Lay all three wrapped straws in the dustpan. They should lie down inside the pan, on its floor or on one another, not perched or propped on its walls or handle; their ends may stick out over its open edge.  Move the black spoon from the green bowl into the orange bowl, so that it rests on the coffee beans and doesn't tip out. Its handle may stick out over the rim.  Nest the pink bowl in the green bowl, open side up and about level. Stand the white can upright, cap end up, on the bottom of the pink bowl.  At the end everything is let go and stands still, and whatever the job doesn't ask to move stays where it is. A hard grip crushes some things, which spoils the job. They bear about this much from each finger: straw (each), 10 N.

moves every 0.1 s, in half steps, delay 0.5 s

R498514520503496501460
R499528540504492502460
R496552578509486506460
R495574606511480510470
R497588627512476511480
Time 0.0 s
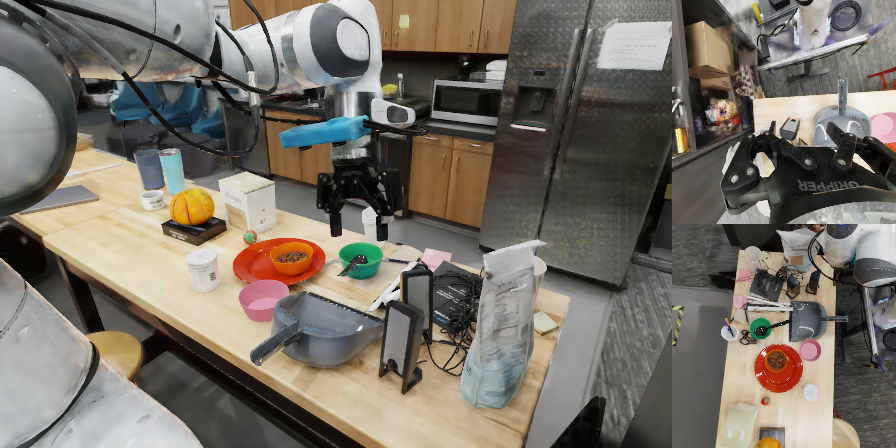C526 R506578387501594465425524561088e436511313

R497596636510474513490
R499594639511474514500
R499590642513474513500
R501586645513472513500
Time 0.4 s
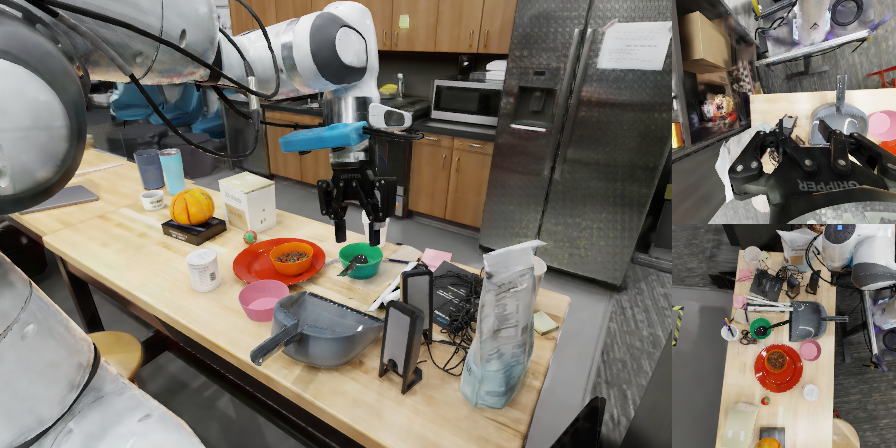C526 R505583394502595469422521559055e438511316

R502584647513472513500
R503584649513472513500
R504586651513474513500
R503584653513476513500
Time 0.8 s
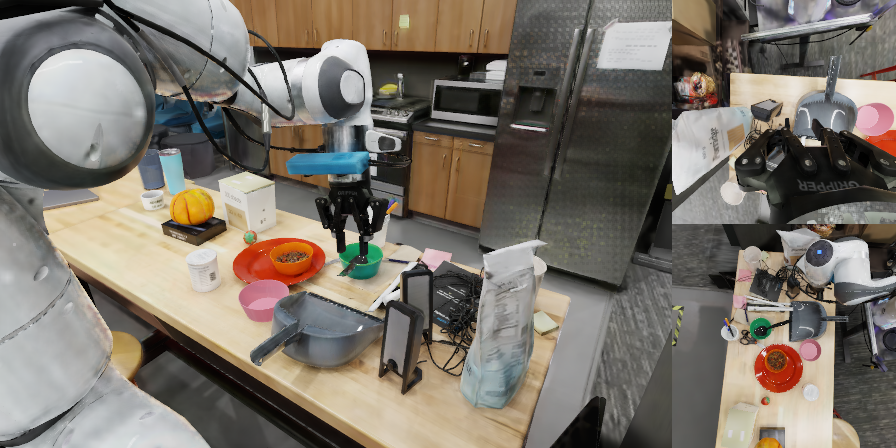C526 R504598412501597475414514549044e444512327

R504582655512478511500
R504576658508484509500
R503570660505488508500
R503556642504492507500
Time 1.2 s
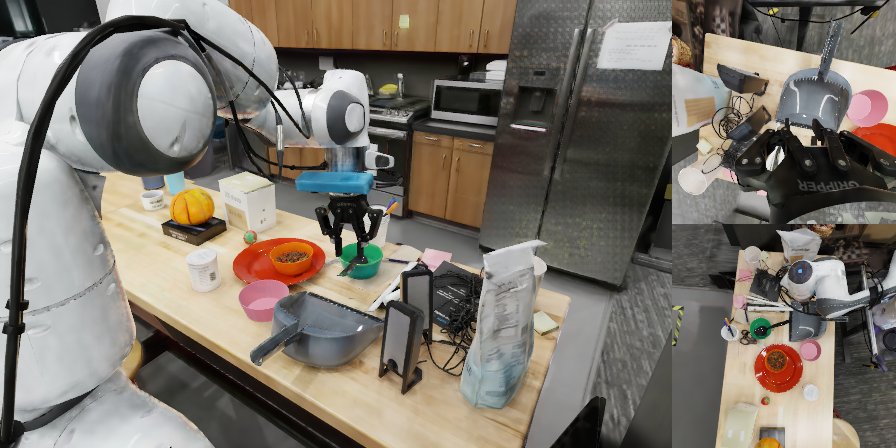C526 R503611431500598481408507538044e451515340

R505544622503496505500
R507526583
R507510552
R505498530
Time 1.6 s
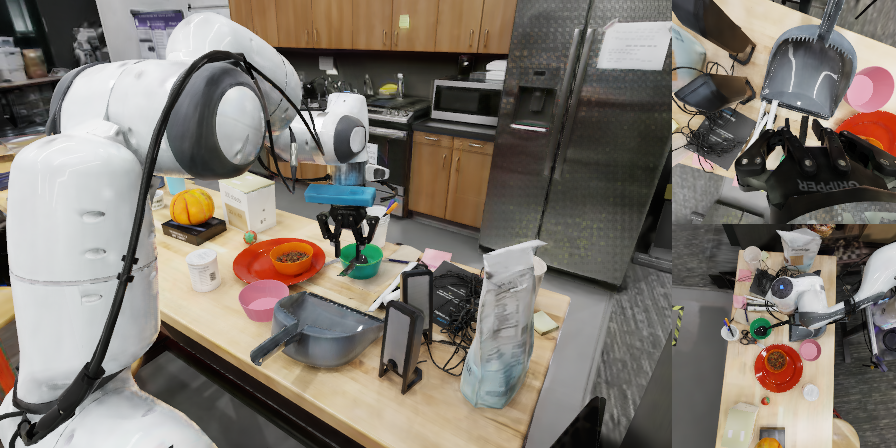C526 R502622450498599485405503530044e457522353

R502494518
R500492514
R499496510
R499500506
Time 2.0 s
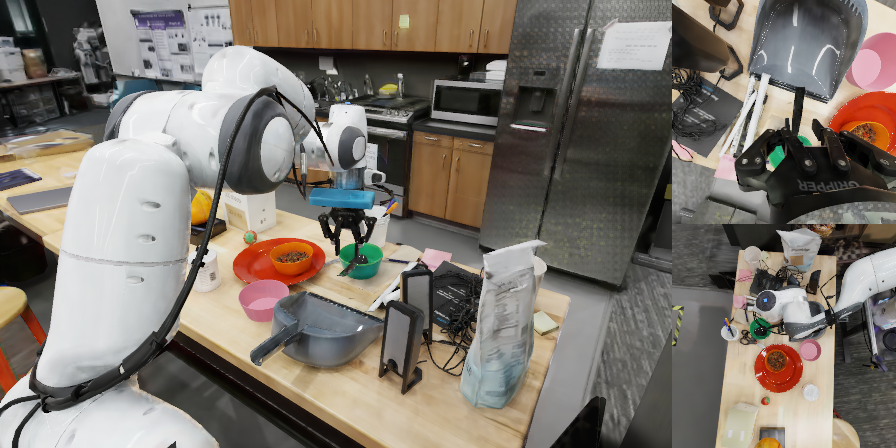C526 R503629463498599487404501528044e461530364

hold
hold
hold
hold
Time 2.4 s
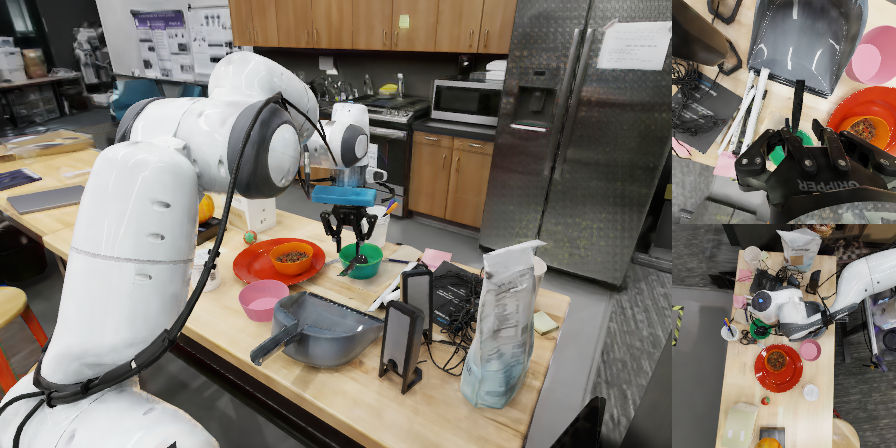C526 R503628465497599487404501528044e462532366

hold
hold
hold
hold
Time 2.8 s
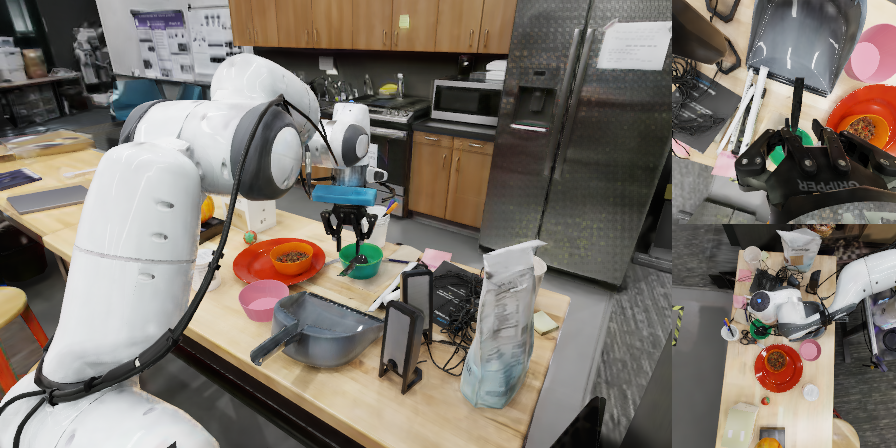C526 R503628466496599486404500528044e462532366

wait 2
R500514496
R500530493
R502550492
R504566491
R506564494
R507556493
R508542495
R510532496
R510522496
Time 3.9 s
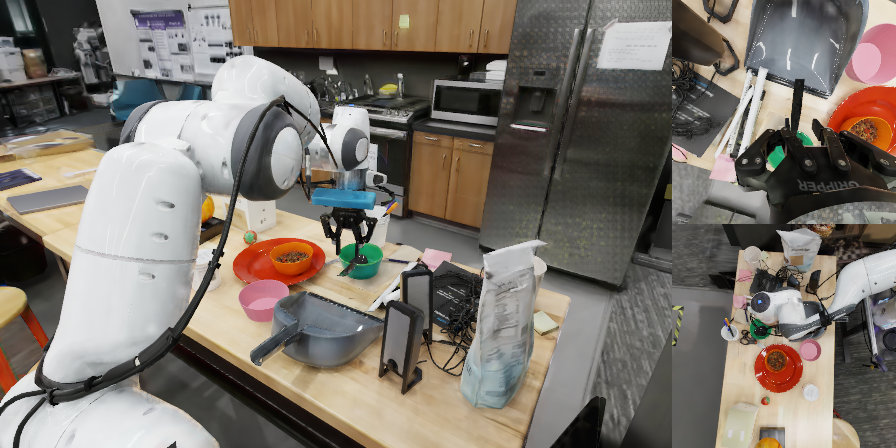C526 R502632465496599486404500529044e463533367

R509514499
R509510499
R509508499
R509508499502502499460
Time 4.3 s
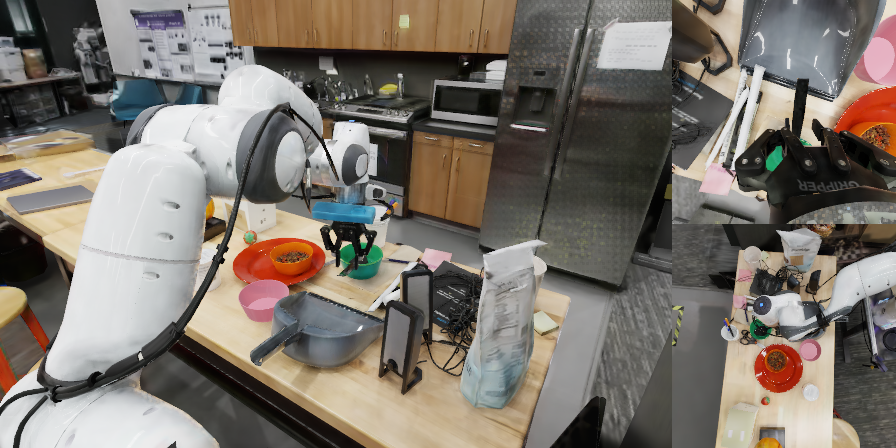C526 R502639464495599485404500529044e463534368

R509508499502502499460
R508508497502500499460
R506506499502500499469
R502504499502500499479
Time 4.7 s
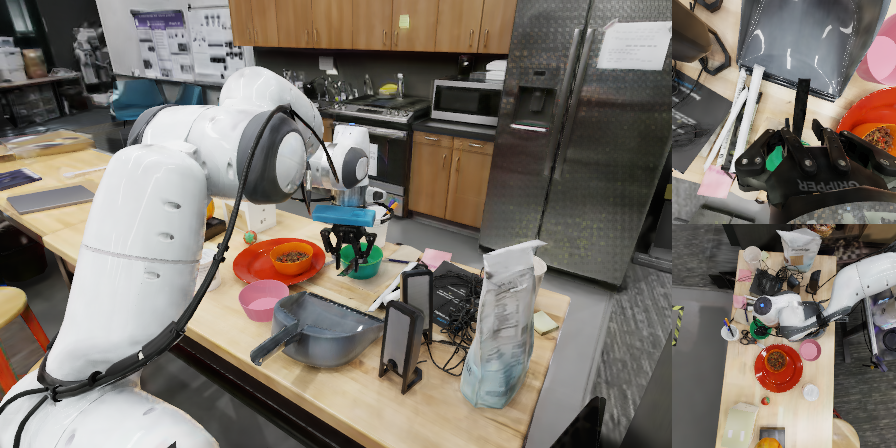C526 R502640464495599485404500529044e463534368

R499502498500500500480
R499502498500500500479
R499502498500500500479
R499500498
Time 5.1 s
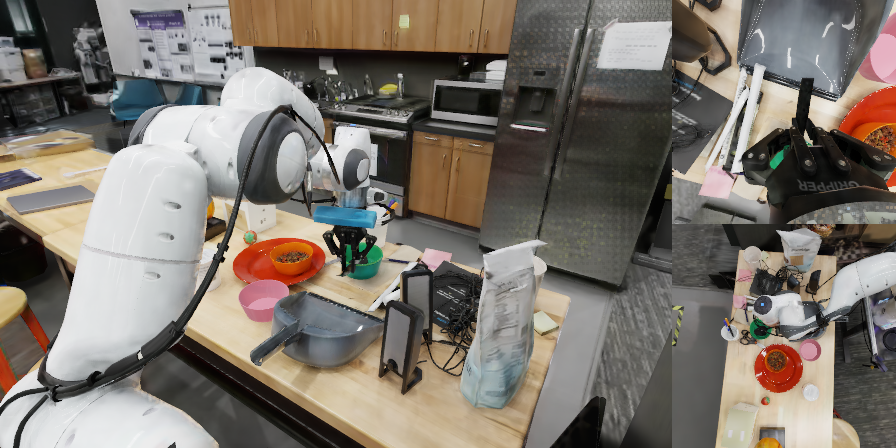C526 R503640464496599486404500530020e464534368

R499500498
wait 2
R499484498
R499466498
R499438498508502497490
R499410498516506495490
R498404497521508492490
R496412493524510492490
R494440490517508494490
R493466488511506498490
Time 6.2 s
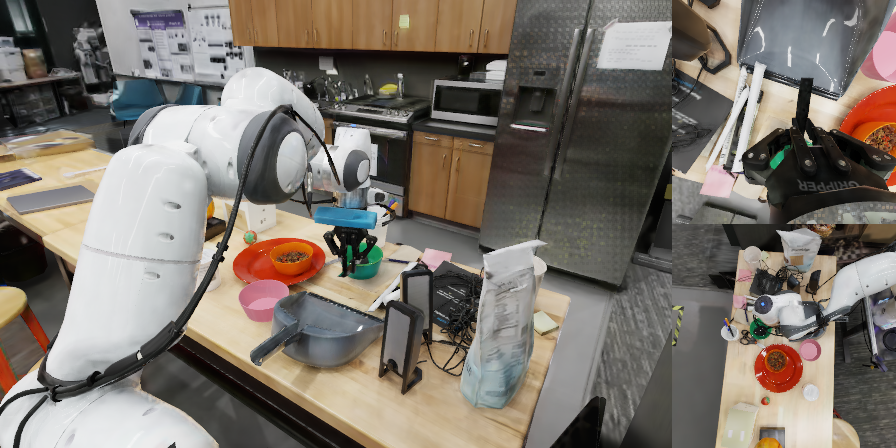C526 R504639464496599488405500530020e463533366

R494484490
R496492493
R499492498
R498488501
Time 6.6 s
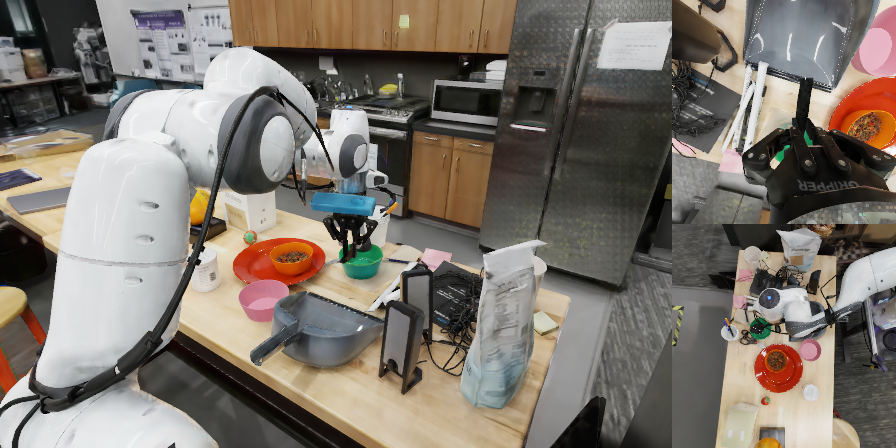C526 R504628465500600498406501533020e460528361

R498486501
R497488499
R497494499
hold
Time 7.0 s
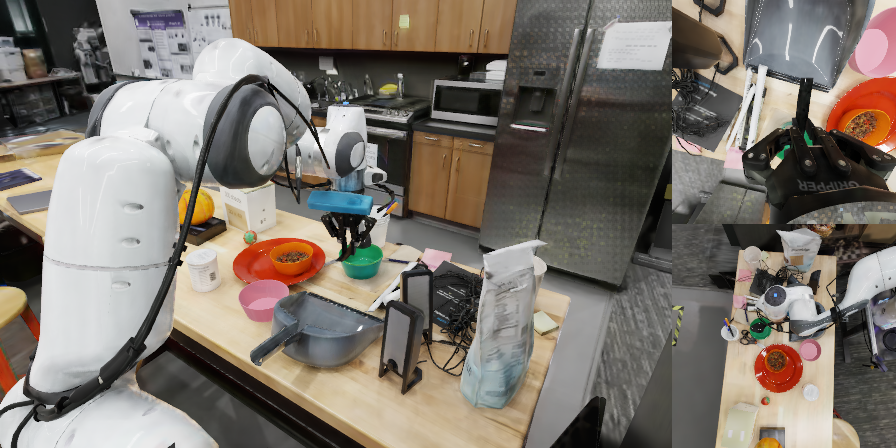C526 R504627464500600499406501534020e459526359

hold
hold
hold
hold
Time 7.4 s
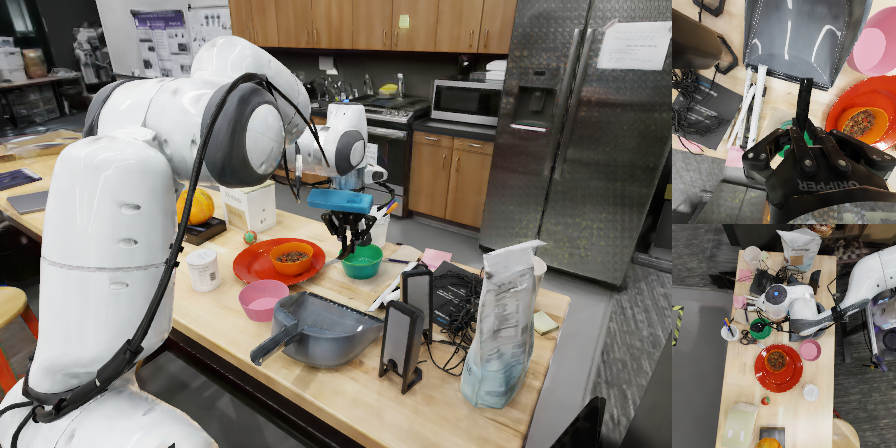C526 R504625464500600500406500535020e459525358

hold
R480502505504486500490
R459504509510472501490
R431508514519452500490
R412508514525438499490
R403508511528430499490
R399506508529426498490
R404510505529426498490
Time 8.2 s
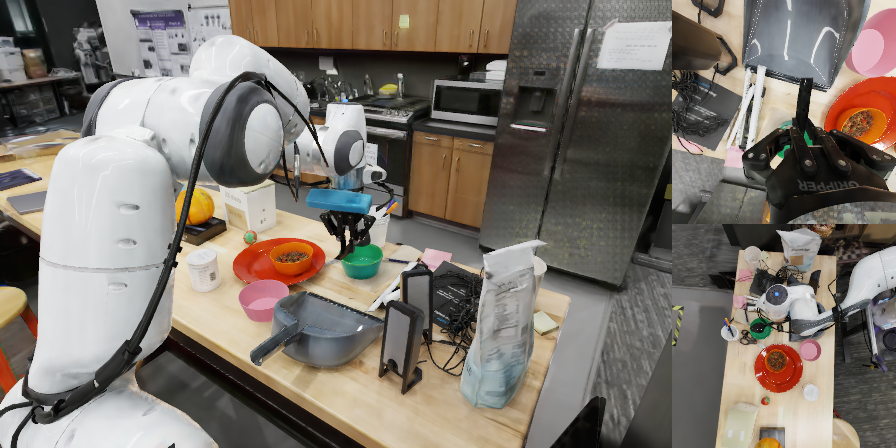C526 R501626465500600501405499532020e458524357

R409516505530428495490
R434536501523444495490
R457554499517458494490
R482562497511474495490
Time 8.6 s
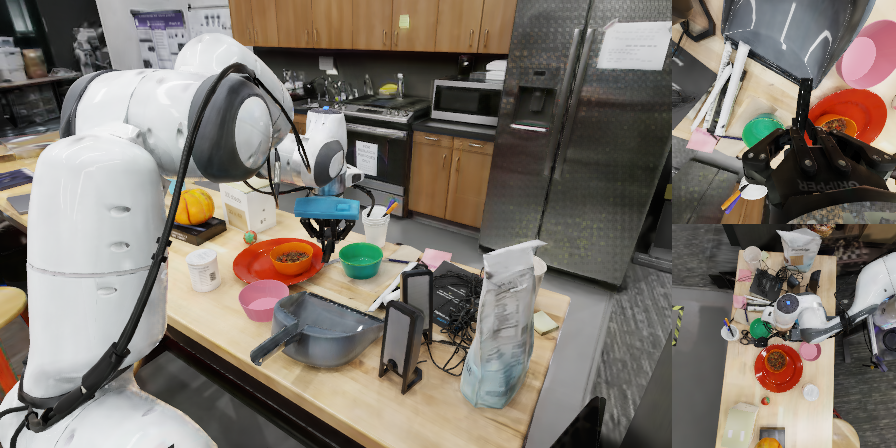C526 R487628469496599514400496502020e455522354

R497564499508484497490
R505556504503490498490
R507548507503492498490
R505532511503492498490
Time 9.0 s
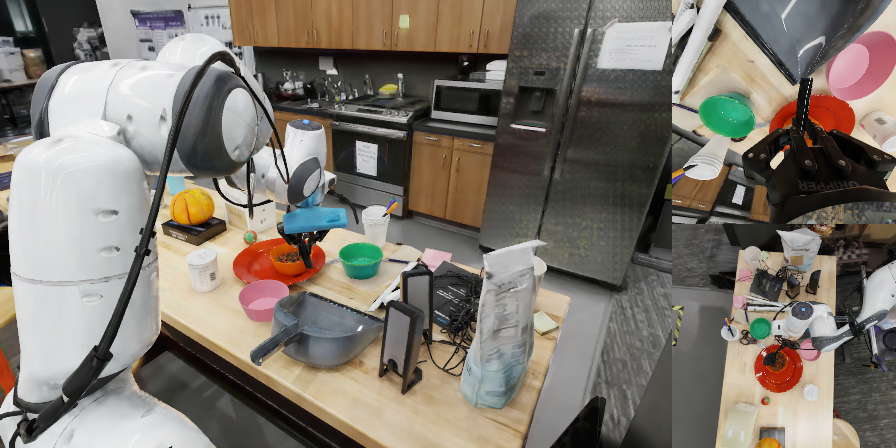C526 R474632470491597524404498473020e453520352

R506518513503492498490
R505510511503492498490
R505506511503492498490
R505506511503492498525
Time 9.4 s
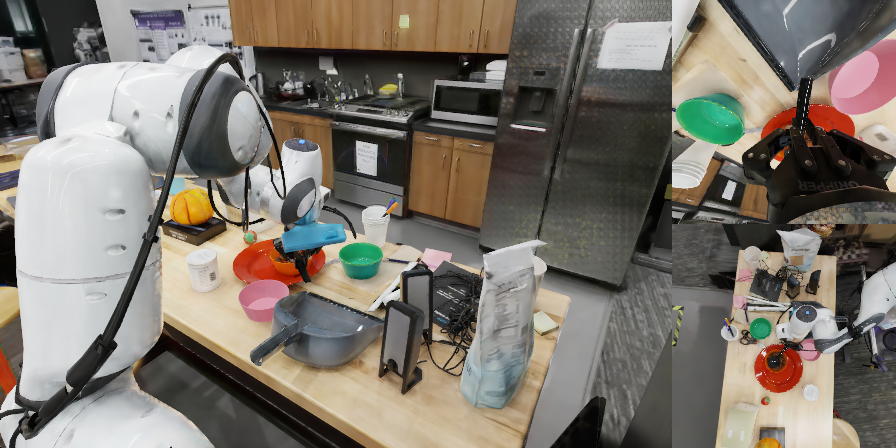C526 R473640469491597525405499470020e453521353

R505506511503492498525
R505506511503494498525
R504504510503496501516
R503504508501498502506
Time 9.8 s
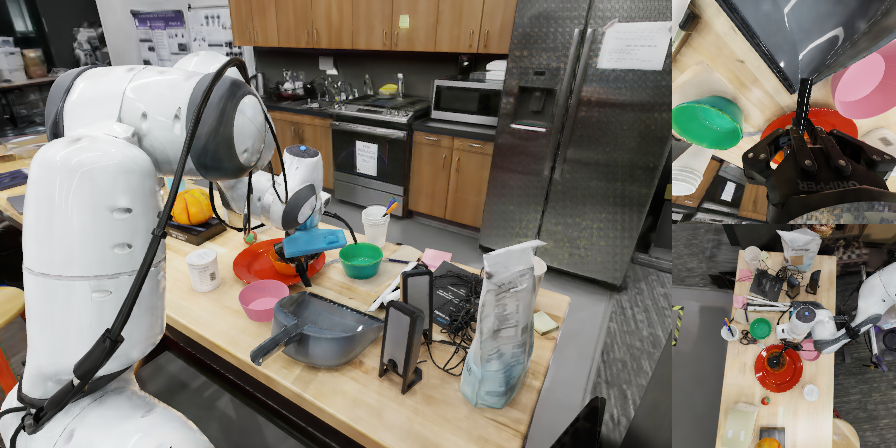C526 R473642469491597525405499469020e454522354

R501500506
R500498507
R499498506
hold
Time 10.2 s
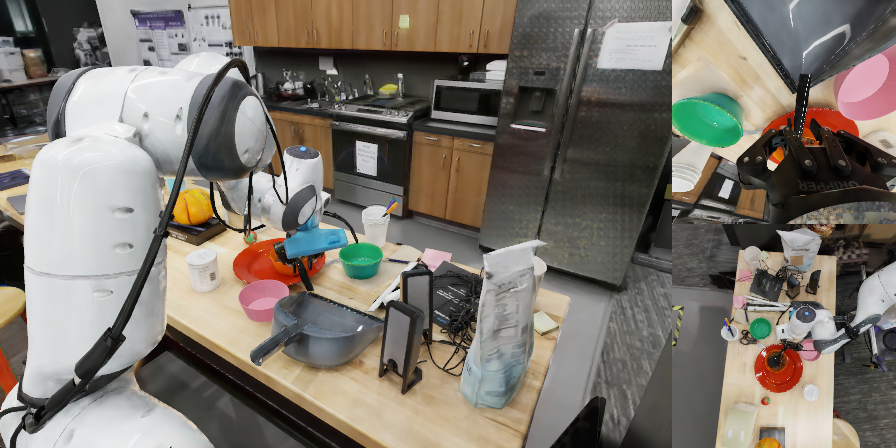C526 R473642470491596526406500467045e454522355

hold
hold
hold
hold
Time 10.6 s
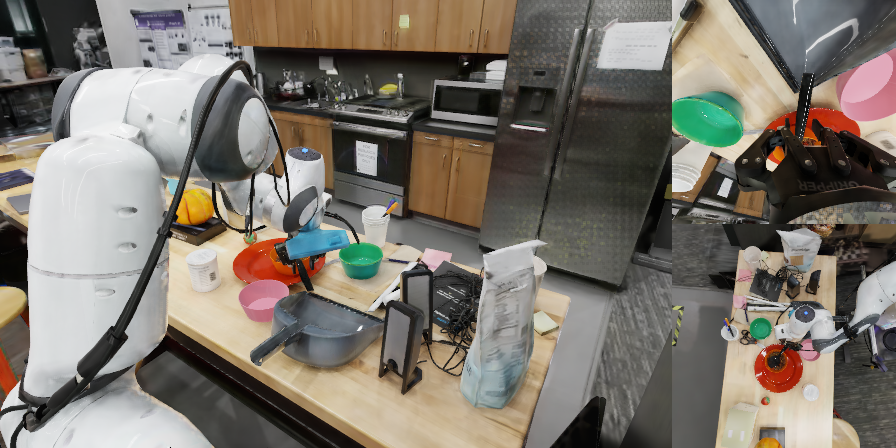C526 R474642470491596526406500466044e455522355

hold
hold
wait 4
R501472497
R501448494
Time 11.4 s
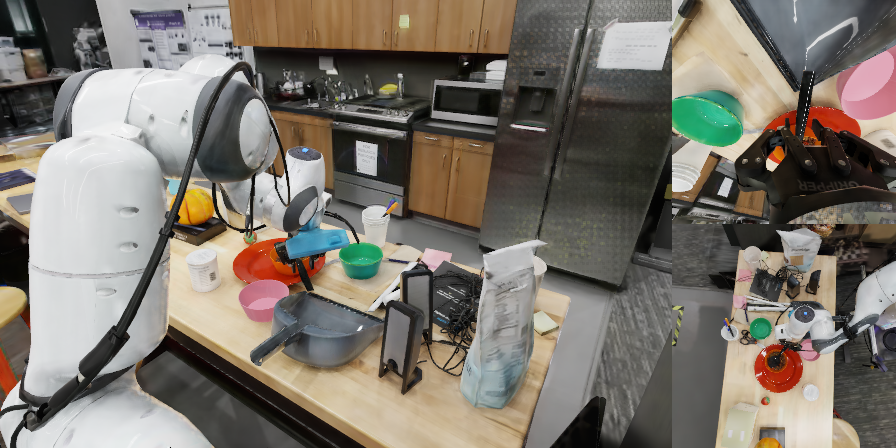C526 R474643471490596526406500466044e455523356

R523424488493516500483
R545408477488532500483
R571430470479550501486
R589460466473562498500
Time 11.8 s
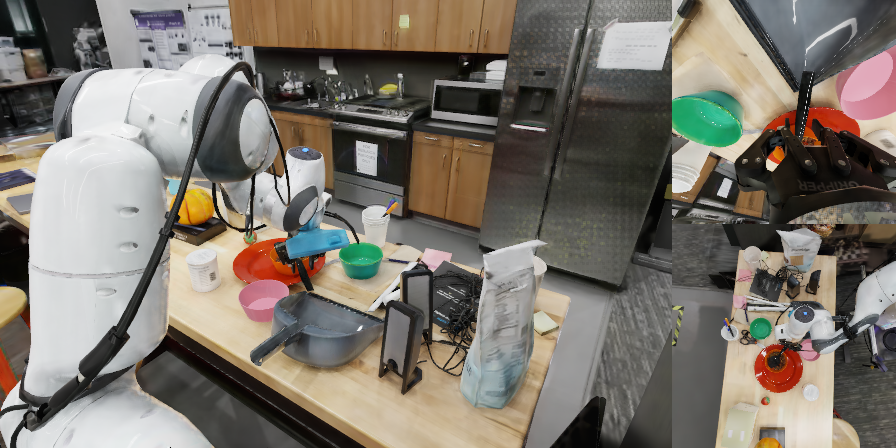C526 R473642471490596526406499466044e455522355

R598488468468570498500
R599506474468574498500
R599514481468576498500
R599518488468576498500
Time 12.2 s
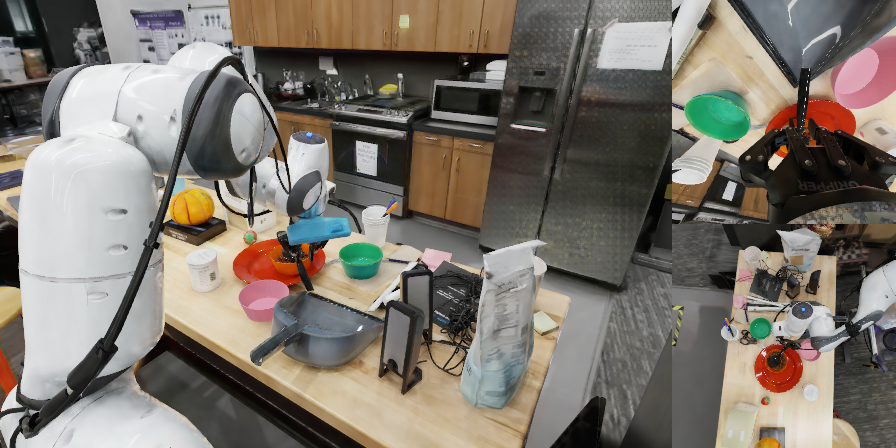C526 R478632470490597523403496476027e454521353

R610524488467574499500
R622528488467574499500
R637540485472562496500
R647550486478550495500
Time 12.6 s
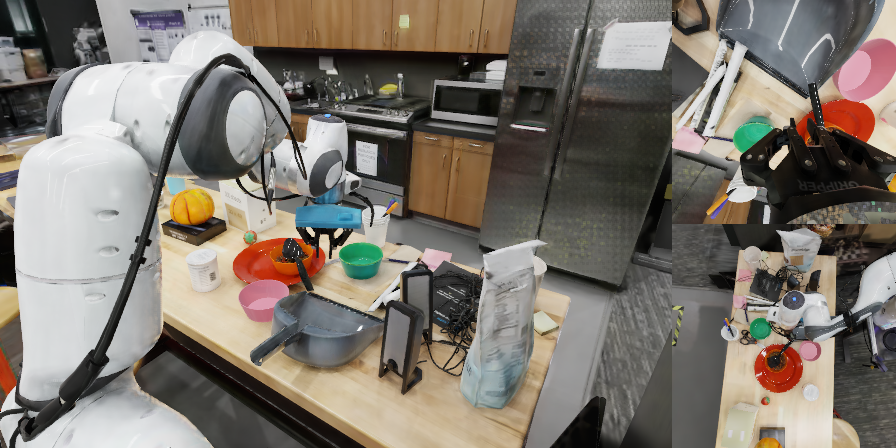C526 R492630464494599510401493511027e456522353

R627550489485532495500
R606546493490520495500
R567528498494512494500
R538512505494508494500
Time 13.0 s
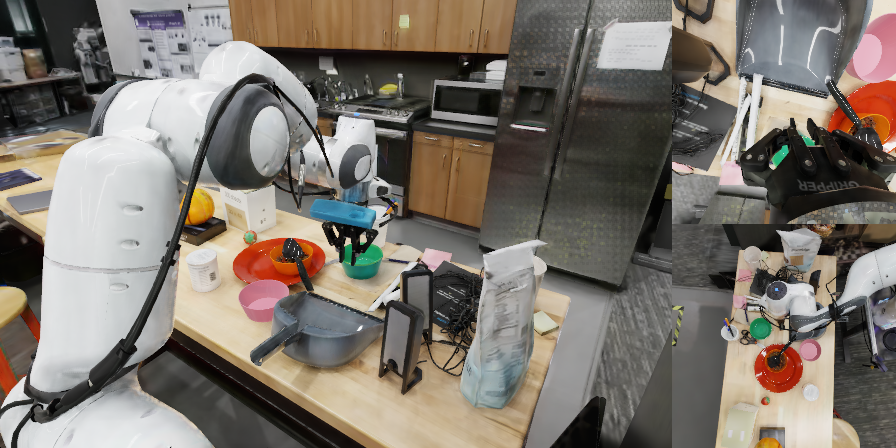C526 R507633459492600497411495544027e462527359

R518502506496504493500
R510496505496504493500
R508496502496504493500
R508498502496504493500
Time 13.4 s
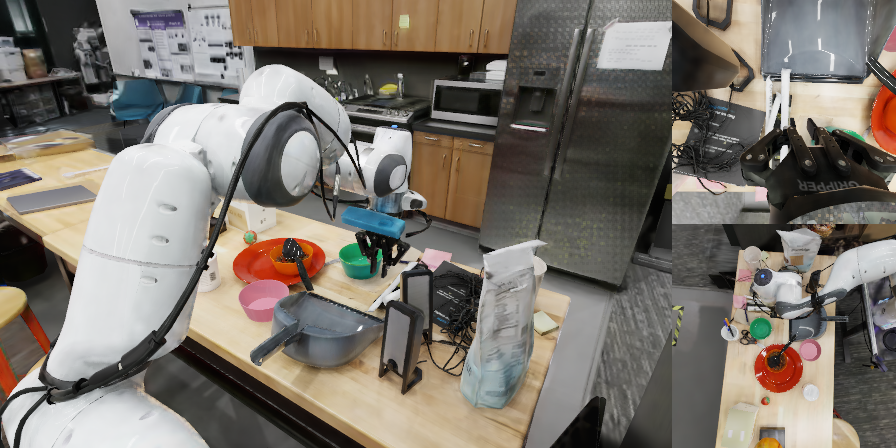C526 R523640457491599493417497555027e469534365

R507500500497504495500
R506502501
R504502500
R503502498
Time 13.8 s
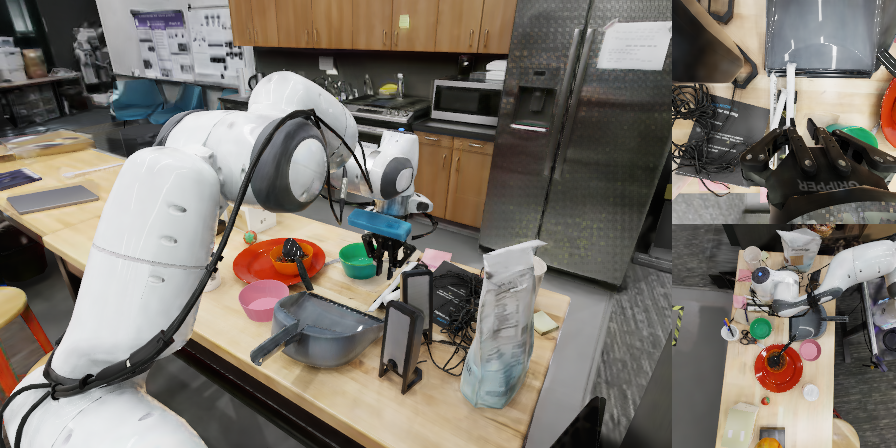C526 R525640458492599493417497556027e470535366

hold
hold
hold
hold
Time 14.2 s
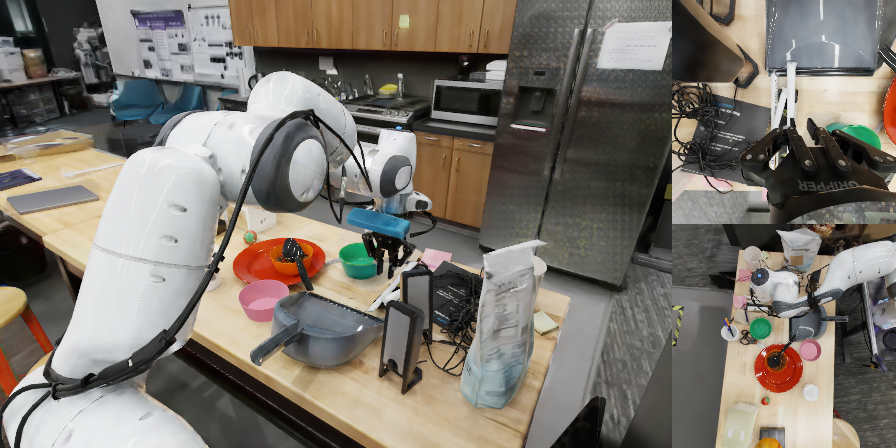C526 R525640458494599492418500557027e470536366

hold
R507508493500496500500
R517518485
R516532483500494500500
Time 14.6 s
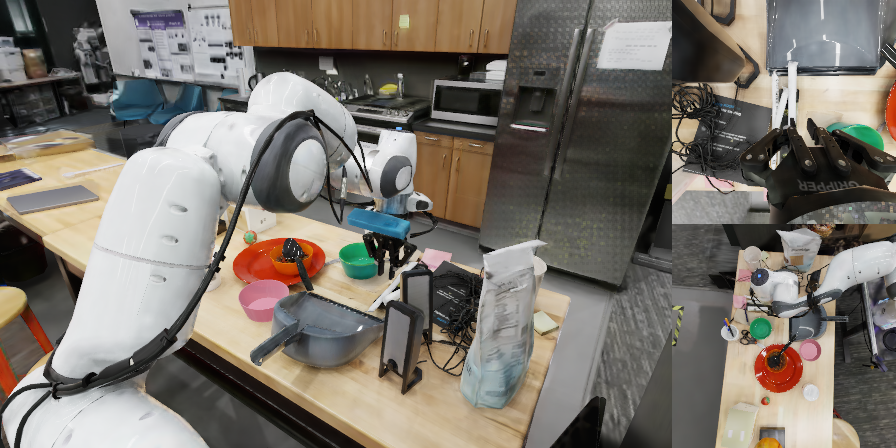C526 R526641458494599491418500557027e470536366

R512546485500494500500
R507548489503492501500
R503548493504492500500
R503540493504494500500
R503534493504494500500
R501522494504494500500
R501514494504494500500
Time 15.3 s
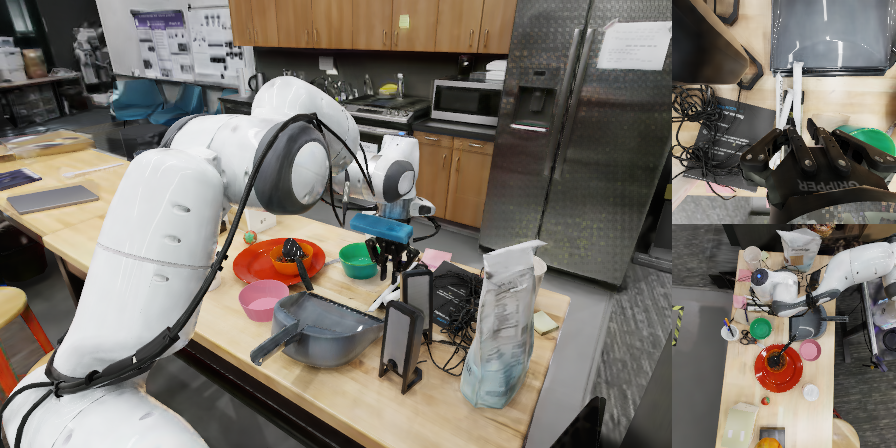C526 R527645456494599489418501557027e471537367

R502508496504494500500
R502504496504494500500
R502504496504494500500
R501504494504494500500
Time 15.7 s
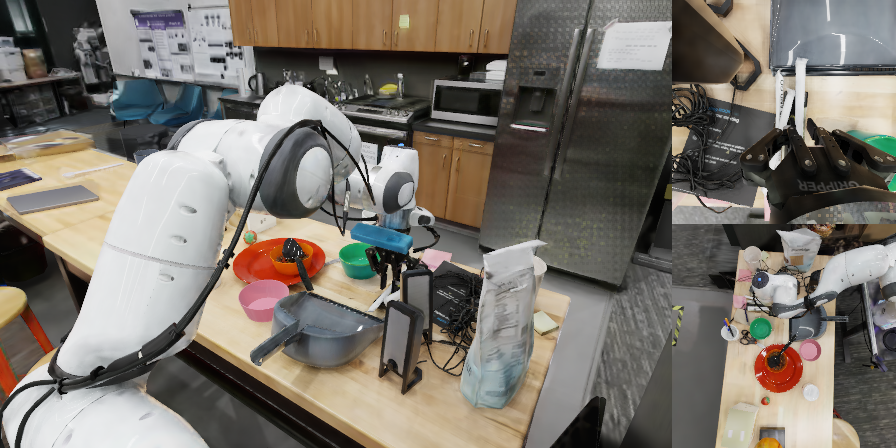C526 R527650455494599489418501557027e472539368

R499502494503496501485
R497500495503498501485
R496500493501500502488
R494500494
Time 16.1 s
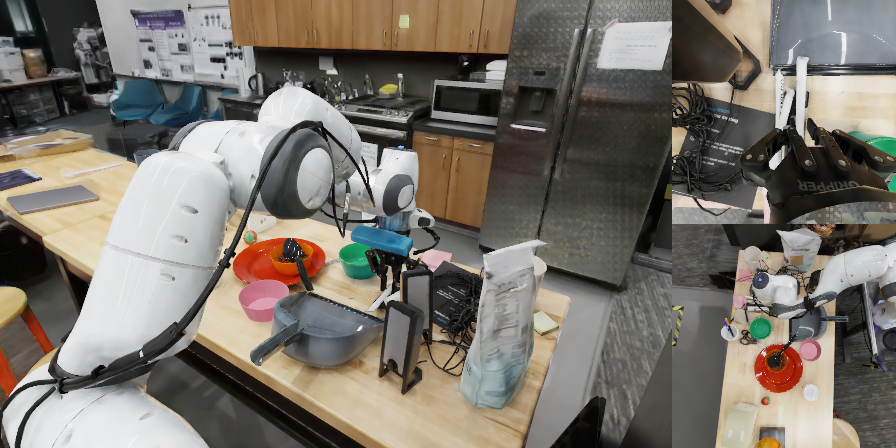C526 R528651456494599490417501556027e472539368

R493500497
R493500497
R494500499
R496500500
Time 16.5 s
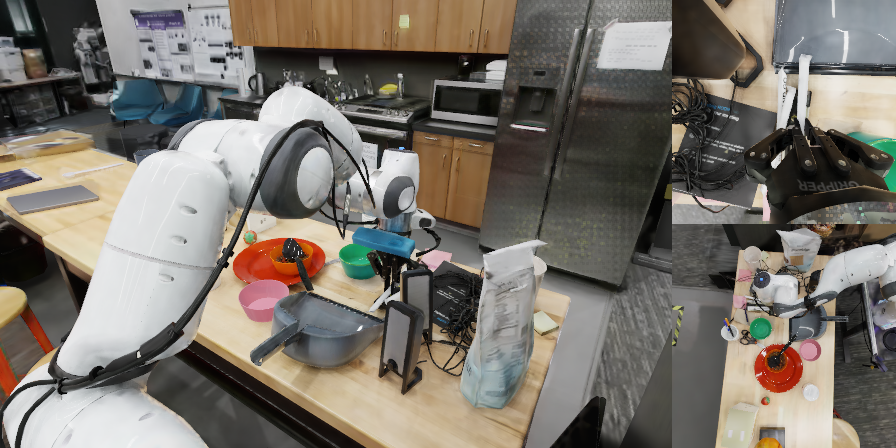C526 R528651455495599491416501555012e472538368

hold
hold
hold
R498486501
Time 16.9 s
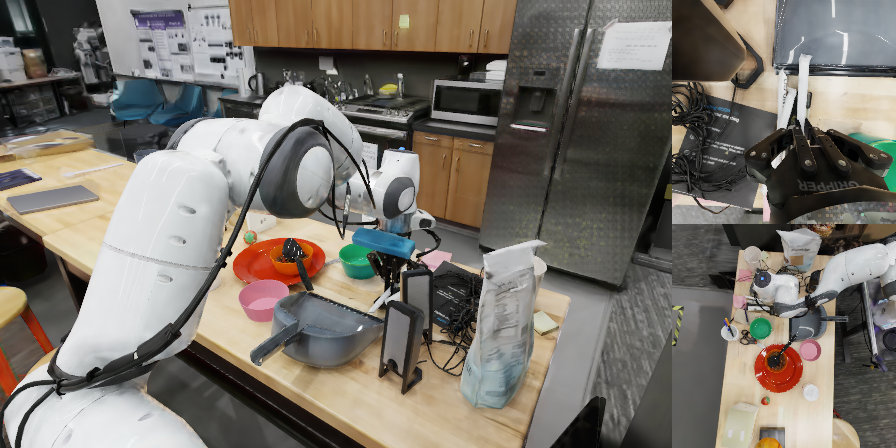C526 R528651455495599491416500555012e472538367

R497470502
R492450505
R489430509
R489426512
R490428514
R494448513
R500468512
R504482510
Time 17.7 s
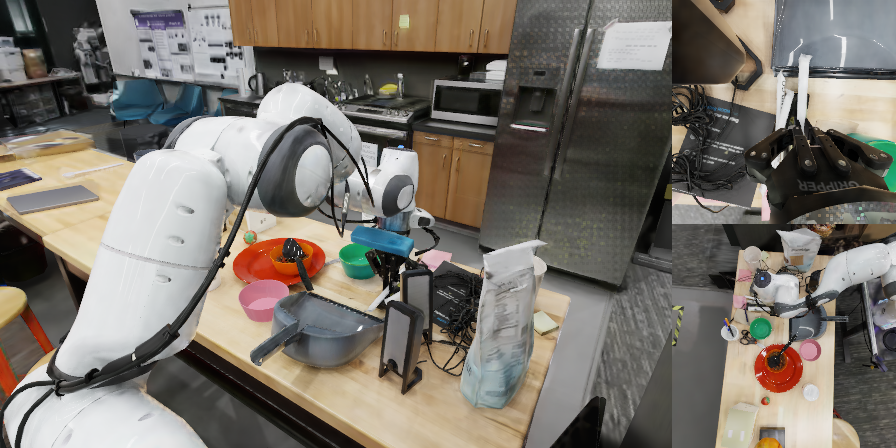C526 R526648455494599491416500554012e471537367

R505488511
R505488511
R505488511
R505490511
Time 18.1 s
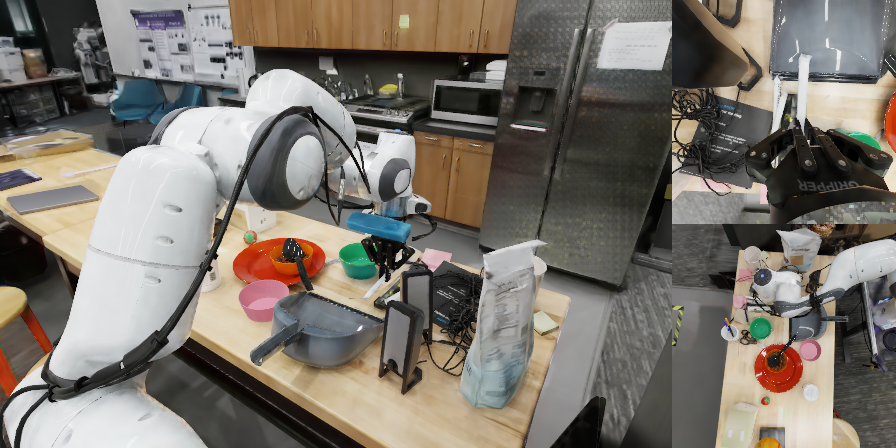C526 R524640455494599491415499553012e470534365

R505494508
R506498506
R505504504
R504506502
R504506502
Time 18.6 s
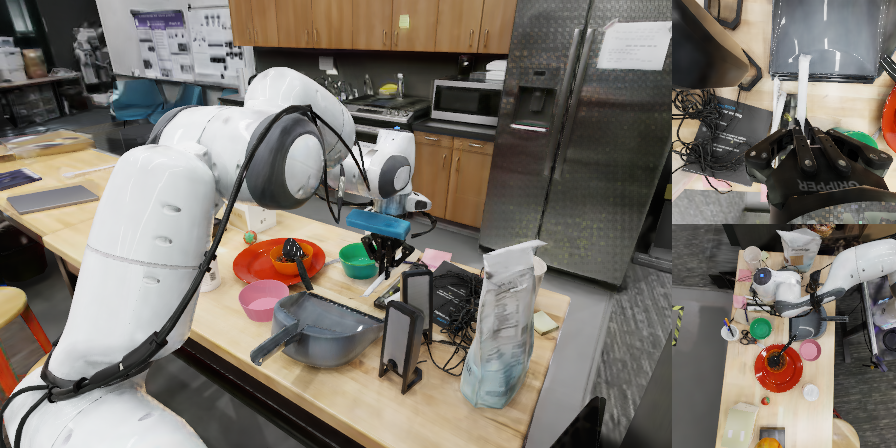C526 R524639456494599491416500554012e469534364

R501504502
hold
hold
hold
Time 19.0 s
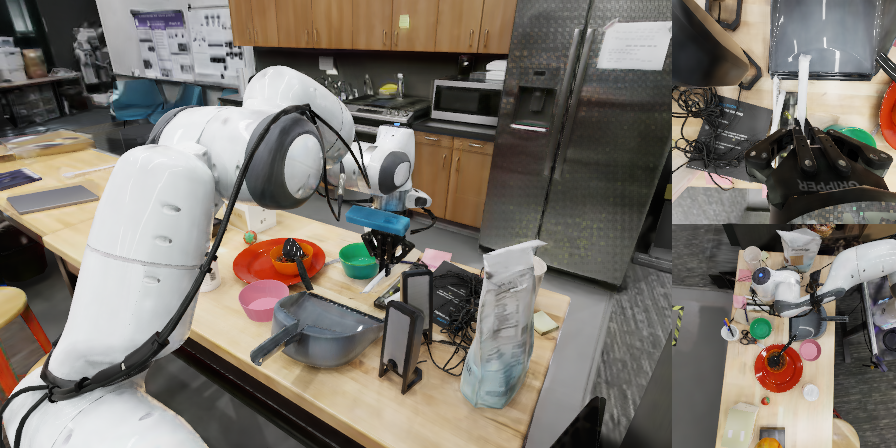C526 R525638456494599491417500555012e469534365

hold
R481502484503504501500
R460506470506508501500
R426514442508516502500
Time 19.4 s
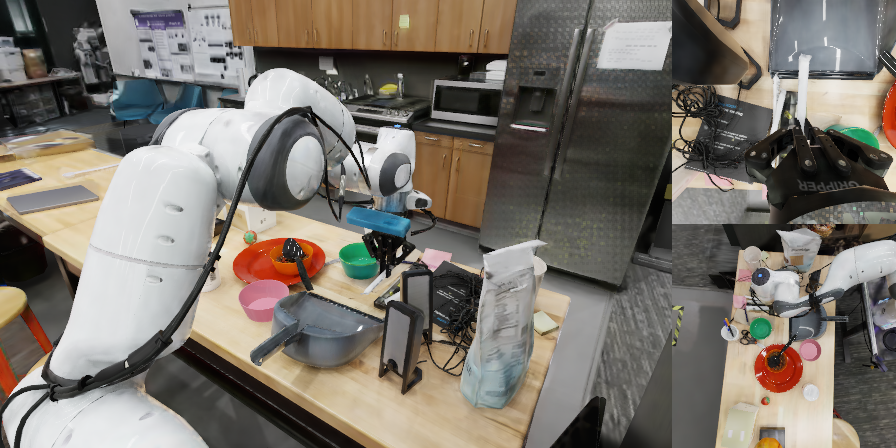C526 R525639457494599491417500555012e469534365

R397516418513522502500
R376514396514526500500
R362510381514526500500
R358508374514524500500
R358510374514522500500
R374512399513500502500
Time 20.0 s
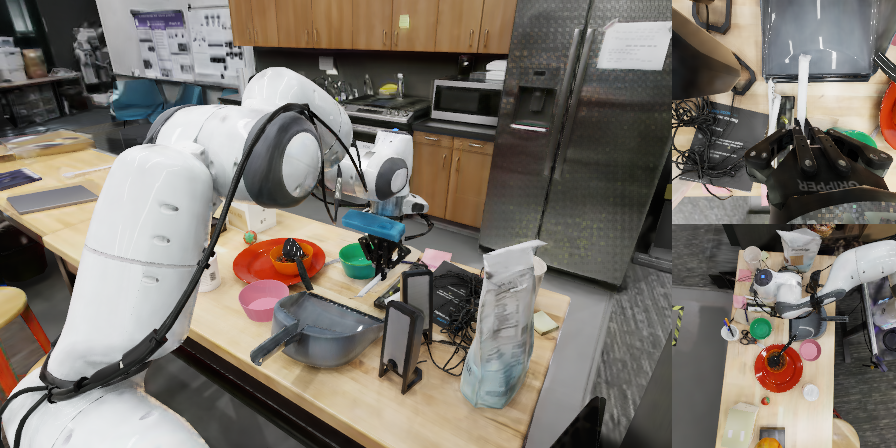C526 R519642454491599493420497560012e467531362

R388514426510476501500
R406516459507452500500
R418520482507436500500
R430522497506430501500
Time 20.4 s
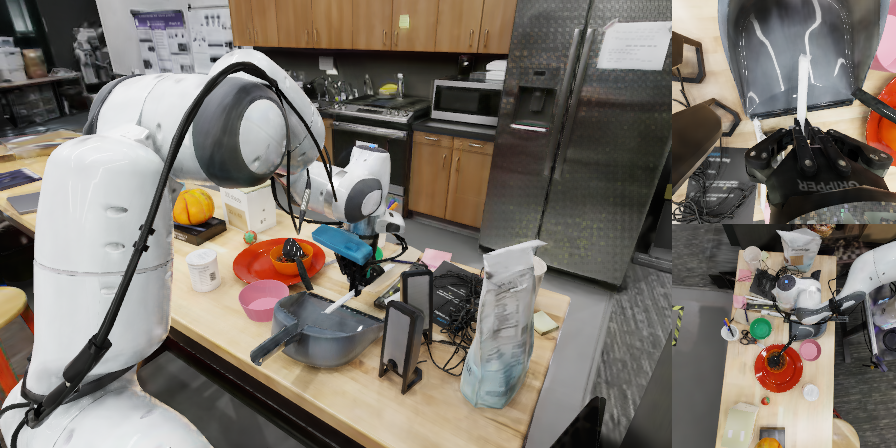C526 R501645442488599500428492569012e459522352

R437522501507428503500
R452526499504442502500
R467528492502458503500
R482522490501474502500
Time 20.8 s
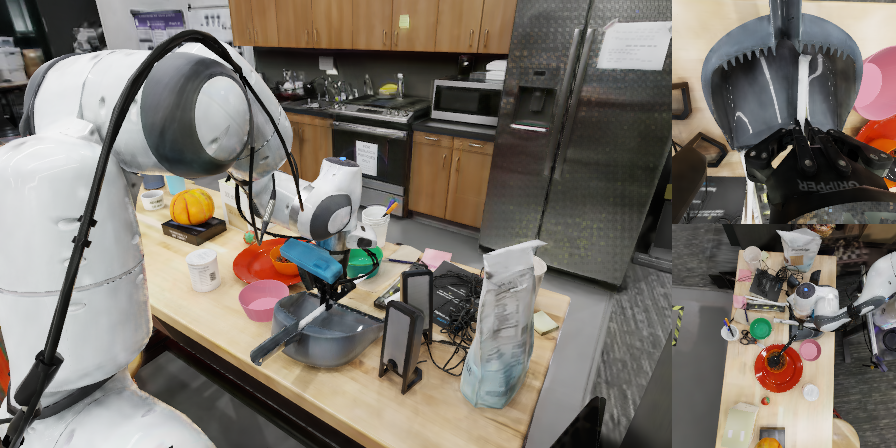C526 R486647436486599500419489558012e453518346

R492516491501482502500
R495510492502488499500
R496506493502490499500
R496504493502492499509
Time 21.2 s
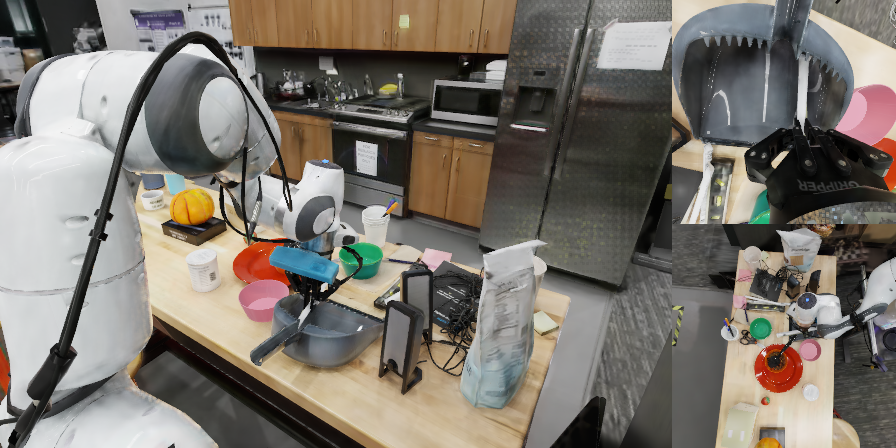C526 R478649438485599498407487533012e452518347

R496504493502492499509
R497504492502494499506
R500504493
R502504492
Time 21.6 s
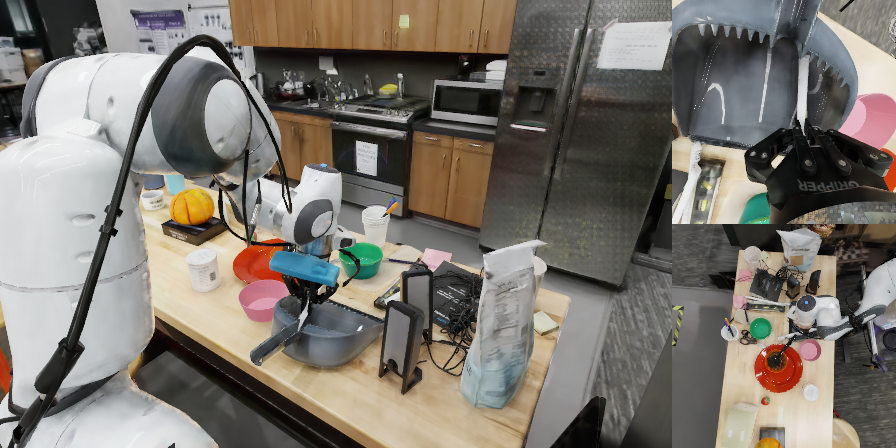C526 R478651437485599497405486529012e452518348

R503504493
R504502495
hold
hold
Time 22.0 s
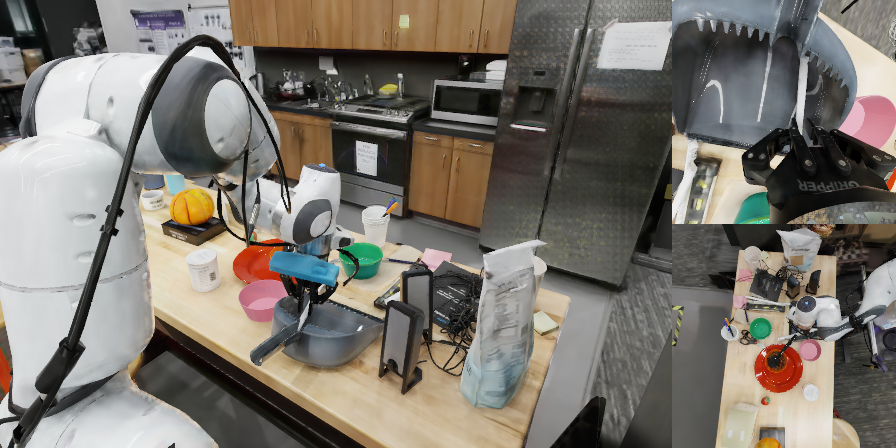C526 R477651437484599497405486526021e452518348

R500496500
R500496500
R499496498
R499496498
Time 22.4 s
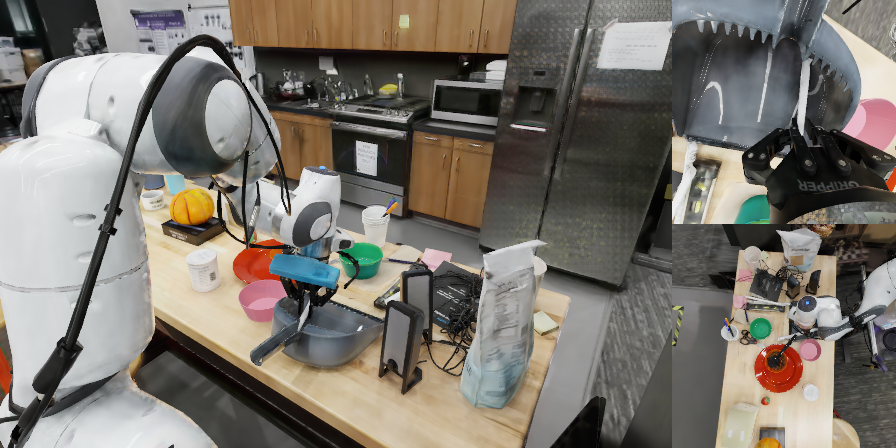C526 R477652436485599497404486526020e452518348

R501496497
hold
hold
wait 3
R506478510
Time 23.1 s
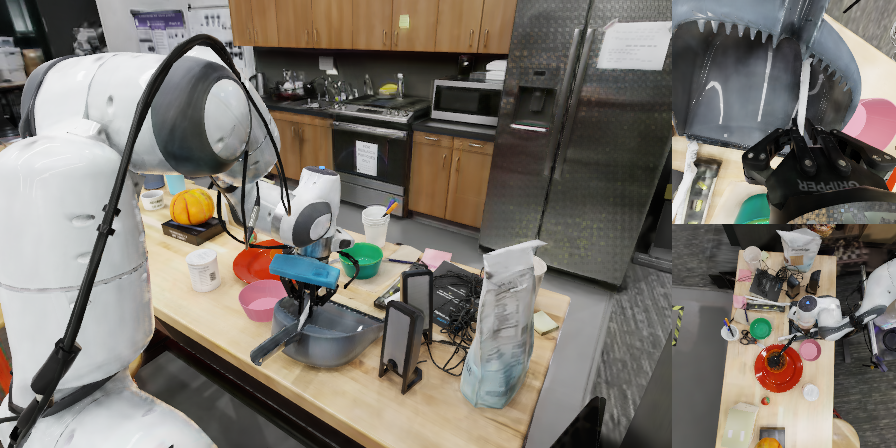C526 R477651437485599498404486526020e452518348

R513456520
R547434534494512501506
R578420546485524502506
R617428548476542503500
R642446551472554504500
R655470552467562504500
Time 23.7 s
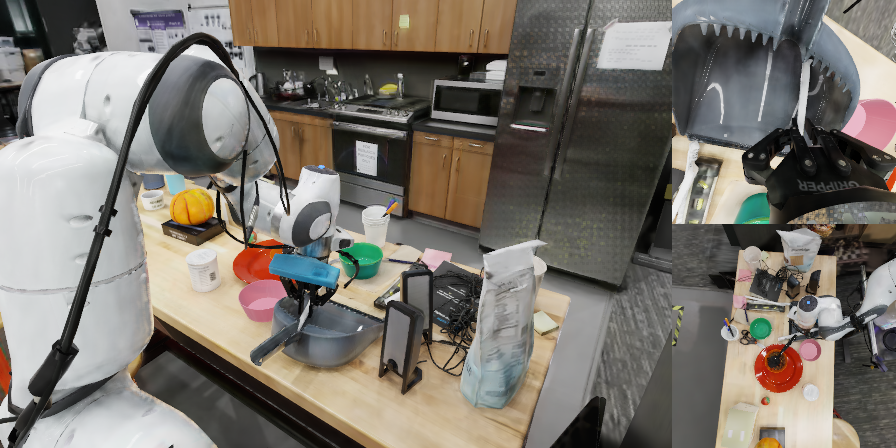C526 R478650437486599498404487525020e452518347

R660488556464564506500
R660504561465558505500
R662514564467554504500
R659532566474540504500
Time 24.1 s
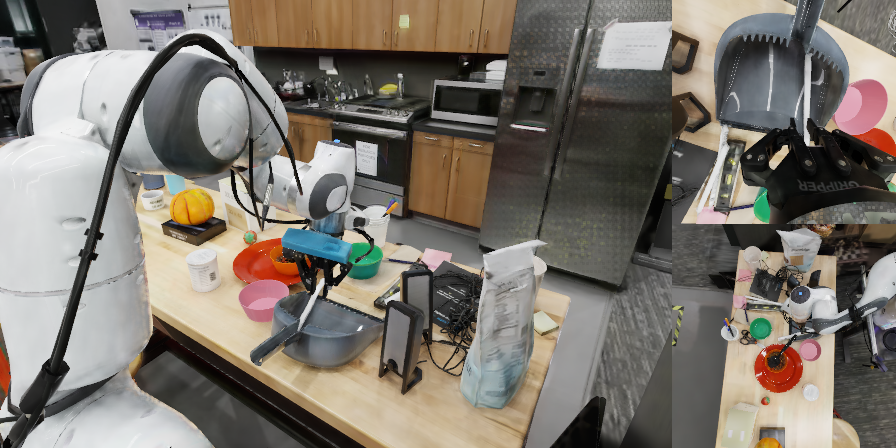C526 R491636440485599494409489540026e455519348

R656548565480530503500
R630554558487518501500
R605554552489510502500
R564540543492504503500
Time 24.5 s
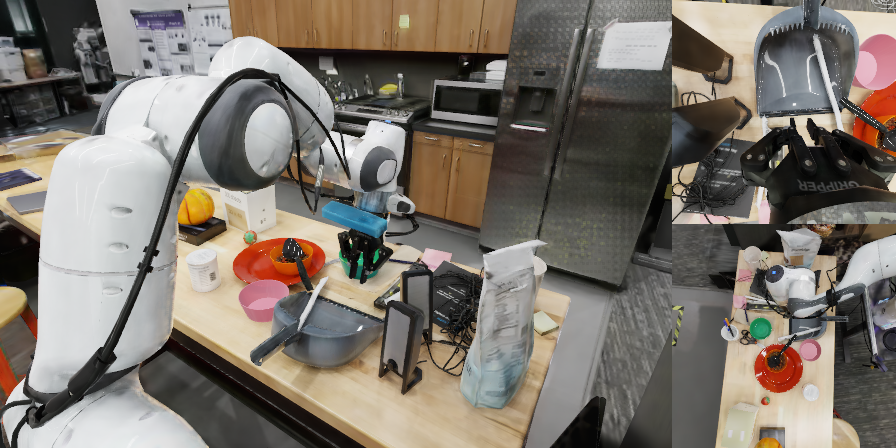C526 R513632444480597485425495566026e466528358

R534524535494502501500
R513512529
R505506523
R502504518
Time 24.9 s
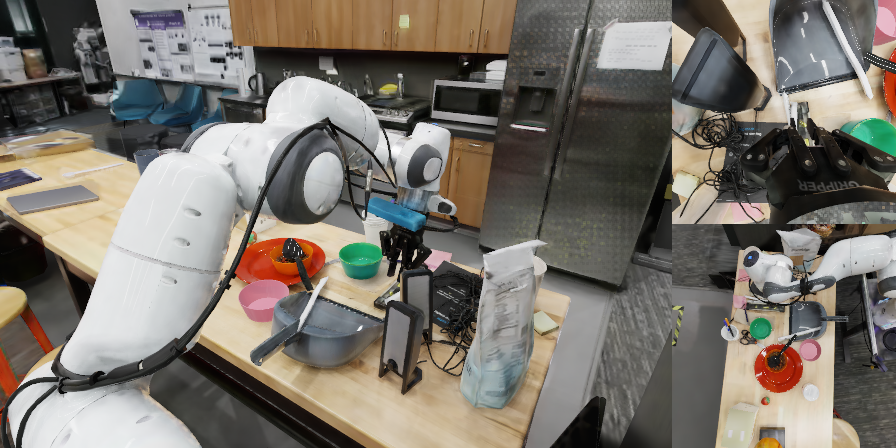C526 R534637449477596482433498574026e477542368

R500506514
R502506515
R505502516
R506494513
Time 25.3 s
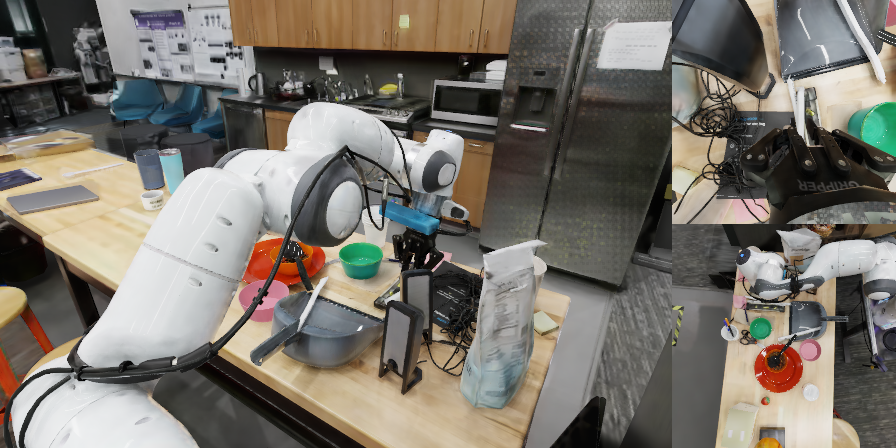C526 R538640451477595481434499575026e481550372

R507490507
R504490502
R502492499
R500498496
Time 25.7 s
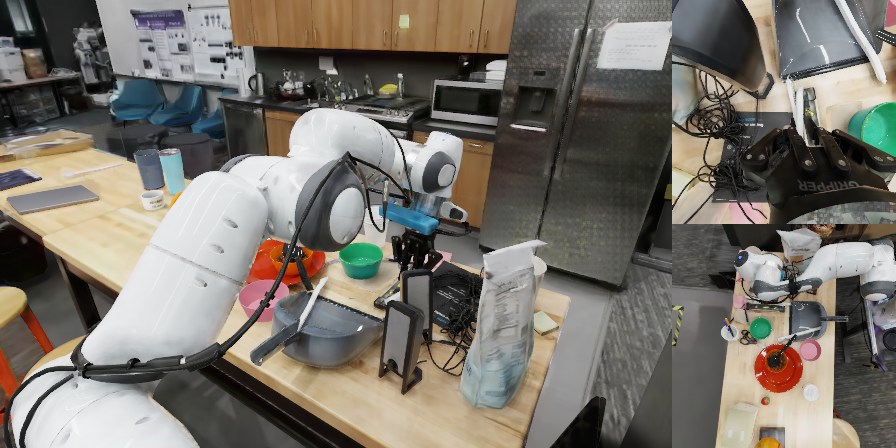C526 R537642452475595479434500575026e482552373

R498500497
R498500497
R496500498
R496500498
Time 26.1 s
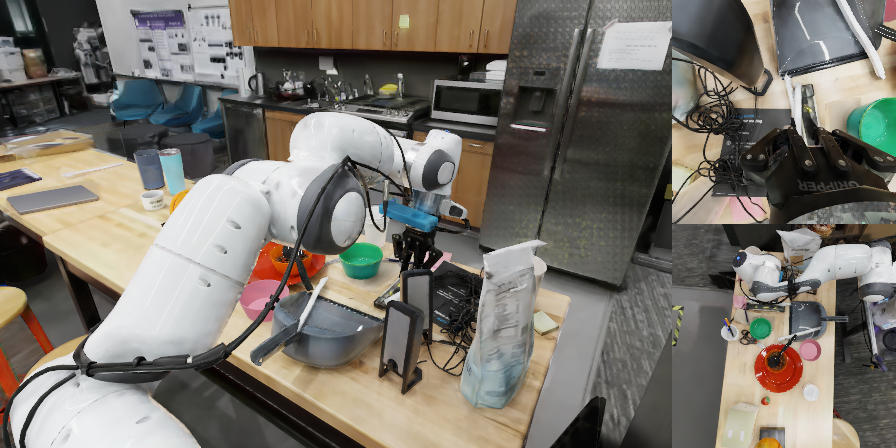C526 R538640454477595479434500575026e482554374

R496500498
R496500498
R496500498
R496500498
R496500498
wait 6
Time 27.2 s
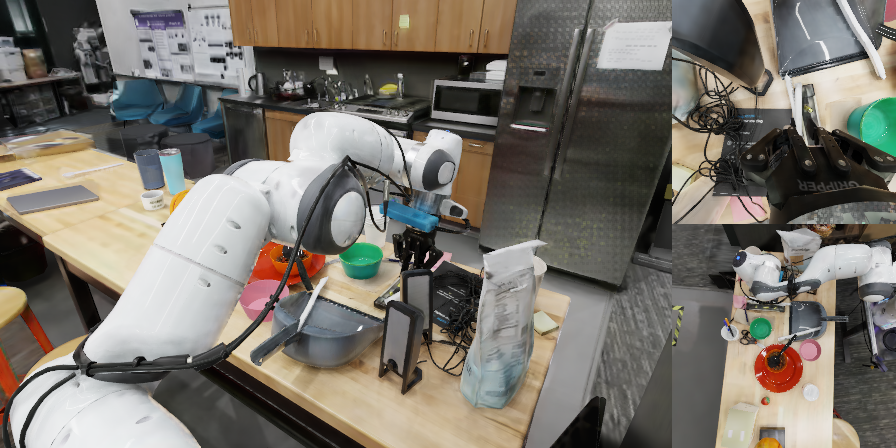C526 R538641453476595479434500575026e482554374

hold
hold
hold
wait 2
R494520499502498499500
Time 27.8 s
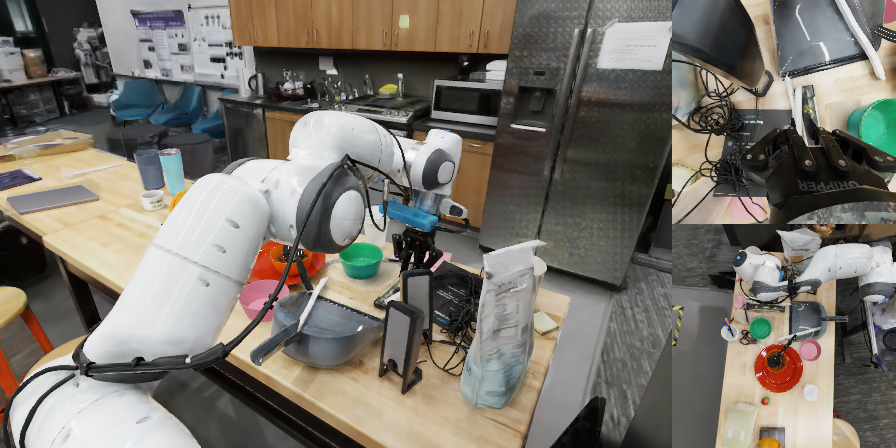C526 R538640453476595479434500575026e482553374

R487538494502494499500
R482548490500492500500
R479550485500490500500
R484540486500492500500
R490532485500492500500
R497516488500494500500
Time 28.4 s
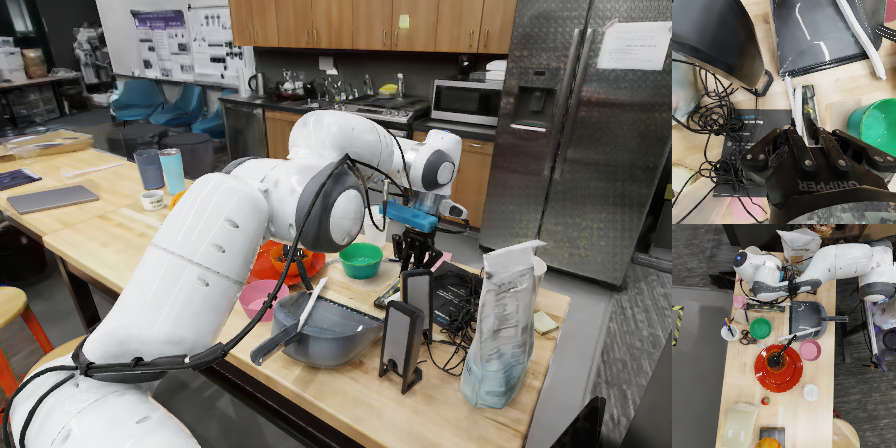C526 R537642453477595479434500575026e481553374

R499506491
R501500494
R502500496
R502500496
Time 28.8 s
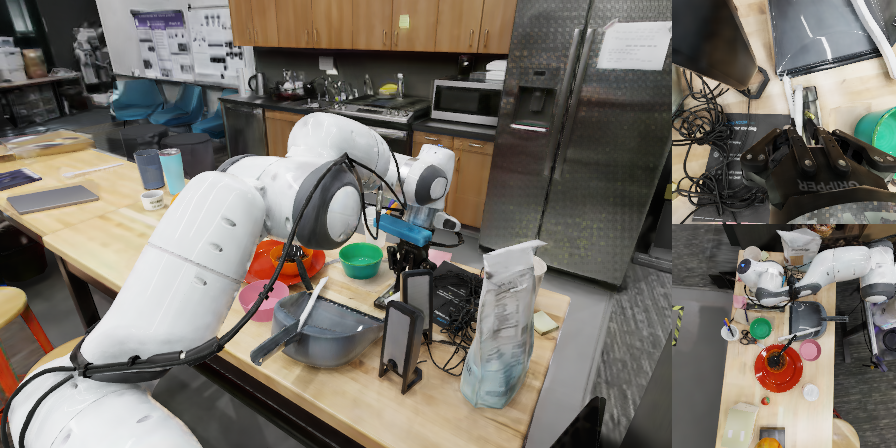C526 R534650452477595479433500574026e481552374

R503500498
R503500498500496500485
R503500498500496500485
R503500498500498500489
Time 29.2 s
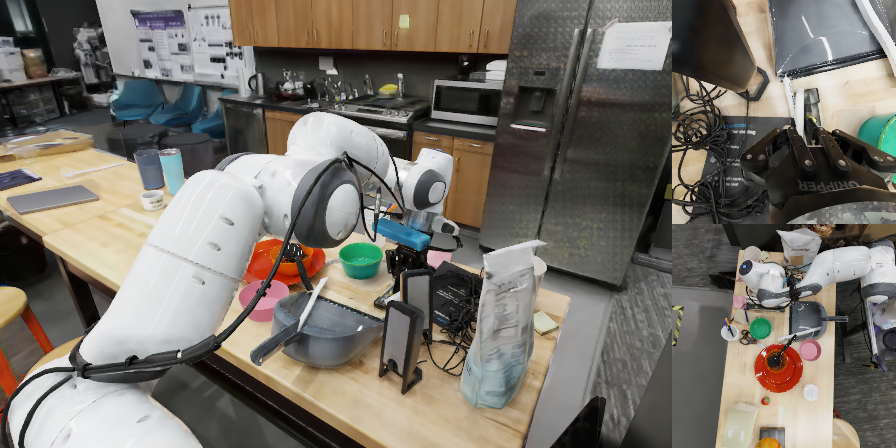C526 R534651451477595479433500574026e480551374

hold
hold
hold
hold
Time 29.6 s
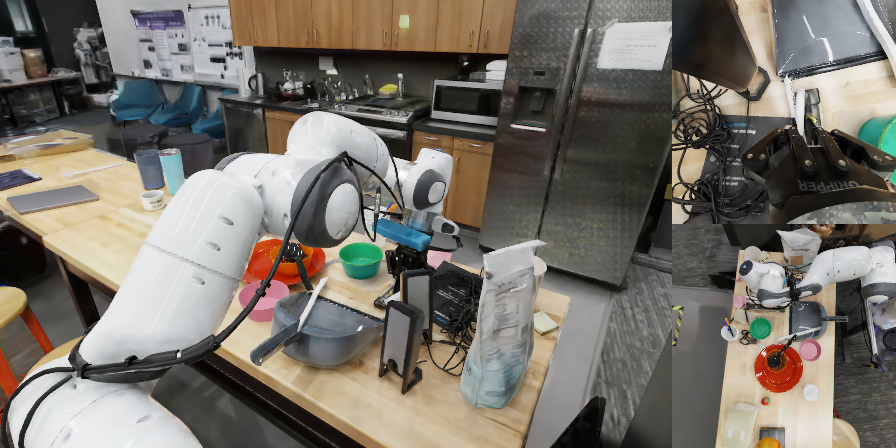C526 R534650451478595478431500573013e480551374

hold
hold
hold
hold
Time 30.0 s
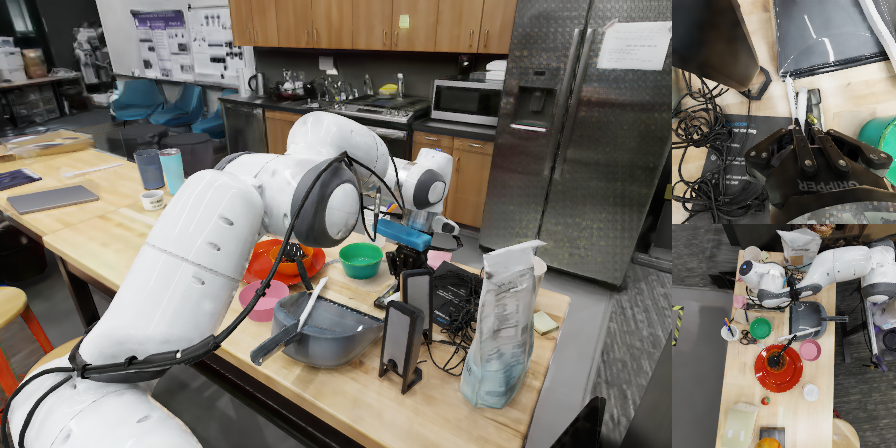C526 R534650451478595478431500572012e480551373

R500486500
R500470500
R494450506
R489434509
R485432510
R486436511
R489458509
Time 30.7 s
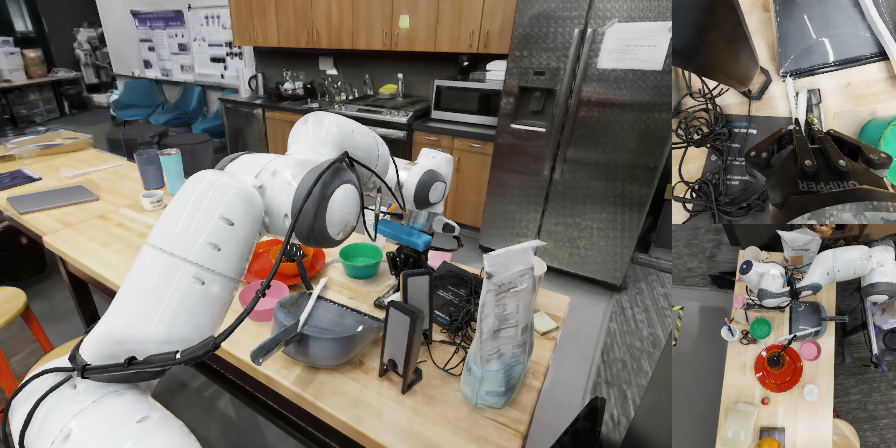C526 R534650451478595479431500572012e480551373

R494476506
R495490503
R497496502
R497496502
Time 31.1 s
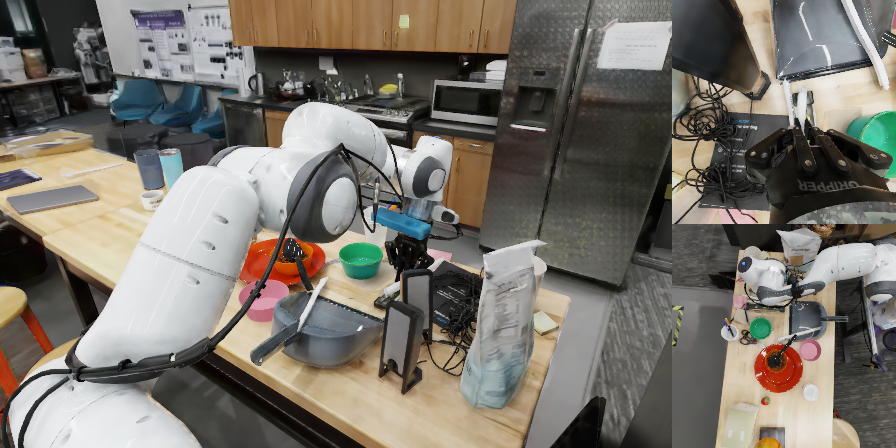C526 R533641452478595480430499571012e479548372

R497496502
R498496504
R501498506
R503502505
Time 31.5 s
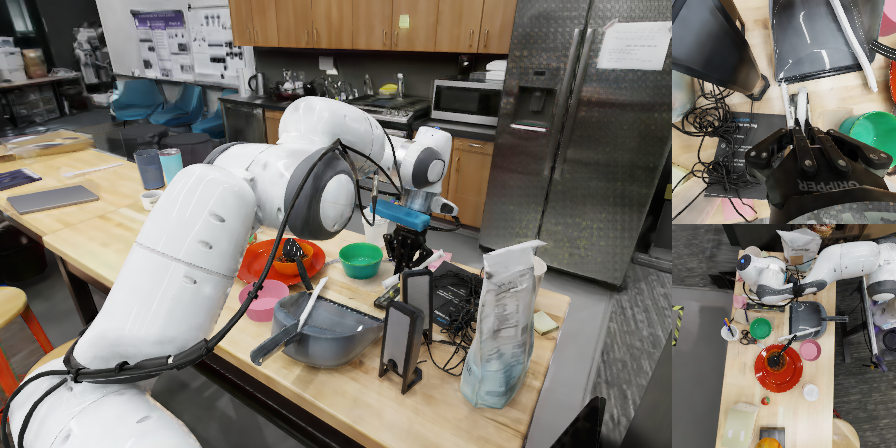C526 R533639453478595480430499571012e479547372

R505506504
R506506501
R504506500
hold
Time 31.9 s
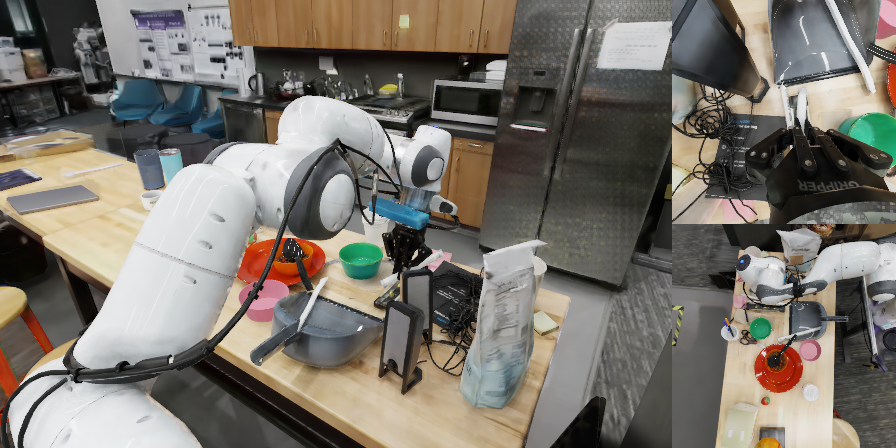C526 R532638453477595479430499572012e479548372

hold
hold
hold
hold
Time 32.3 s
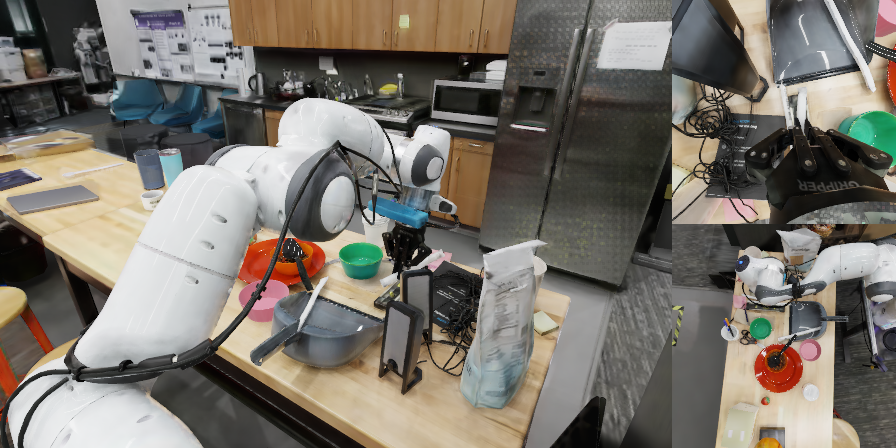C526 R532639453477595478431500572012e479548372

hold
R479502485506496501500
R459504471508494502500
R422510447514488503500
R389510423520484506500
R362510402526480507500
R346508384529478508500
R339508374529478508500
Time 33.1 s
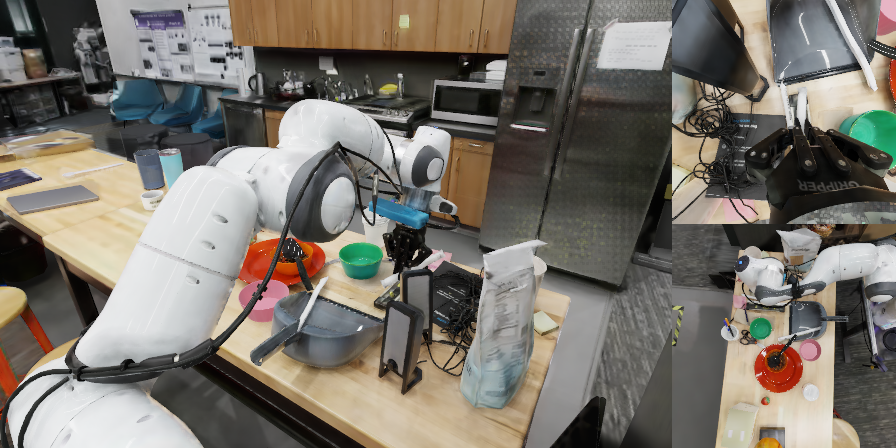C526 R532639453478595478431500572012e478546371

R338510368529478508500
R343512372529476508500
R349516375528472506500
R372520396521458508500
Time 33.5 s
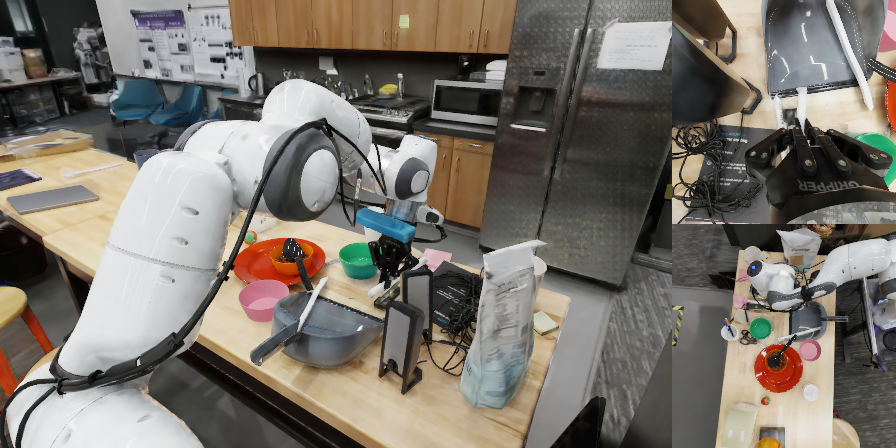C526 R519642446477596484426493567012e471535364

R392522414517446508500
R414524438512438509500
R430528456511436510500
R448528466509448506500
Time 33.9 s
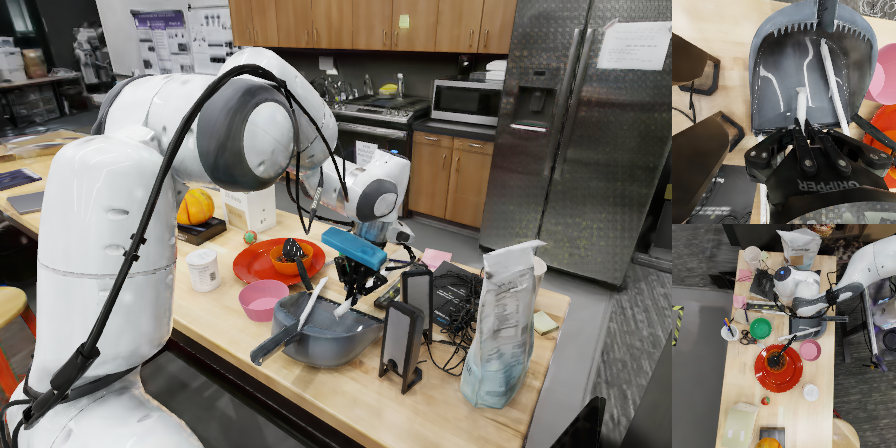C526 R498645433473596492419482556012e461522351

R462528469506462506500
R477522474504476502500
R486516478503486501500
R491514482502490499500
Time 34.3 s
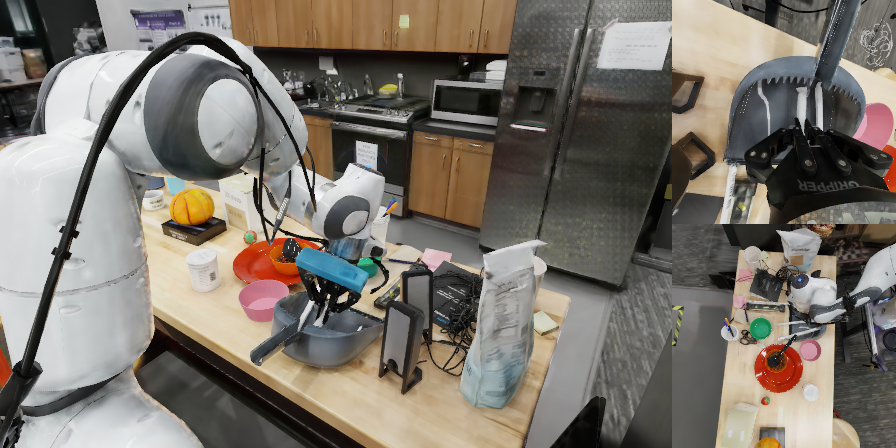C526 R485647424471595489408475532012e456518345

R492512484502492499500
R492512484502494499509
R492512484502494499509
R493510485502496499506
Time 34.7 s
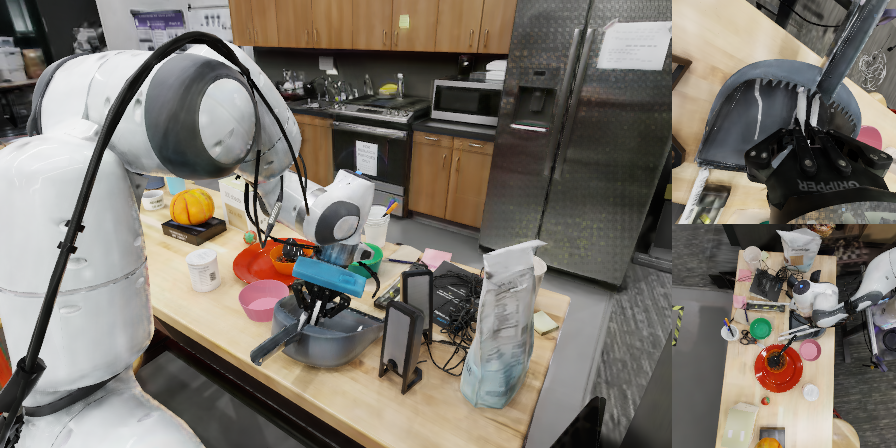C526 R481649423470594487406472519012e455518345

R498506489
R500500493
R502496496
R503494498
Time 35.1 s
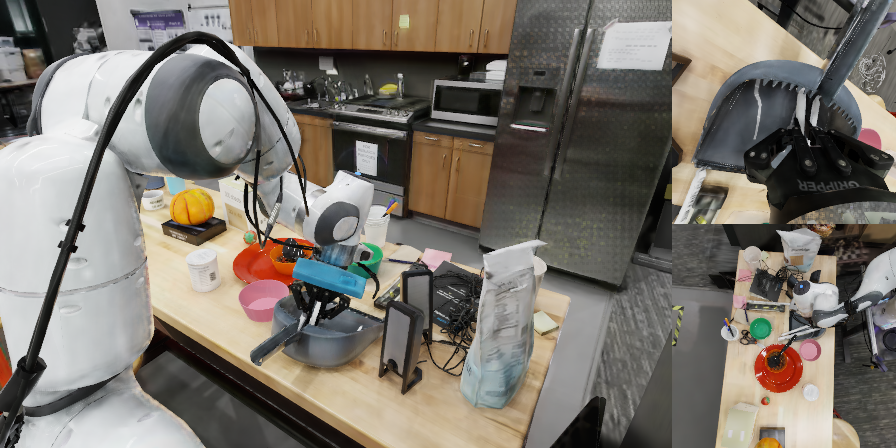C526 R480650422470594486405472517021e455518345

R502492499
R502494499
hold
hold
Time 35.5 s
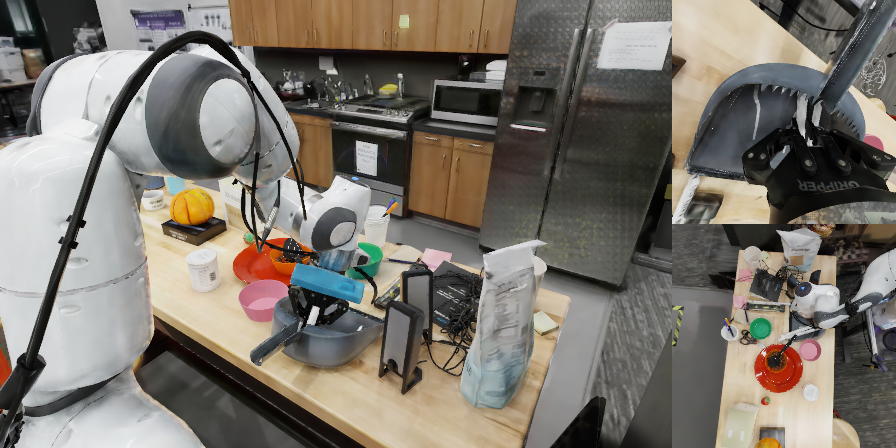C526 R480652421470594486405472515020e455518345

hold
hold
hold
R506484510
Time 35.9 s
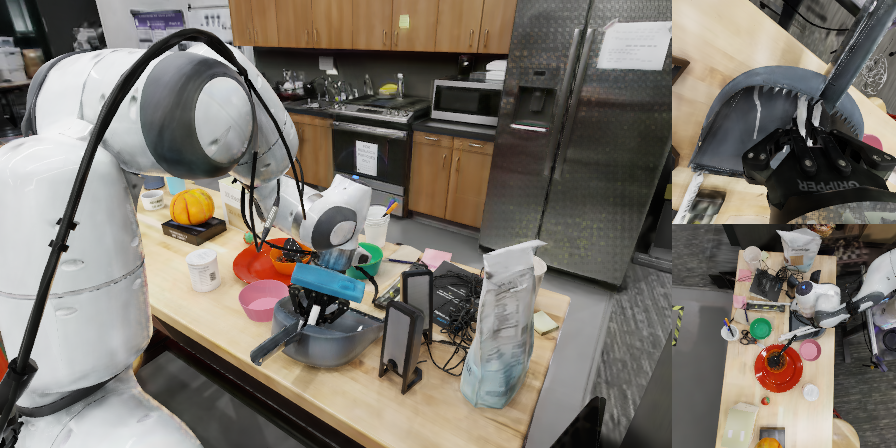C526 R480651421471595487405473515020e454517344

R514466522
R539440540493504497506
R562420554486510497506
R593420558470522493505
R615434560459532490500
R632454561450538488500
R640472566447542486500
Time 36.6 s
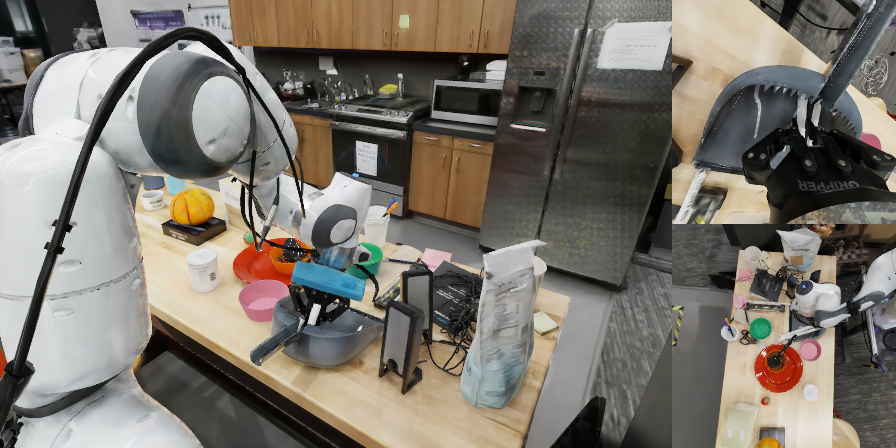C526 R482648422472595487405473515022e455517344

R645498570448540488500
R647516573452536487500
R637548573464526492500
R628570573472520494500
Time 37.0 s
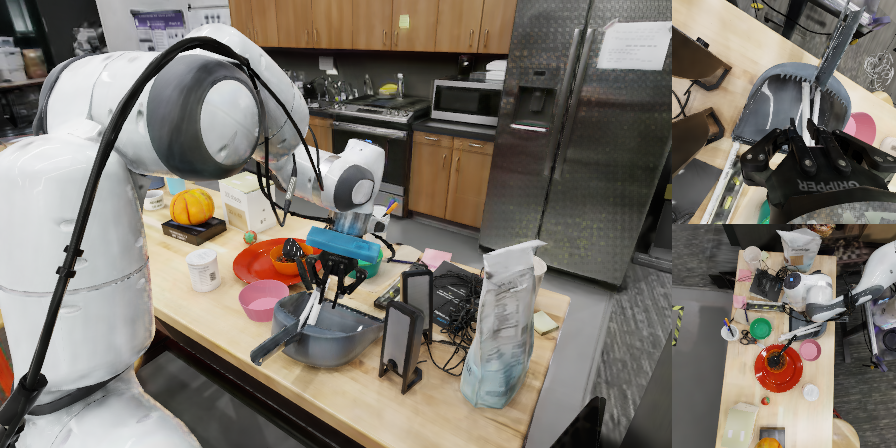C526 R495634427475594477406482528027e459521349

R601572564481512496500
R578566553486508497500
R549544540491506496500
R526522531493504497500
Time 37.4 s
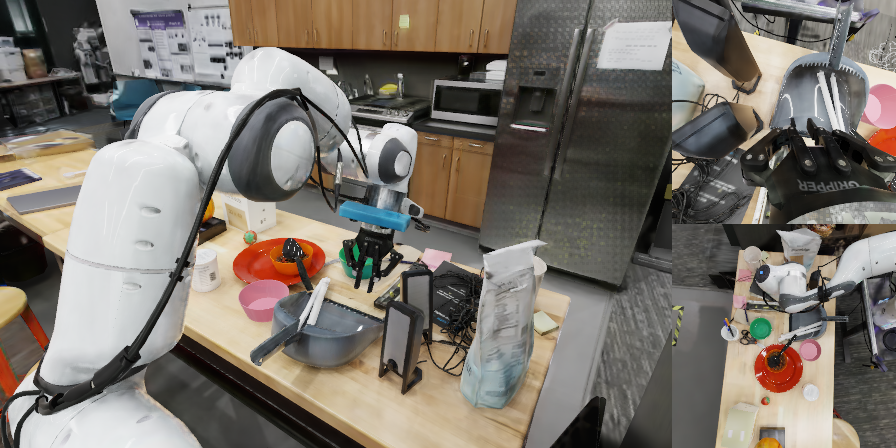C526 R515632433475589462411494545027e470533362

R512506523495504496500
R505498516496504498500
R503498512494504499500
R501500509494504499500
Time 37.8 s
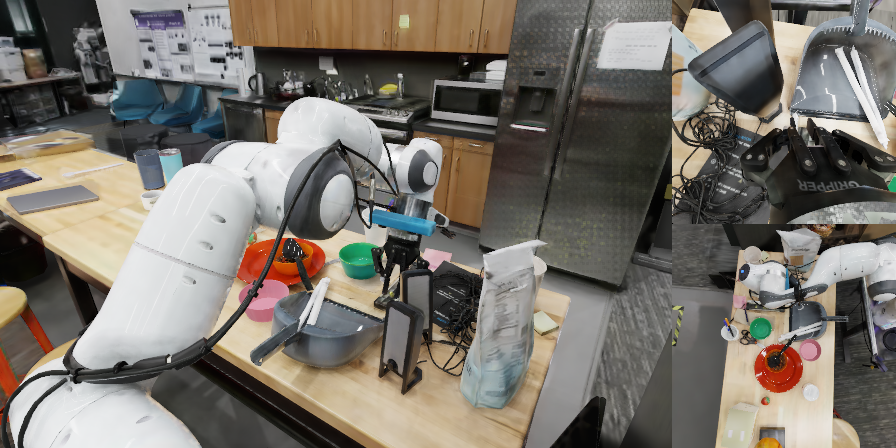C526 R528642439474587458413498549027e479548372

R503504512
R503504512
R503500512
R503496508
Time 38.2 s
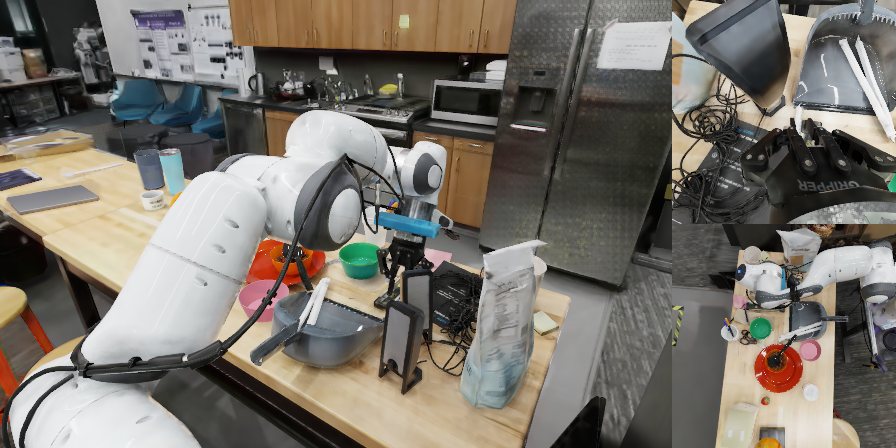C526 R529642440474587458413498549027e481553375

R502494503
R502494499
R501496497
R498498497
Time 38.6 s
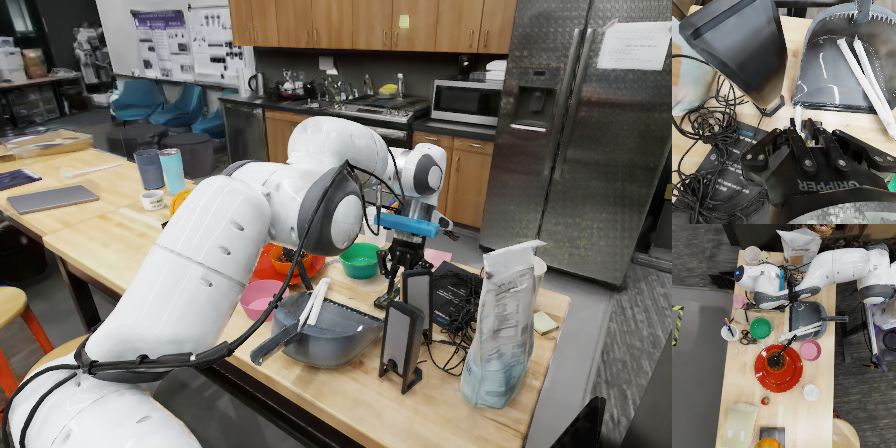C526 R529644441474586456414500550027e481555376

R496500498
R496500498
R496500498
R496500498
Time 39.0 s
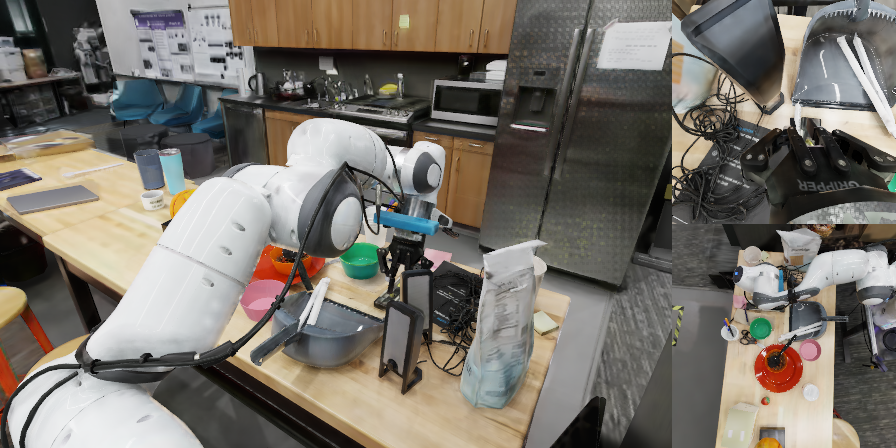C526 R530643442475586456414500550027e481556376

R496500498
R496500498
R496500498
R485504479
R470508460
R467516455
R465520456
R475528468
R483534480
R492534491
R496532498
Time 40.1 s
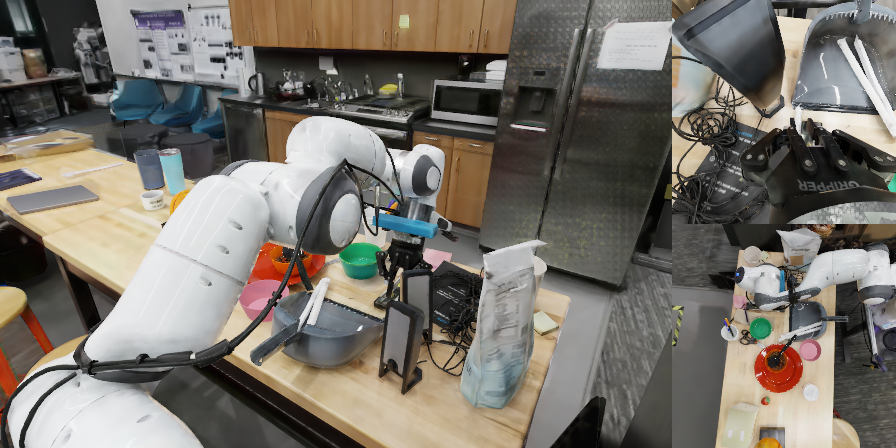C526 R528645438474586455414500550027e480554375

R499528503
R500528504
R501520506
R503516508
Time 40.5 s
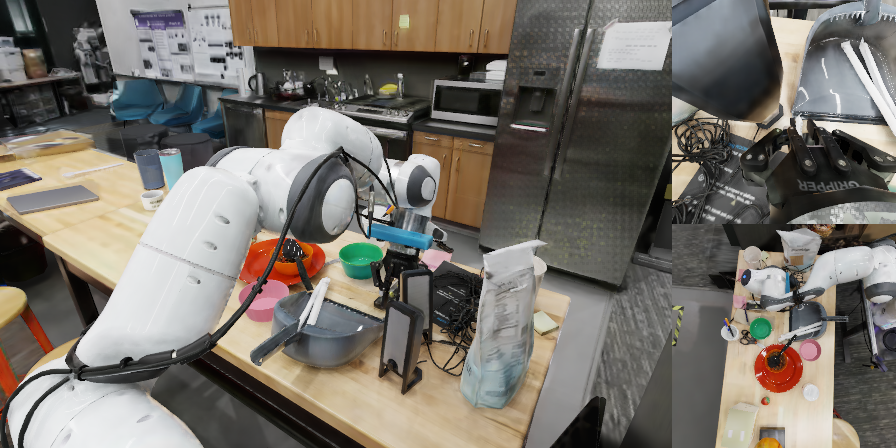C526 R525649434474585455414500550027e479549373

R503512508
R504510510
R504510510
R504510510
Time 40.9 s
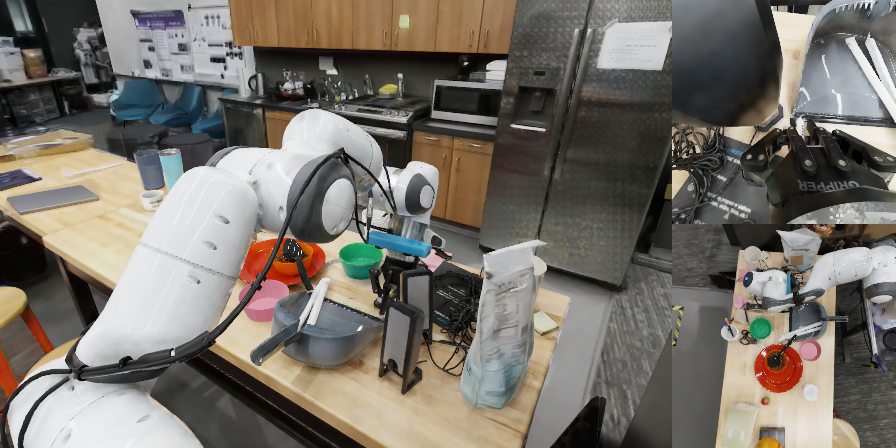C526 R524652434474586455413500550027e479549373

R503508508503502498484
R500506504502502499484
R499504503500502500487
R498502504
R497502502
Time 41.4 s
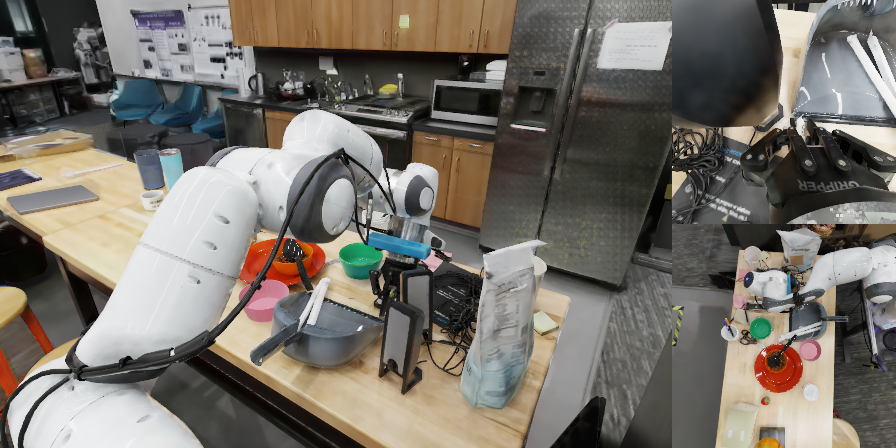C526 R525653434474586456413500550027e479549373

R497502502
R498502501
R498502501
hold
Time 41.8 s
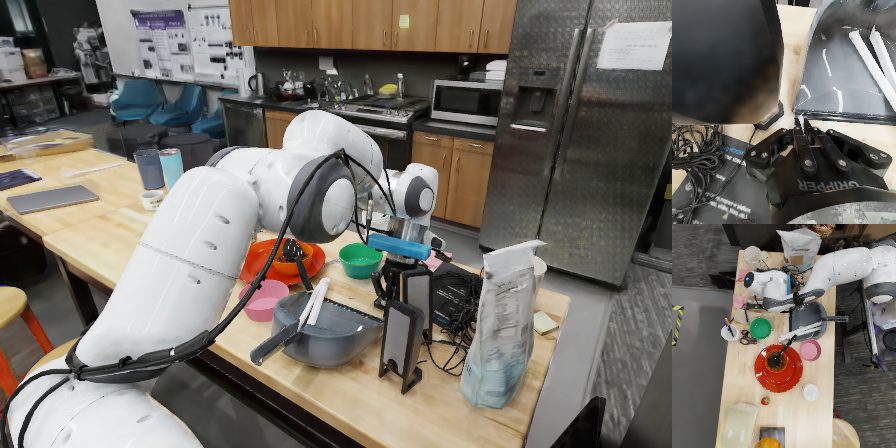C526 R525654435475586456414500550011e479549373

hold
hold
R497488502
R497474502
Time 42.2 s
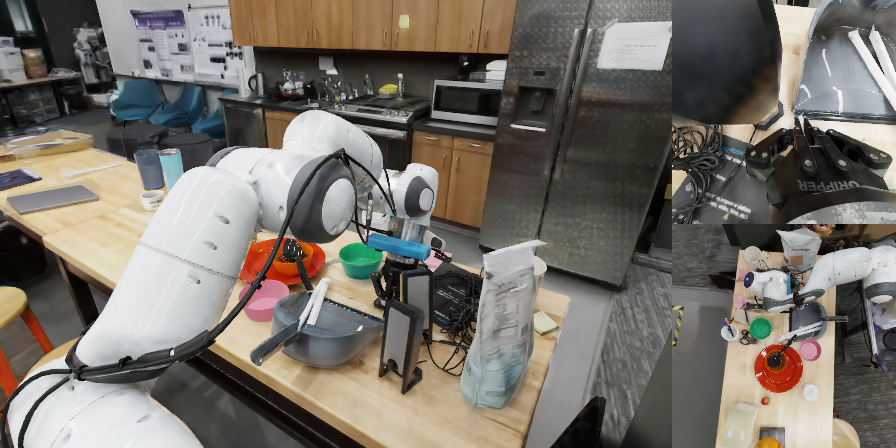C526 R525654435475586457414500551011e479549373

R494452506
R493432507
R492422505
R489420505
R493436500
R497454495
R500468493
R501476490
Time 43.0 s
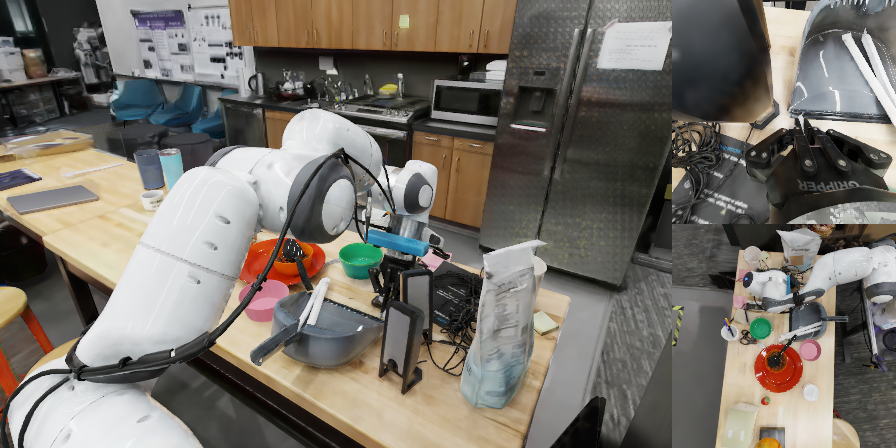C526 R523650437474586457414499551011e478549373

R501476490
R502478492
R503482493
R504488495
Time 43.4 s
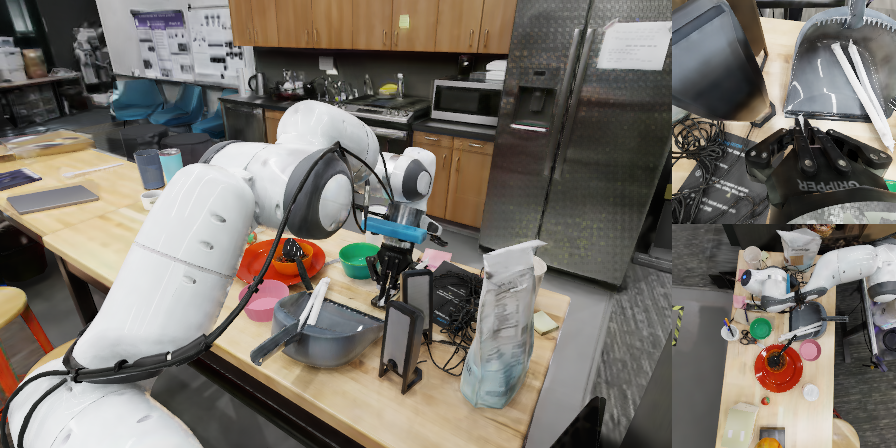C526 R522645438473587458414499551011e478547372

R504496495
R502502496
R502506496
R502506496
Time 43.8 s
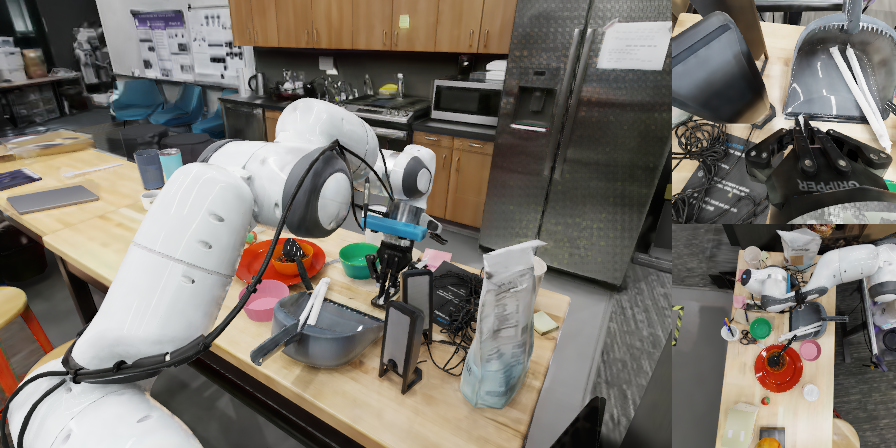C526 R522642437473586457414499551011e477546372

R501506497
R501506497
R502504499
R502504499
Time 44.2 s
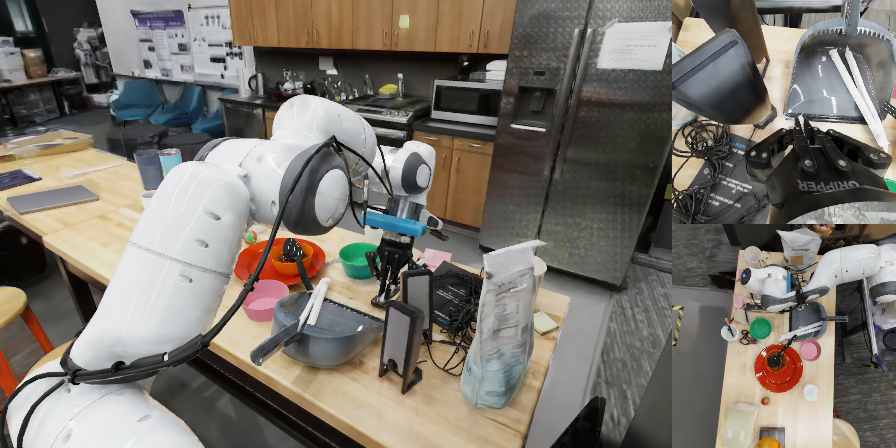C526 R522641437474586457414500551011e477546372

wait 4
R475504506
R450504507
R416508482507500503500
R388506452510500505500
R375502413518502510500
R372496382520504513500
R374494362523502514500
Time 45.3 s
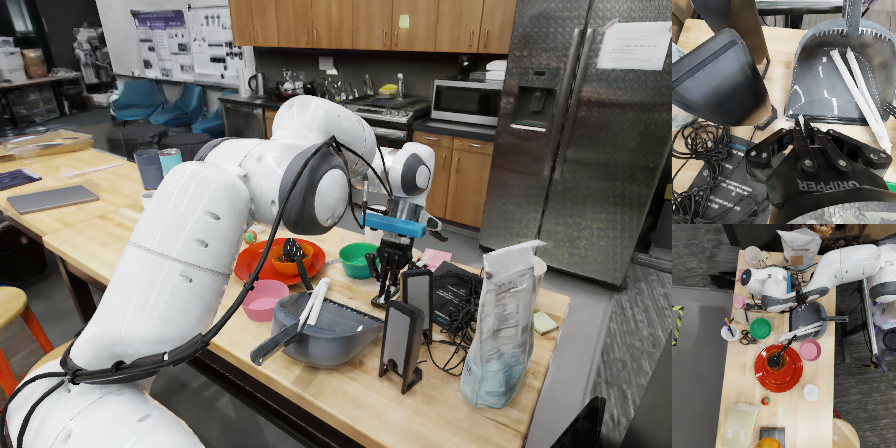C526 R521642436474586455414500550011e475544371

R376496353524496516500
R395504380519474516500
R414510410515452517500
R437514447511438514500
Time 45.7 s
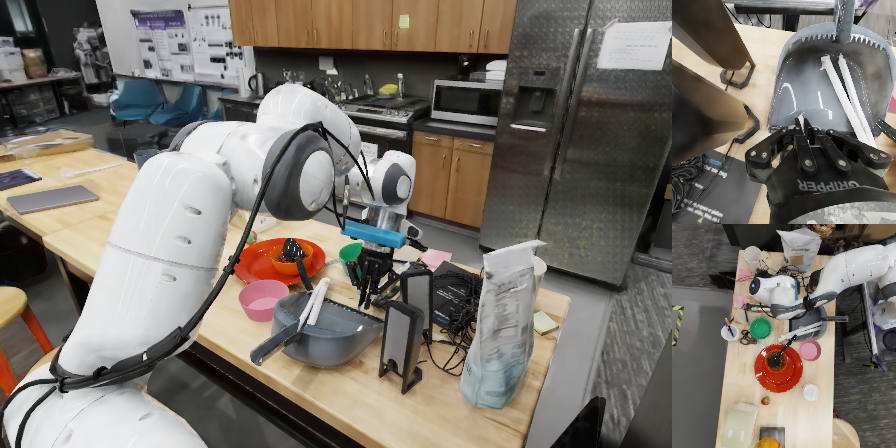C526 R507646431472587458413496549011e470536365

R459520471507430512500
R476522484505442508500
R485522488504454507500
R494516494505472504500
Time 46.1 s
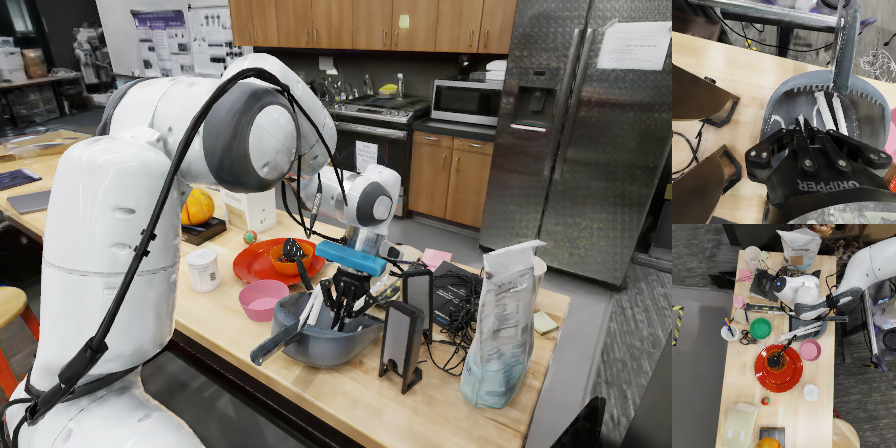C526 R492647414469587461410486540011e462524354

R500510496505484504500
R502506499504492502500
R503504501504494502500
R501502502504496502510
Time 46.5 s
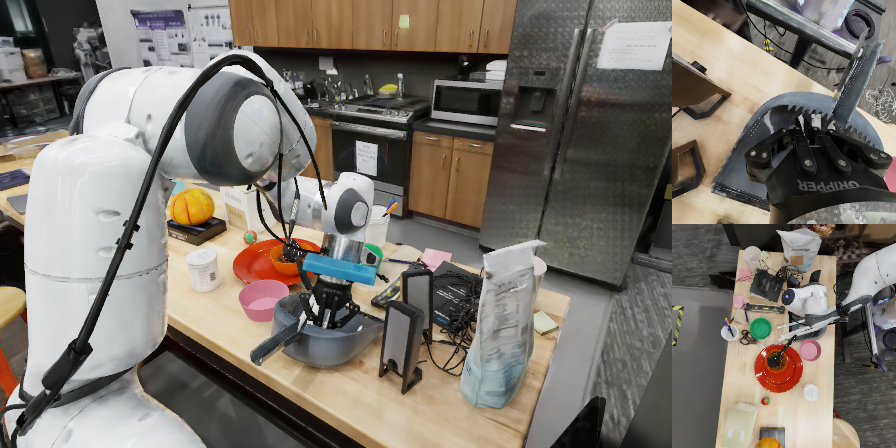C526 R486650410478586455403481512011e459522352

R501502502504496502510
R500502500503498501507
hold
hold
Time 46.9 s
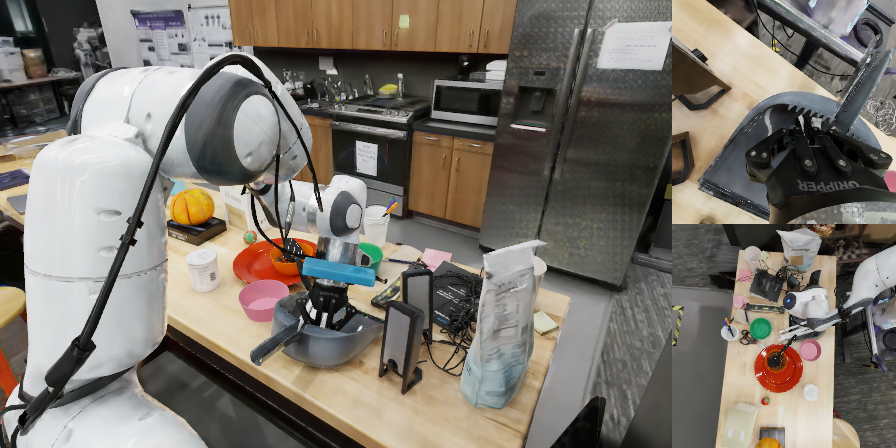C526 R486651409479586454402480507011e459522352

hold
hold
hold
hold
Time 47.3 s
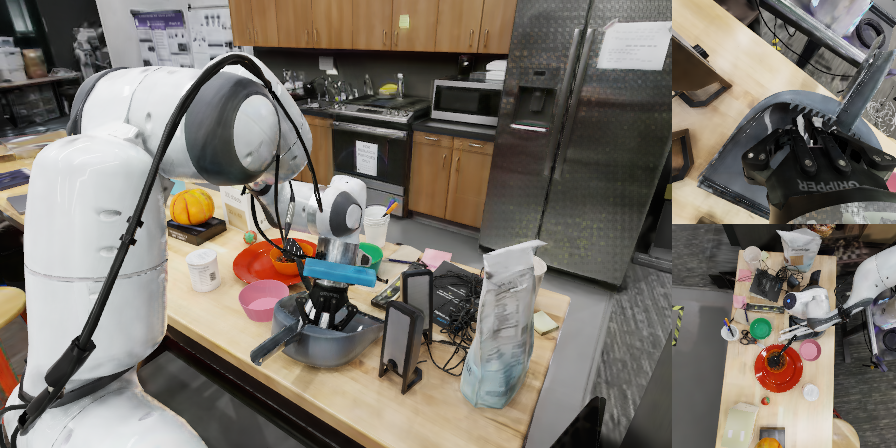C526 R486651410480587454402480505021e459522352

hold
hold
hold
hold
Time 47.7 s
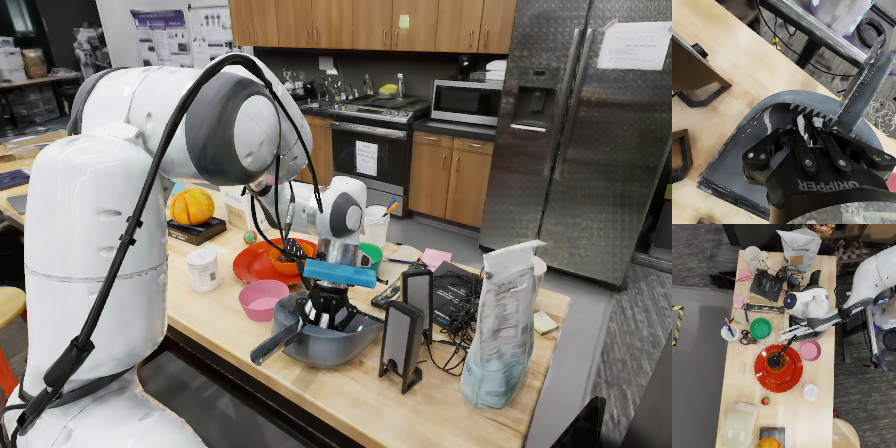C526 R486651409480587455402480505020e459522352

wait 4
R506486517
R509470534
R509436560
R505408580
R481386583
R456376581498500501500
R424396575511494491514
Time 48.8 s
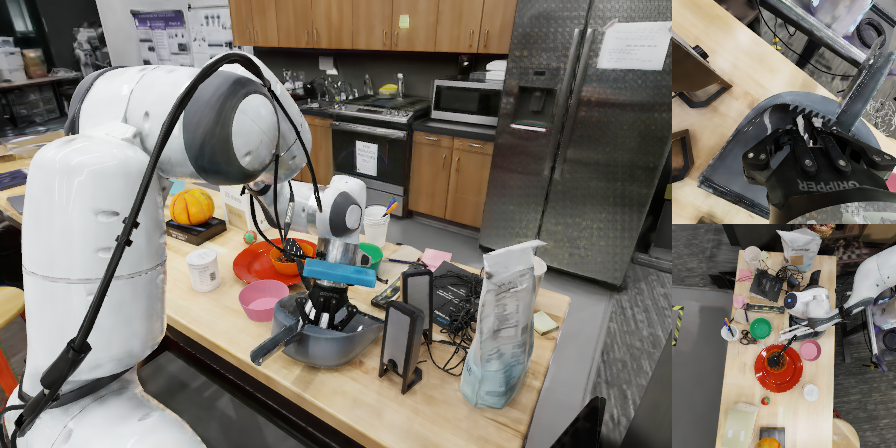C526 R487650410480587455402480505020e459521352

R401414568522486482514
R389448553533480473512
R388476539541476467500
R396498522545472463500
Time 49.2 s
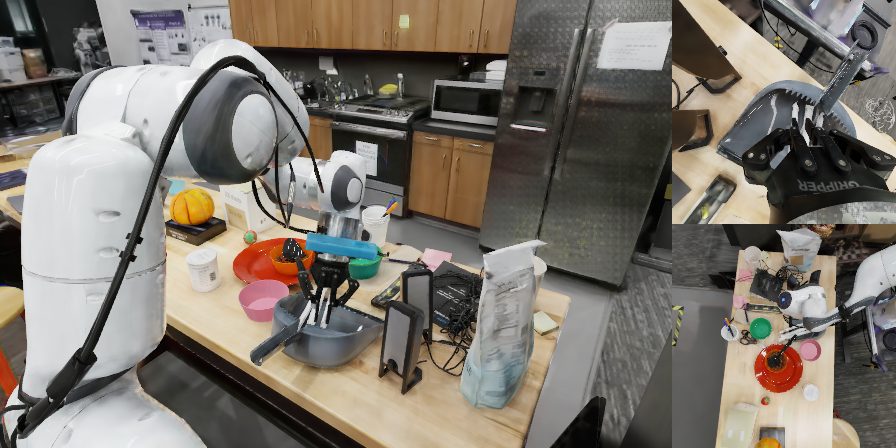C526 R486636420481588456402480502020e457521351

R401508512547472459500
R396514511548472460500
R388518513548472460500
R383530516539478469500
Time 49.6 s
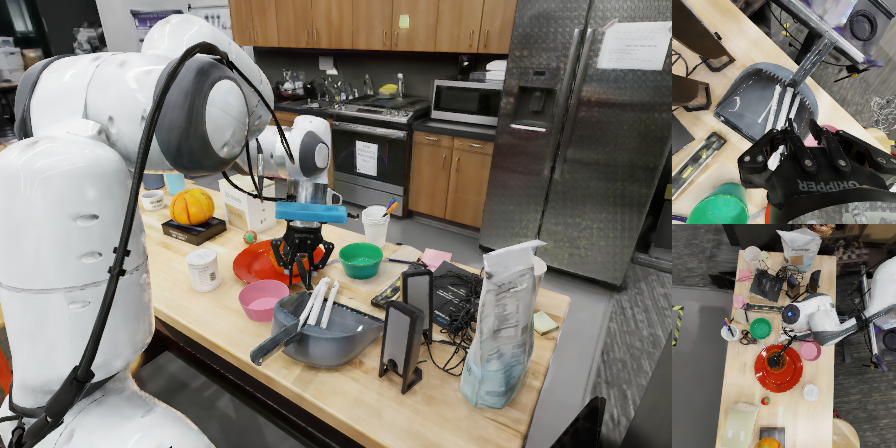C526 R472626432494595469401490489035e449517345

R380540518530484477500
R401540519519492488500
R424538521508498495500
R458528519
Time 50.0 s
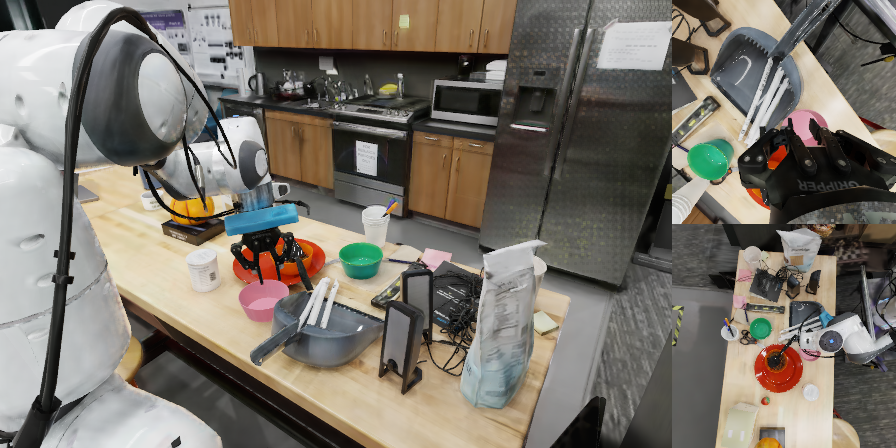C526 R455628437516598494405514473035e439513334

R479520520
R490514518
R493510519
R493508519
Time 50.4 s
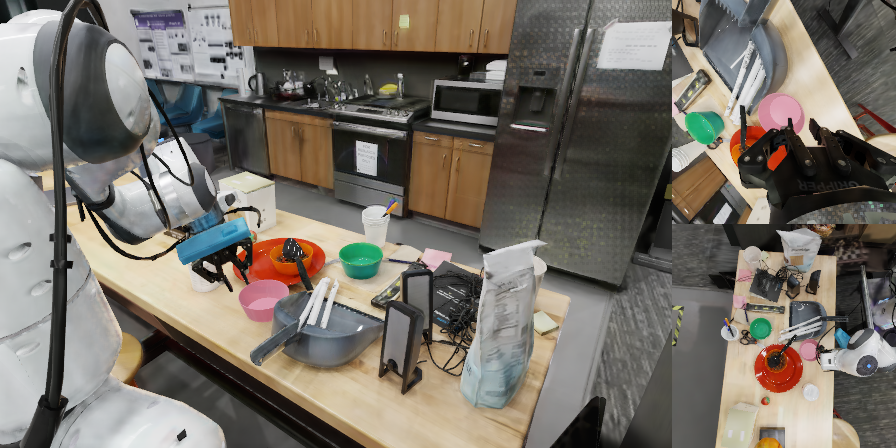C526 R439633438527596508410528468035e435512330

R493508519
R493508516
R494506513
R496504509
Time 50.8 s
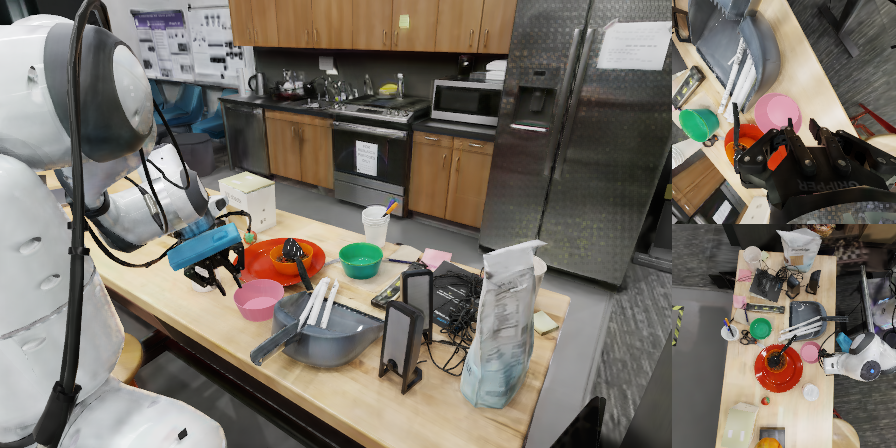C526 R437634438527596508410528467035e435512331

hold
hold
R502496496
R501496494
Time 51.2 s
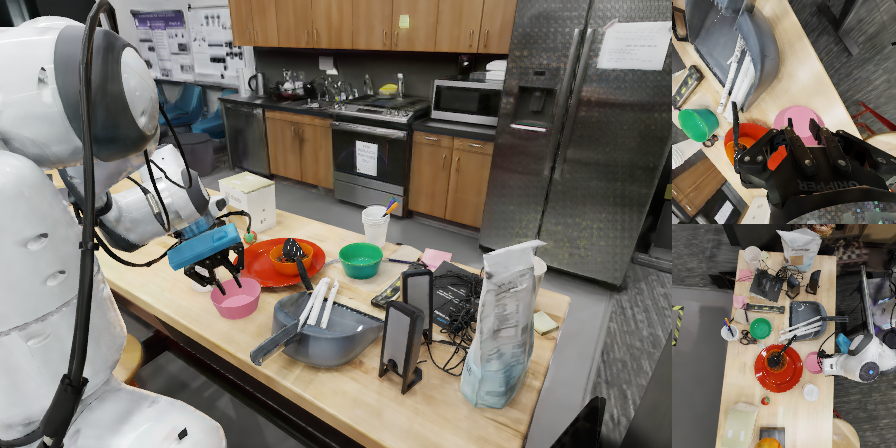C526 R436635440526596508409528469035e435513333

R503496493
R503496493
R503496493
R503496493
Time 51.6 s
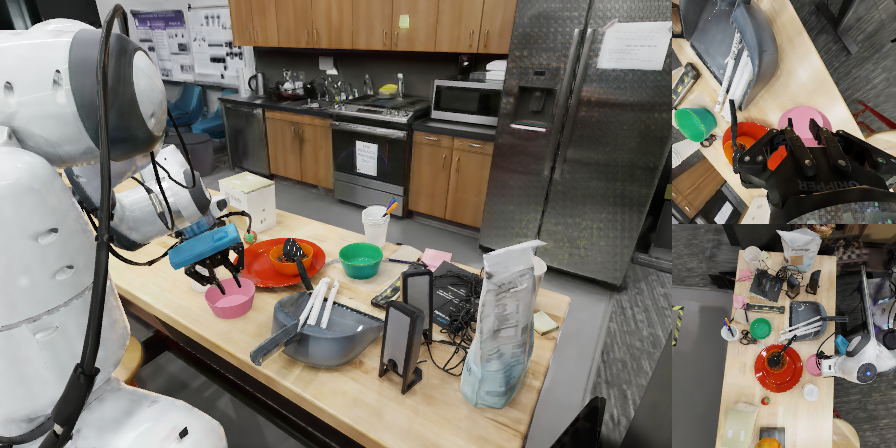C526 R436636441526596508409527469035e436513335

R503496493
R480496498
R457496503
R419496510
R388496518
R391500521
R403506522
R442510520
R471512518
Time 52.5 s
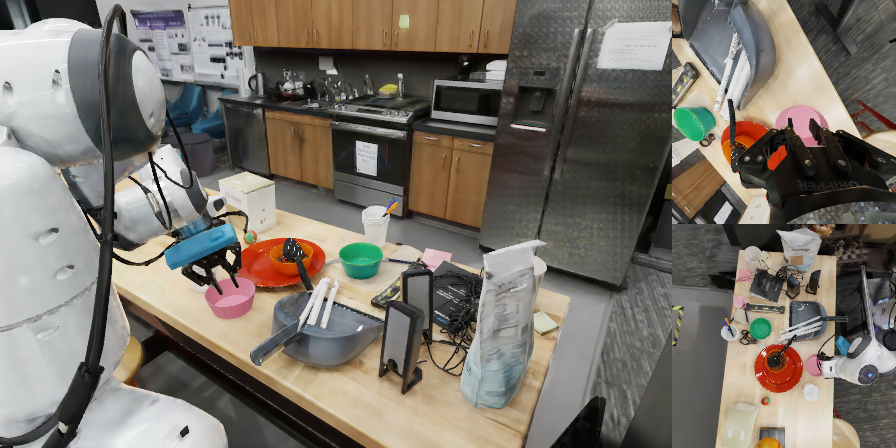C526 R432635441526596508409528469035e435513335

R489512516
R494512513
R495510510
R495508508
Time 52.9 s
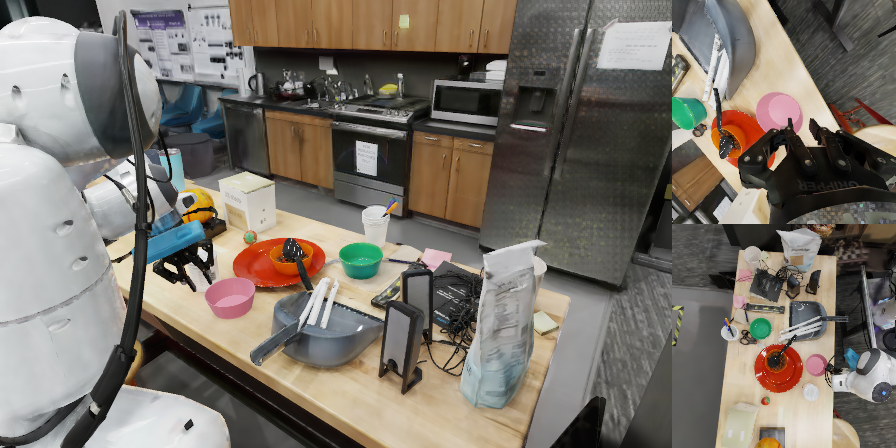C526 R417633442527596509410529469035e434514336

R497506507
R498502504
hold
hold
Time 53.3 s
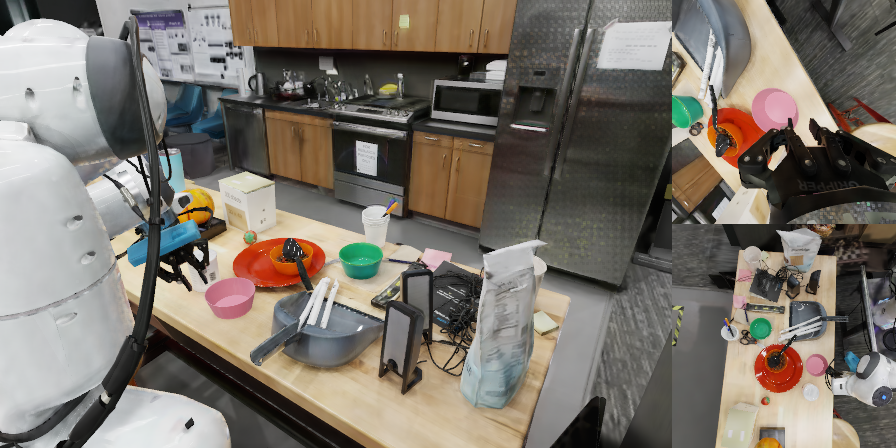C526 R416634443527596509409528469035e434514339

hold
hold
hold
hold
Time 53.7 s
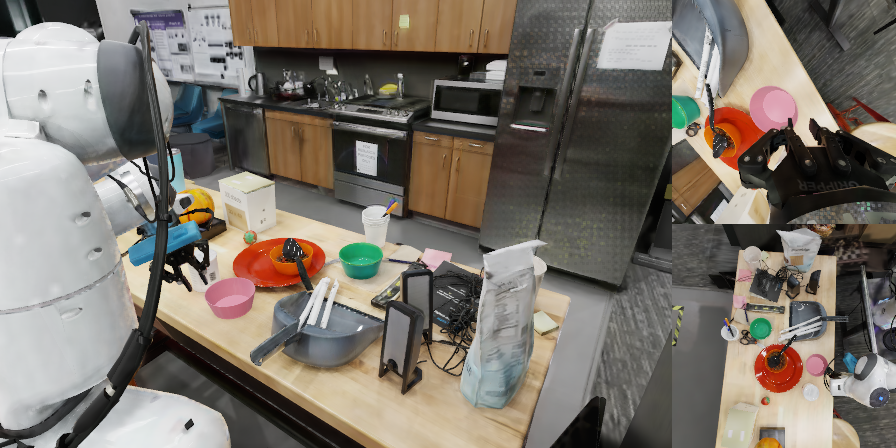C526 R416635444526596508409527469035e434515341

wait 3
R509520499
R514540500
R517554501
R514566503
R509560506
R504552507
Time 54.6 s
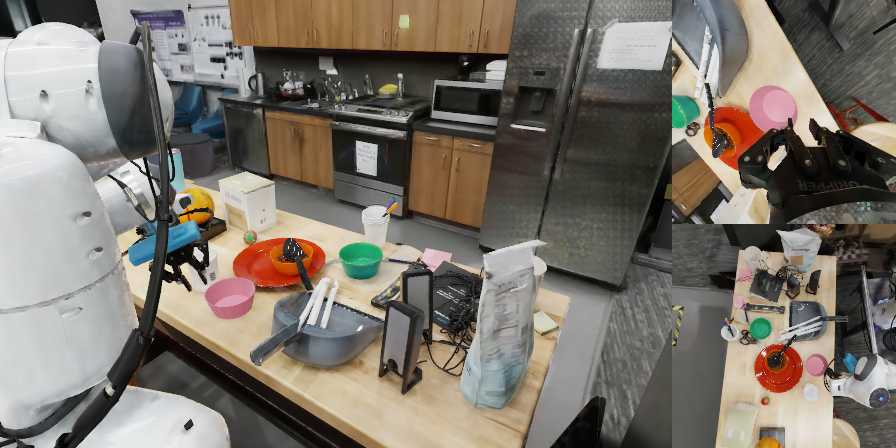C526 R416635444526596508409528469035e435515341

R501536506503500505500
R499524506503500505500
R498516504
R497512502
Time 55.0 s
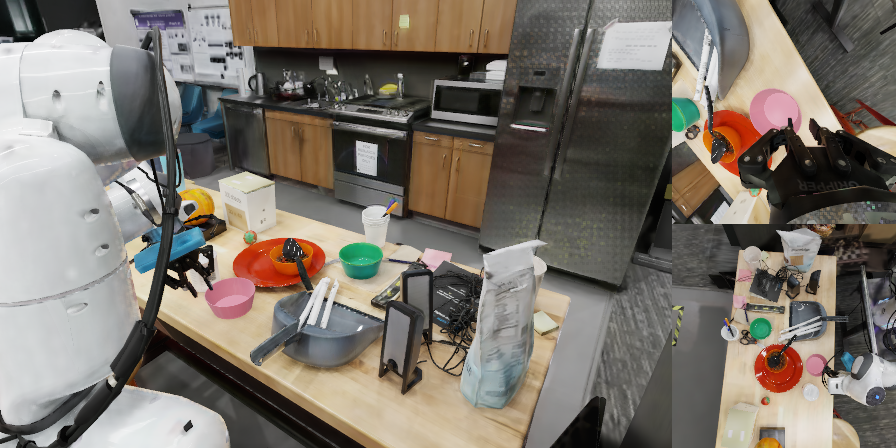C526 R419641444528596507409529469035e436516344

R497510502505498504465
R497512502504498502465
R498510501502498503468
R497508499501500502478
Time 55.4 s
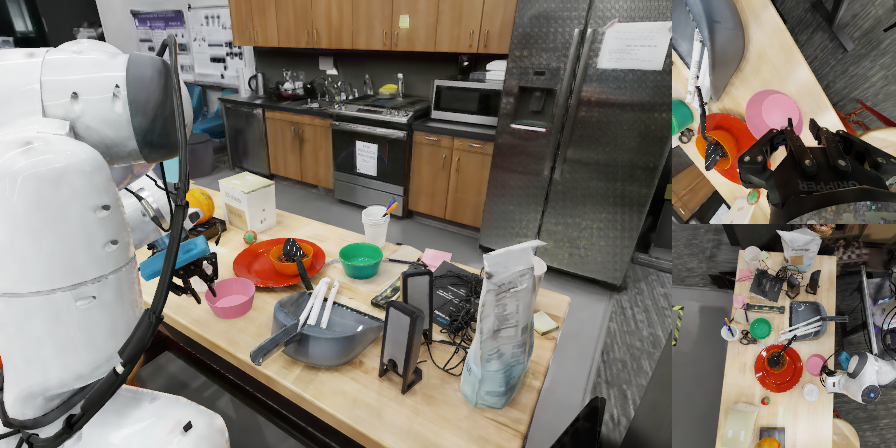C526 R419644444528596507409529470035e437517347

R497504499501500502488
hold
R497502499
R496502498
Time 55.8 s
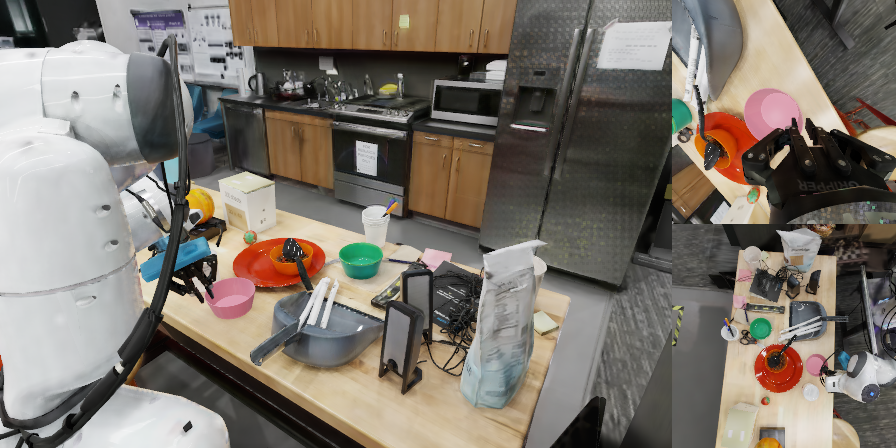C526 R419645445527596508409528469011e437517347

R496502498
hold
hold
hold
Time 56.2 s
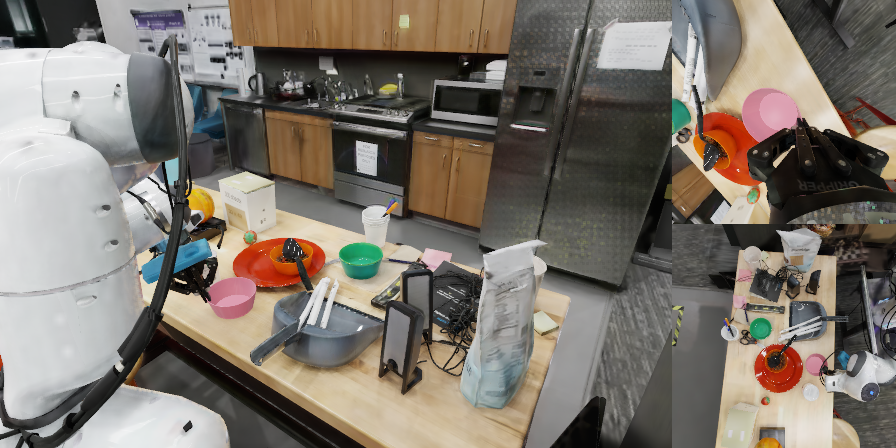C526 R419646445526596509409528470004e437517347

R499476498
R499452498
R499408498
R501366497
R507358496
R506366494497496495496
R505408490495496496496
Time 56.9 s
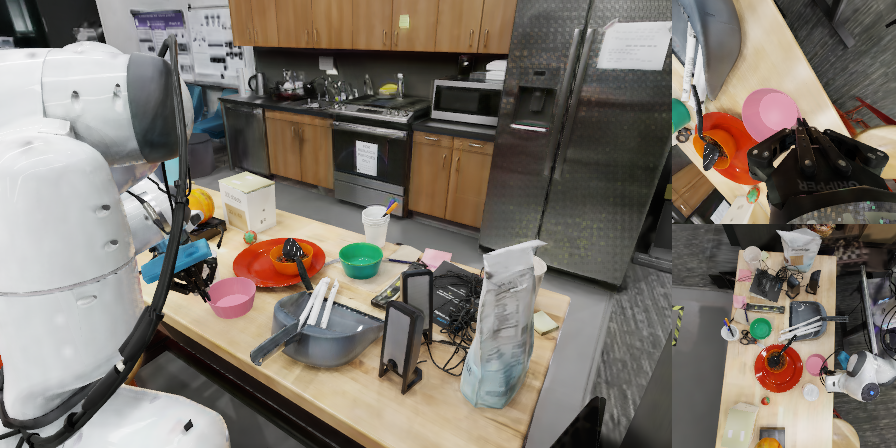C526 R419645445526596509409527470004e436516345

R503444489493496497496
R504470491492496498496
R503482493492496498496
R503482493492496498496
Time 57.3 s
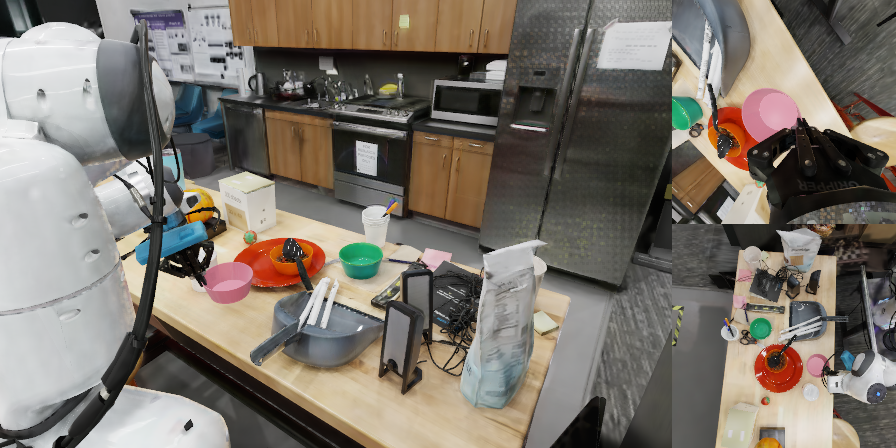C526 R419630446525596511408527472004e434514339

R501482494493496500496
R501482497493496500496
R502484499
R504490500
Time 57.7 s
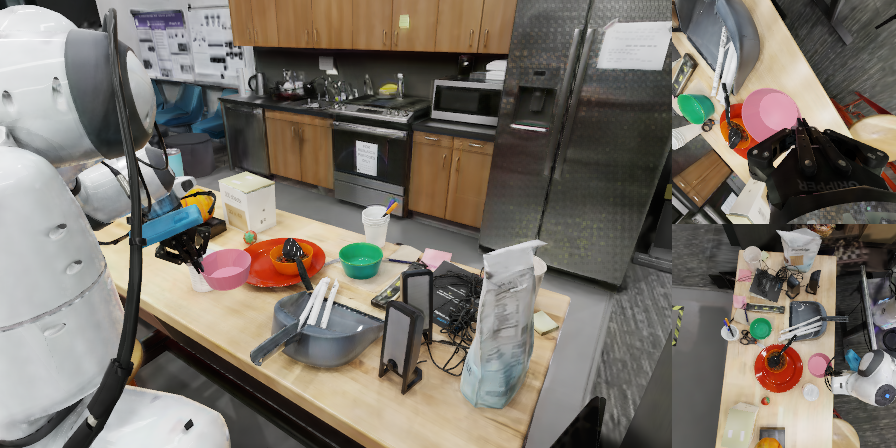C526 R419626445526596511408528472004e433513334

R504496500
hold
hold
hold
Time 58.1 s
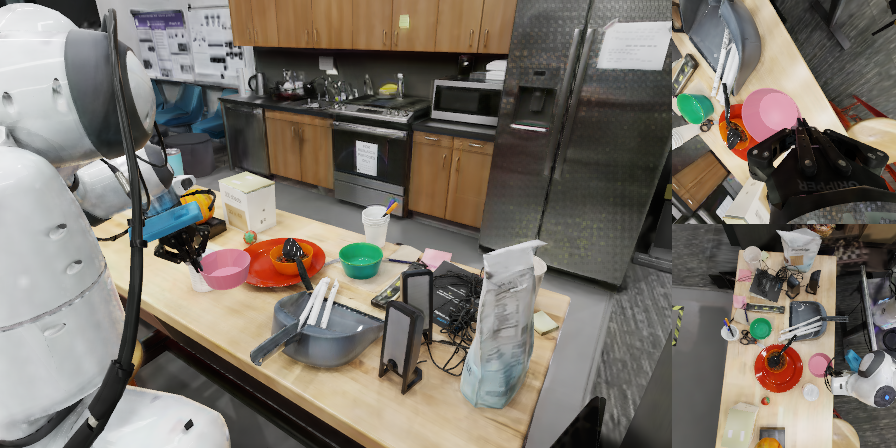C526 R418624445526596509409527469004e433513334

hold
R521496508
R541492517
R579488536
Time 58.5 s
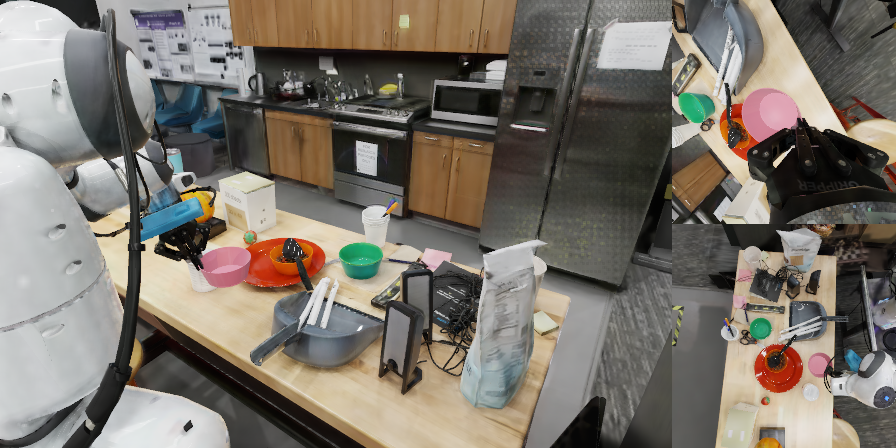C526 R419623445526596508409527469004e433513334

R607486551
R627490565
R634500572
R633510577
R632518583
R633522589
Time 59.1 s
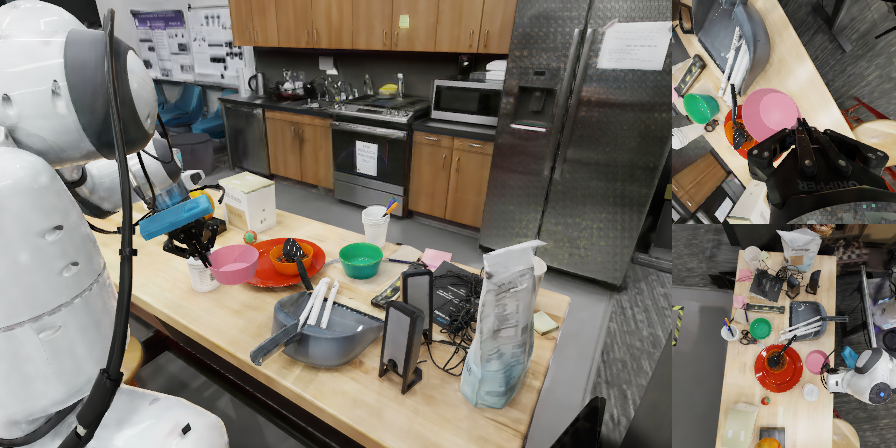C526 R428622447527596508409528469004e435513335

R632522592
R635522593
R636520594
R636520594
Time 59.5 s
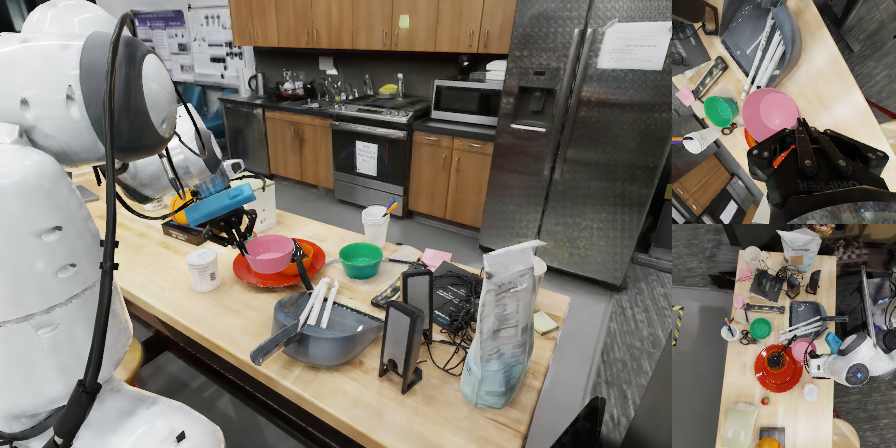C526 R448619455526596507408527470004e439514339

R637520596
R639522595
R639522595
R624530586
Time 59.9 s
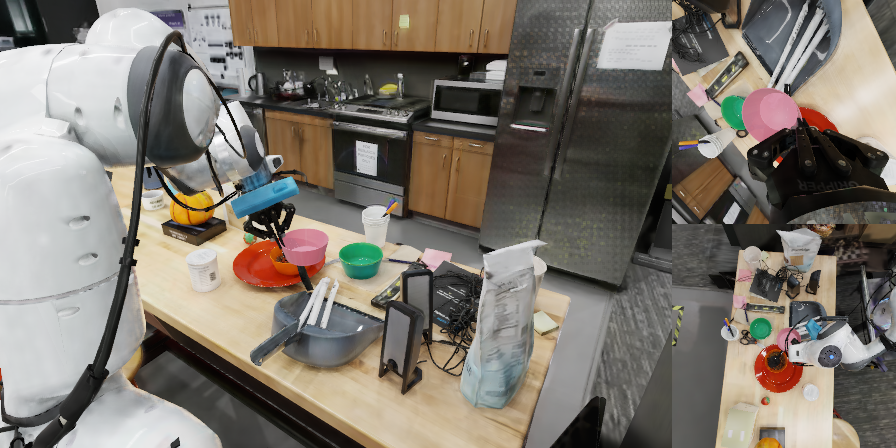C526 R469620464526596507408526470004e446517347

R609536576
R569554558
R537566541
R510576527
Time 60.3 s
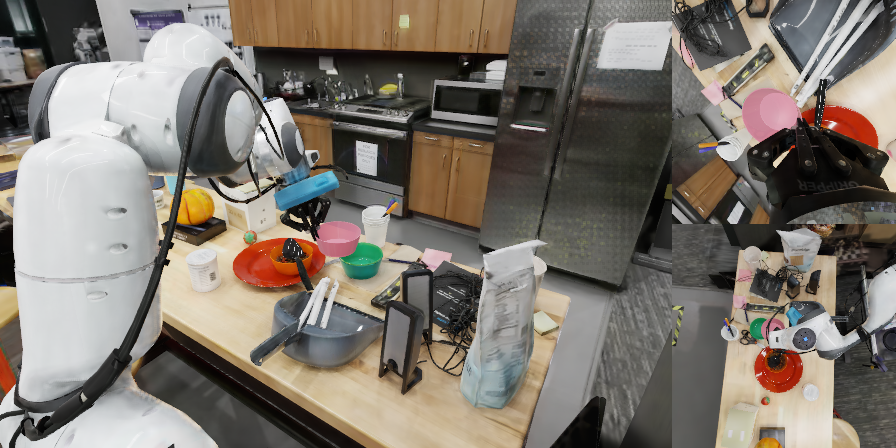C526 R489621473525597508408526470004e453522355

R496576519
R493566519504498495496
R491556515506500494496
R493548511506502494496
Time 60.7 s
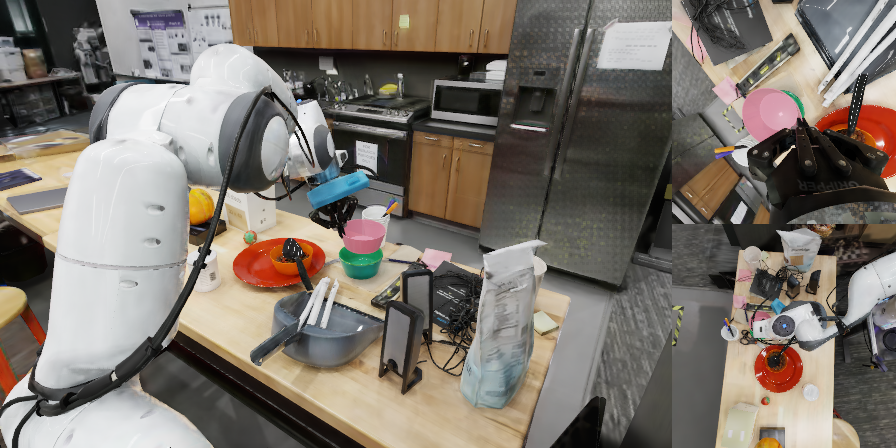C526 R501626480524597508408525470004e459528362

R491550508504502495496
R495542508503502493496
R499532510503502493496
R502522511503504493496
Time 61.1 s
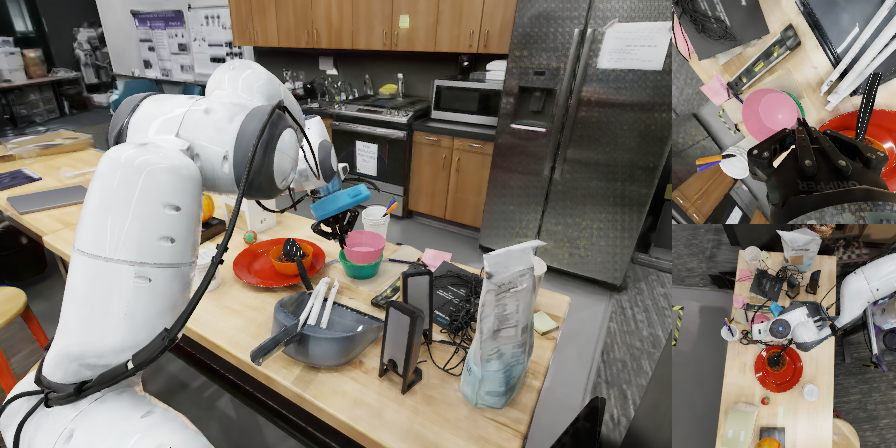C526 R500633481524597507409525468004e461531366

R502518511505504492496
R502516511505504492518
R502516511505502492518
R501516509504502495517
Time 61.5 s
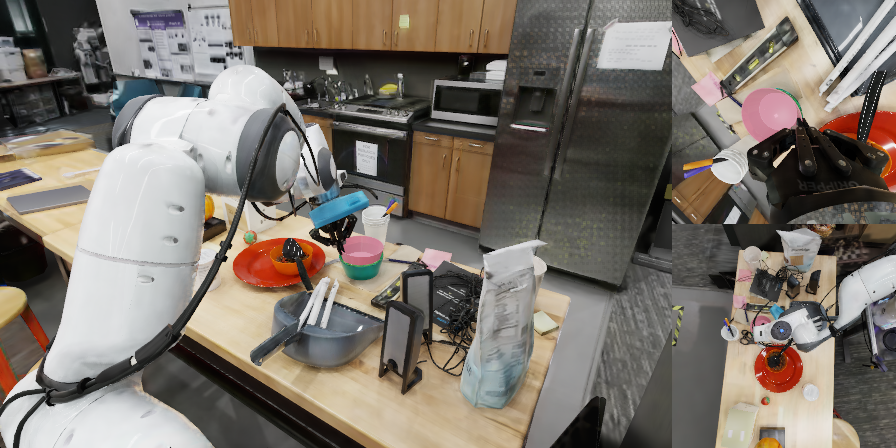C526 R499637480523597507409524467004e461532366

R500514504502502499507
R501508502
hold
hold
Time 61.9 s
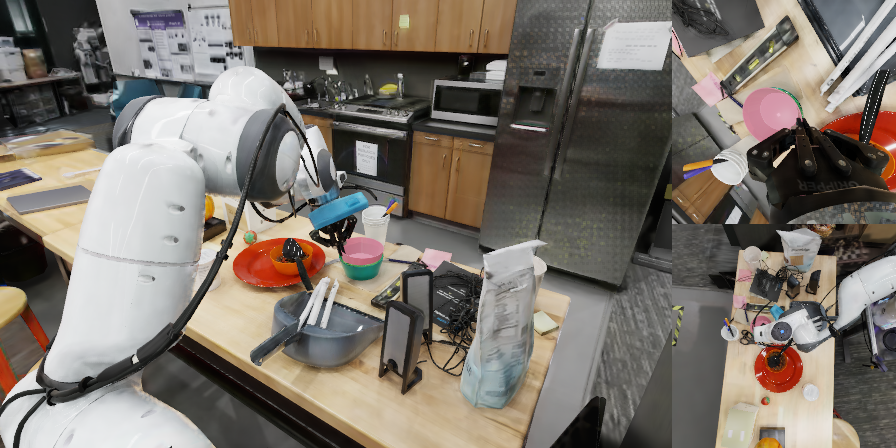C526 R499638481525596508409526469014e461532367

R501496502
hold
hold
hold
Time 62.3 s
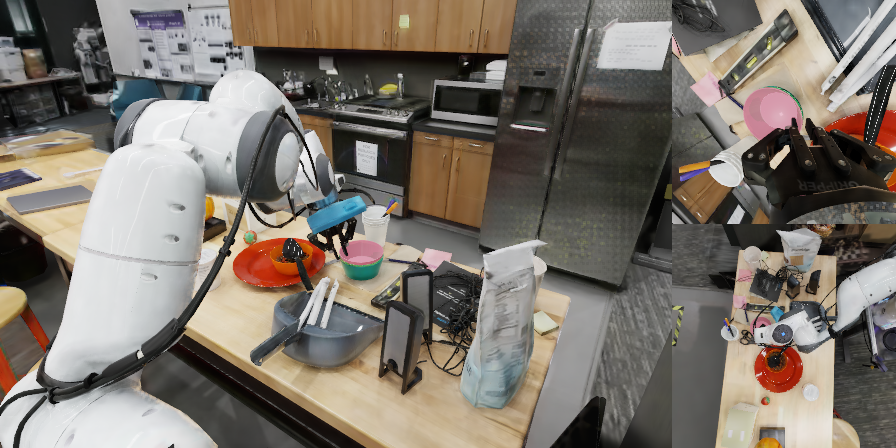C526 R499640481526596508409527470022e461533368

hold
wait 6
R492480495
R487458494
R453438489499506503540
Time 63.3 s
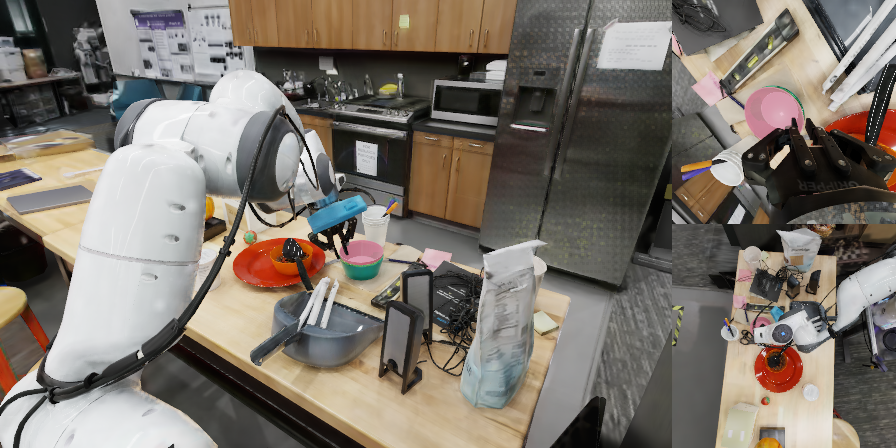C526 R500639482526596509409528470022e461532367

R421426483497512507540
R384436480497520511540
R359452477498528515540
R349470476497532518540
R347480473497534518535
R350486471497534518526
R353484469496534517516
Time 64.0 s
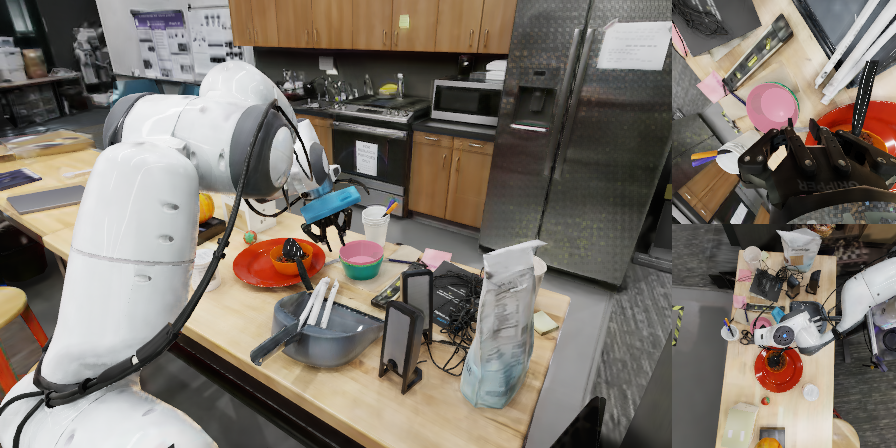C526 R492631482524597508407526473044e458530366

R352484467496534517507
R354482466496534517500
R355482468496534517500
R355484468496534517500
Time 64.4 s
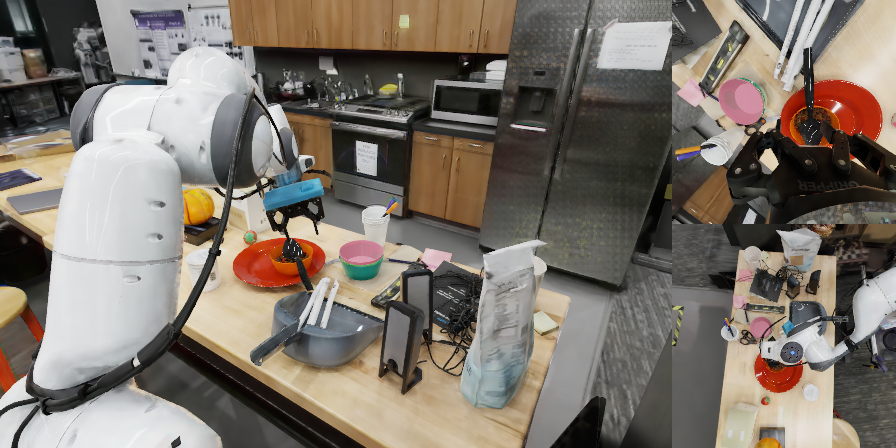C526 R469626482517598505402517488081e452528364

R356494469495532515500
R356504469497528514500
R362520471496520509500
R367534472497514507500
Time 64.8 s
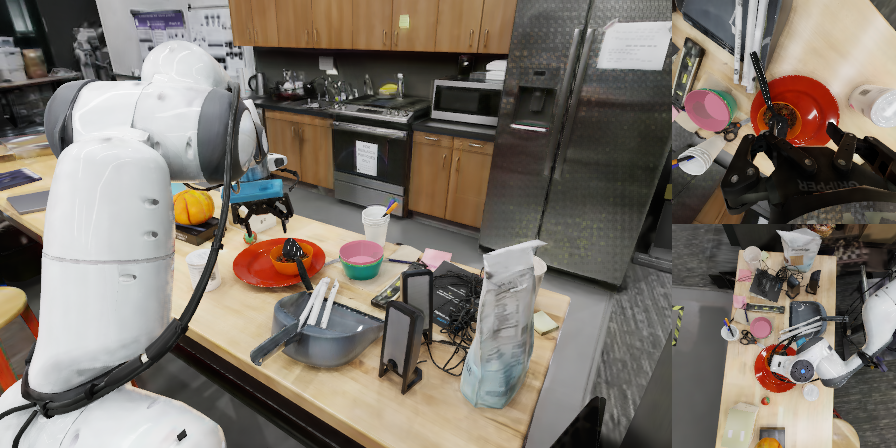C526 R447624480508600502400508503088e447526363

R392538478498510504500
R415540485499508503500
R451532493
R479524497
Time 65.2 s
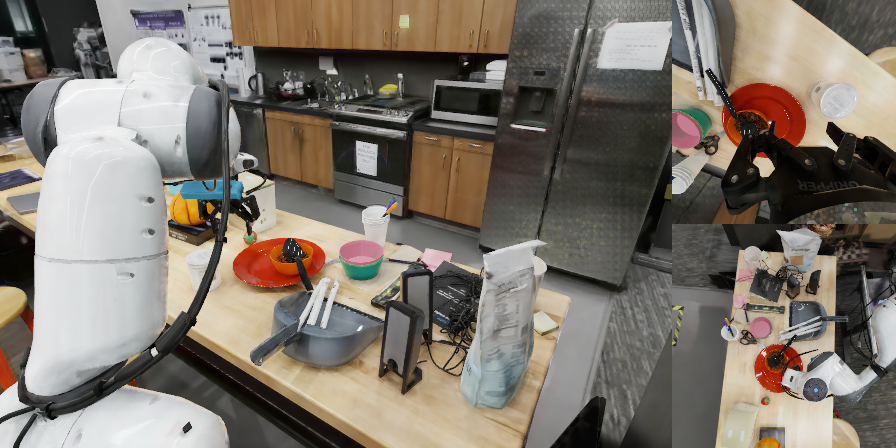C526 R425623478502600501401502516088e443526363

R494516499
R500512500
R500510500
R500510500
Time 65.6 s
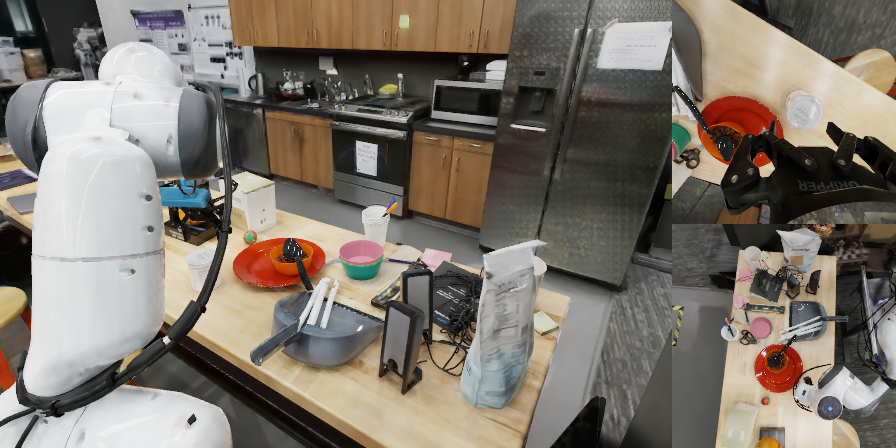C526 R410627475500600500402500519088e440526364

R502510499
R501508497
R502504499
hold
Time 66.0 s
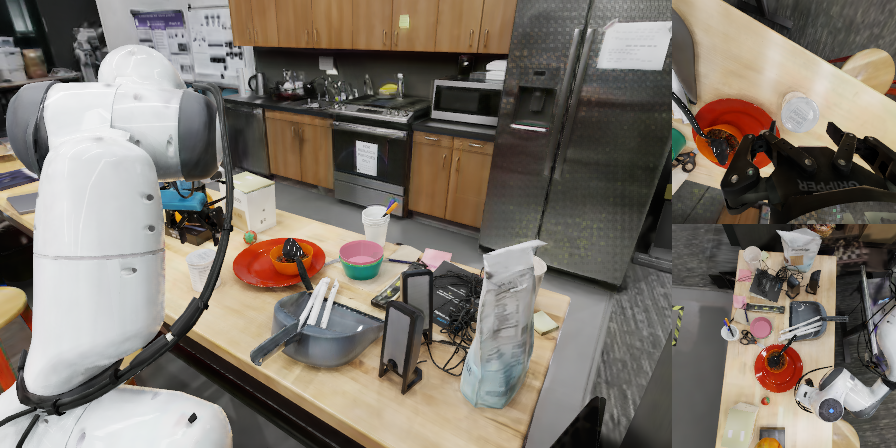C526 R409628476500600500402500519088e439527365

hold
hold
R501514497
R498532497
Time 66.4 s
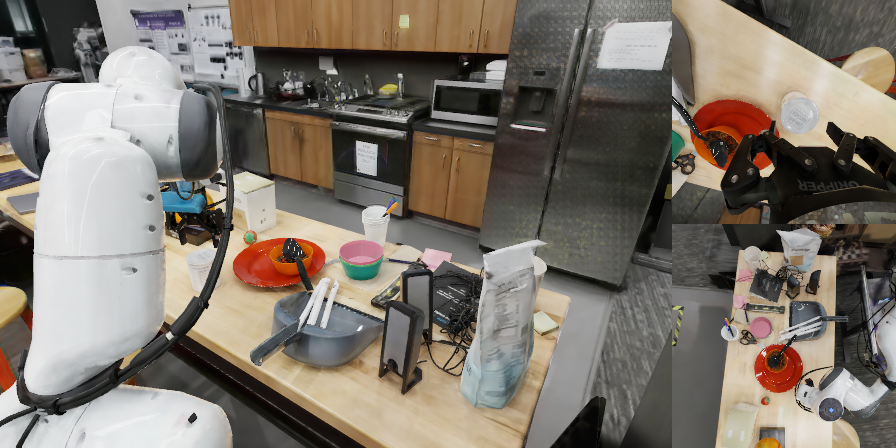C526 R409629475500600500402500520088e439527365

R497552495
R495564496
R495560496
R494552499
R496538500
R496528500
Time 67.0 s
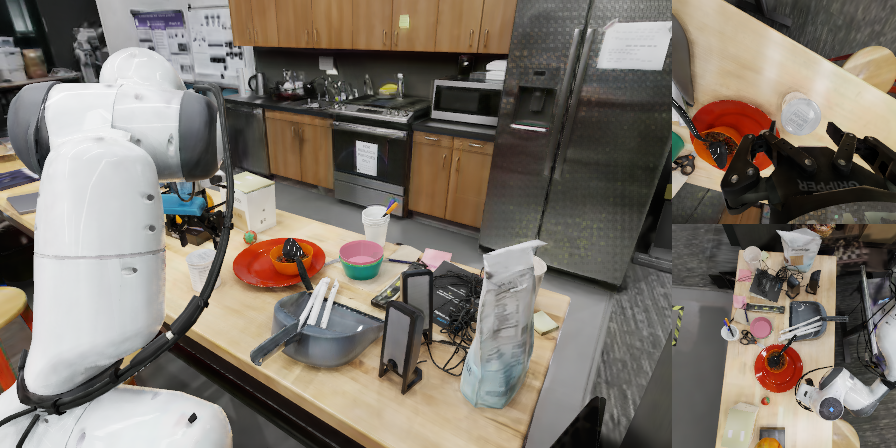C526 R409632475500600500402500520088e439527365

R496516500
R496508500
R497504502
R498502501
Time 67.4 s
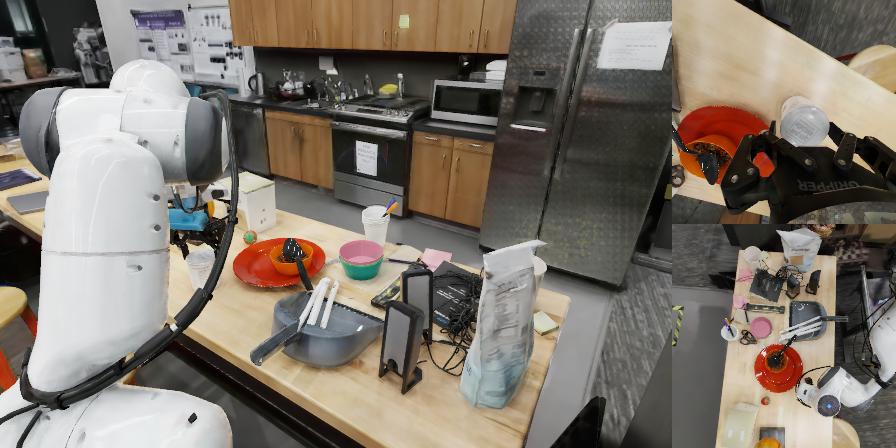C526 R409641474500600500402500520088e440529368

hold
hold
R498500501500500500460
R500500500500500500460
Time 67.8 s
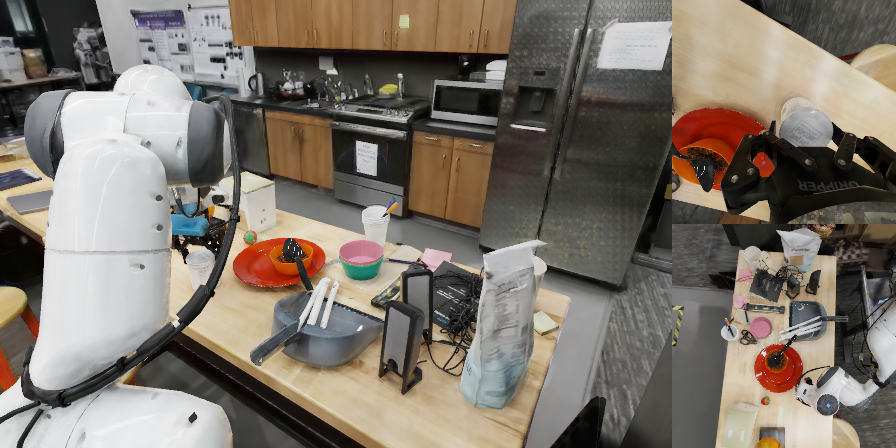C526 R409642474500600500402500520088e440530369

R500500500498500501460
R500500500498500501460
R500500500498500501460
R500500500498500501460
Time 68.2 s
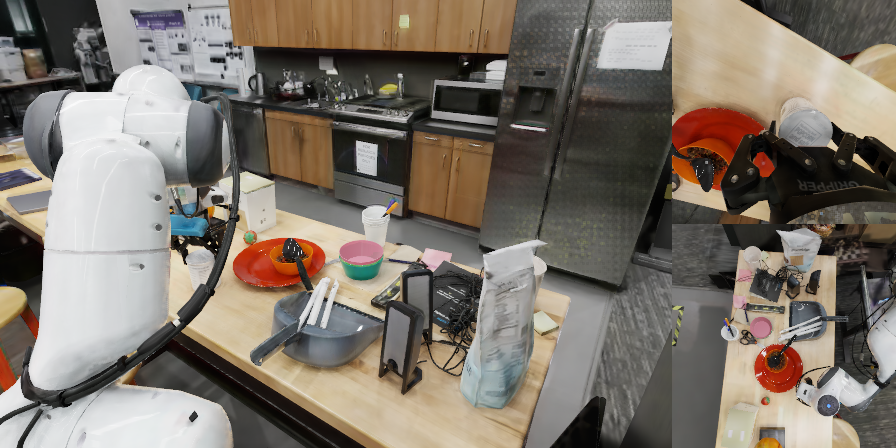C526 R408643474500600500402500520085e439530369

hold
hold
hold
hold
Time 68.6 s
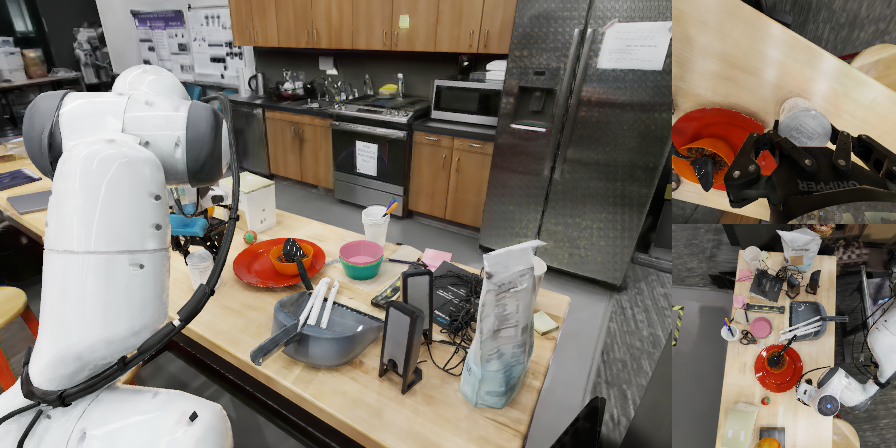C526 R408643474500600500402500520079e439530369

R500476500
R500450500
R498406501
R497368499
R497364495
R496376490
R497418488
R499454487499494503490
R499478487499494503490
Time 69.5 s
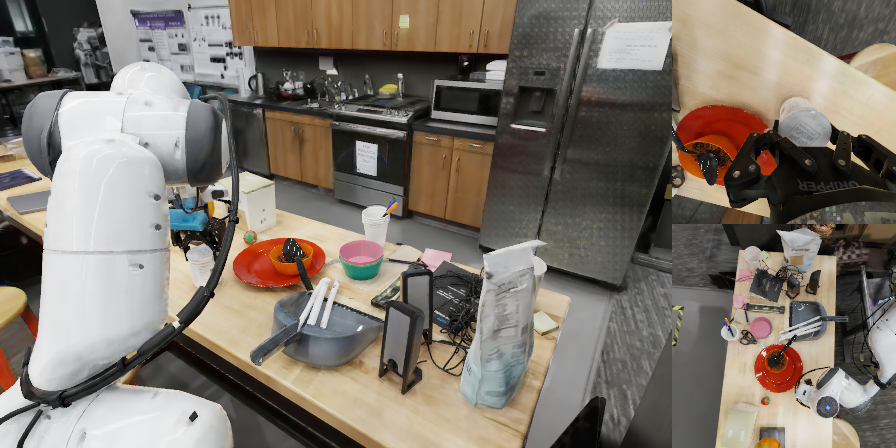C526 R409636476501600499402501522079e439529367

R499488487499494503490
R497488488498494501490
R497488488498494501490
R498488489
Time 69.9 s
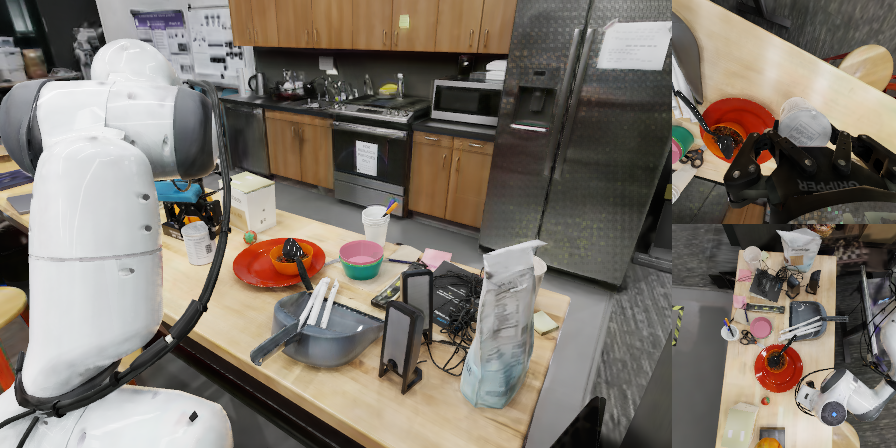C526 R409622476501600500403501522079e438526363

R499488491
R501492494
R501496494
R502500496
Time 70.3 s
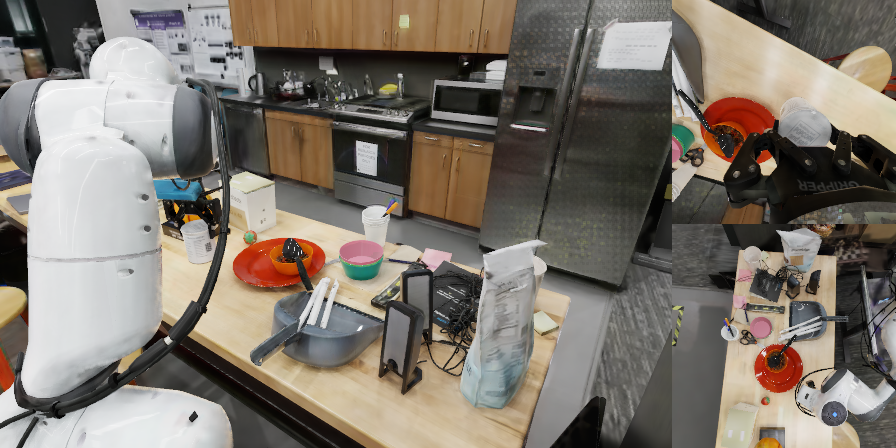C526 R408622476501600500402501521079e438526363

R502504496
R501504497
hold
hold
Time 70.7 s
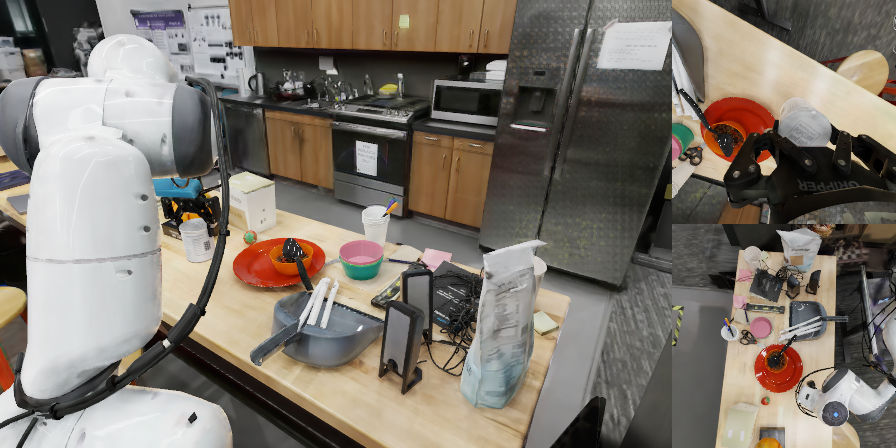C526 R408620475500600500402500520079e439525362

hold
hold
R525500506
R547500508
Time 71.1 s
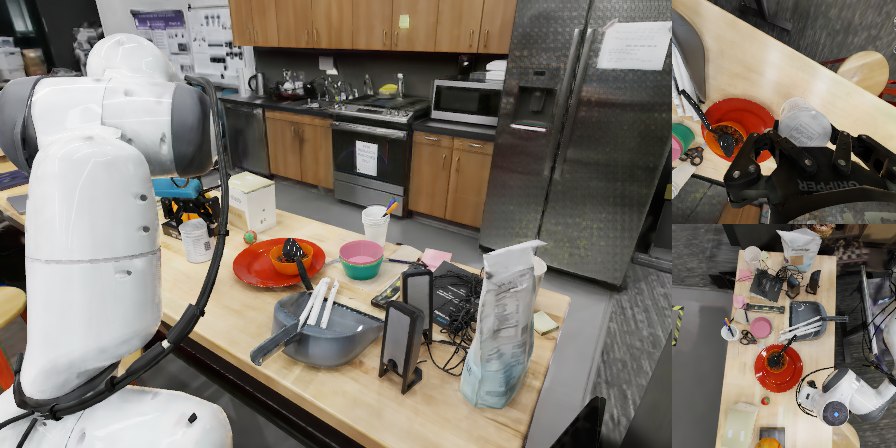C526 R408620474500600499402501520079e439525362

R590502512
R621502517
R643502517
R651502519
R649502520
R646502522
R642502525
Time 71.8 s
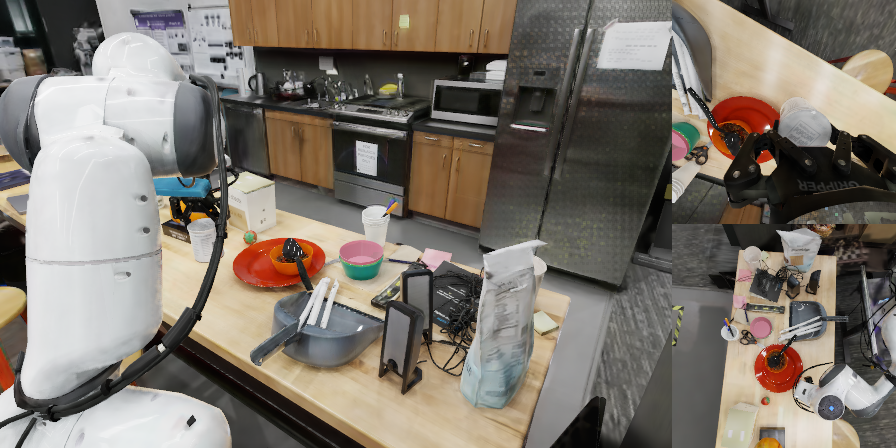C526 R421620476501600499402501520079e442525361

R644500531
R644502535
R645506540
R646510541
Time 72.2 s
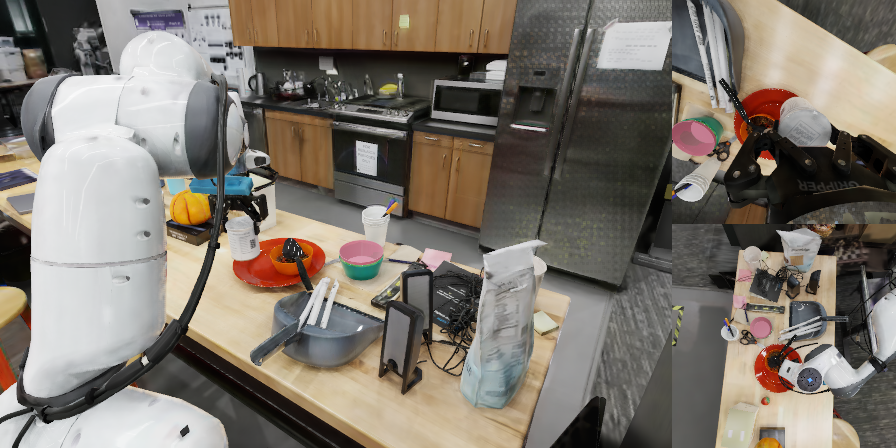C526 R442620477501600499402501520079e447525361

R647512543
R647512543
R648512545
R651512545
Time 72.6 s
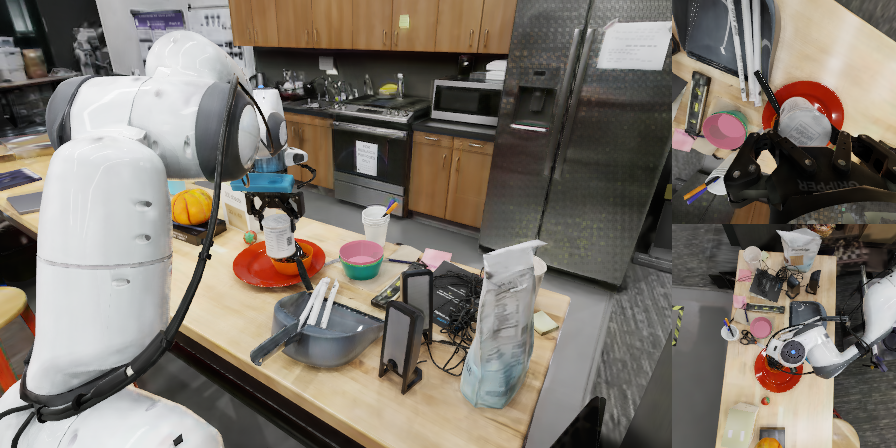C526 R465619478502600500402502520079e452526361

R652512547
R640518547
R630524546
R586544540
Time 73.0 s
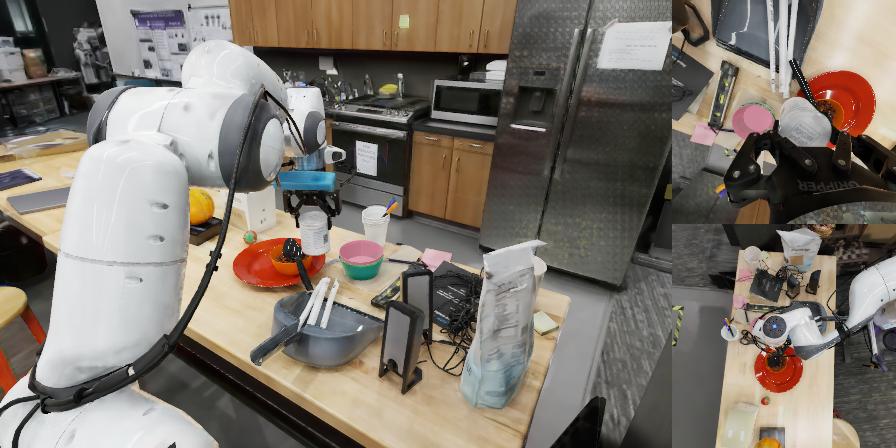C526 R488619480502600500402501520079e459530365

R551560537
R513572529
R494576525
R490564525
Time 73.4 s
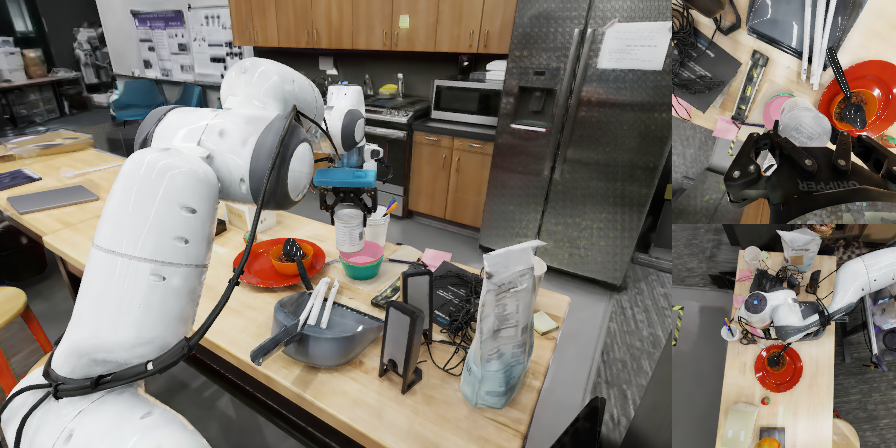C526 R509620482501600500402501520079e467537370

R490556522
R494546518
R498542515
R501532513
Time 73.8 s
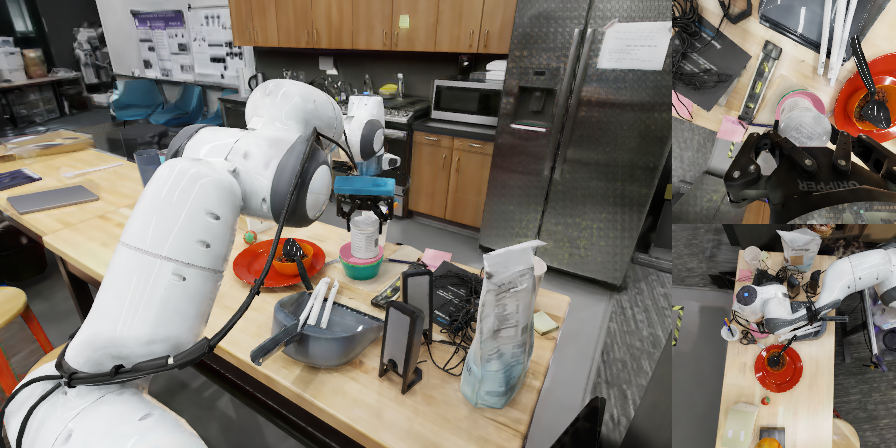C526 R514628484499600499402499520079e470543373

R501524513
R504518514
R504516514
R504516514502502496514
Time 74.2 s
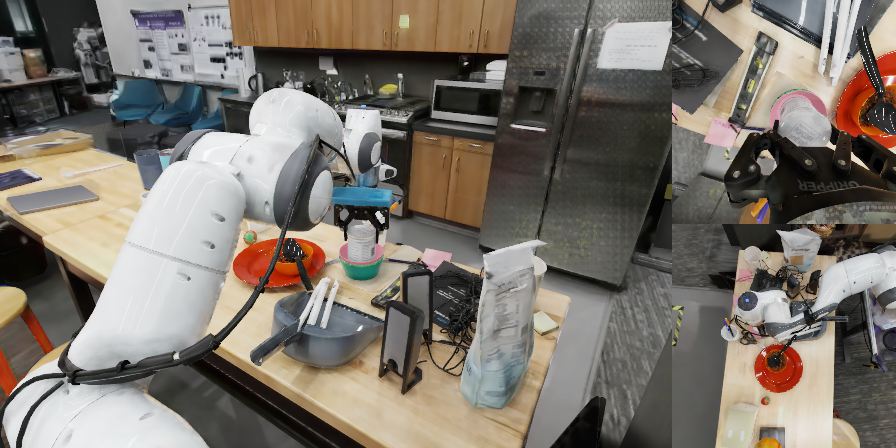C526 R512634485499600499402499519079e471545375

R504514514502502496510
R505514511501502497510
R505512508501502497505
R506508506
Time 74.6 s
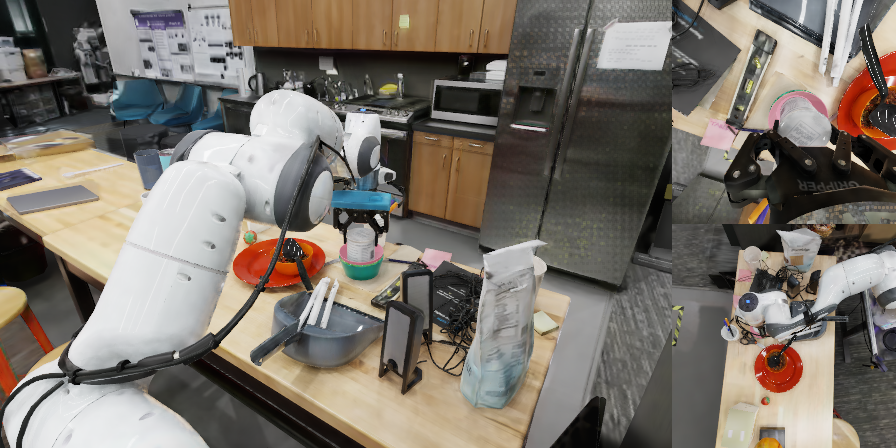C526 R512635485498600499402499519079e471545375

R505504504
R504500502
R504498502
R504496502
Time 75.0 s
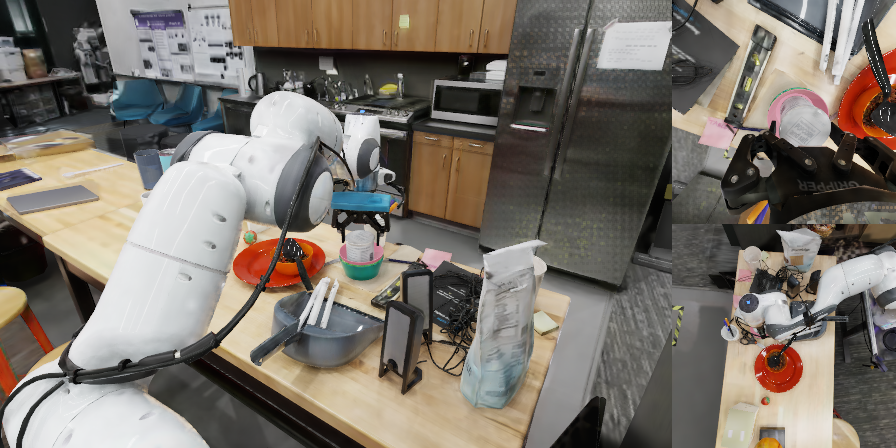C526 R512636486499600500402499519088e471546375

hold
hold
hold
hold
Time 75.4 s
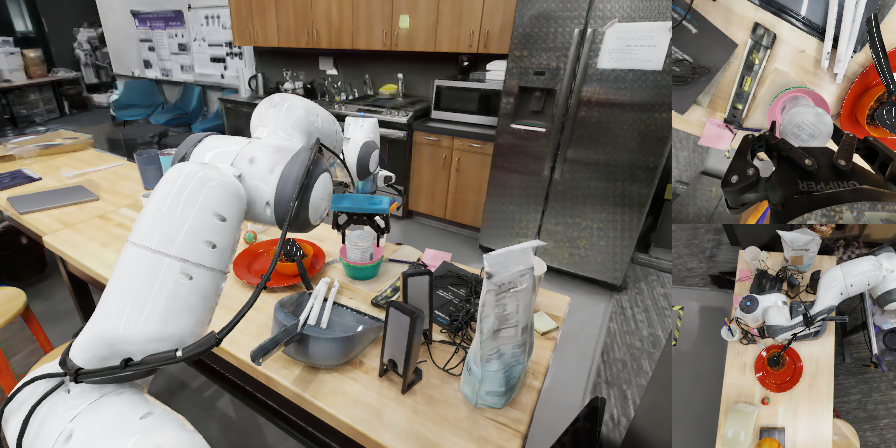C526 R512637486500600500402500520088e471546376

hold
hold
hold
hold
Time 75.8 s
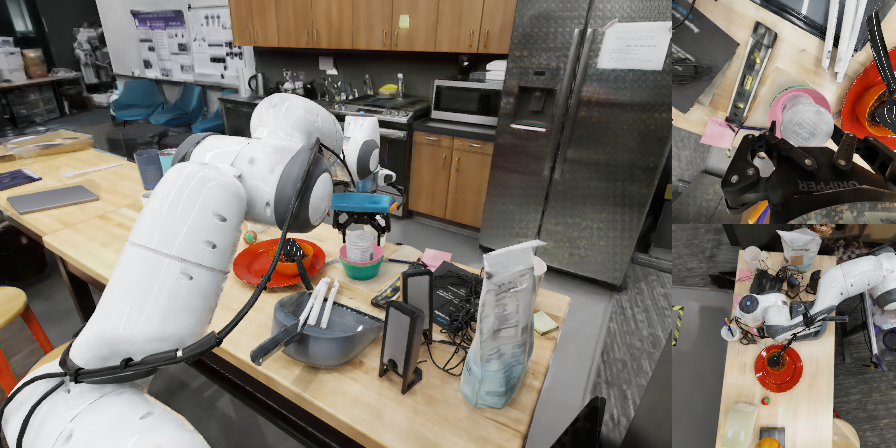C526 R512637487500600501402500520088e471546376

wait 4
R499474498
R499448498
R497406488
R495374473
R489366434
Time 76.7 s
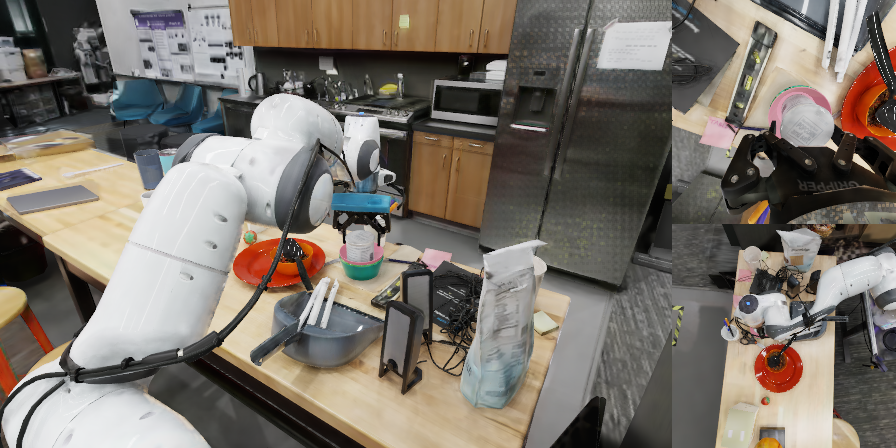C526 R512637486500600500402500520088e471546376

R485370396
R480386366
R473400347
R471422358499496506500
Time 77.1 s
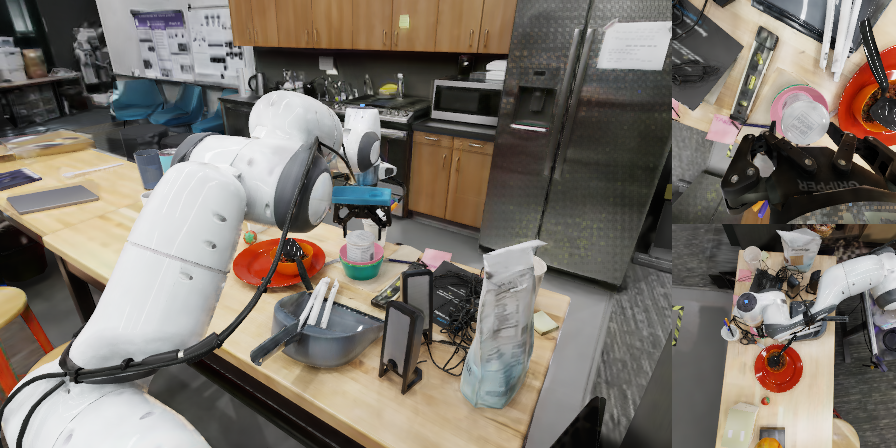C526 R513628486501600500402501520088e470544374

R467442375499496506500
R468470411500494504500
R472492440500494504500
R476506461501494506500
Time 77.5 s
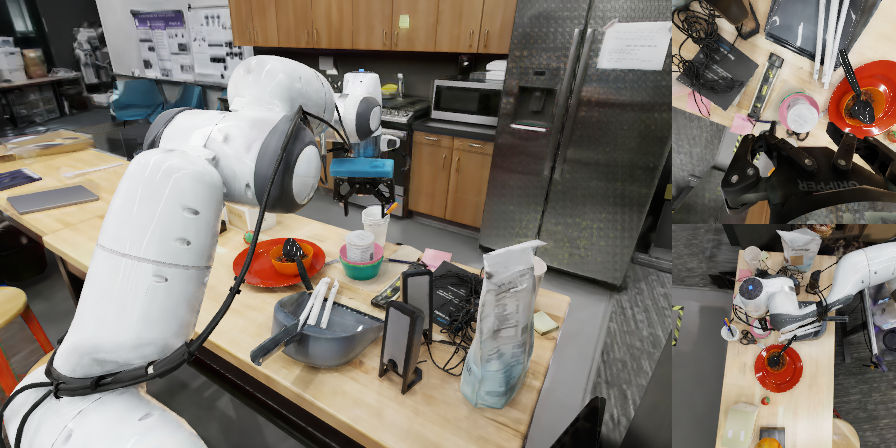C526 R514609475502600500402502522088e466533365

R481512474501494506500
R486510481503494505500
R488506484503496505500
R489504486505496504500
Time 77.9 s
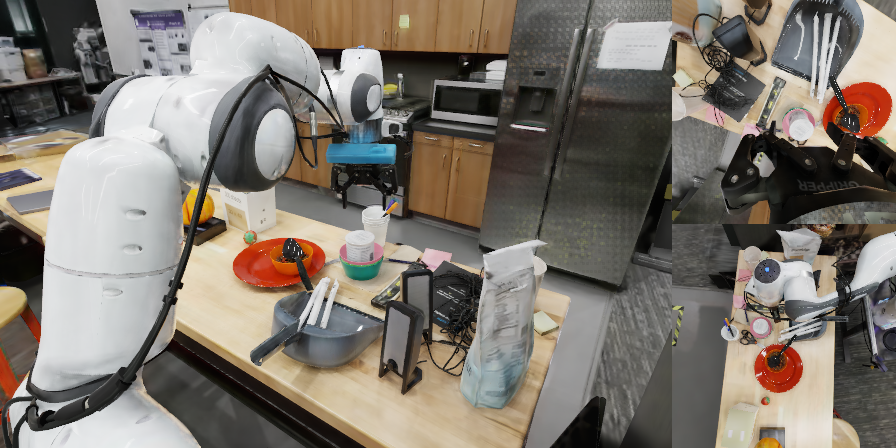C526 R512600463502600499403503522088e462524355

R491504489
R493506493
R495506496
R498504501
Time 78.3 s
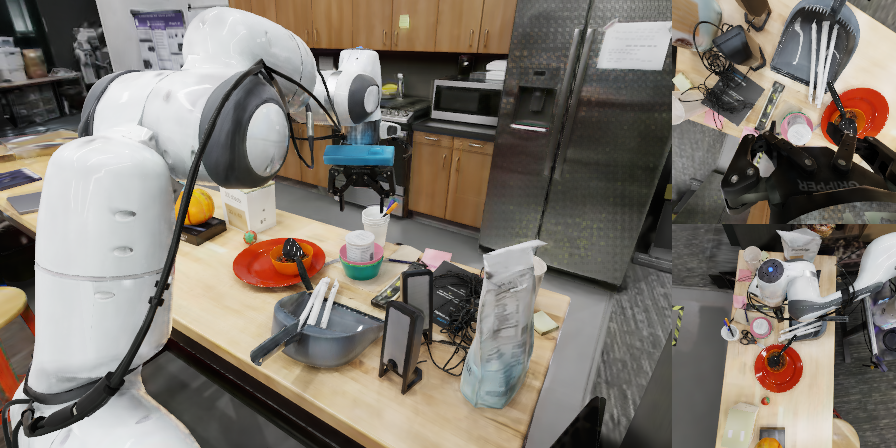C526 R511601461501600498402501521088e461523353

hold
R502500503
R504500502
R502500503
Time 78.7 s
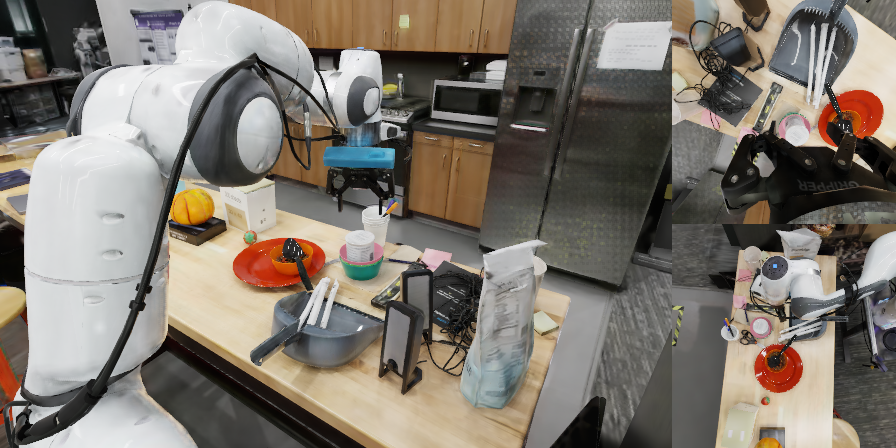C526 R510601459500600500402500520088e460521351

R502500503
R502500503
R502500503
R502500503
R502500503
R502500503
R502500503
R502500503
R502500503
R502500503
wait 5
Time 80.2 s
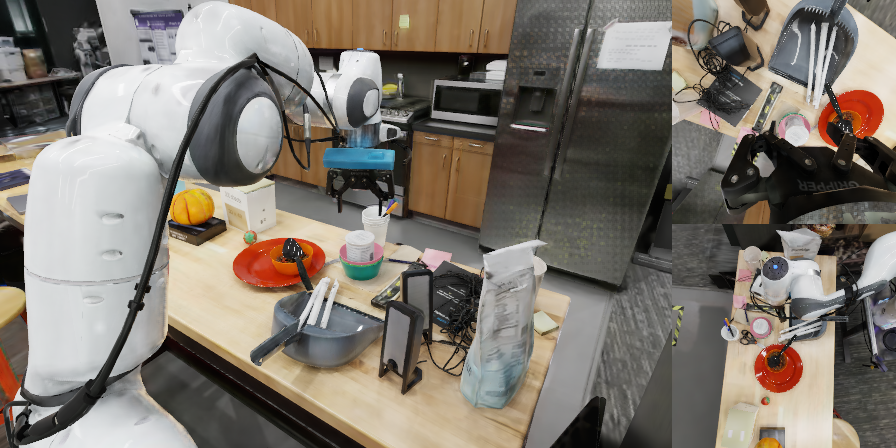C526 R510602460500600500402500520088e460521351

done
